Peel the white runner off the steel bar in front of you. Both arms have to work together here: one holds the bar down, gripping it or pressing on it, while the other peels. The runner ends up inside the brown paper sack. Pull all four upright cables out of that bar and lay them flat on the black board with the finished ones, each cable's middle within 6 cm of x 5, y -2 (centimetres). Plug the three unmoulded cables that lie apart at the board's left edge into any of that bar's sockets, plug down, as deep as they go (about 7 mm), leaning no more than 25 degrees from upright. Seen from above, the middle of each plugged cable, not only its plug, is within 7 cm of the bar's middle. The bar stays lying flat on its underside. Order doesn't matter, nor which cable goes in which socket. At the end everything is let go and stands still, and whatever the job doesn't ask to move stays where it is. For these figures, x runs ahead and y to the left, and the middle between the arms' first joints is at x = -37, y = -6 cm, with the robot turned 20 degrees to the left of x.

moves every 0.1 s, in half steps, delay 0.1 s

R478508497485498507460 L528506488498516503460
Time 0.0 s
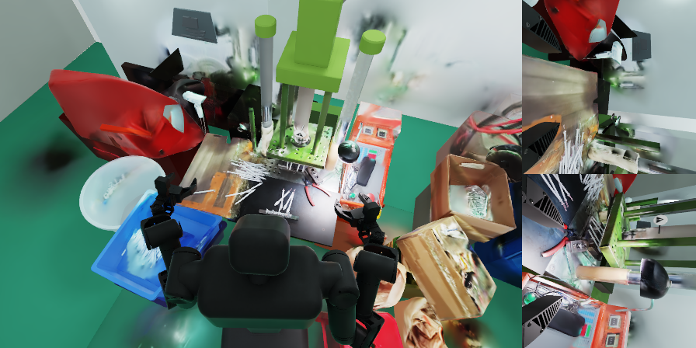C558 R580753385476526594597500525095e572777265 L412756413525529593596501474095e419783294

R455516495473496515460 L556514478497532505460
R468496500484498509460 L539514483498522503460
R470494501486498510460 L539518483495520504467
R456510496474496516471e608462544 L558518477495532507483e457484475
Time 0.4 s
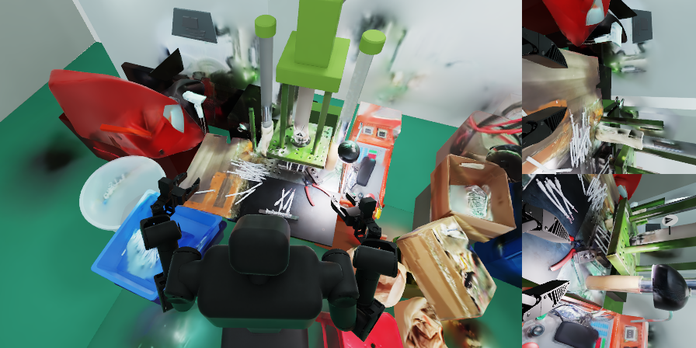C558 R571756384470538587595514527049e577778274 L421758409540531586590503457051e414782291

R481504499482500509481e603456513 L540514484497522505492e463486479
R472508491471500514491e627430496 L537518482495522504500
R458512487462498520500e649400482 L556518476497532505500
R466512486466498518500e624408476 L539514483498522503500
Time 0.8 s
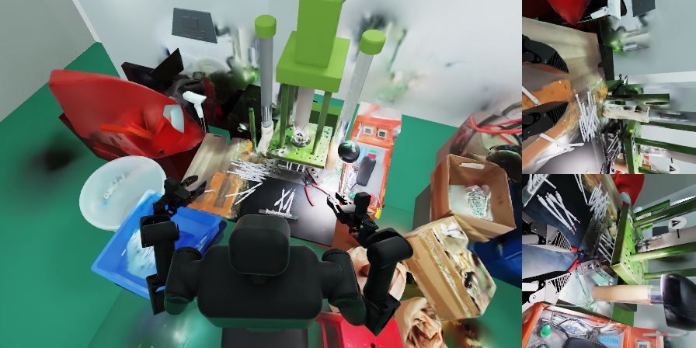C558 R565756385466544583594520528030e592770277 L432760405556534576579505439043e408779289

R461524483459500520500e616398484 L541516483495522504500
R455532488457498519500e594406502 L559518475495532507500
R470526491473496511500 L540514484497522505500
R470520494478496511500 L540516481496522502500
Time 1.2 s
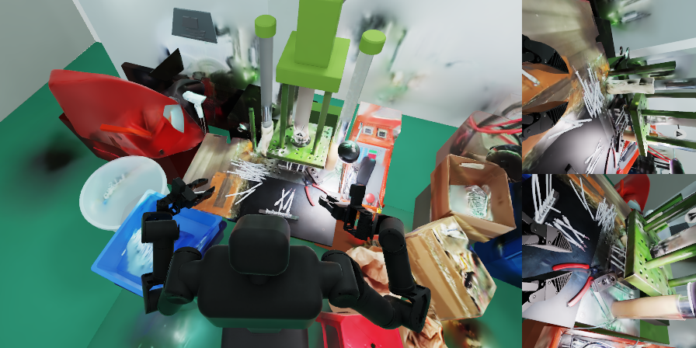C558 R558759382459558570590537522030e610755277 L440762402566538565569506427043e403777289

R456518494471496517500 L557516474495532504500
R469518495479498510500 L540512484497522505500
R469516495479498510500 L539512486498522503500
R453516494471496517500 L558514477497532505500
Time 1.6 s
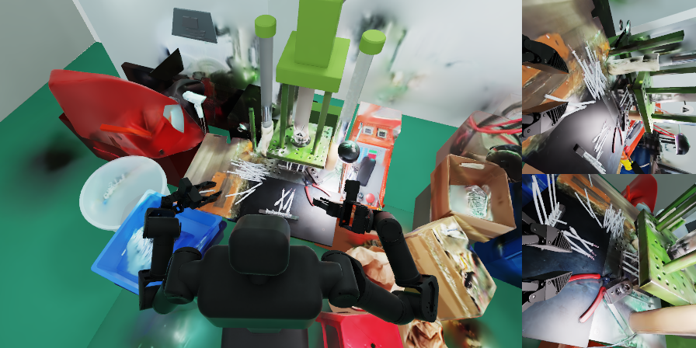C558 R550762381452564560585549517030e616747281 L449765397575540552554506416043e399775291

R471514497480496508500 L540512484498522503500
R471516497480498508500 L540510484498522503500
R455514495471498517500 L556516476497532505500
R471514497480496511500 L541510483497524505500
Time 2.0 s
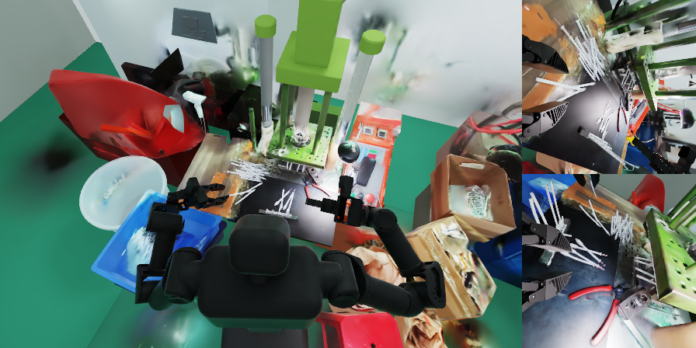C558 R542764380444568546580560509030e621739288 L459768393583544535536506407043e396773295

R471514497480496508500 L541510483497524505500
R456516494471496514500 L556514476497532505500
R471512497482498509500 L540510484498522503500
R472514498480498511500 L540510484498522503500
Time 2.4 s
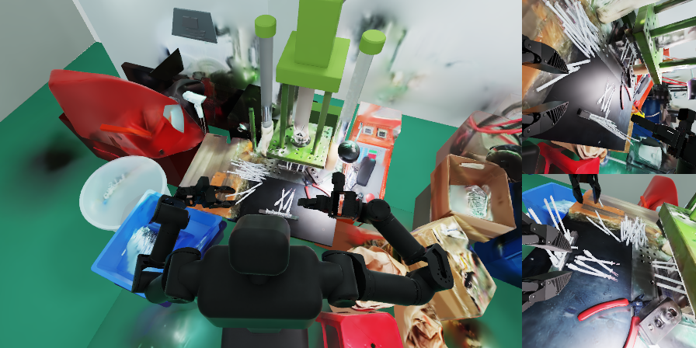C558 R535767379438570535575566501030e624730296 L468770389586547520520505402043e393770302

R455514495471496517500e496496551 L555514477497532505500
R474514499480498508500e495504535 L540510484498522503500
R474510499483498507500 L535510488499520504500
R468508497480498511500 L539512483498524506500
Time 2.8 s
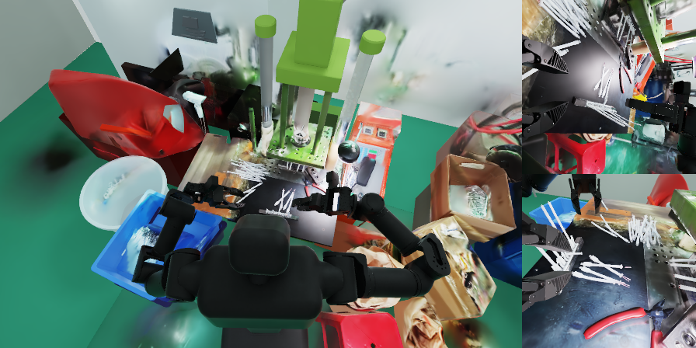C558 R529769378431569522569571492030e623731303 L476772386587549504503503400043e393769309

R463510496481498513500 L541510483497524505500
R480504501488498506500 L523506492499512502500
R494502501 L519504494499510502500
L520506492499512502500
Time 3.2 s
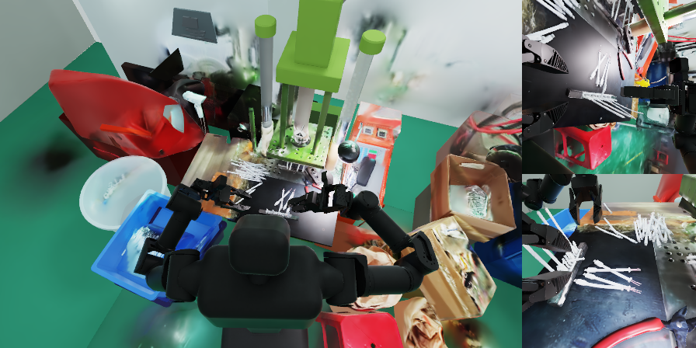C558 R524770378428567515566574486030e620737307 L482774383586551493491501400043e394768314

L523504492499512502500
L519504494499510502500
L515502496499508502500
L512502496499506502500
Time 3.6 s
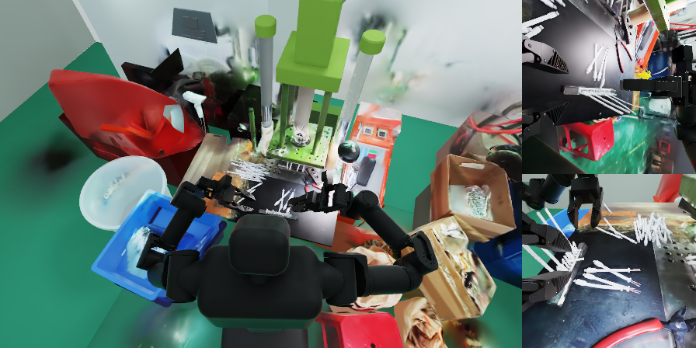C558 R524770378428567515566574486030e620737307 L486774381584552487484501401043e396767318

L513502495500506500500
L513504495500508500500
L511504495499508502500
L507502497
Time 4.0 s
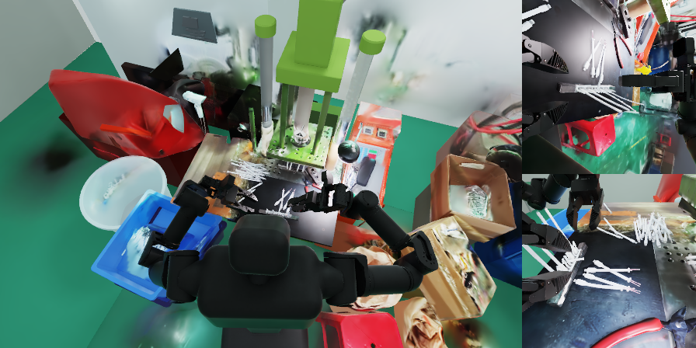C558 R524770378428567515566574486030e620737307 L488775380583553483479500402043e397767320

hold
hold
hold
R481514506500502500487 L521522498
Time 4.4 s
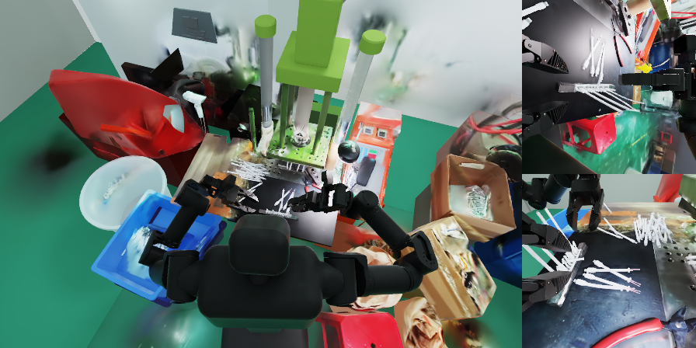C558 R524770378428567515566574486030e619738307 L488775380583553482479500402043e398768320

R460530511500502500487 L541544494
R468524504500500500490 L533538491
R468522507 L524526490
R461530514 L523522494
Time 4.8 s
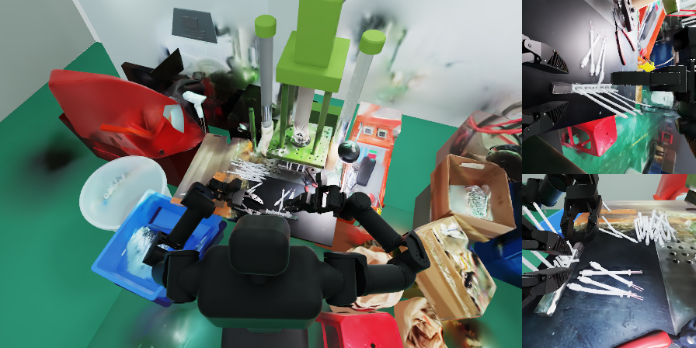C558 R518775380428567516566574486018e616744310 L494781380583553482479500402043e400769320

R461530507 L519514494
R475522504 L507506497
R492512504 L500502500500500500460
R499504502 L500502500500500500460
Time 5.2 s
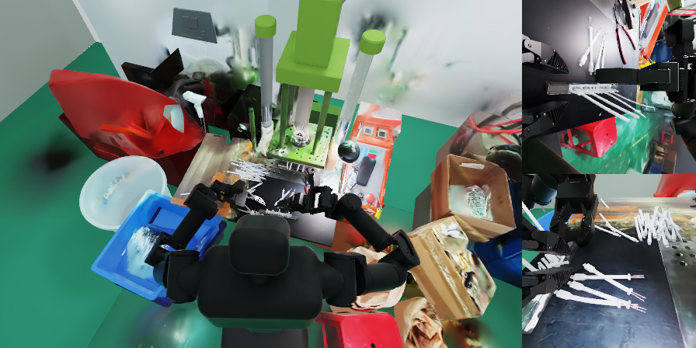C558 R512780381427567516565574485018e612749312 L496783379583553482478500402034e401770320

L500500500500500500467
L500500500500500500483
L500500500500500500483
L500500500500500500483
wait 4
R500500500500500500482
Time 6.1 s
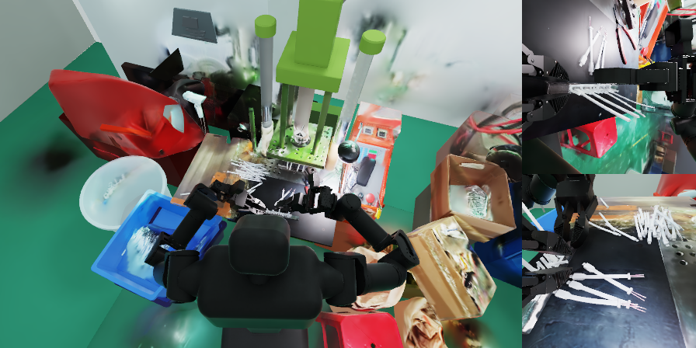C558 R512780381428567516566574485018e612749312 L496783379583553482478500402018e401770320

R500500500500500500482
R499500502500500500489
R497500500500500503495
R498500499499500502495
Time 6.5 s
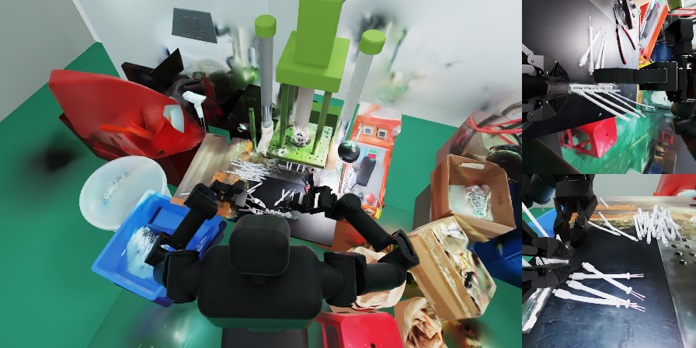C558 R512779381427567516565574486005e612749312 L496783379583553482478500402018e401770320

R500502497500500500495
hold
hold
hold
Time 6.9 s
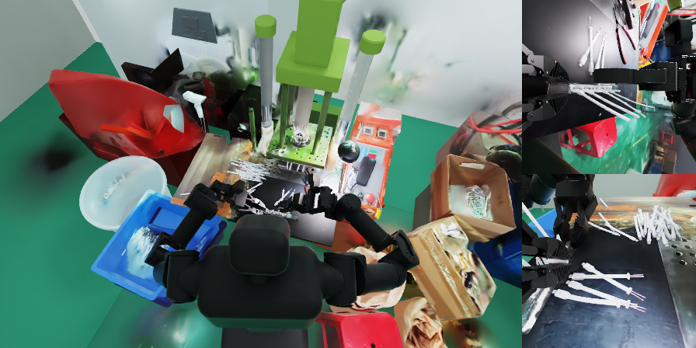C558 R512780381428567516565574486005e612749312 L496783379583553482478500402018e401770320

hold
R500494503
R501490508
R504482515
R505480518
R503474517
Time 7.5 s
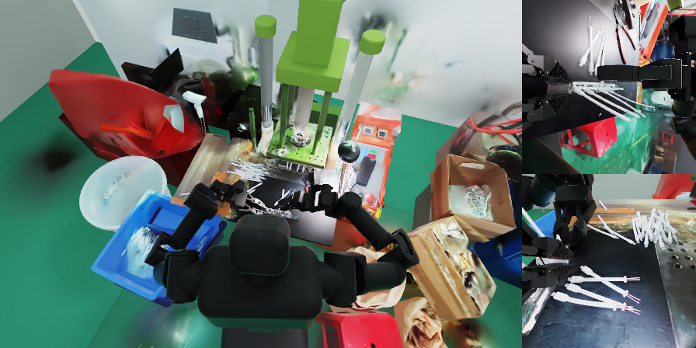C558 R512777383427567516565574486005e612748314 L496783379583553482478500402018e401770320

R501472513
R502476511
R501482508
R503486507
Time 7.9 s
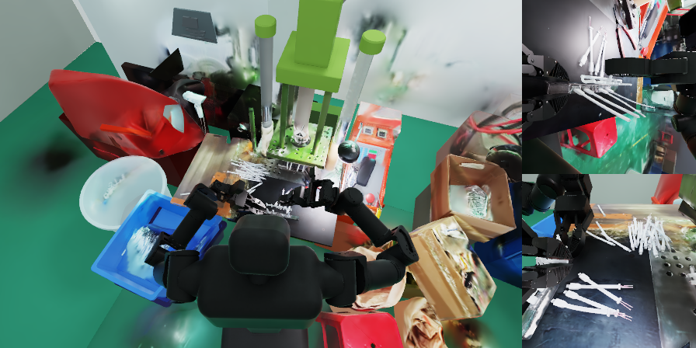C558 R513772385427567516565574486005e611747316 L496783379583553482478500402018e401770320

R503488507
R503488507
R503488507
R501488506
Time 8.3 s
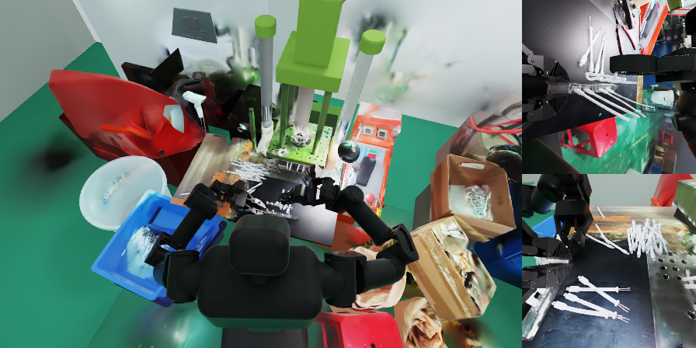C558 R513769386427567516565574486005e611747317 L496783379583553482478500402018e401770320

R501490506
R500494503
hold
Re494508501
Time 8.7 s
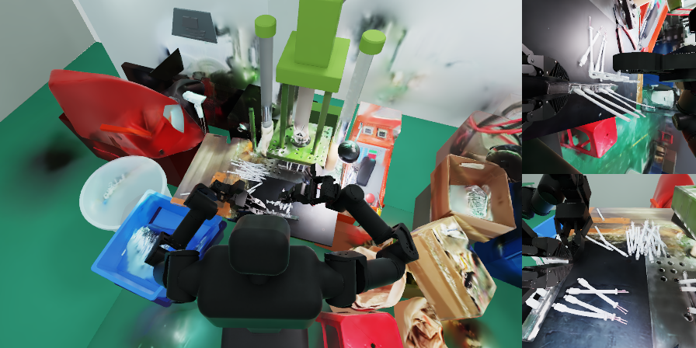C558 R513768386427567516565574486005e611747318 L496783379583553482478500402018e401770320

Re494508501
hold
hold
hold
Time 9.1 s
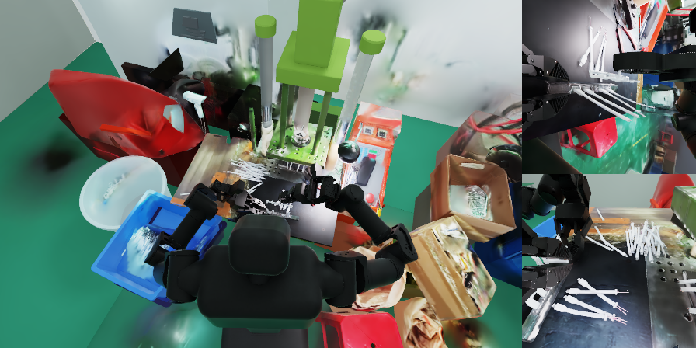C558 R513768386427567516565574486005e612746316 L496783379583553482478500402018e401770320

R528502491500504497496 L500500500500500500514
R556502478500510497496 L500500500500500500511
R570500473501512496496 L500500500500500500509
R544502479501508496496
R542500478501506496496 L506490499504500491500
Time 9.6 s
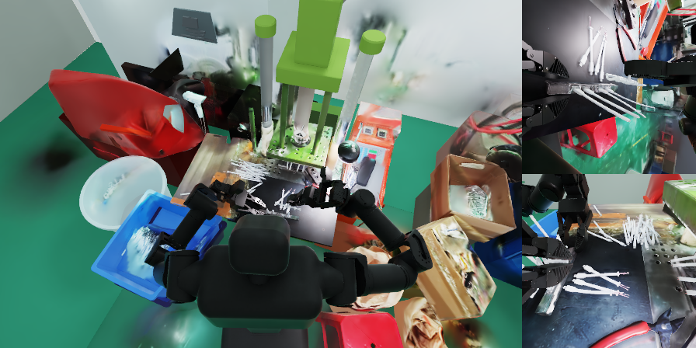C558 R524768383430569521566573481005e619737307 L496783379583553482478500402027e402771319

R553500469502504494496 L509480497507502483500
R567500466501506491496 L509478497508502481500
R542502475499502494496e522430464 L506486499505500489500
R539502471499498492496e509470470 L508492496505500486500
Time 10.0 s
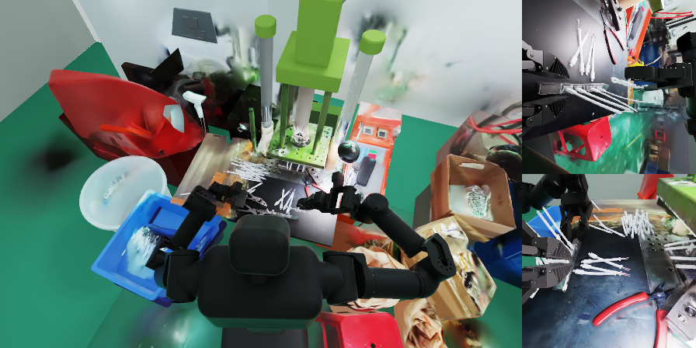C558 R535768378434571524568570480005e625725297 L498780378587545483478507403027e403773316

R550498464501496491496 L513492492508502481500
R563496459502496487496 L514496490508502479500
R540496474 L509498494505500486500
R540492477502496494496 L509500494505500486500
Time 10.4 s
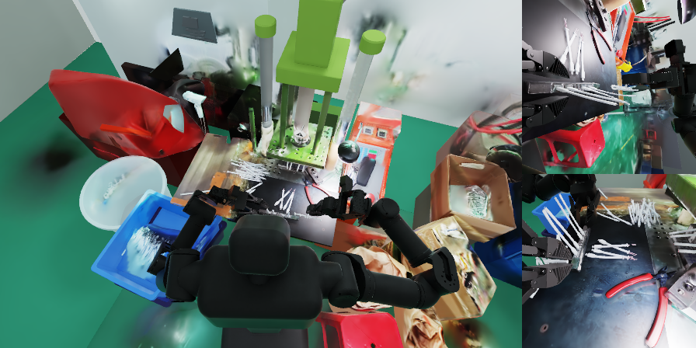C558 R544767371438575523573566482005e625728289 L501779376592535484478515404027e405775312

R553494466501492491496 L513496492507502483500
R561494462502494490496 L514500488507502480500
R540496477502498494496 L507500493505500486500
R540498477500496493496e501486474 L501502498501498496473
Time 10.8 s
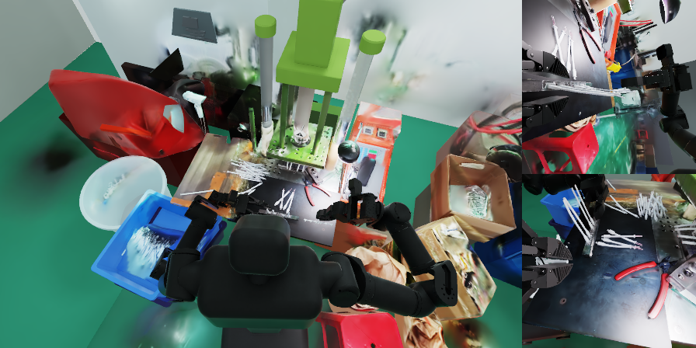C558 R553766364441578520577562486005e623732283 L503778374595525484478522405027e407777308

R556502466501494488496e502480470 L499498502501498498473
R566504461502494487496 L499498502501500498481
R565510463502494487496
R564514467502494487496e500482468
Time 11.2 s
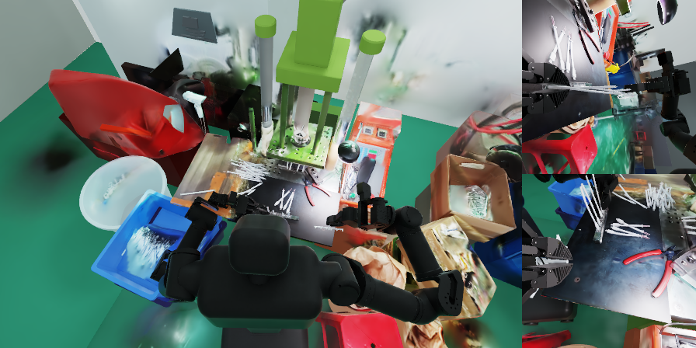C558 R565767356447583518583555492005e623730278 L503778375596525485479523405004e407777307

R561516472502496487496e501474471
R564524474501496484496
R563530473502496487496
R560530476502498487496
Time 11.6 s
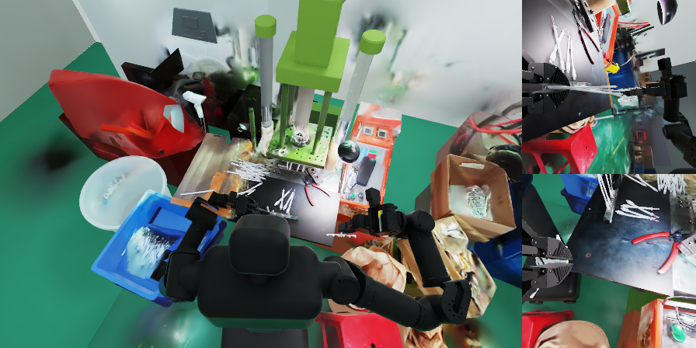C558 R577771350454587517588547497005e623728273 L503778375596525485479523405004e407777307

R560536481502498487496e498488482 L500490500
R559542482502496487496e499490484 L500482497
R561542482501498484496 L500476497
R556546486502498487496 L500478497
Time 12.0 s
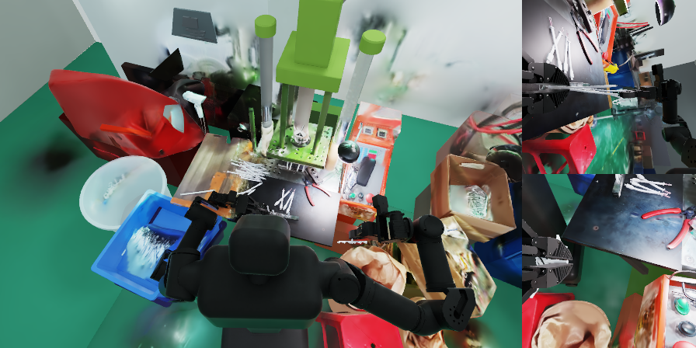C558 R589779346463591517593538500005e622727269 L503775374596524485479522405004e407777308

R554548489504498488496 L498478496
R560544488503498485496 L498478496
R535528488502498490496 L498486499
R532530488501498491496 L505492513511500505497
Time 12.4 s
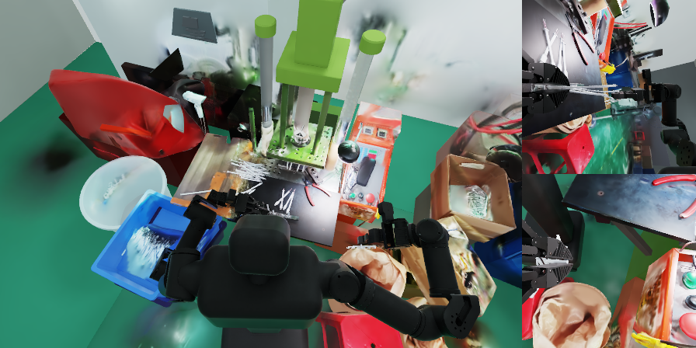C558 R599788344470593519595530502005e621726266 L503772374596524485479523405004e407777309

R544544489502498487496e494502481 L511496527519500511497
R550550488503496485496 L515494535524502512497
R528530491501498491496 L510496521515502506497
R522532493500498493496e496494485 L512498521515502506497
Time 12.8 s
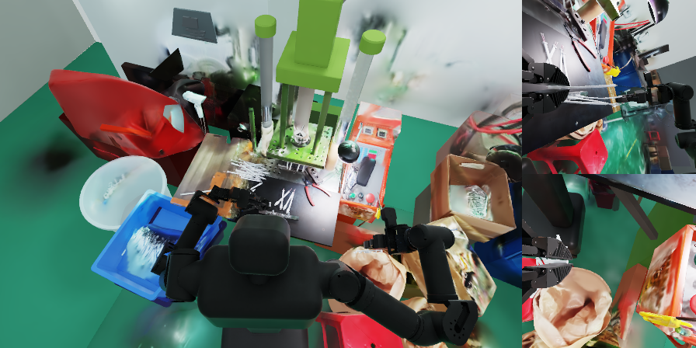C558 R607796342477595519597523503005e620726262 L505771379594532488477534409004e407775314

R536548494502498490496e495484479 L514500529520500509497
R540560484502496487496 L516494533525502510497
R536564484501496488496 L515498530526502511497
R532564486501496488496 L515502527526502511497
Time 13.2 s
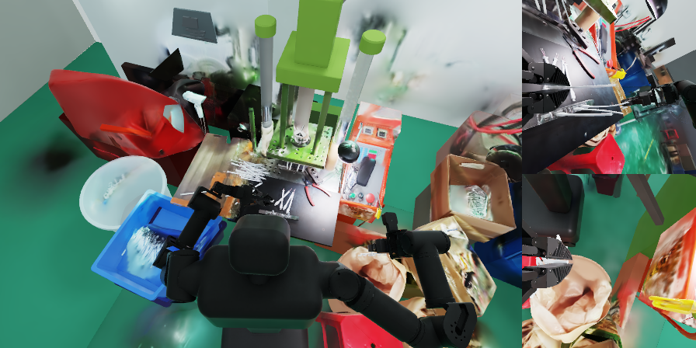C558 R616807342485596522599514506005e619725259 L507771386591541493473546416004e408774320

R532564486501498488496e503478495 L513502526524502512497
R529566486500498490496e504482501 L511504522522500510497
R533570484499498487496 L511504522525502510497
R526570487499498487496 L511508520525502510497
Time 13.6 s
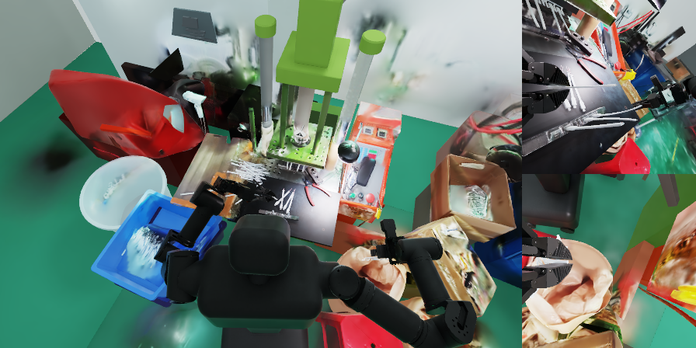C558 R622820341493597523600506508005e619723259 L509772391587548500468558425004e409772324

R522572489500498490496 L508508520525500510497
R519572494500498490496 L509510516524502512497
R520574492500498490496 L509508516524502512497
R511544495500498493496 L505504511513502506497
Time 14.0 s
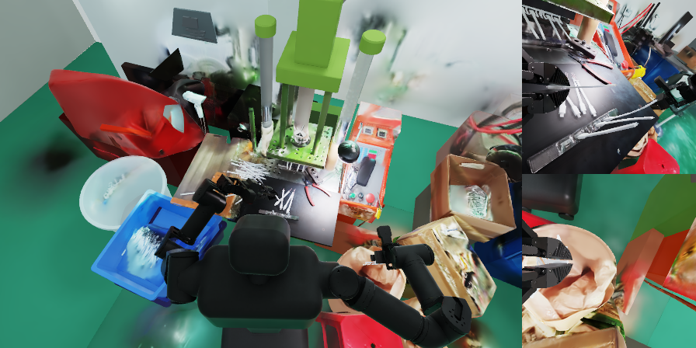C558 R626834340499597524599498510005e620725261 L511773395584554509463568436004e409771327

R509546494500500493496 L503506509513502506497
R512560501503498492496 L504510515520500509497
R512574494501498491496 L507510515524500512497
R509548494499498494496 L505506506514502508497
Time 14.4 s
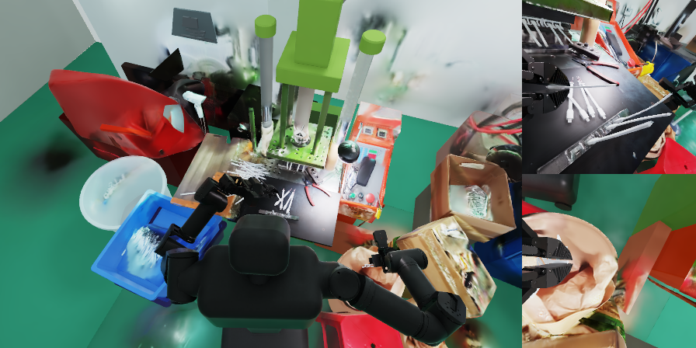C558 R628845340505597525599493511005e620729265 L512775398580558516459572445004e409770329

R507548497499498494496 L505504506515502506497
R512560504501498491496e491542516 L504510512520502509497
R509576497500498490496e484556513 L506512512522502510497
R503550500 L504506508515502506497
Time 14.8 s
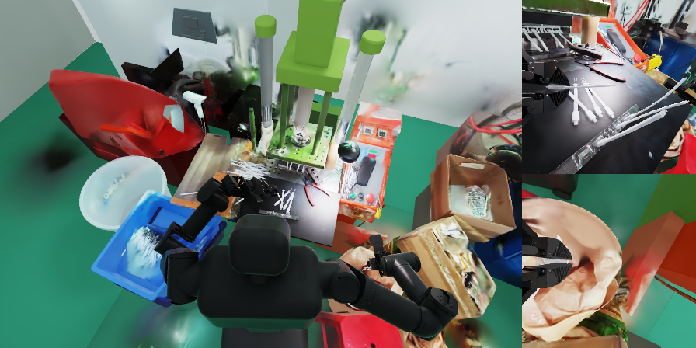C558 R630857339509596525598487512005e619735268 L513776400577560523454576455004e409769330

R503548502502500494496 L504506505515502506497
R509560504504498491496 L504508512520500509497
R507576497501498491496 L506510512522502510497
R504550498 L505506506515502506497
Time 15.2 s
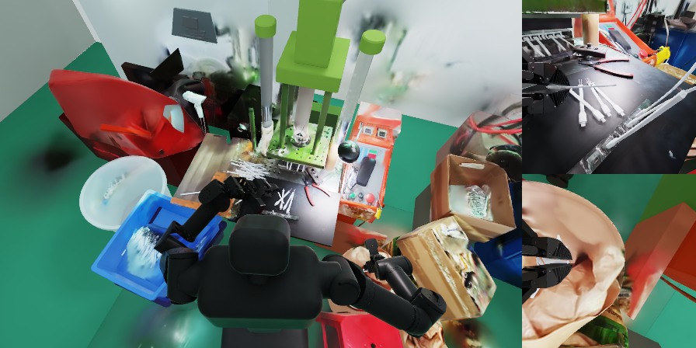C558 R632869340514595527597482513005e615744271 L514778403574561530449579466004e408768330

R503548502501500496496 L505506506515502506497
R509560504503498492496 L505508511520502509497
R505576496501498491496 L506510512524502512497
R504550498502500494496 L505506506514502508497
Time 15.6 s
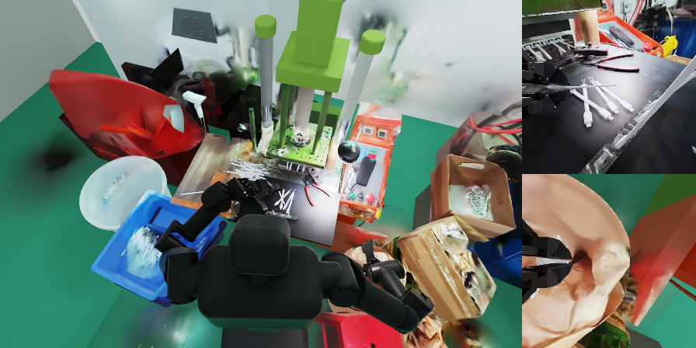C558 R633880340519594528596477514005e610753273 L514779406570560538444580477004e408768331

R503546502501500496496 L506508502509502504497
R509550504502500494495 L504508505511500505497
R503554500501500496495 L503512502509502504497
R504542498499500494496 L504508501508502503497
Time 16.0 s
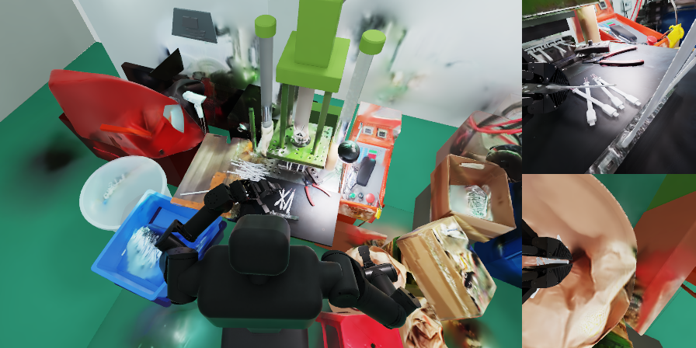C558 R634890340522593529595473514005e605761277 L515780406569559542442579483004e409768331

R504530501 L500508503505500503497
R502524501 L500508500
R500522500 L501508498
R498520499501498498495 L501510498
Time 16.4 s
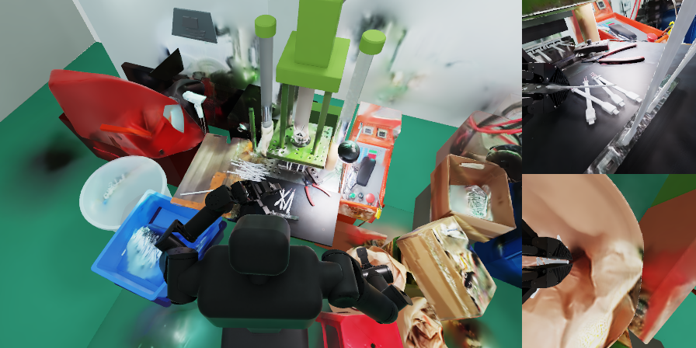C558 R635895340523593528595472514005e601766281 L515781407568559543441579485004e409768331

R500516500 L500512497
R500514497 L500510497
R499512502 L500512497
R497514500 L498512499
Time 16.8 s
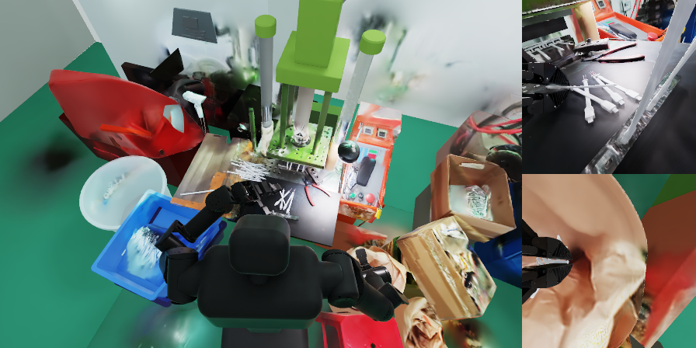C558 R635898340523593529595471515005e598768283 L516782407568559544441579485004e409768331

R499512502 L500512497
R498508499 L500508497
L500506497
L500504497
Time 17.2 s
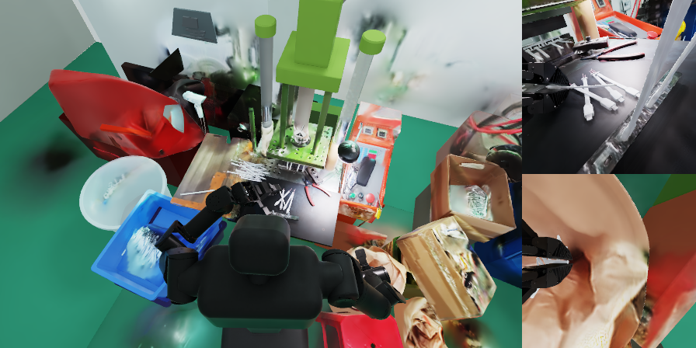C558 R635899340524593529595471515005e597769284 L515783407568559543440579485004e408768330

L500504497
hold
hold
hold
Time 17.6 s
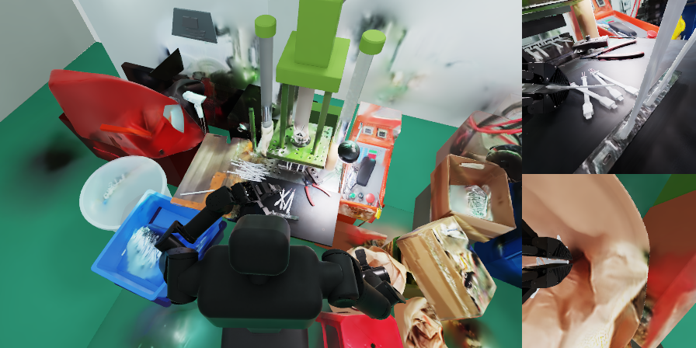C558 R635899340524593529595471515005e597769284 L515784407568560543440579485004e408768330

hold
R498500499500500500522 L500498500502500501514
R498500499500500500522 L500496500502500501510
R500500500500500500519 L500496500500500500508
R502500501500500500508 L499498502
R498470499504494505500 L491490496
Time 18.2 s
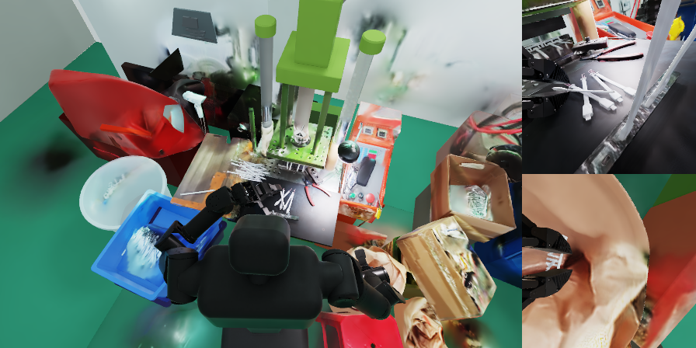C558 R635900340524593529595471515025e599767282 L516783406568559543440579485012e408768330

R496440499507488507500 L481480492
R500424497509484509500 L478472490
R493452500505490506500 L485482494
R494452498505490506500 L487486494495500497514
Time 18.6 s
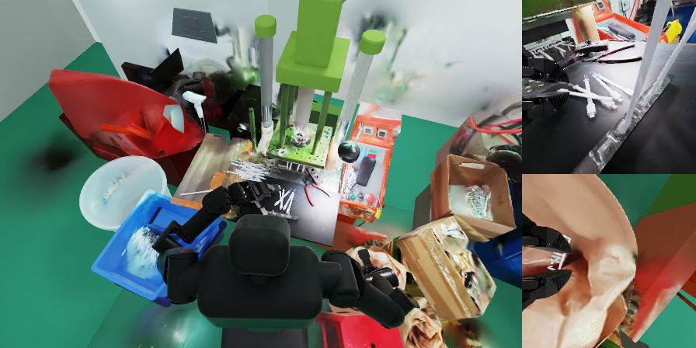C558 R634888340516592535594475522026e606759275 L513780404568560543440579485013e406767329

R490438500509486509500 L487488491487500494514
R498424499510484507500 L482486490486498492511
R495452497504490505500 L489490495491498496500
R492454497504490505500 L490492493488498496500
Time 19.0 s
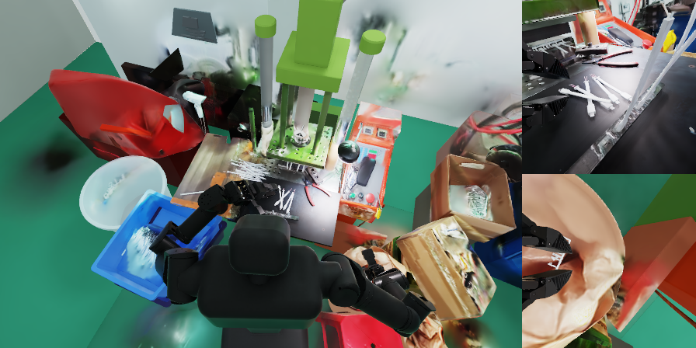C558 R633876340508591541593479529026e613748270 L510778402570560538443580478026e404767328

R490438500509486509500 L491492489481498492500
R494426498509484509500 L488490489478498490500
R496454495504490505500e514460483 L489496495486498495500
R494452498505490506500e510464482 L488496496486498495500
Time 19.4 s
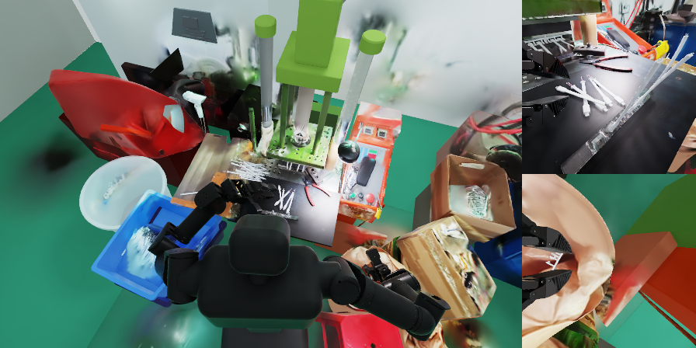C558 R631865340500589546591482536026e618737268 L509776400573561531448579468027e403767328

R493436500508486510500 L490496490480498491500
R497426500509484509500 L486494492478496490500
R498454499505490503500 L488498496485498494500
R493454495504490505500 L489498495485498494500
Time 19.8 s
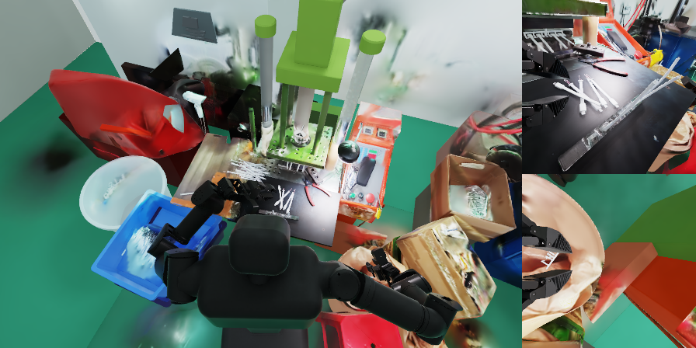C558 R630853340491586550589485543026e620728265 L507775397577560524453577457027e403768326

R489436502508486510500 L488496489480498491500
R493426503509484509500 L486494488477498491500
R498454499505490503500 L489498495486498495500
R492454501507490505500e491486472 L492498494486498492500
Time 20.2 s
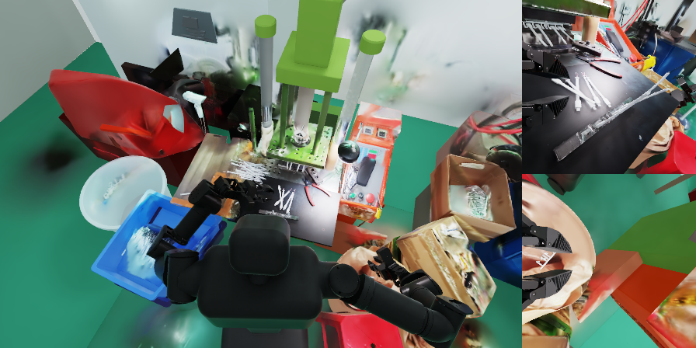C558 R628842340482583552585487550026e620721261 L506774395580558516457574447027e403768325

R482438505509486509500e488484465 L491498489478498490500
R485426507510486510500 L486498488475498490500
R482426509510484510500 L489496485475498490500
R477430508510482510500 L490498483475498490500
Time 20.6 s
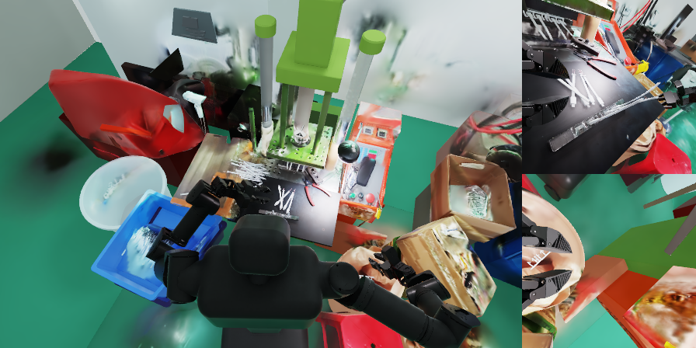C558 R624829340470578555580490559026e618718256 L504774392584554508463567435027e402769323

R474432509511482508500 L491498484475498490500
R473434511511484508500 L493498483476498488500
R469434510510484510500 L494500481476498488500
R466434513510484510500 L492502480475498490500
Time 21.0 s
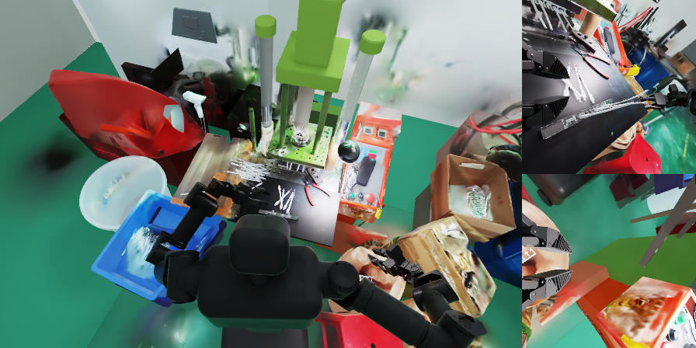C558 R617815342457571556573491568026e617715252 L502773387588548500469557424027e402770320

R464436514510484510500 L492500480475498490500
R460438516510482510500e491502484 L495500479476498488500
R460438516510482510500e490504486 L497502476476498488500
R476460513508490506500 L498502486485500494500
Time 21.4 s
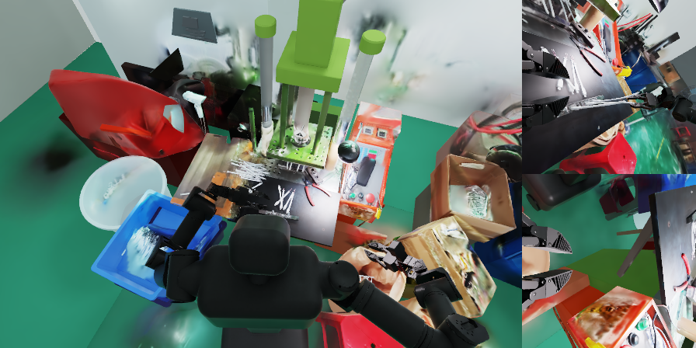C558 R609803344446564554565491576026e616714250 L501774383591540493474545415027e402772317

R474462513508490506500 L498500486486500495500
R459454513509486509500 L498498482481498492500
R450442519510484510500 L496502475476498488500
R469464513505490506500 L497500483486500492500
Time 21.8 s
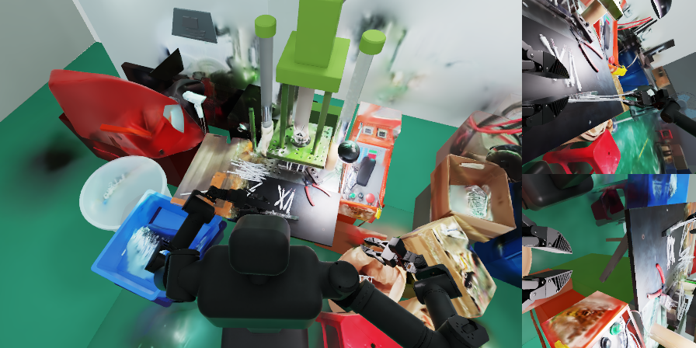C558 R602794347438558552558490581026e615713249 L501774379593534489476535409027e402773313

R469464513505490506500 L498502486486500492500
R458454515509486509500 L498500482480500491500
R449444518512482511500 L496504478475498490500
R468464512508488506500 L495502487486498492500
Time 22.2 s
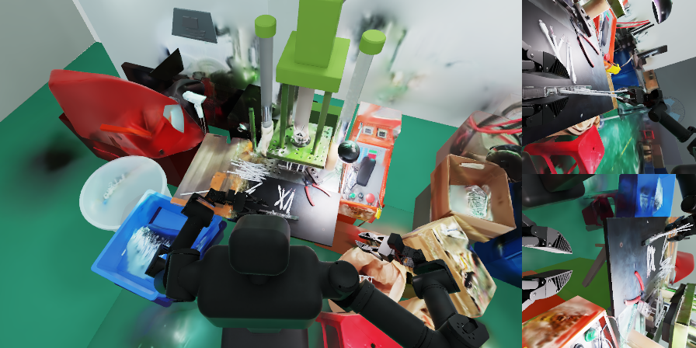C558 R594786349430551549552489585026e616713250 L500775376595527485478524405027e402774310

R464466514507488505500 L499500494
R450460516509486509500
R442454520510484510500e504514508
R440462519509484509500e505516511
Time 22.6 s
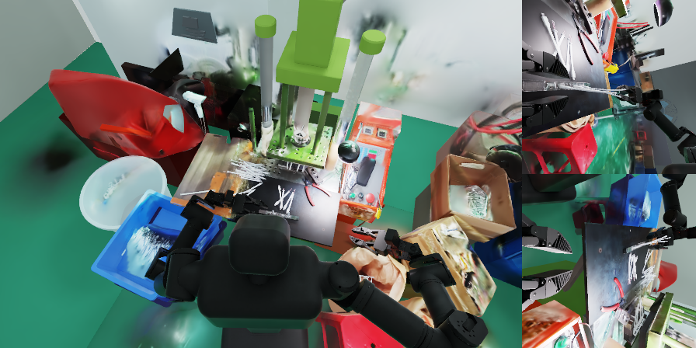C558 R586779352423545545544487589026e617714252 L500775375596525485479523405027e403775308

R434466522509484509500
R436472519509486509500
R435480520507488507500
R430488520506488509500
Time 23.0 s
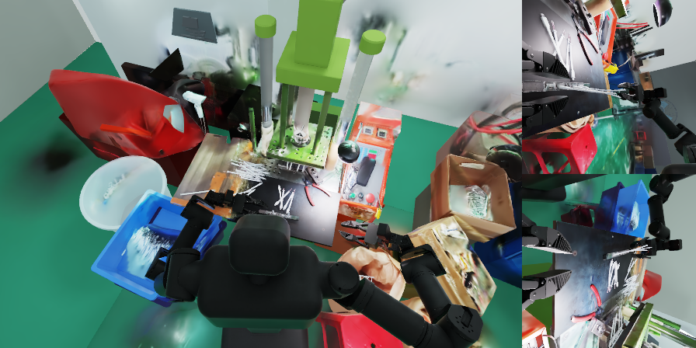C558 R573773356417539540537484592026e619716256 L500775375596525485479523405027e403775308

R429490518505488506500
R429498518505490506500
R427502520505490506500
R427504517504490505500e514518544
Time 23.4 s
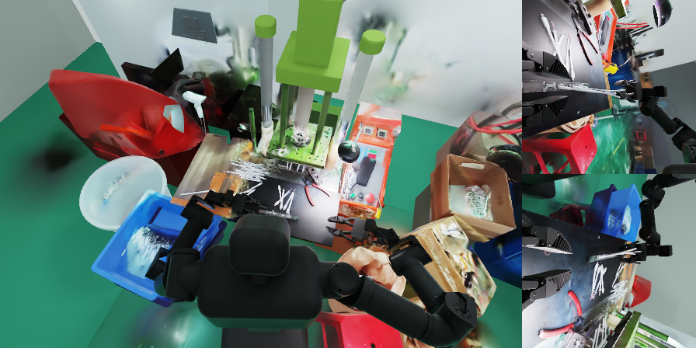C558 R559773360413533536531482593026e622718263 L500775375596525485479523405027e403775308

R452502510503494502500e507514525
R452502513503494502500
R439504518504492505500
R430502517504490505500
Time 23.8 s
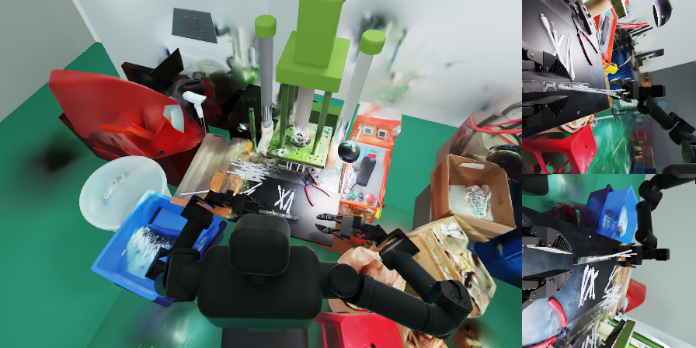C558 R547773364410530533528480594026e624719271 L500775375596525485479523405027e403775308

R453504508502492504500
R461504507503494502500
R466506510502496501500
R467504509502494501500
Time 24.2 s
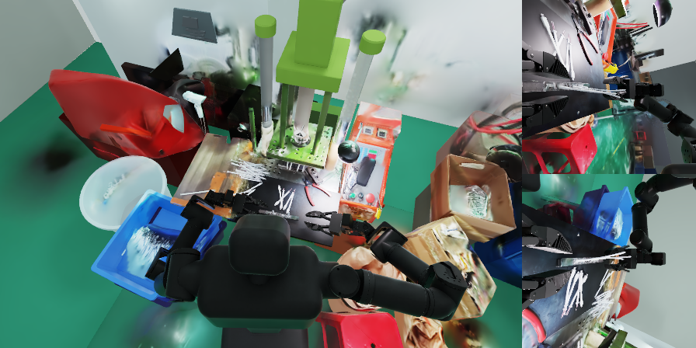C558 R538774366408527529524479595026e626718282 L500775375596525485479523405027e403775308

R473502508
R480502508502498501500
R482502505
R488502504
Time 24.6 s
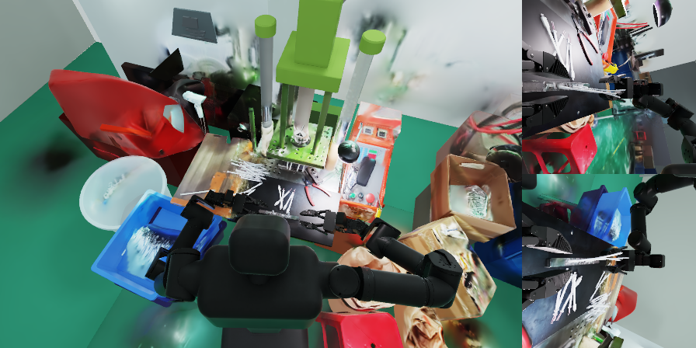C558 R534774367408526528523478595026e627717289 L500775375596525485479523405027e403775308

R488502504500498500500
R488500504
R488500504502498501500
R489502505
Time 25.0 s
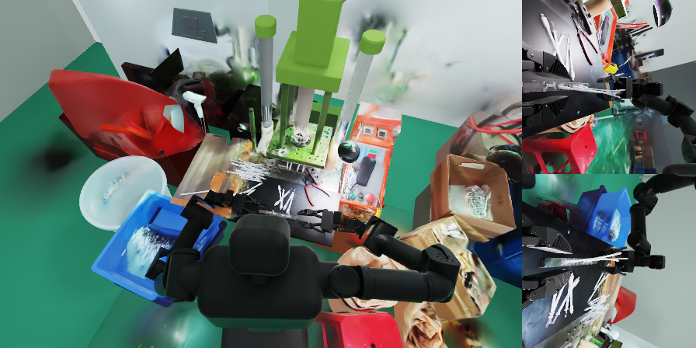C558 R531774368407525527522477595026e627716292 L500775375596525485479523405027e403775308

R493504503
hold
hold
hold
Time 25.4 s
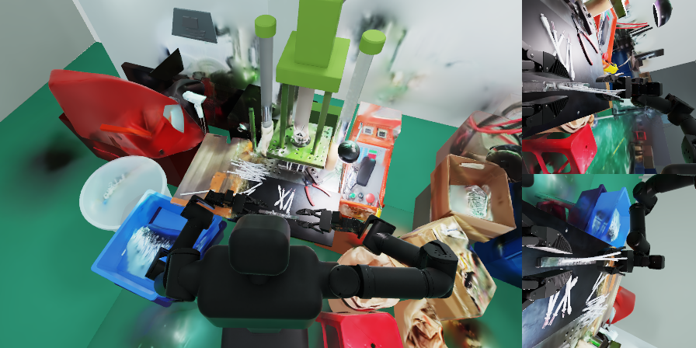C558 R530774368407525527521477595026e627715297 L500775375596525485479523405027e404775308

R483506507500496500500 L521506498
R464510514500494500500 L543512494500498500500
R460510511500494500500 L549514493
R468512507 L542510493
R483508503497498500474 L524506497500500500474
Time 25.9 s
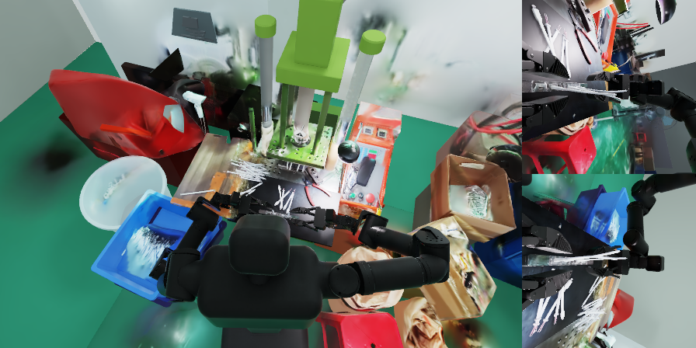C558 R523776371406525524518477596026e626713306 L508777374596525486480523405027e406777308

R494502501500498500474 L510502500500500500474
R502498501500500500482 L500500503499498502481
hold
hold
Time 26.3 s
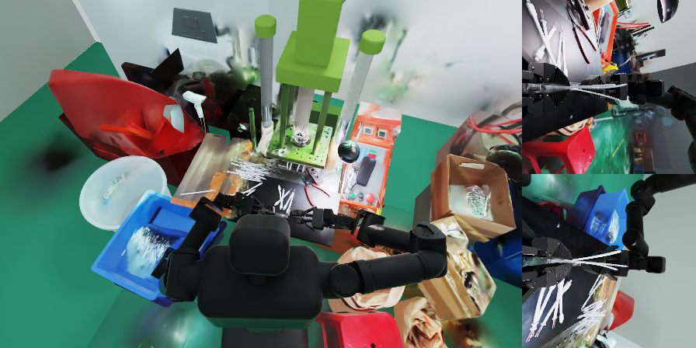C558 R523777370406525524518478596004e625713308 L509777374596525486480522404004e407777308

hold
R498486499 L498488499
R498472496 L500476497
R498464496 L500466497
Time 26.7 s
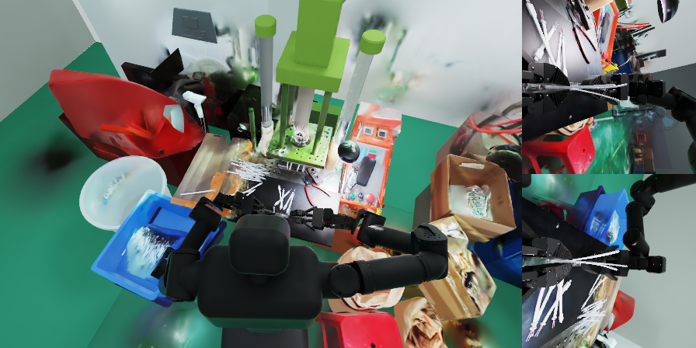C558 R523775370406526523518478596004e626713306 L509775373596525486480522404004e407777309

R497464498 L498464496
R505474518513496492497 L499476519517502507497
R514486536525494481497 L502486543532502513497
R519492550530494477497 L505492552536502515497
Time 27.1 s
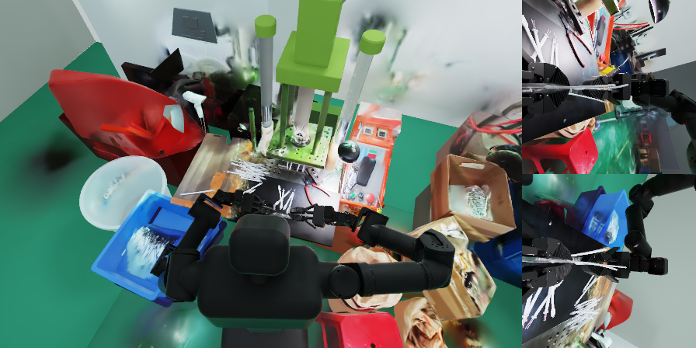C558 R524770373407530523514469594004e626713302 L509771377594531489479532408004e407775313

R520494548529492476497 L506496548535502517497
R518496544529492476497 L505500542536504518497
R517498541530494477497 L504502539536504518497
R514502536530494477497 L504506537535502517497
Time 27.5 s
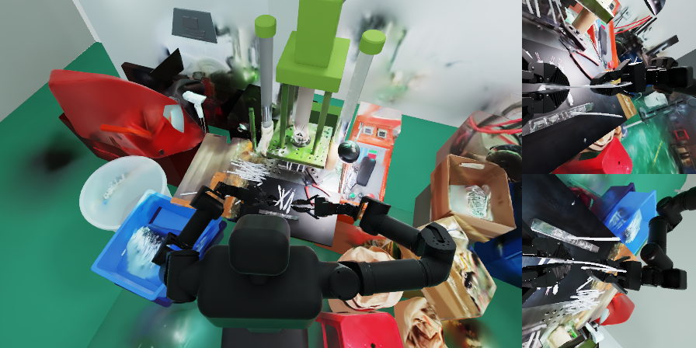C558 R527770381412540526502449586004e626710305 L510771386589545497472552419004e407772322

R513504534529492476497 L504508532536502515497
R513506531529492476497 L502512528535502517497
R514506529529494476497 L502512526535502517497
R512508525528494478497 L503512524535502517497
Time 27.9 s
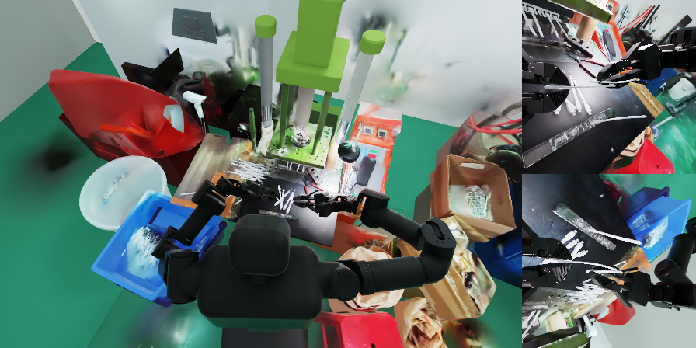C558 R530772387418549530487433573004e625709307 L511773393584554510464568436004e406769326

R507506522529492479497 L503514524535504517497
R505508521528492478497 L502514521535504517497
R505508521528492478497 L501516523535502517497
R505508521528492478497 L503514519536502515497
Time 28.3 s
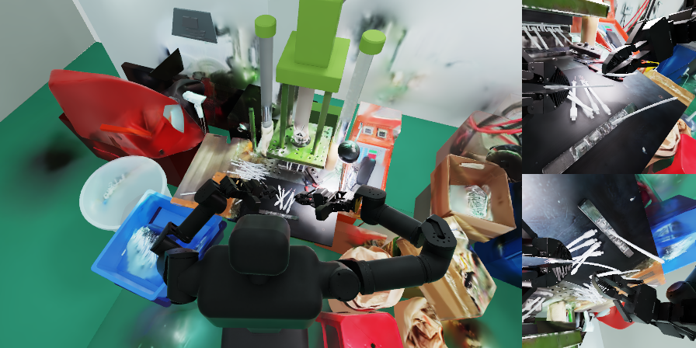C558 R532774392425555537471423557004e625707308 L511776398577560523454577455004e405767329

R506508519528492478497 L503512519536504515497
R506508519528492478497 L502514518533504516497
R506510519528492478497 L503514519535502517497
R505510518528492478497 L504516515528502512497
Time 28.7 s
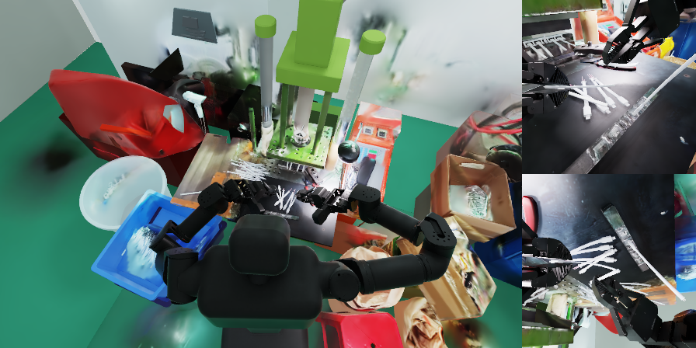C558 R534776396433559544455419539004e625707309 L512779403570561538444579477004e404766330

R505510518527492479497 L504518508520502509497
R501506508515494489497 L498512506511500505497
R500510503507498493497 L500512500
R500512503507498493497 L500514500
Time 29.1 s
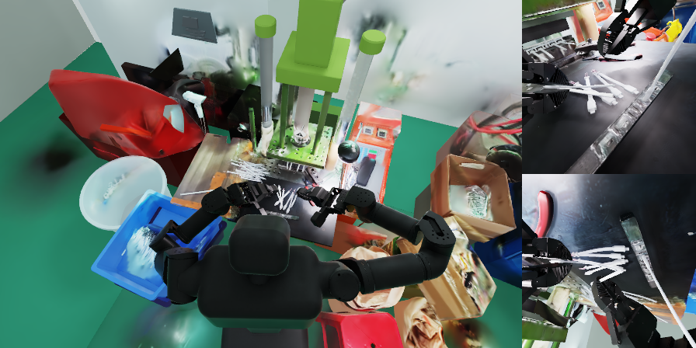C558 R535777399437559550445420526004e625706310 L512781405568559544441579485004e404766329

R499512502507496493497 L500518497
R500510500505498496497 L500514497
R501510498 L498508499
R500514497 L498504499
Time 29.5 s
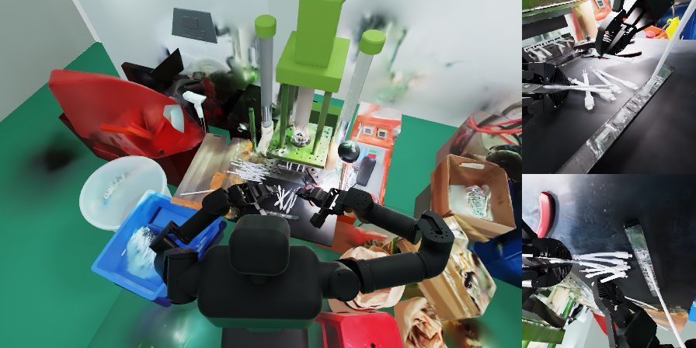C558 R535779400438559552443421522004e624706311 L512783405568559543441579485004e404767329

R501516498
R501514498
R503510500
R503504500
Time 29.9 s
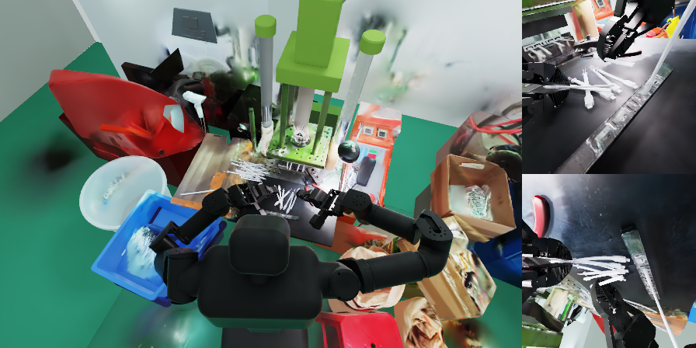C558 R534781400438559551443421522004e624707312 L512784404568559543441579485004e404767329

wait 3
R502500501500500500514 L500498500502500501514
R500498500500500500510 L500496500502500501510
R500496500500500500507 L500496500500500500508
R500496500
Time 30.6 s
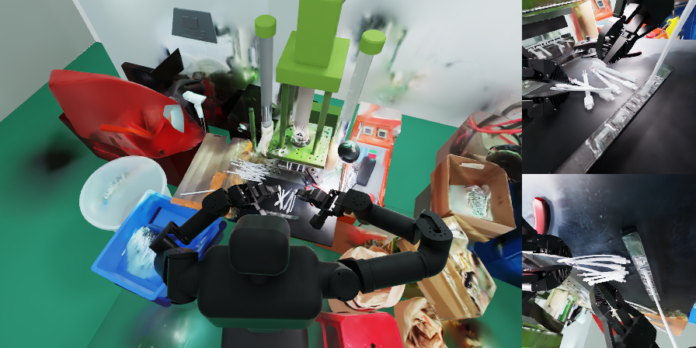C558 R535781400438559551443421522012e624707311 L512783404568559544441579485012e403766328

R509482491 L485484494
R520468482 L473470486
R517464480495502507515 L466466489494494498500
R507470480489504512515 L466472493486488495500
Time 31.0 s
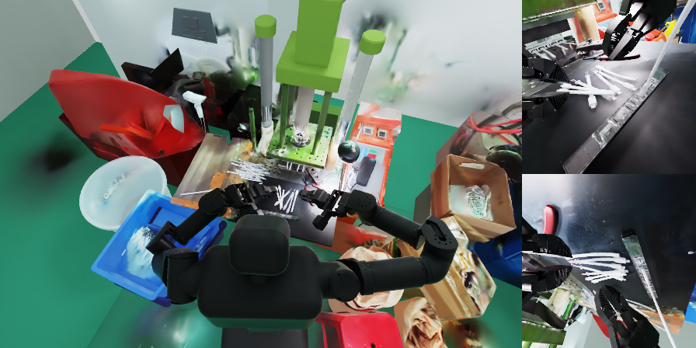C558 R538777396438560550444421524015e626708306 L508779402567560543441579482013e401766327

R499478480481506516511 L462480498480482491500
R497484481476506520500 L461484500475478487500
R498488482475506522500 L461488500472476488500
R498490482472508522500 L460486501472476488500
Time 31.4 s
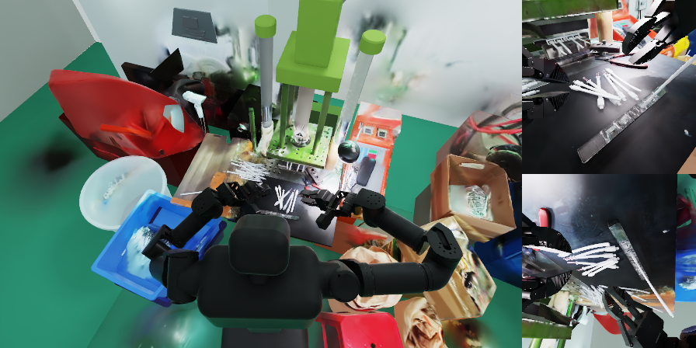C558 R537774392431558543456419540026e626710302 L500776402566563542451578460013e399767323

R497492481472508522500 L463486501472478488500
R497494481472508522500 L463486501473478486500
R496496478472508522500 L463486501473476486500
R494496477472508522500 L461488500472476488500
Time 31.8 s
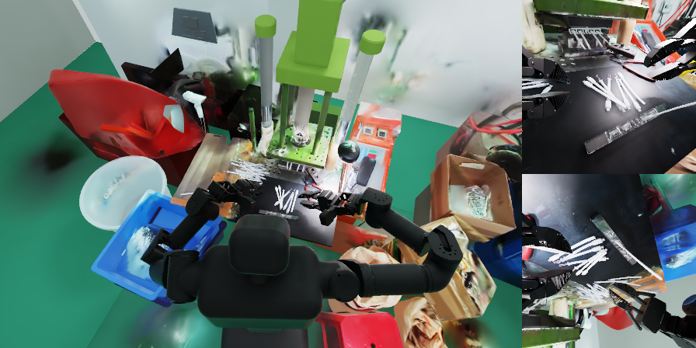C558 R536772387424554536472423558026e627711300 L492774402565565539467571438013e398768320

R492498477471508524500 L462490498472476488500
R492498477471508524500 L460492499475476487500
R491502474471508521500 L461494497473478486500
R489502473471508521500 L458496497472478488500
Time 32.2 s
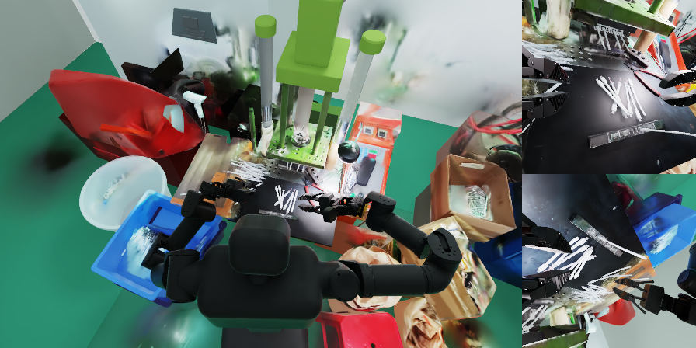C558 R534771383417548530489434574026e627712300 L484773401564568536484558420013e399770317

R485502473472506522500 L457496499472476488500
R483504471471506524500 L458498497473476486500
R483508471471508524500 L456500496473476486500
R482508470472508522500 L455504495472476488500
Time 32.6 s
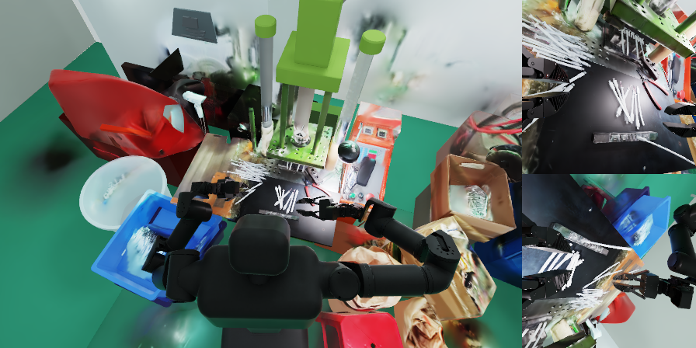C558 R531771378412539526503449586026e627713299 L475773400564569533503540409013e400771315

R481506472473506521500 L459502496475478487500
R483504476477504518500 L468500497480482491500
R487506481482504515500 L472500498483486493500
R494506488490502508500 L484498501492492494500
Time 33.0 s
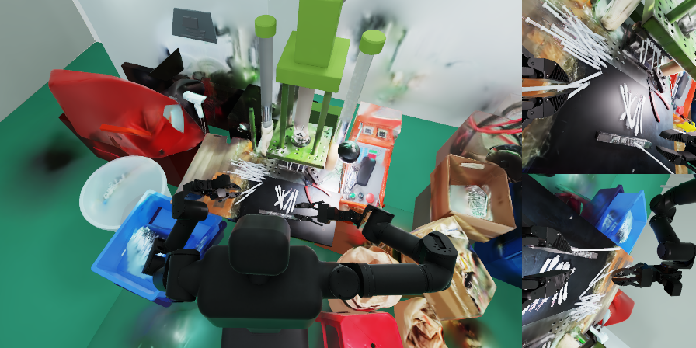C558 R528772373408531524512464593026e627713300 L467775399564570530518524405013e400771314

R494504491491502506500 L486498502493494495500e484490501
R492500490490502508500 L486502500491492496500e482488502
R491502489490502508500 L482500502492492497500
R492500490493502507500 L489496502495494497500
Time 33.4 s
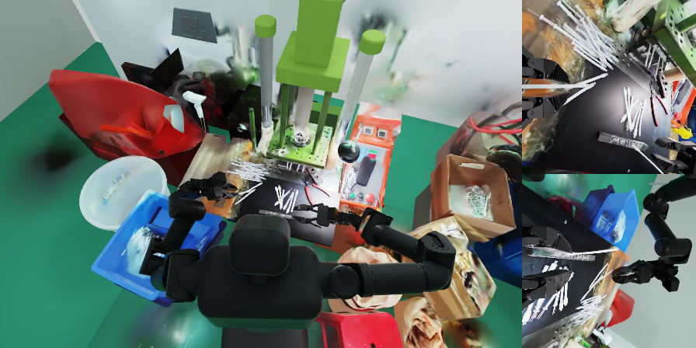C558 R527773371407528524515471594026e627714300 L465775399565570529523518404013e398770314

R492500490493502507500 L487498501492494497500
R492500490491502506500 L487500501492494497500
R491502491491502506500 L486498502495494497500
R495500494495500504500 L492498501497496498500e487490501
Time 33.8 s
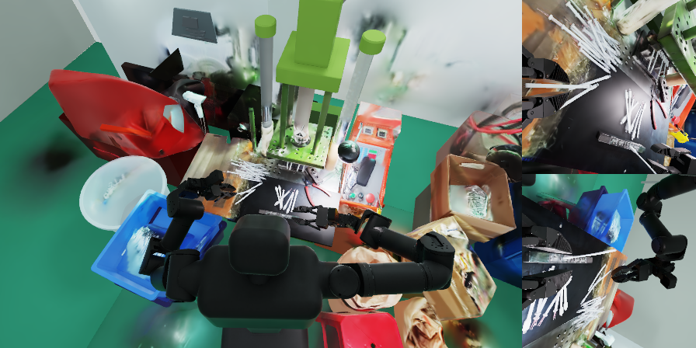C558 R526773370406526524518477596026e626714300 L462775399565570529527513405013e397770314

R498500496 Le487490501
hold
hold
hold
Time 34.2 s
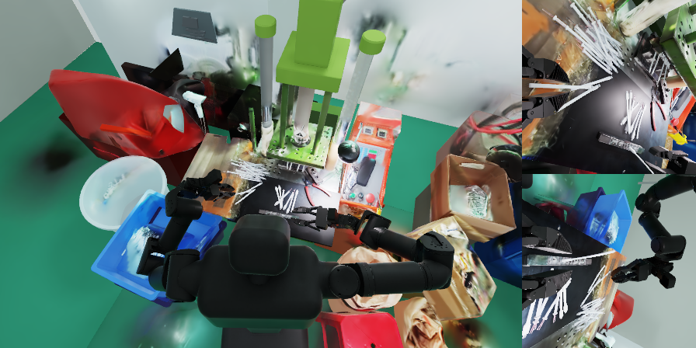C558 R526773369406525523518478596026e626713303 L462775399566570528528512405013e396769314

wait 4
R478508507 L508518506
R455516512 L519534511
R451518507 L521540508498502499500
R459516506 L518534505
R478508504500500500474 L514526505
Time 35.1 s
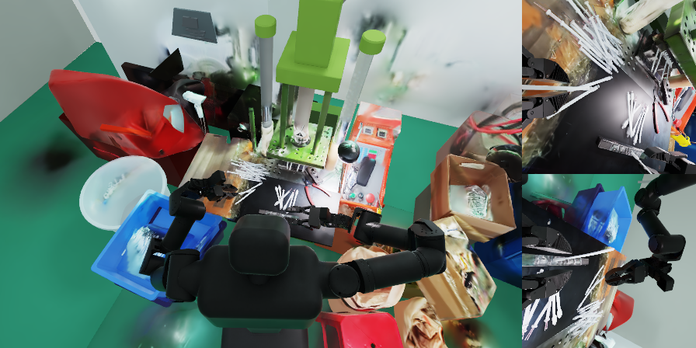C558 R517776372406525524518478596026e624712311 L465780401566570528527513405013e398771314

R493502500500500500474 L510520502
R500500500500500500482 L504516501497500500487
L500514500497500500487
L497512500497498500492
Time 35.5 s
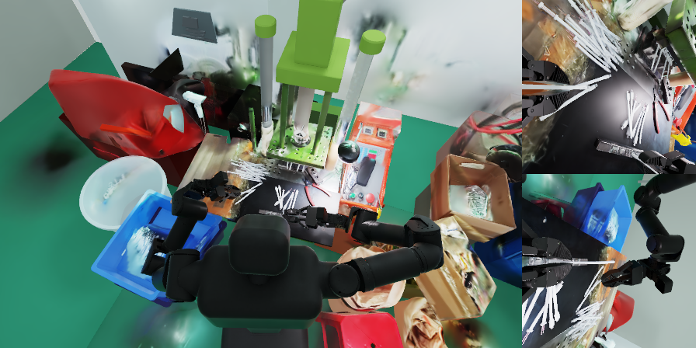C558 R517776372406525523518478596004e623712314 L468781401567569528526514404005e399771314

R500500500 L494512501
R501488498 L494512501
R500474497 L494512501
R498466496 L494492501505510511496
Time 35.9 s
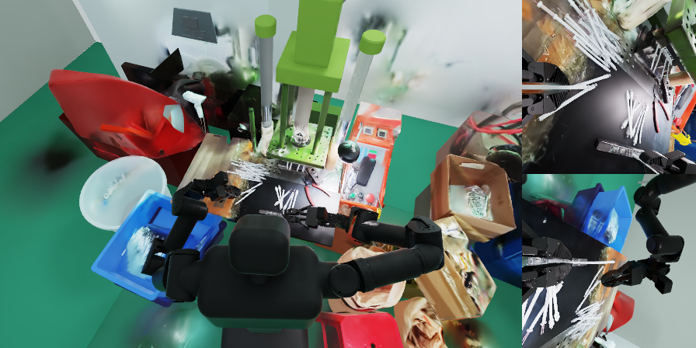C558 R517774372406526523518478596004e624712312 L468781401567569528526513404005e398770315

R496464495 L496472499511522520496
R511476515513498492497 L502464497514528525496
R525486534524494483497 L512470494517528524496
R531492546530492477497 L519478487517530521496
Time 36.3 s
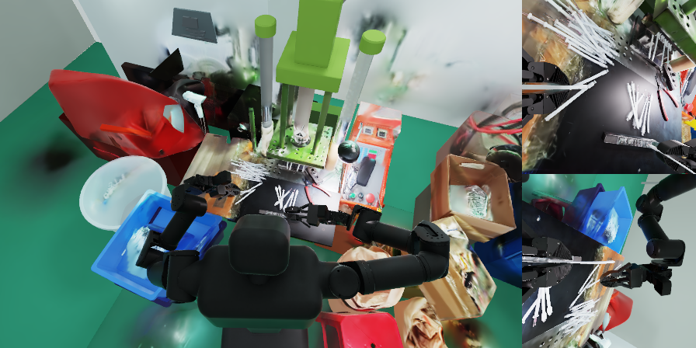C558 R519770374407529523514469594004e625711307 L468776400560577524507525403005e394765320

R533492547530492477497 L520482485516530523496
R531496543529494476497 L520484485516528523496e474456533
R527500538530494475497 L521484483517528521496e474454533
R523500533530492477497 L520486485517530524496
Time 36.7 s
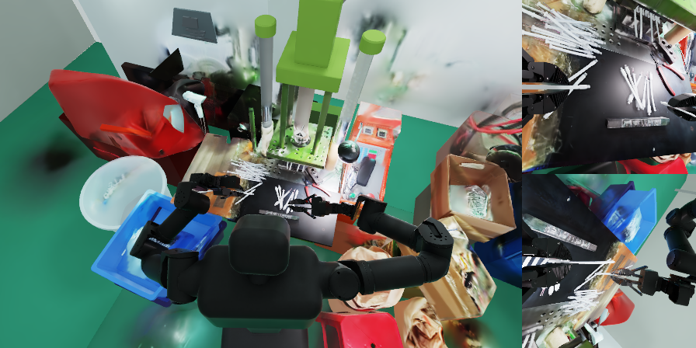C558 R525770382412540525501449586004e625709308 L472773397552583521483535408005e391758327

R522502532529492479497 L522486486517530524496
R521504529529494476497 L522484486516528523496
R518506527529494476497 L520484485517528521496
R514504522529492479497 L523484484517530521496e495456535
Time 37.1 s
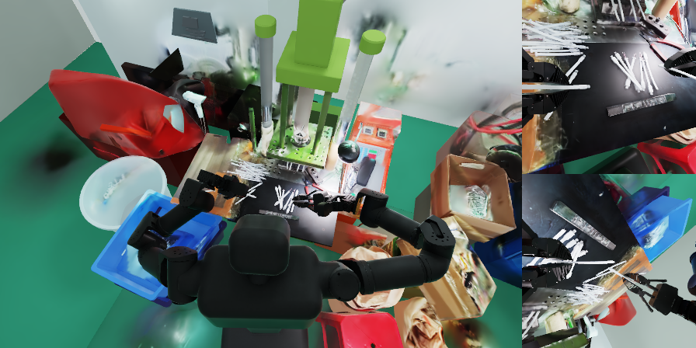C558 R529771387418549530487433573004e625708308 L476770394542588522458540418005e389751333

R514506522528492478497 L521486483516530523496e495450538
R516508523528494478497 L519482487517528524496
R512506521529492479497 L520484485516530523496
R512508518528492478497 L525484486517530521496
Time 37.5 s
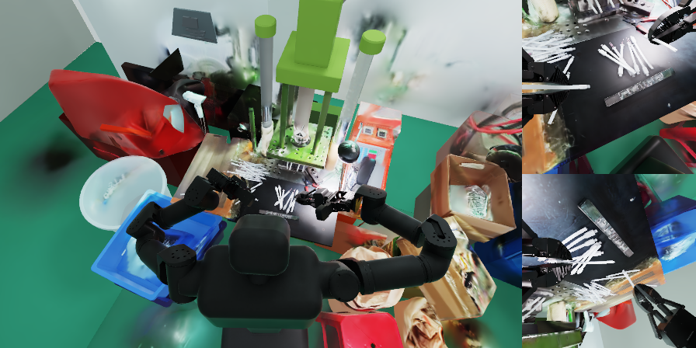C558 R532774392425555536471423557004e625707308 L481767391532592524436540434005e390743340

R511508520528492478497 L524484487517528521496e508452537
R509508518529492479497 L525484486516530523496e509444540
R512508518529492479497 L520482489517530524496
R510508517528492478497 L522484486517528524496
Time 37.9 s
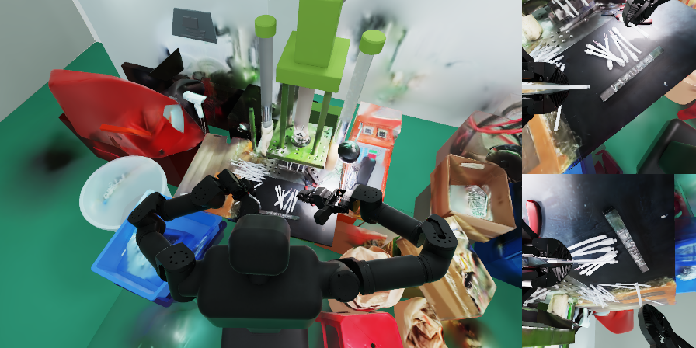C558 R535776396432559544455419538004e625707308 L485764388523593529418534454005e393735347

R510508517528492478497 L522484486517528521496e519450535
R506512512521494483497 L525484486517530521496e518440534
R504516508515496489497 L520480489518530523496
R500522503507498493497 L522482486517530524496
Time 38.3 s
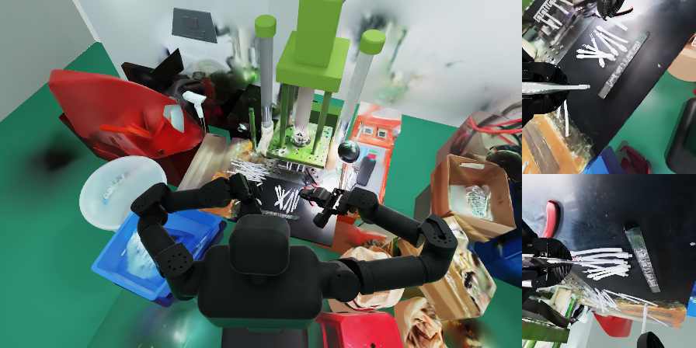C558 R538779399438559551443421523004e625707308 L489761385515592536406525476005e397726353

R498524499 L522484486517528524496
R498514496 L522486489515526520496e528436527
R500506497 L518488491513522516496e520428521
L511486495513518516496
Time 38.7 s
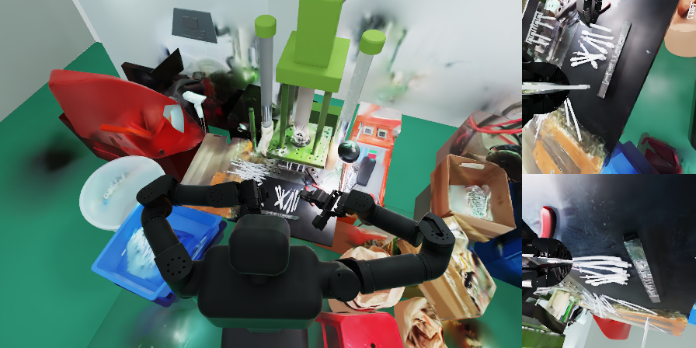C558 R537781399438560551443421522004e625707309 L493759383509590543401512495005e402718358

L509494494506512509496
L508494496504508508496e508458506
L507494497506508509496e510446507
L508490499509512509496
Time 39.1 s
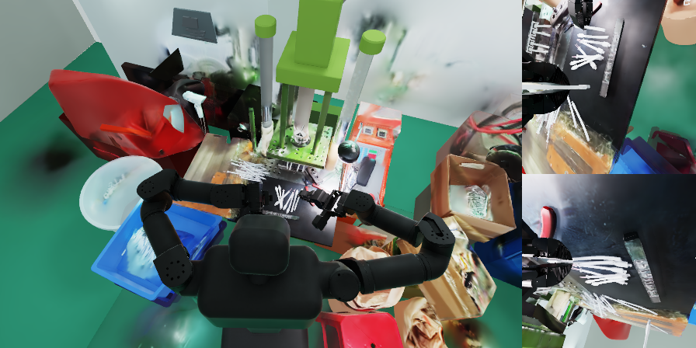C558 R537781399438560552443421522004e625707309 L495757381506588546400506503005e405710360

L509494494506512509496
L510494492506512509496e517452504
L507496497505508506496e510446500
L500494503
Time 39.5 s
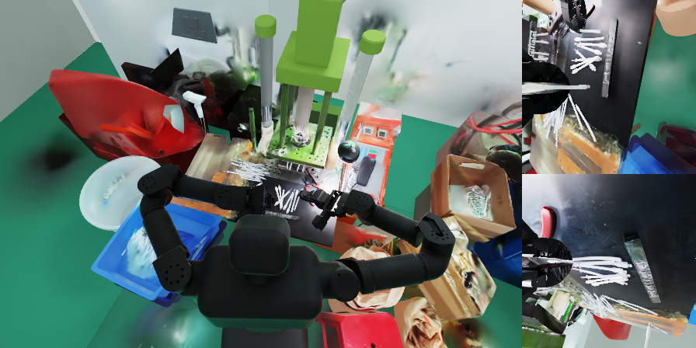C558 R537781399438560552442421522004e625707309 L496756380506587549401501510005e407703361

hold
hold
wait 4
R500500500500500500514
R500498500500500500510
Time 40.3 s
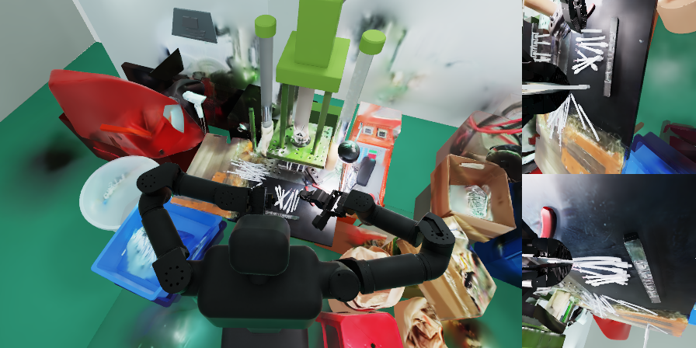C558 R537781399438560552442421522005e625707309 L496756380505587550401500511005e407700361

R500496500500500500507
R500494500
R511480491
R523464482
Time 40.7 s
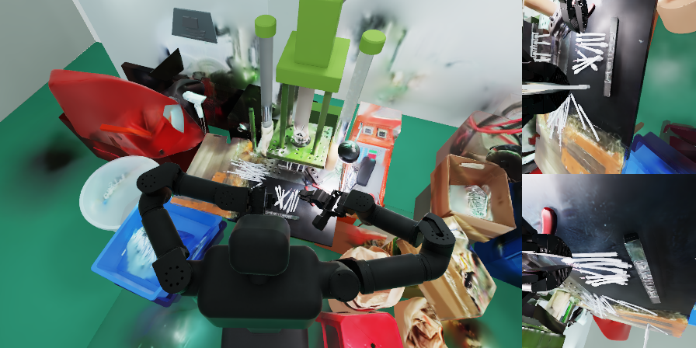C558 R538781398439560551442422523012e625708308 L497756380505587550401500511005e407700361

R513462485493502507514
R498468489485504511514
R489476492475508514510
R480480493469510517500
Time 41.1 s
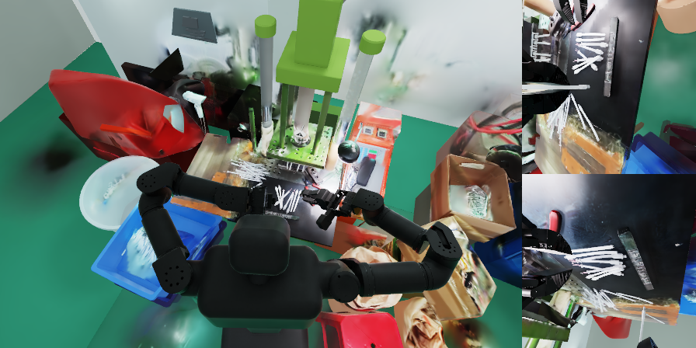C558 R539775394436561546449421534024e626709304 L497756380505587550401500511005e407700361

R476484496469508517500
R476484496469508517500
R477486494469508517500
R476486493469508517500
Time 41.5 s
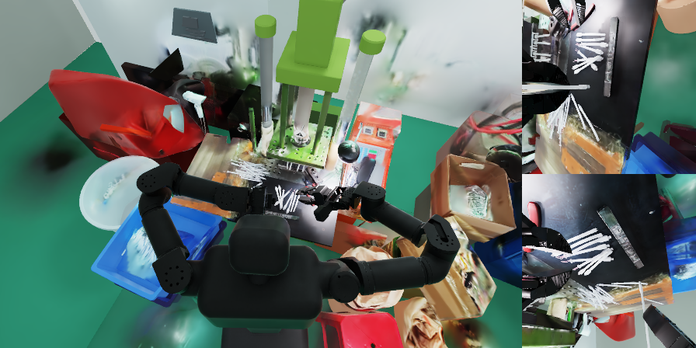C558 R533772392430562535462426556024e625706308 L497756380505587550401500511005e407700361

R476488493466510518500
R476488493466510518500
R476490493467508519500
R476488493467508519500
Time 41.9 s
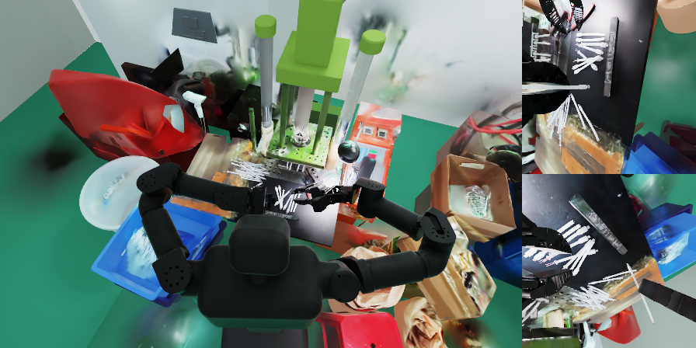C558 R528769390424560524476438575024e624704313 L497756380505587550401500511005e407700361

R474490492467510516500
R474488492467510516500
R472488488467508519500
R471490489467508519500
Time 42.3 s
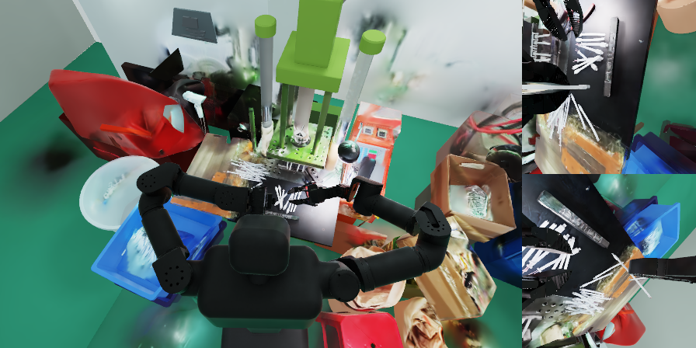C558 R522767388417554516488456589024e622703317 L497756380505587550401500511005e407700361

R471492489466508518500
R471490489466508518500
R471490489467510519500
R472492488467510519500
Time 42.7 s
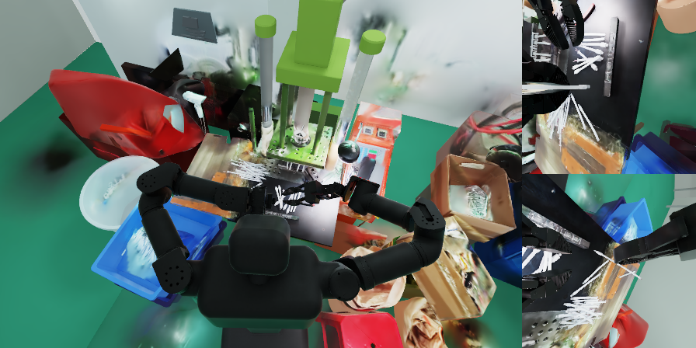C558 R516765386411545509499479598024e621703321 L497756380505587550401500511005e407700361

R469492485466508518500
R469490485466508518500
R470490487470506515500
R475492487475506514500
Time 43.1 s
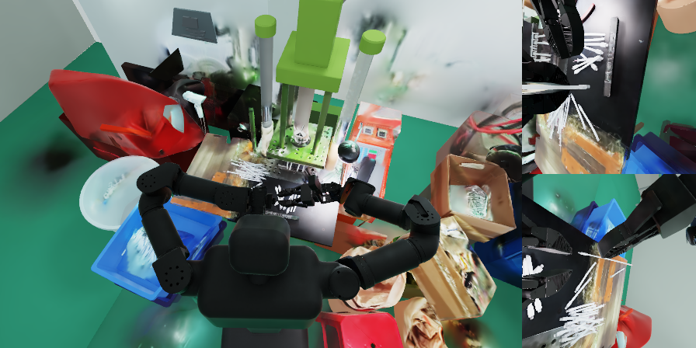C558 R510764383407536505506504600024e619704324 L497756380505587550401500511005e407700361

R480492491479504512500
R487496494488502506500
R491496496491502506500
R490494498490504508500
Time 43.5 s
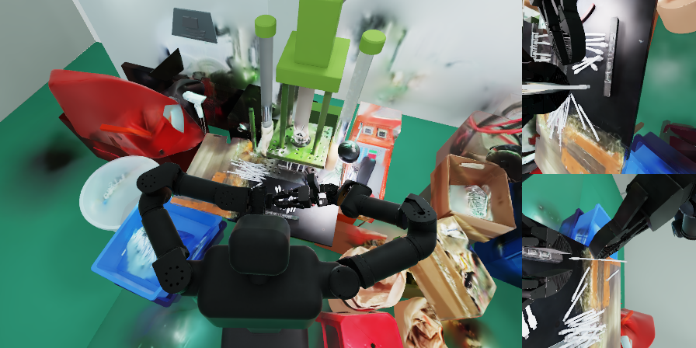C558 R507763382405531504508515599024e619704325 L497756380505587550401500511005e407700361

R487494494488504506500
R487492494488504506500
R486494495487502508500
R490496498491502506500
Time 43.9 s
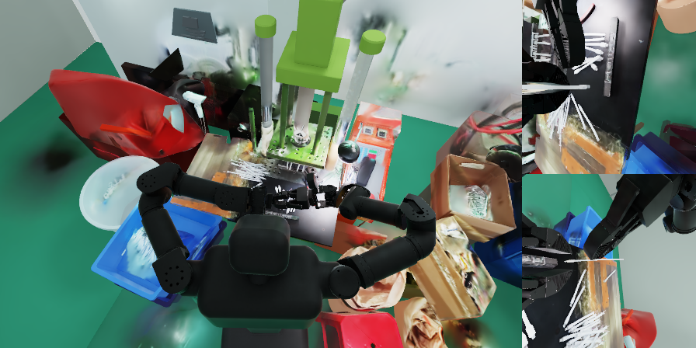C558 R505762380404526503510524597024e618705326 L497756380505587550401500511005e407700361

R496496499
R499496502
hold
R499496502
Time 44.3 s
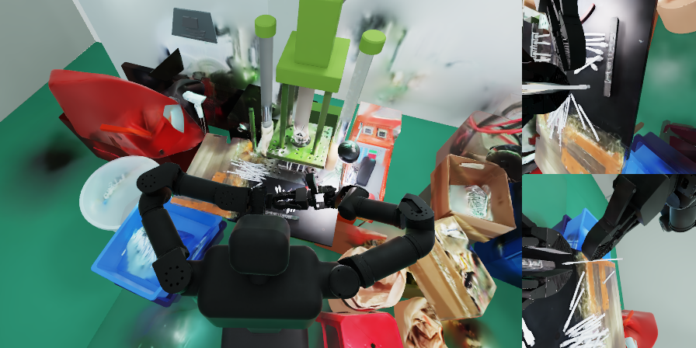C558 R504762380403525504510526596024e617705328 L497756380505587550401500511005e407700361

R500496503
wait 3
R472504502511498495500
R446510504521498490500
R449508496515496493500
R469508495 Le502464494
R486506500500500500475 Le500458493
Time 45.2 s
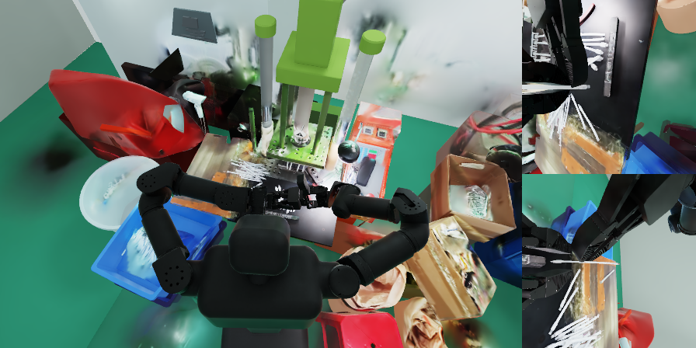C558 R496763381404529505510516598024e614704332 L497757380506587549401501511005e407699361

R496502502500500500475 L498496503
R500502503500500500483
R500500500
Le502468494
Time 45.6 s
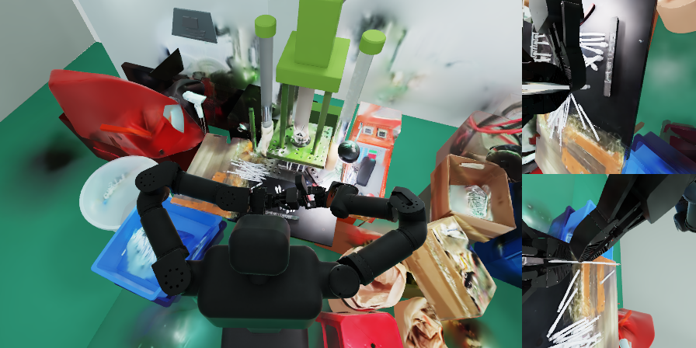C558 R495764381404529505510516598003e614705333 L496756380505587550401500511005e408695360

Le503464492
L499498502500500500514
L500500500500500500511
L500500500500500500508
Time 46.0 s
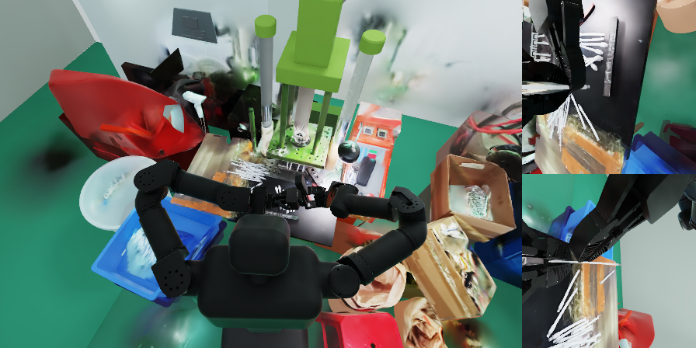C558 R495763381404529505510516598003e614705333 L496756380505587550401500511013e408692359

hold
L497496476493494495500e497478493
L494494449489488492500e494482491
L475490470486486488500
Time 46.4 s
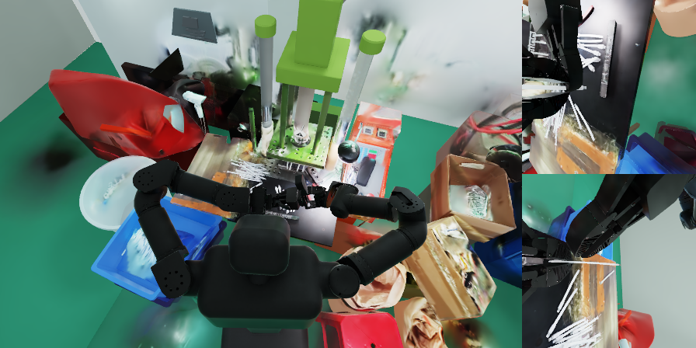C558 R495763381404529505510516598003e614705333 L496756375506589546400503506014e405691358

L456492496483482486500
R512510489513504499498 L448498529480478483500
R528518478527506499498 L450504543475478483500
R522518476517504500498 L466502538484484489500
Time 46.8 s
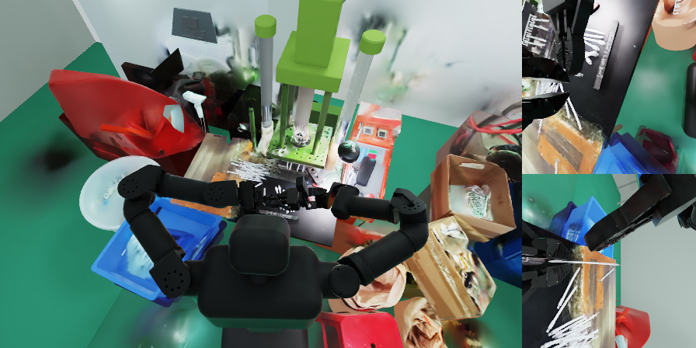C558 R498765380405529510512505599003e616706330 L487756378510594533401514492014e396694353

R522518476517504500498 L484510537485482487500
R527518472528506498498 L491518540480480483500
R535526468530508499498 L493526551475474483500
R533524467532508500498 L502528553475474483500
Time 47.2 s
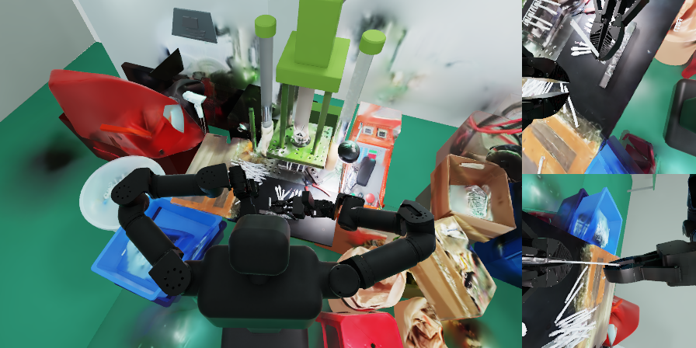C558 R504768375406527519516486598003e620709322 L485759386516596522405521476014e391699351

R520516478517506500498 L511530551475476480500
R505506489 L512532550475476480500
L512532550475474483500
L513532551475474483500
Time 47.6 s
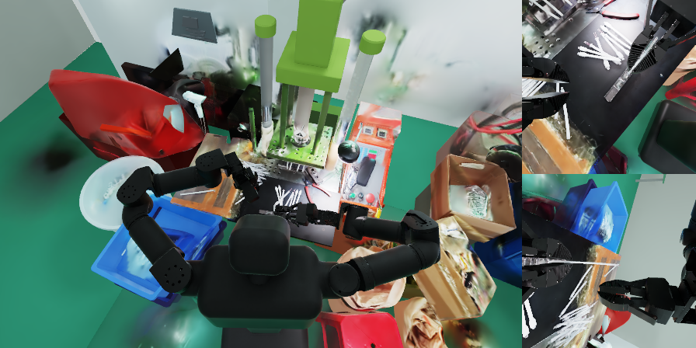C558 R506771373406525524518479596003e622712317 L487765396526596509414527456014e393705353

L513532551477476481500e519544515
L511532551475476480500e520548514
L512530545475478483500
L511524540480480486500
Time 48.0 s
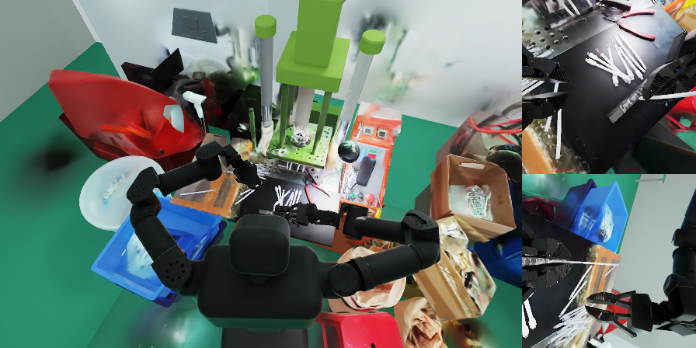C558 R506770373406525524518479596003e622712317 L489771406538593497427528438014e396712355

L510518531486484488500
L503510519493490493500
L504508515493492495500
L507508517492492494500
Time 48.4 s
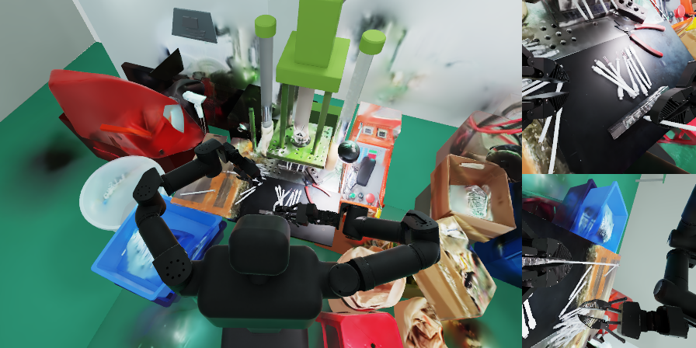C558 R506770373406525524518479596003e622712317 L490774410543590494434527430014e399716357

L506510516492492494500
L504508515495494494500
L504504512495496494500
L504504512493494495500
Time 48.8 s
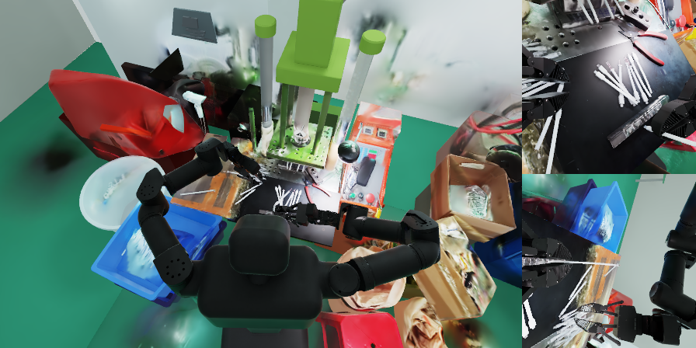C558 R506770373406525524518479596003e622712317 L491775413547588492438526426014e401718358

L505506511495494497500
L503506509495494497500
L503504507
L502500504
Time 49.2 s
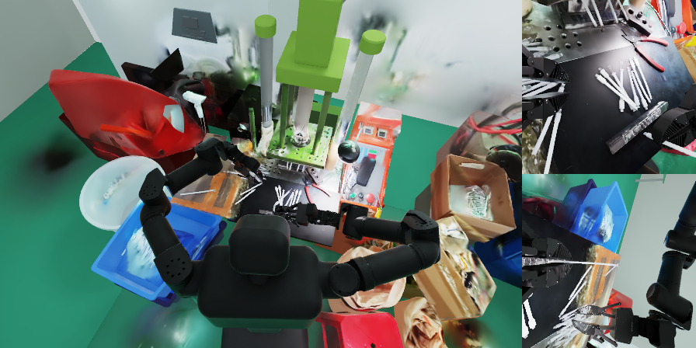C558 R506770373406525524518479596003e622712318 L492777415549587490441525423014e402719358

hold
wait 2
R502508501 L495496494499486494500
R503516502 L486494485499470492500
R505522503498502499498 L477496477497464491500
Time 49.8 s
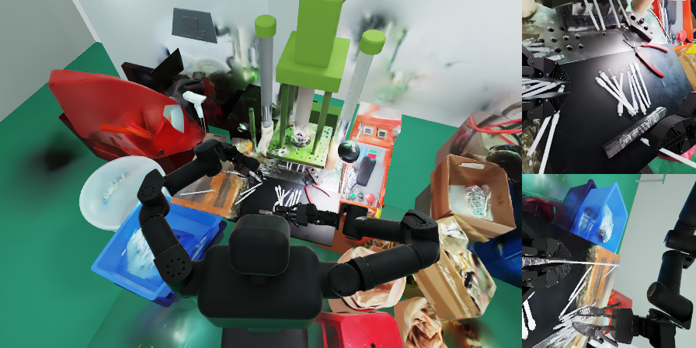C558 R506772373406525523518479596003e622712318 L491776414553585496451526417014e398719356

R505524503 L482494473497466491500
R505518503 L482496473496466492500
R505512503500502497498 L481494475496466492500
R503506502 L481496475497466491500
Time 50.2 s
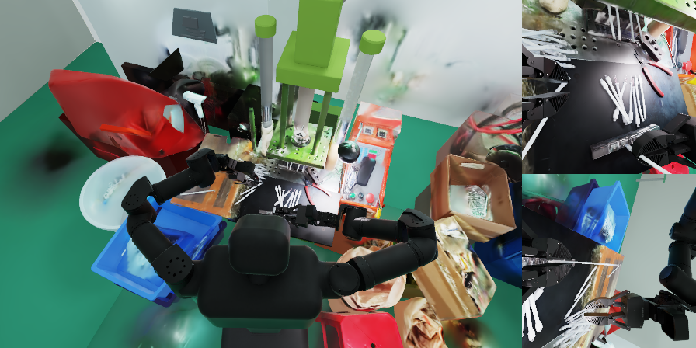C558 R507775373407526524519479596003e621713320 L487775410558581508476526406014e388720348

R502502501 L481498475497466491500e464518460
L479500473497466491500
R502502504 L481498475495466489500
R502504504 L480500476497466491500
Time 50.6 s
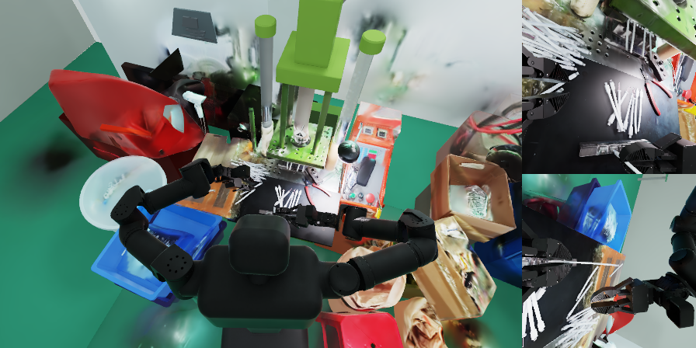C558 R507775373407527524519479596003e621713320 L483775406560577521503524403014e381722341

R502504504 L480502476497466491500
R502504504 L481504475496466492500
R502506504 L480504476496466492500
R504508505 L480504476497466491500
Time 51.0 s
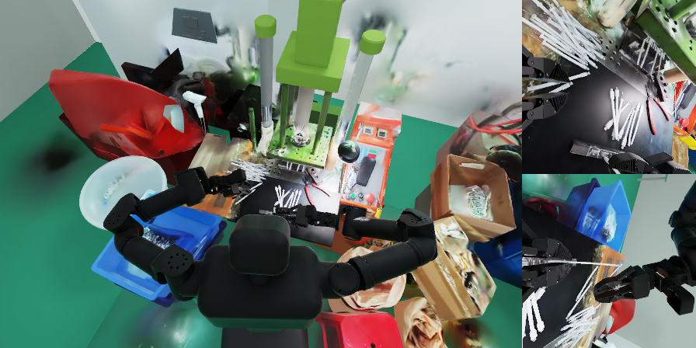C558 R507775373407526524519479596002e621713320 L480775401558574535529521407014e377725335

R505512503 L477508477497464491500
R505514503 L480508479496468492500e489524470
R507516505 L484508481497474493500e492522477
R507518505 L488506486497480493500
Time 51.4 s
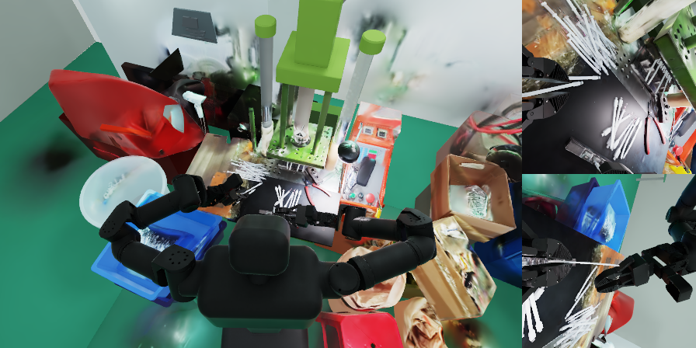C558 R506775373406525524519479596002e621713321 L476776398552571547552517416014e375728330

R507518505 L492504490498488496500
R508518503 L492502494500490497500
R508518503 L493502493500488497500
R508518503 L490504490498486496500
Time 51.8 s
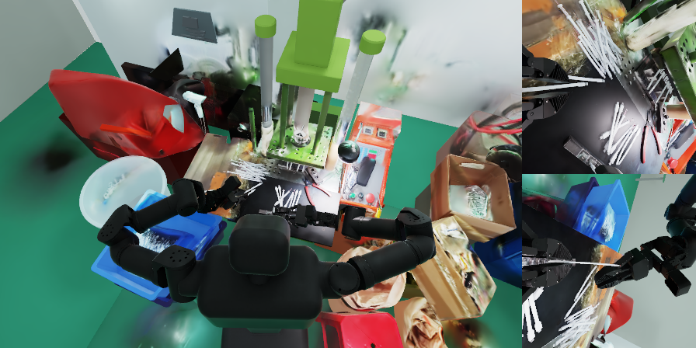C558 R506775374406525524519479596002e620713322 L474777396550570551560515421014e373729327

R508518503 L491504489498486496500
R508518503 L490504490498486496500
R508518503 L497502493498492499500
R509518501
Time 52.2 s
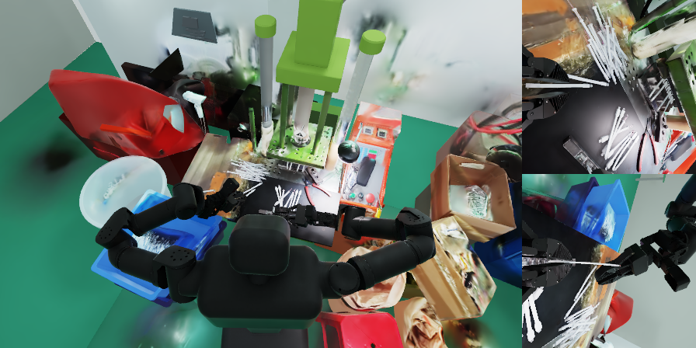C558 R506775374406525524519479596002e620713322 L473778394547570554567512426014e373730325

R509518501
R509518501
R509518501
R509518501
R509518501
R509518501
R509518501
R509518501
R509518501
R509518501
R509518501
R509514501
R509510501
R507508500
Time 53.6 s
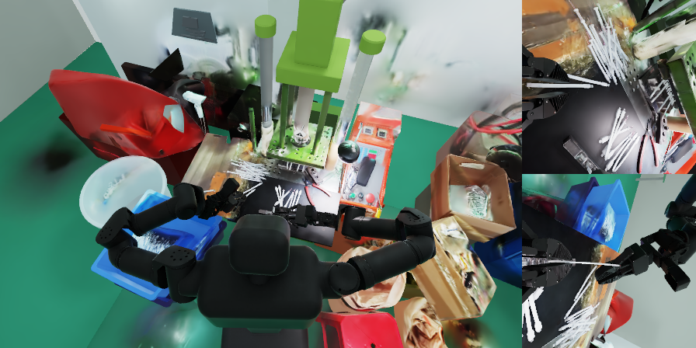C558 R506775374406525524519479596002e620713321 L473777394547570554567512426014e373730325

R507504500
R506498499
R504494501
R503488500
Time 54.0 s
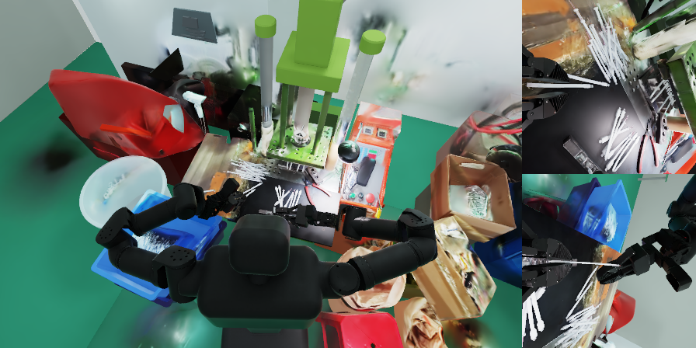C558 R507775373407527524519479596002e621713320 L473777394547570554567512426014e373730325

R501484498
R500490500
R502496501
hold
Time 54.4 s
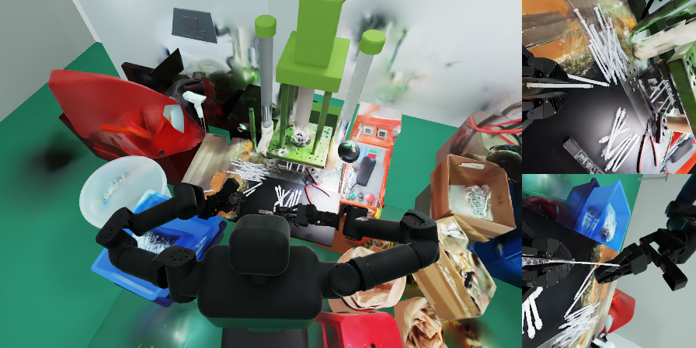C558 R507773373407527524519479596002e622712319 L473777394547570554567512426014e373730325

hold
R500506503
R498512503
R499512504
R500508503
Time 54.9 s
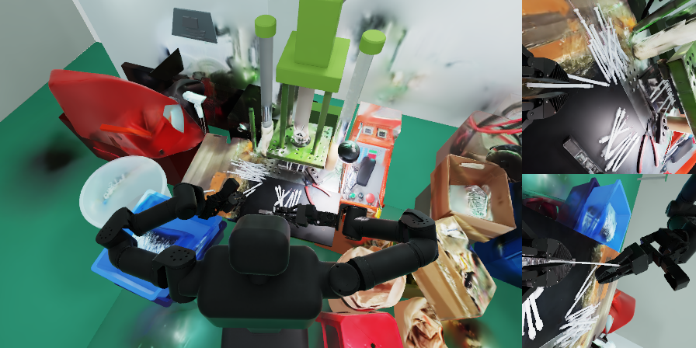C558 R507775373407527524519479596002e621712319 L473777394547570554567512426014e373730325

R502504504
R500502503
R502502504
R502502504
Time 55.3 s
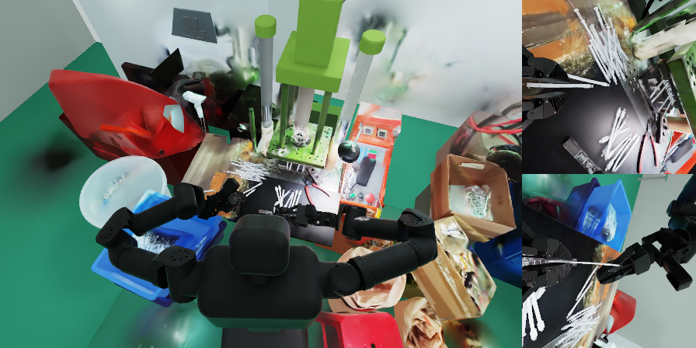C558 R507775374407527524519480596002e621713320 L473777394547570554567512426014e373730325

R502504504
R500504503
R502504504
R502506504
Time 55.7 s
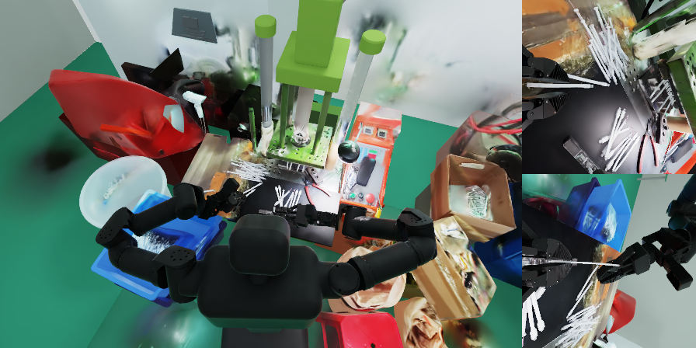C558 R507776374407526524519479596002e621713321 L473777394547570554567512426014e373730325

R502508504
R502512504
R503516502
R502510501
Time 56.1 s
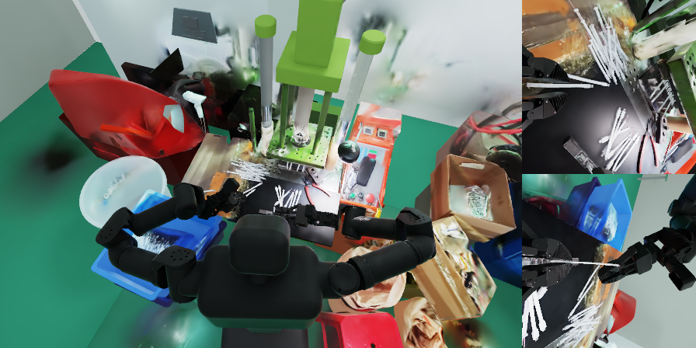C558 R507777374407526524519479596002e620713322 L473777394547570554567512426014e373730325

R502506501
R503506502
R503506502
R503506502
R503506502
R504506501
R503506500
R502506501
R502506501
R503506500
R503506500
R503506500
R503504500500500500515 L503518509
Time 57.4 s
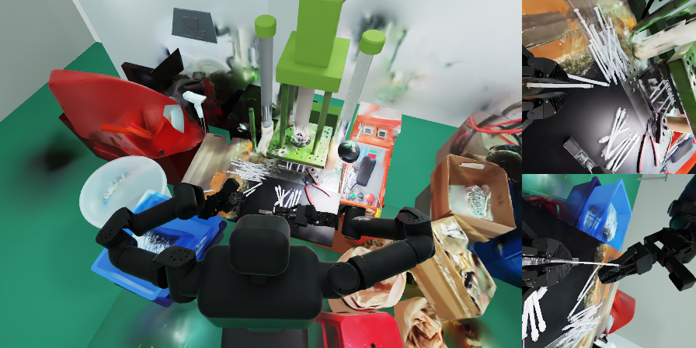C558 R506777374407526524519479596002e620714322 L473777394547570554567512426014e373730326

R503504500500500500515 L509534518
R502500501500502500512 L510540514
R496488499500500503505 L509534511
R516484494 L506526509
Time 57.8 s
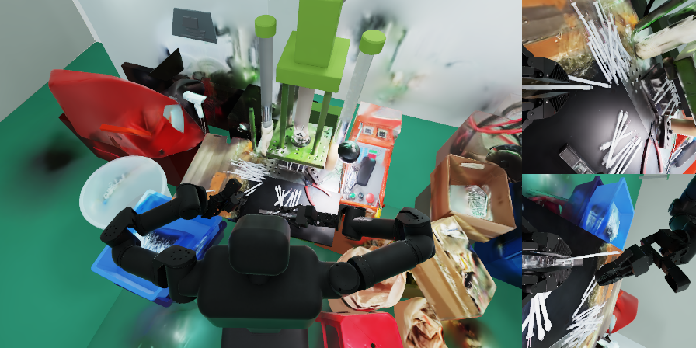C558 R507779375407527525520479596015e621714320 L474783398546570554567513427014e375733327

R538482490 L505520506
R536474501510502500510 L502514501498498499486
R520464514519504497510 L498512496497498500486
R503454524529506493508 L497512493497500500491
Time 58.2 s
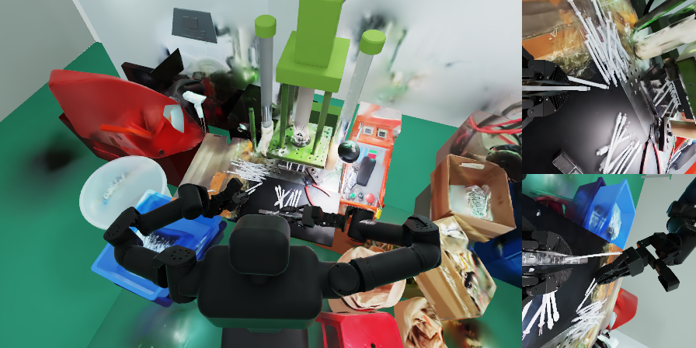C558 R514776375408528528521474594022e623713314 L476784400547569555567512427005e376734328

R494450533535508492500 L496512495
R488450531535508492500 L495512494
R489456529535506492500 L495512494
R487460525535506492500 L496490495492496504496
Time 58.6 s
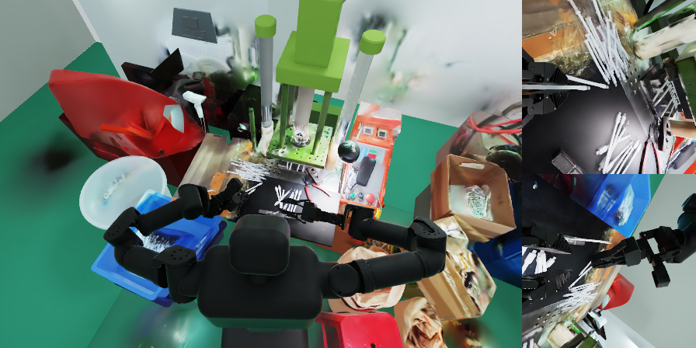C558 R514769382413527540523450584025e624712311 L476784400547569555567512427005e377734329

R487464525535506492500 L497470493488492506496
R482466522532506493500 L516452499487488508496
R482470522532506493500 L534440504485484507496
R480472518535506492500 L549438503481482506496
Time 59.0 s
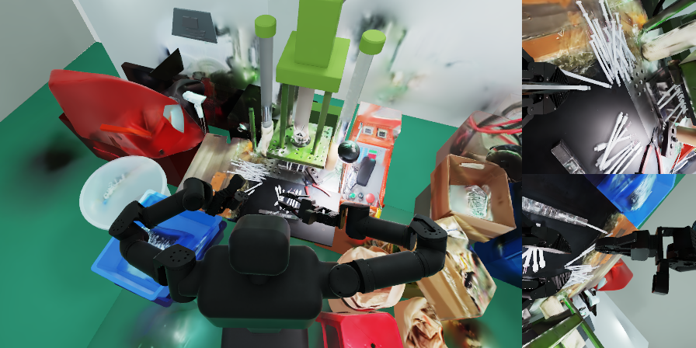C558 R513764388417522552524430568025e624711313 L478778396538578550573508432005e383733338

R483474517533506491500 L552444499479480510496
R481476516533504491500 L556446497478480511496
R480476518533506491500 L556446497478480511496
R484484506518502495500 L550450498479480510496
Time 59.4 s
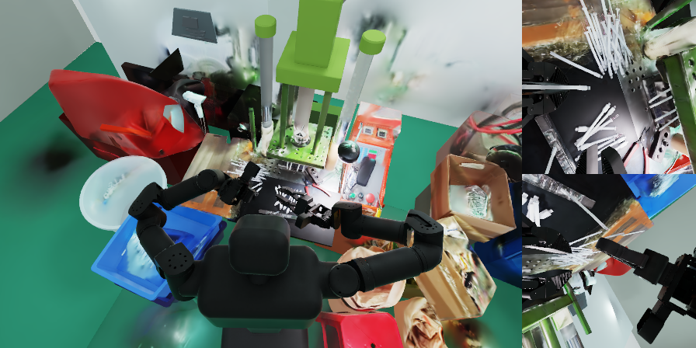C558 R511761393423515562521414547025e623710316 L489768394525589539582502443005e397727353

R487490494 L542458500483482507496e551428543
R493494495 L532468500487486508496e537426531
R495494497 L517478504495492507496
R495494497 L515482503495494504496
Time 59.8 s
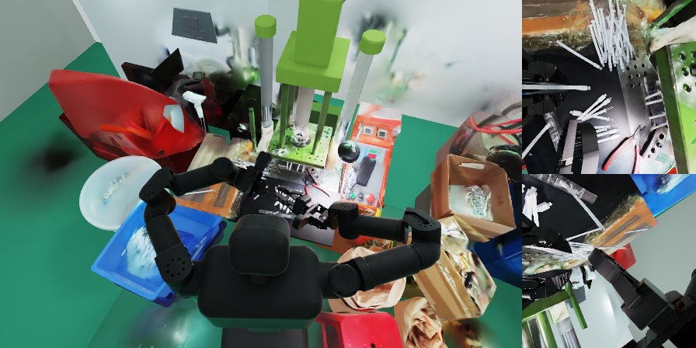C558 R510761393422514562521413546025e622710318 L495762393517593531587501450005e406716360

R495494497 L516482499493492503496e518452510
R497494498 L519480501493492503496e518442510
R497496498 L512482504498494503496
L510486502496494502496
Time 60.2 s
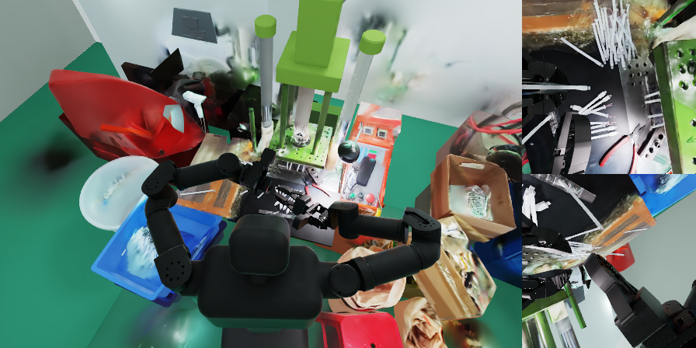C558 R510760393422513561521413546025e622710318 L498759393514595527589500454005e410708362

L510488500496496502496e510458502
L510488502497496500496e510446500
L508486506499496502496
L508488503499496502496
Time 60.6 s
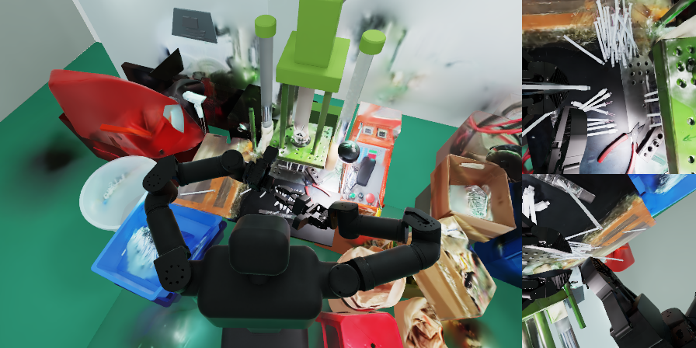C558 R509760393422513561521413546025e622710318 L500757392512596524590500456005e412701363

L506492502e508472499
L503496502e504476498
L499496504
hold
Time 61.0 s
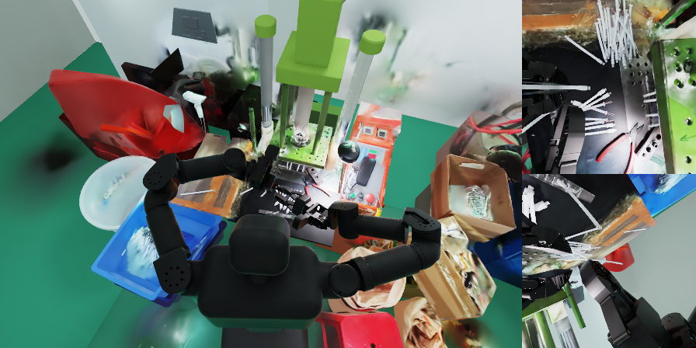C558 R509760393422513561521413546025e621710320 L500757392511597524590500457005e413698363

L503496502
L503496502
L502496501
L502498501
hold
R476504510501502498500
R452508523502504497500
R454506517 Le503468495
R472506512 Le503458492
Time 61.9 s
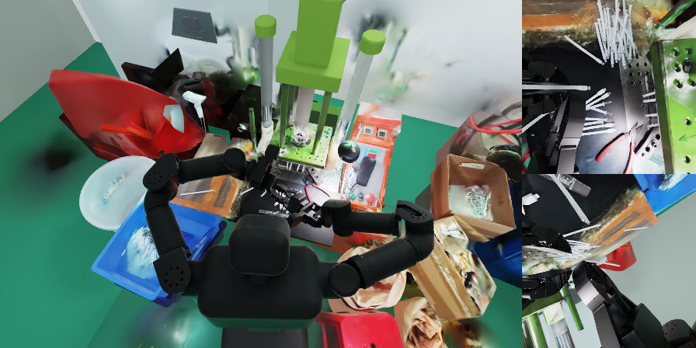C558 R504761396424514563520413544025e618709326 L501757392512596524590499457005e413697362

R483498503500500503474
R492498497499500502474
R496500495500498500482
R496500495 Le505468493
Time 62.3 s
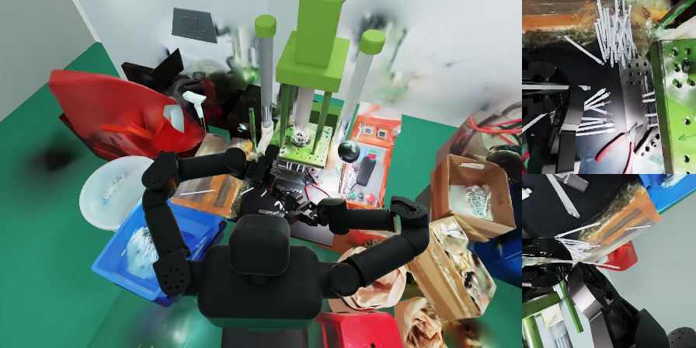C558 R502761397424514564521413544003e617709329 L501756392511596524590500457005e413693362

R496498495 Le506464492
R493498495
R495498497 L500500500500500500514
R495498497 L500500500500498500511
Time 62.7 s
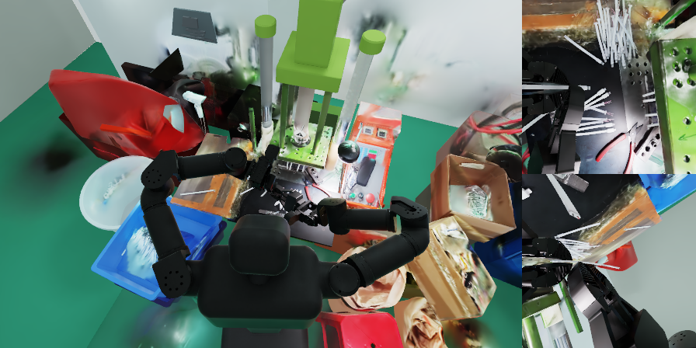C558 R502761397424514563521412544003e617709329 L501756392511596524590500457006e413690361

R495498497 L500500500498498499508
R496498495
R496498495 L499478494498504499500e498470489
R495498497 L497456491500508497500e491460484
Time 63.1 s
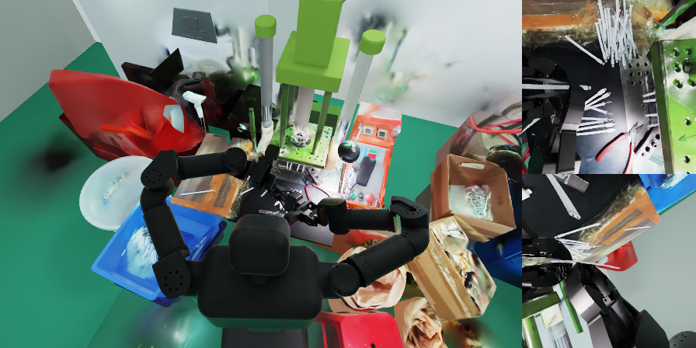C558 R502761397423513563521413544003e616709329 L501755391512597523590499457014e413689360

L485454497502510494500
R507504507 L475468497500512493500
R516510491485498504497 L461502500498520489500
R524516476473494508497 L453528501499530484500
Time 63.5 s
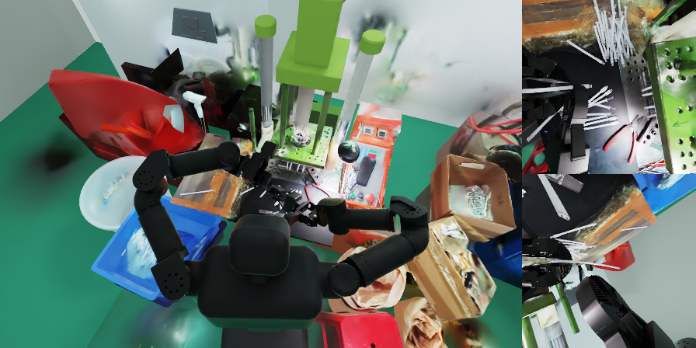C558 R501761395422515560521415548003e617709327 L497749391520595522584495446014e407688358

R528516471469494510497 L460550494496530485500
R528516471470494511497 L481552485496530485500
R528514471470492511497 L497556476496530485500
R528516471469492510497 L500558476496530485500
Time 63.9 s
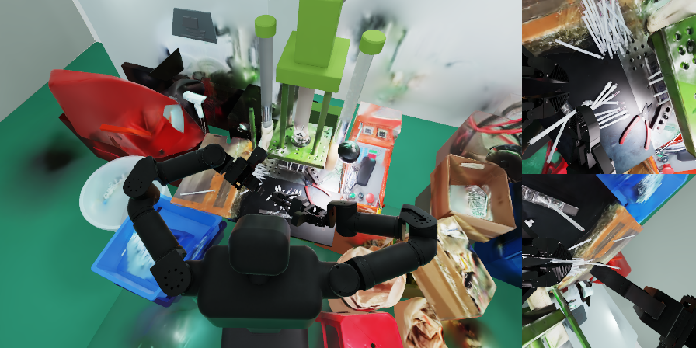C558 R506764387417521551523430567003e621710319 L492760390534593516569486429014e399698356

R528514471469494510497 L505558472494530484500
R526514469469494510497 L508558471494530484500
R526514469470494511497 L508558471495530487500
R526514474473494511497 L508554471495528487500
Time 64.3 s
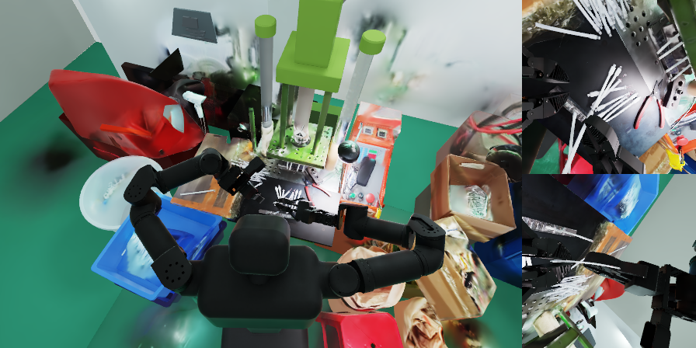C558 R510766380412525540523449583003e624712312 L494771386546588505550479416014e396710355

R519514484481496506497 L505536479495520489500
R516512484481496506497 L500516486497508498500
R517510480478496507497 L499502492
R520512482479496505497 L499498494
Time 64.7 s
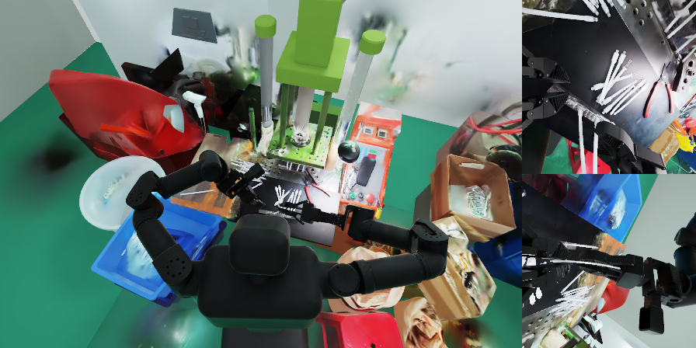C558 R513768376409526533522463590003e625713309 L495776384550586500542476413014e395716354

R511508491489498502497 L499500494e496482499
R509508494492500501497 L499500494e496480499
R510506490491498503497 L496500495
R510506490489498505497
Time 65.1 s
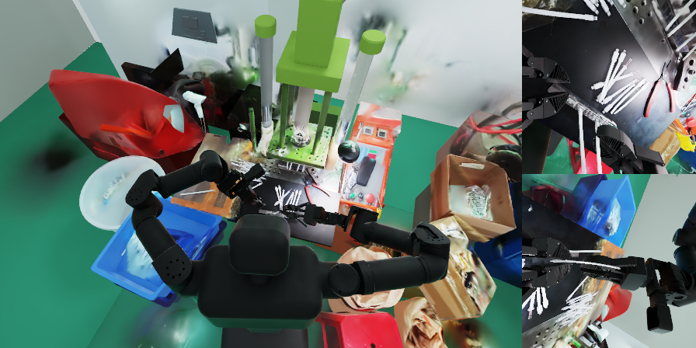C558 R515769373408526528520471593003e625713306 L495776383550587500542476413014e395714355

R510508492491498503497
R509508491491498503497
R510506492491500503497
R507506493492500501497
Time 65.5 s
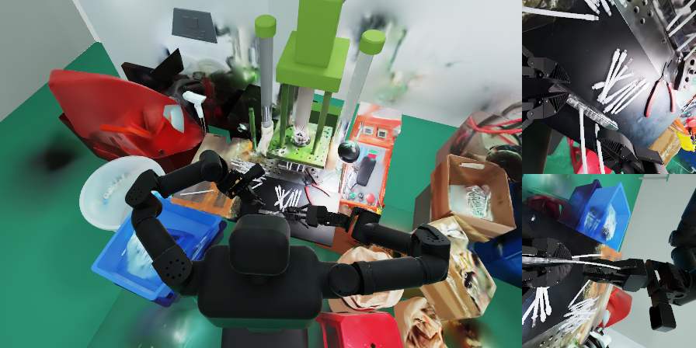C558 R517770371407525525520477595003e626713305 L495776383550587500542476413014e395714354

R504504498
R503504500
hold
hold
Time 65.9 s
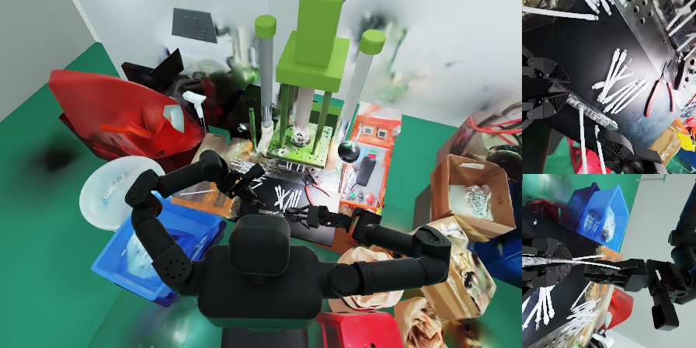C558 R517770371406525525520479596003e626714305 L495776383550587500542475413014e393714353

R502510501 L484496523512496496500
R502518504 L471492545527490492500
R502524504 L462492554533488491500
R502526504498502499497 L464496548533490494500
R500520503 L465502546531490495500
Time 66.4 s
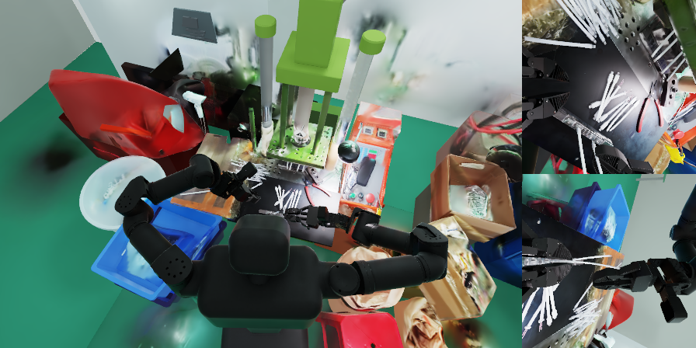C558 R517774371407525525520479596003e625714308 L488774394553582522548493412014e386716347

R502514501 L469508542528490495500
R502508501 L479510527518494495500
R502506501 L483510520515496496500
R502504501 L484510523515494496500
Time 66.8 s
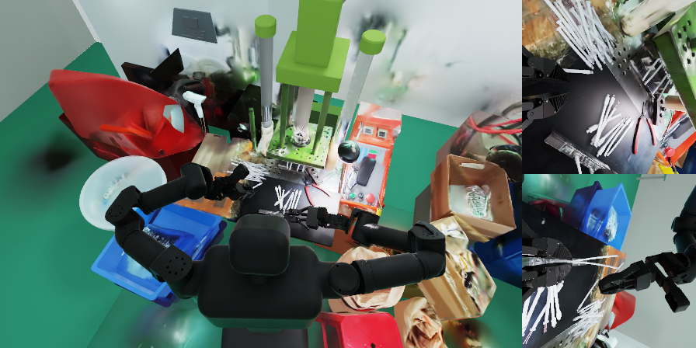C558 R517775371407526525520480596003e625714309 L483775402554575538552506415014e380719340

R502504501 L483514517511494498500
R502504501 L486512512510496500500
L489510512508496499500
L491508509506498499500
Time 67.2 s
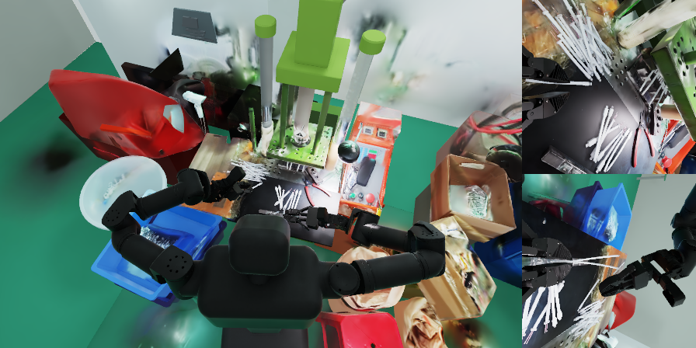C558 R517776372407526525520480596003e625714309 L480776405554570546555511417014e377721336

R499502502 L495506504
hold
R502504501
R500504503
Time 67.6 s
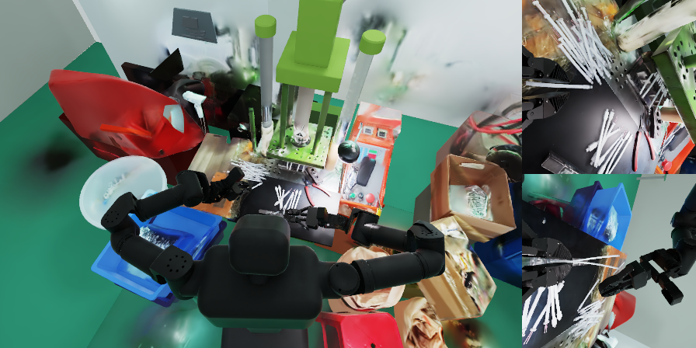C558 R517776372407525525520480596003e624714310 L479777406554570547555512418014e377721335

R500504503
R500504503
R502508501
R502510501
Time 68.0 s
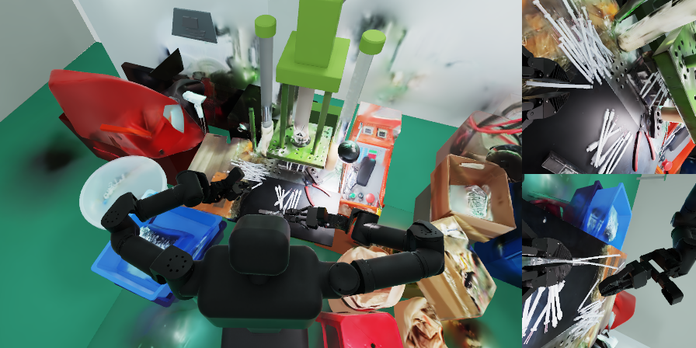C558 R517776372407525525520479596003e624714311 L479777405554570547555512418014e377721335

R502514501
R502516501
R502512501
R502508501
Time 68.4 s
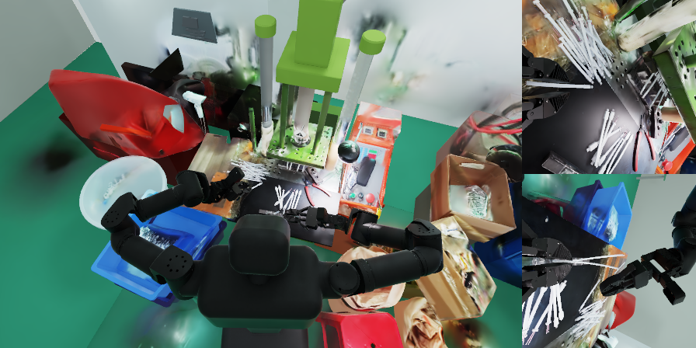C558 R517778372407525525520479596003e624715312 L479777405554570547555512418014e377721335

R503506500
R503506500
R503506500
R503506500
R502506501
R502506501
R503504500
R503504500
R500504500
R500504500
R500504500
R500504500
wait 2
R500502500500500497514 L506518509500502500500
R500502500500500497514 L510536517500504500500
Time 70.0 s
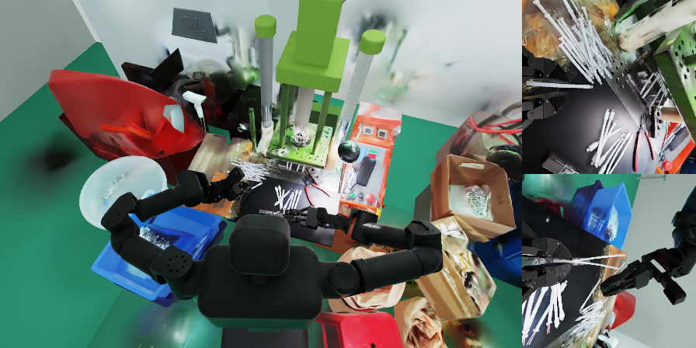C558 R517778372407526525520479596005e624715312 L480778406554570547555513417014e377722336

R500498500500500500512 L512542514
R496486499502500504505 L509534511498502499500
R519488497 L509524509
R542486493 L505518506
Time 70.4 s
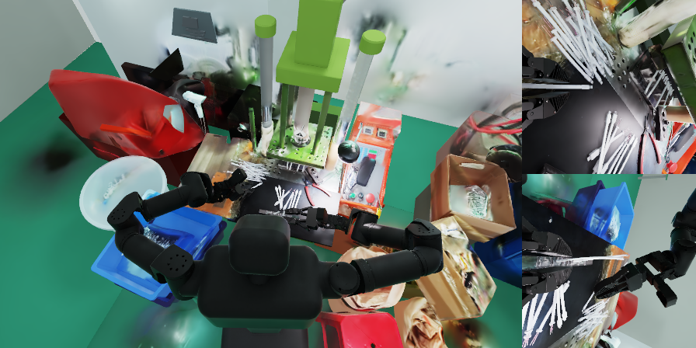C558 R519778372407526525520480596016e624715310 L482784409556569546553513416014e379724338

R534478504509504497510 L503512502499500502486
R517470517519506494510 L498510499499500502486
R495458528529506493508 L494510498498500503491
R485454536533508491500 L492510497
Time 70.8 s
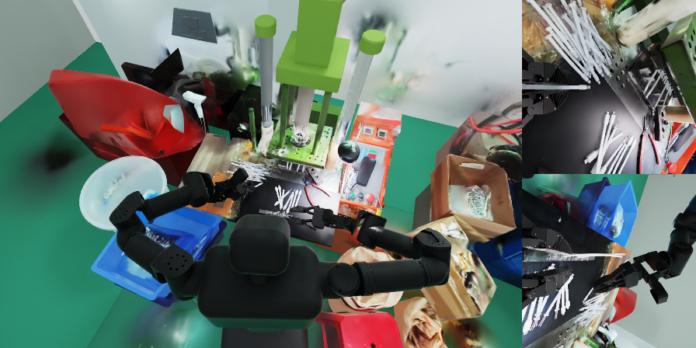C558 R524774374409527532523468592024e626714303 L483784410556569546553513416005e380725339

R480456532533506491500 L492510497
R479458530533506491500 L494510498
R479466530534508490500 L495490497493494503496
R478466528534508490500 L495468497489490505496
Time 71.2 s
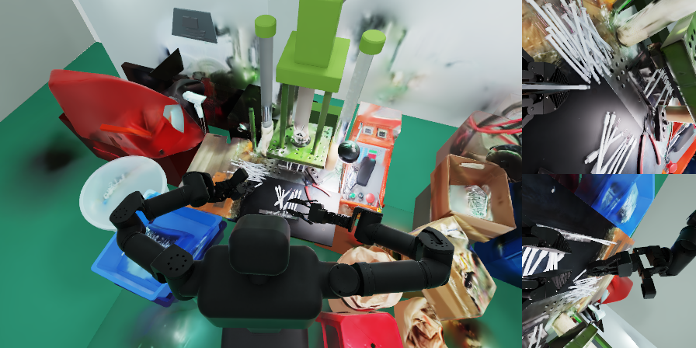C558 R521768381414525544524445580025e626713303 L483784409554571545554511417005e381724340

R477470526533506491500 L510452492488486506496
R477472523533506491500 L527440492490482508496
R477476523533508491500 L539442483486480510496
R475476522533506491500 L541444483484476509496e560488557
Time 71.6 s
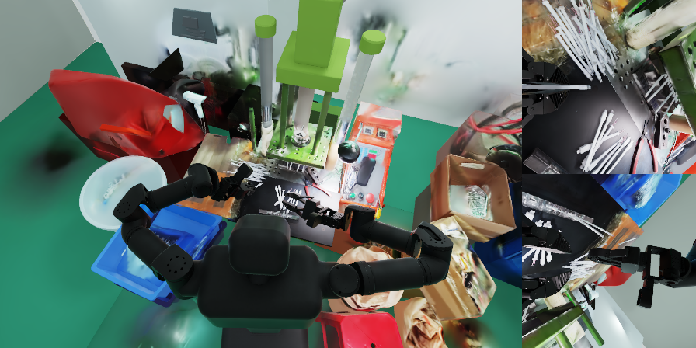C558 R517763387419520555524426563025e625712307 L485777405543580542564506424005e387721347

R475478519531506490500 L544444482484476509496e563484553
R476480520531508490500 L544448479482476509496
R484486509518504495500 L542450478483474510496
R491494499 L542452478483474510496
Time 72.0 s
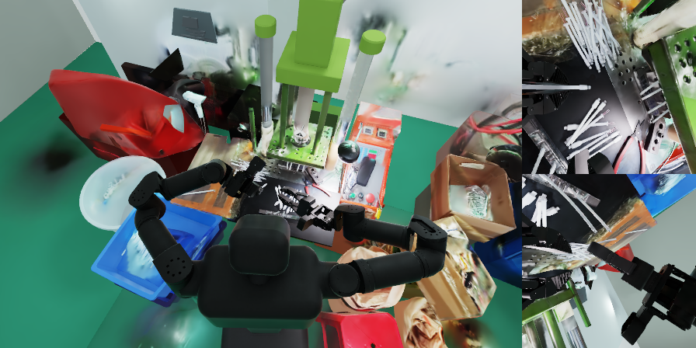C558 R513760391422514562521414546025e624711312 L493768399529588537577501437005e399716357

R497496498 L539456479484478509496
R498496499 L533460484487480508496
R498496499 L526468487490484508496e534436514
R498496499 L516480494495492504496e517436504
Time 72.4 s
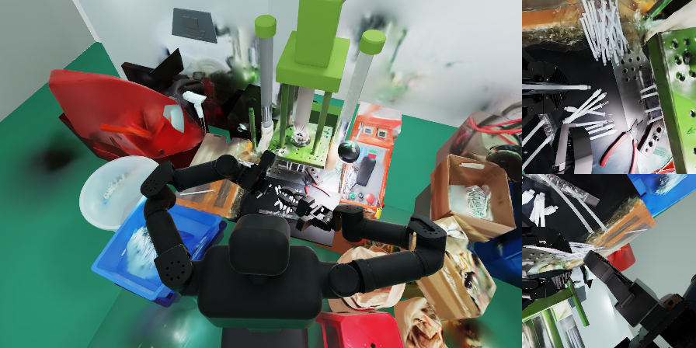C558 R513760391422514561521414546025e624711312 L500762394518594529586499448005e408709362

L507480500498492503496
L511482495495490504496
L516480494496492502496e520454502
L513482495497494500496e516448499
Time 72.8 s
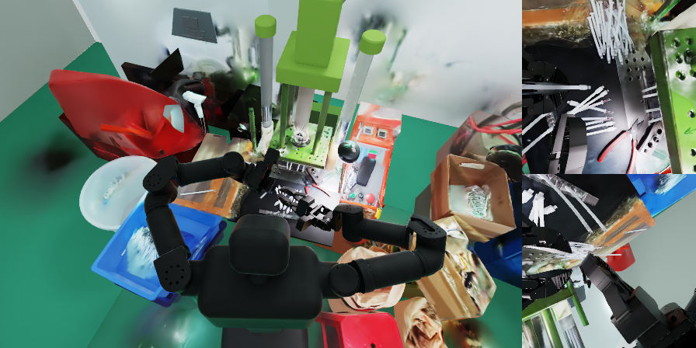C558 R513760391422513561521414546025e624711312 L502760392515596526588499453005e412701363

L507482500499494502496
L509486497498494503496
L509486497498494503496
L511486495499496502496e515464496
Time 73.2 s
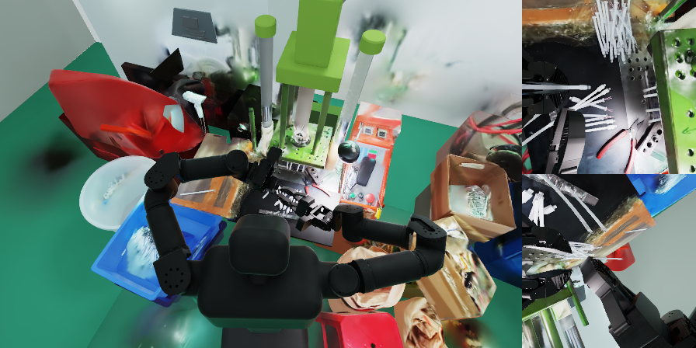C558 R513760391422513561521414546025e624711312 L503758391511596524590500456005e415695362

L508488499e510460492
L503490502
L503494502
L504494501
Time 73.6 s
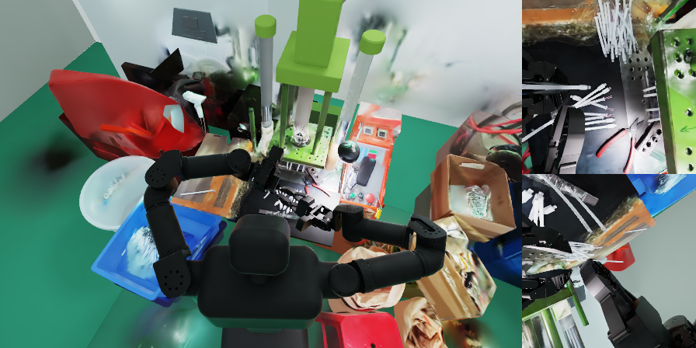C558 R513760391422513561521414546025e624711312 L504757391510597524590501457005e416691362

L504494501
L504494501
L503496500
L503496500
hold
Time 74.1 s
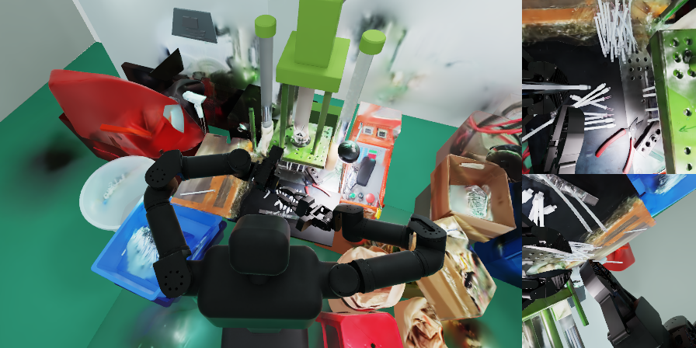C558 R513760391422513561521414546025e624711313 L504757391511596524590501457005e416690362

hold
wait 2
R475502514
R449504531502498501500
R455506527
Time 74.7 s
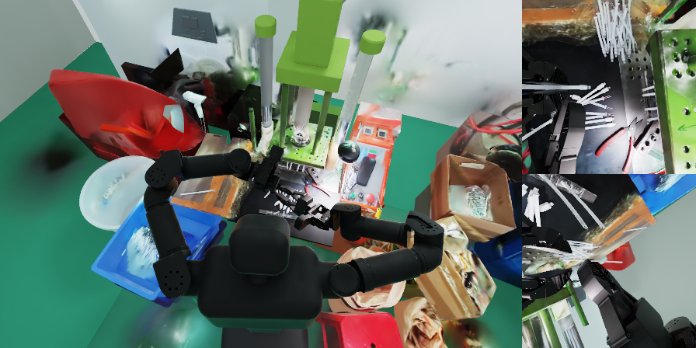C558 R508760394422512561522414545025e622711317 L504756391511596524590501457005e416690362

R473506518
R485506507500500500474 Le503482495
R494504501500500500474 Le503480495
R498504496498500499482 L497498505
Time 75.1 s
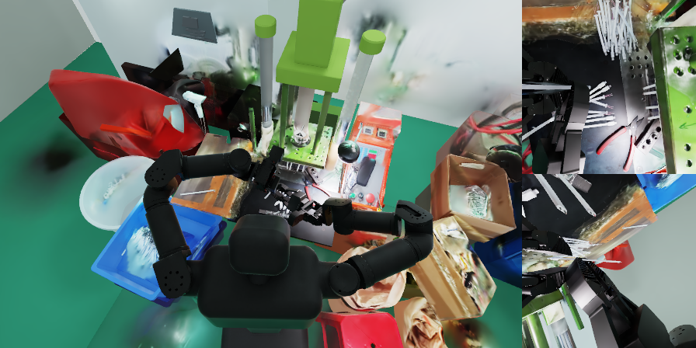C558 R505760397422512562522413545003e619710325 L505756391511596524590500457005e416689362

R498502496 L498502503
R498502496 L498502503
hold
L498500503500498500514
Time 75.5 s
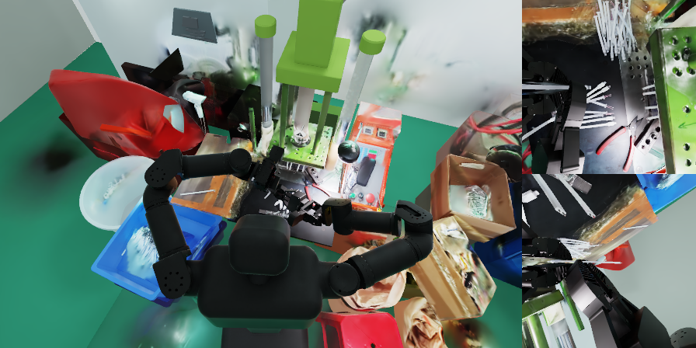C558 R505760397422512562522413545004e619710325 L505756391511596524590500457005e417688361

L498500503500498500511
L499500502500498500508
hold
R497498498 L508478513500504497500e508484496
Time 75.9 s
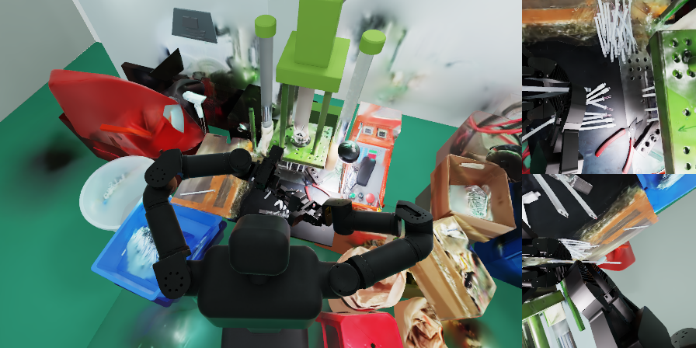C558 R505761397423513562522413545003e619710325 L504756391511596524591501458014e417687361

R497498498 L514458525499510494500e514478498
L493468527500516490500
R505502506 L469494513498524489500
R519510494485498504497 L458526497496530485500
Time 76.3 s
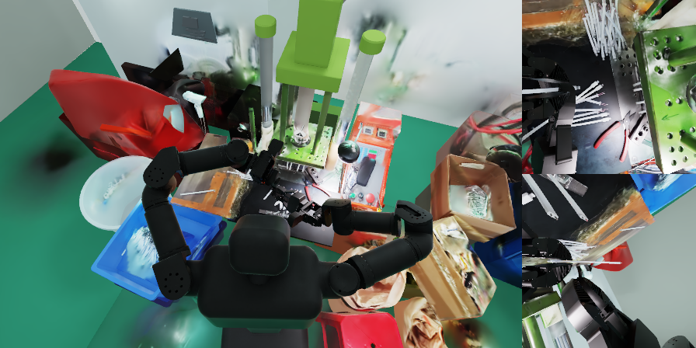C558 R504760395421512561522414546003e620710323 L502751396519596522585496447014e414688360

R530514477469492510497 L465544480495534482500
R541516473465492512497 L481558465495536482500
R541516473466494510497 L495560458495536482500
R539518471463494511497 L504562452494536484500
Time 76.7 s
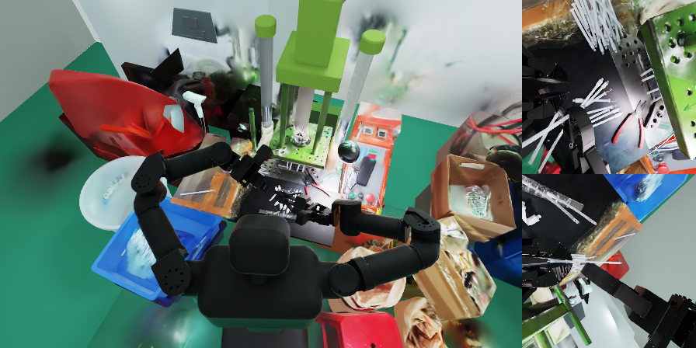C558 R510763389416520551524429566003e623711316 L498761392536592514568485428014e404699359

R537514472463492511497 L509562452495536482500
R538516473465492512497 L511562449495536482500
R539516471465494512497 L508562450495536482500
R527514485478498507497 L507536466495522489500
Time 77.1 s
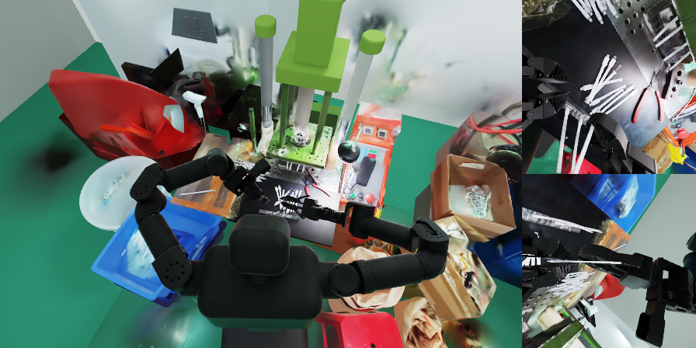C558 R516765382411524539523451584003e625712308 L500774384549587502545477413014e400710357

R525512486478498507497 L503510482495506497500
R528514473469492510497 L503498492
R524514483479496505497 L502500494
R520512485483498503497 L502500494
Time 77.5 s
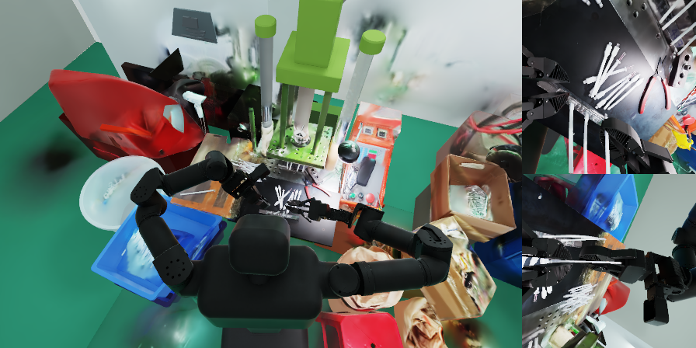C558 R521767378408525531522466591003e626713304 L500775382550587500542475413014e399715357

R516510477479496505497 L502500494
R517510480481498506497 L502500494
R510510482489500505497
R503510485
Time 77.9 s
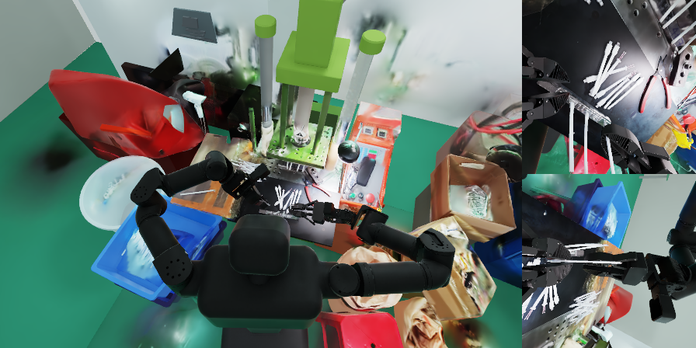C558 R523768374407525526520477595003e626714301 L500775382550586499542475413014e399715357

R500508486
R498506486497500500497
R499506487
R499506487
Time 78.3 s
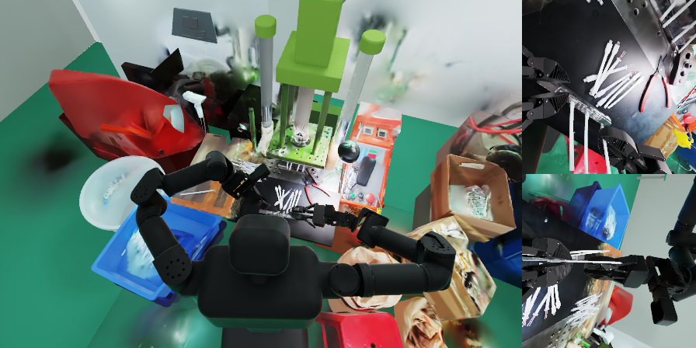C558 R523769371407525526520478595003e627714299 L500775382550586499542475413014e399715357

R499508487497500500497
R500506490
R501504496
Le498490499
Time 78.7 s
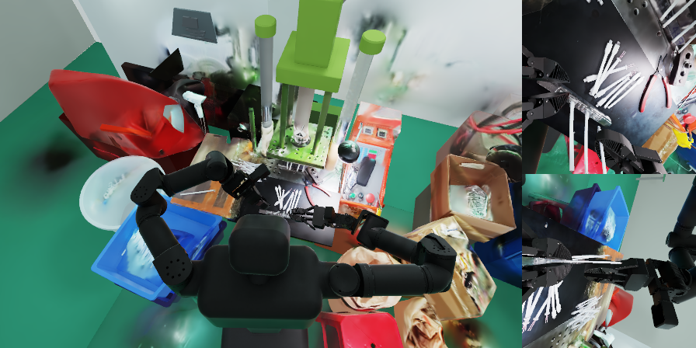C558 R523770370407525526520479596003e627714298 L500775382550586499542475413014e399715357

Le498490499
hold
hold
hold
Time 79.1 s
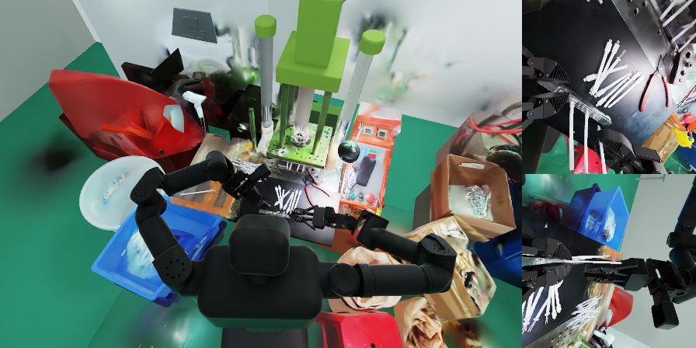C558 R523770369407525525520479596003e627714298 L500775381550586499542475413014e399714357

hold
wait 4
R499508502
R496516502
R495522504
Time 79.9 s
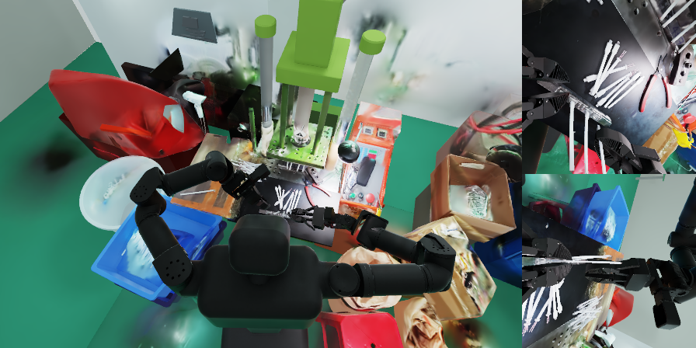C558 R522771370407525526521479596003e626715300 L500775382550586499542475413014e399714357

R495522504
R498520503499498502498
R499516502
R500512503
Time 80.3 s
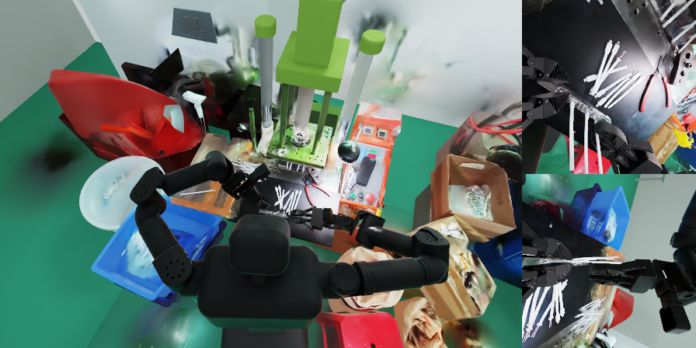C558 R522775370406524525520479596003e626715305 L500775382550586499542475413014e399714357

R499504502
R499502502
hold
R500502503
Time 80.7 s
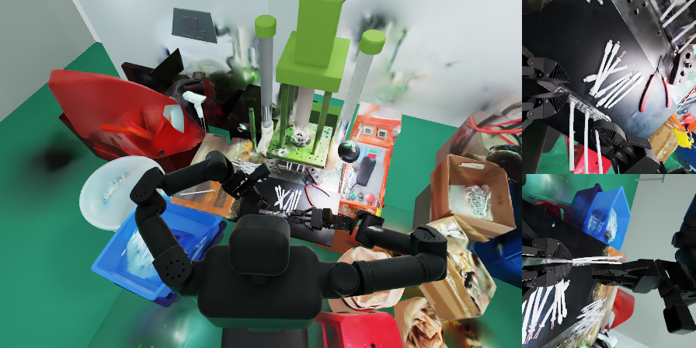C558 R521776371406524525520480596003e625715307 L500775382550586499542475413014e399714357

hold
R500502503
R500502503
R500504503
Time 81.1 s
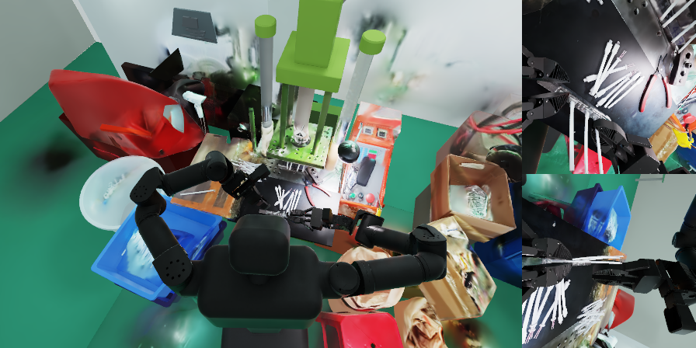C558 R521776371406524525520480596003e625715308 L500775382550586499542475413014e399714357

R502508501
R502510501
R502512501
R500508500
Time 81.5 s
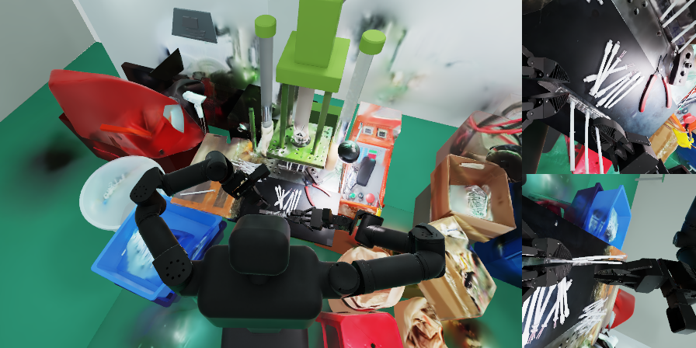C558 R521778371406524525520480596003e625715309 L500775382550586499542475413014e399714357

R500506500
R501506498
R501506498
R501506498
R501506498
R501506498
R501504498
R501504498
R501506498
R501504498
R501504498
R501504498
R501504498501500498515 L497490500500500500526
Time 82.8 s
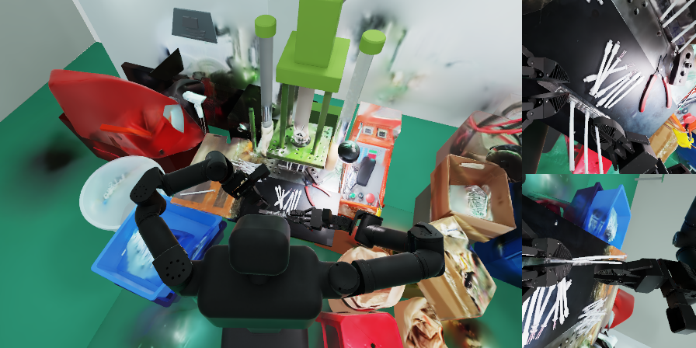C558 R521778371406524525520479596003e625715309 L500775382550586499542475413014e399713357

R501502498501500498515 L494482501500500500526
R502500501498500499512 L494476501502500501520
R498488503500500503505 L493474503502500501507
R514486500 L493474503
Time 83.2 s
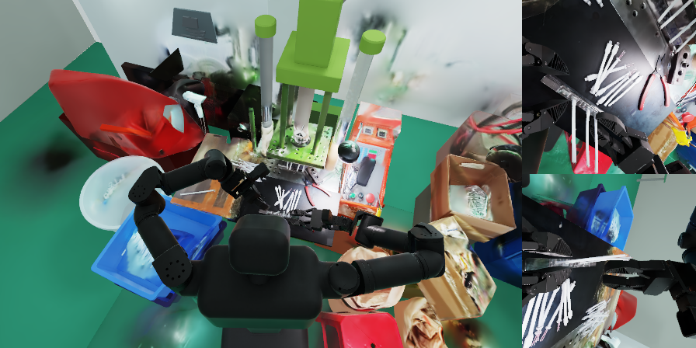C558 R522779371406525525520480596016e625715308 L499771381550587499542475413039e398711356

R533486494 L493474503
R545480495502500501523 L495474504
R542476495502502501523 L494476505
R529480501502502501518 L495484504
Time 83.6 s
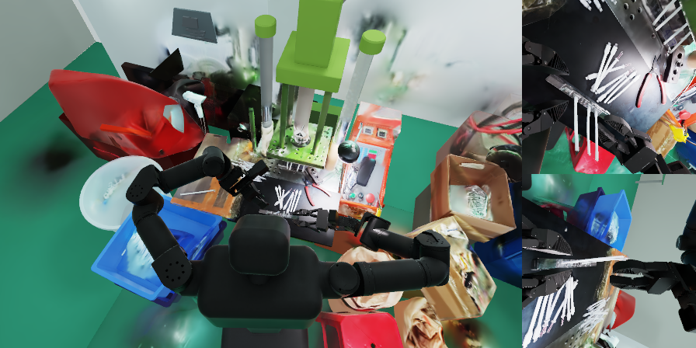C558 R530777369406525524520480596033e626715301 L498767381550587499542475413039e398709356

R519478501502500501507 L497490505
R517474500 L498492503
R517476500 L499490502e495484497
R512478501 L499490502e495482497
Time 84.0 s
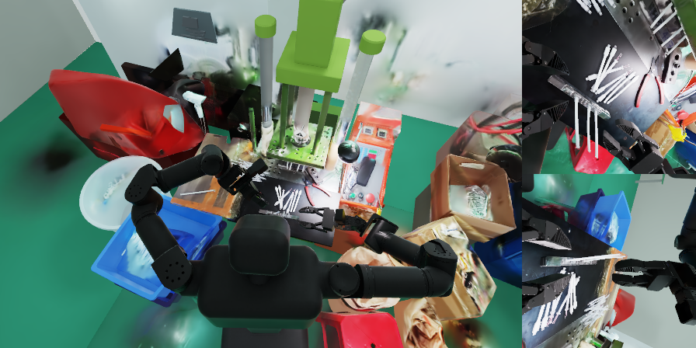C558 R534773368406525524520480596039e627715294 L498765382550587499542475413039e397707356

R509480501 L497494500
R507482500 L498496499
R507484500
R506484502 L498496499
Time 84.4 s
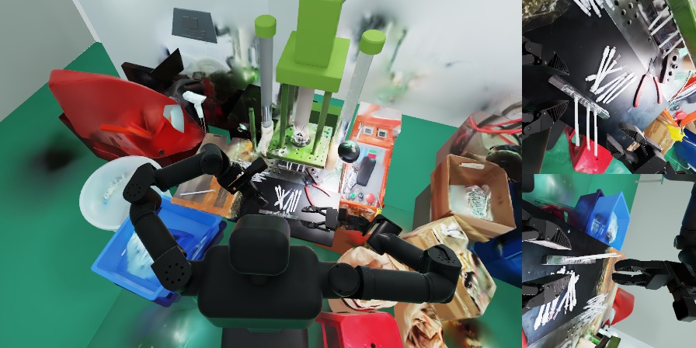C558 R536771368406525524520480596039e627716290 L497764382550587500542476413039e397705356

R506484502 L498496499
R506486502
R503490502
R499492502
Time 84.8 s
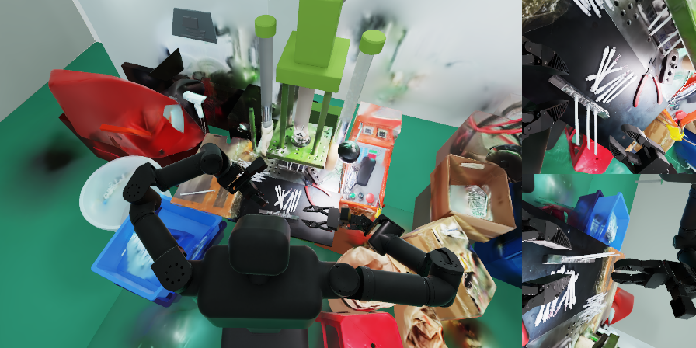C558 R537770368406525525520480596039e627716289 L497764382550587500542476413039e397705356

R499494502
R499494502
R499496502
hold
hold
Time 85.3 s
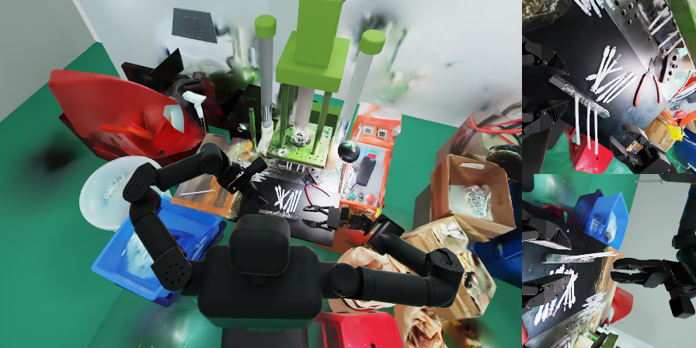C558 R537769368406524525520479596039e627716288 L497764382550587499542475413039e397705356

hold
hold
hold
hold
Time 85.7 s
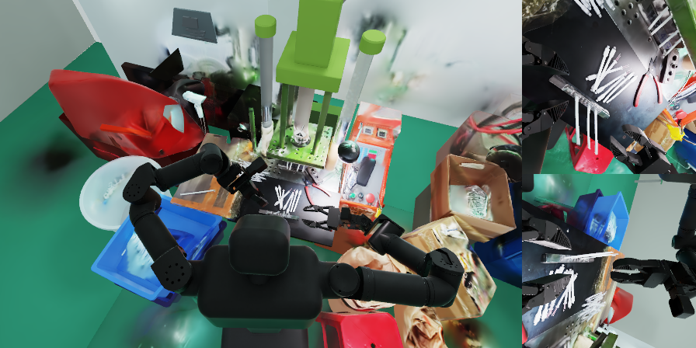C558 R537769368406524525520479596039e627716288 L497764382550587499542475413039e397705356

hold
hold
hold
hold
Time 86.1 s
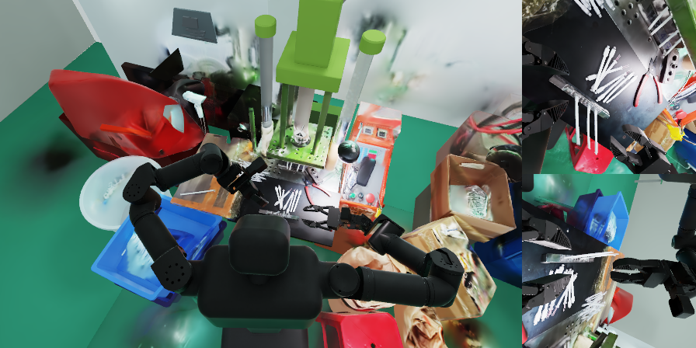C558 R537769368406524525520479596039e627716288 L497764382550587499542475413039e397705356

hold
hold
hold
hold
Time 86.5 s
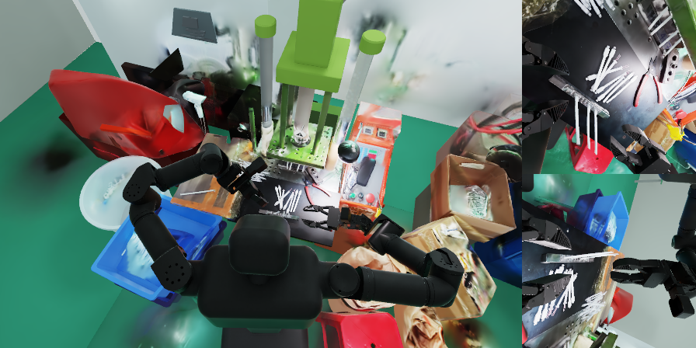C558 R537769368406524525520479596039e627716288 L497764382550587499542475413039e397705356

done
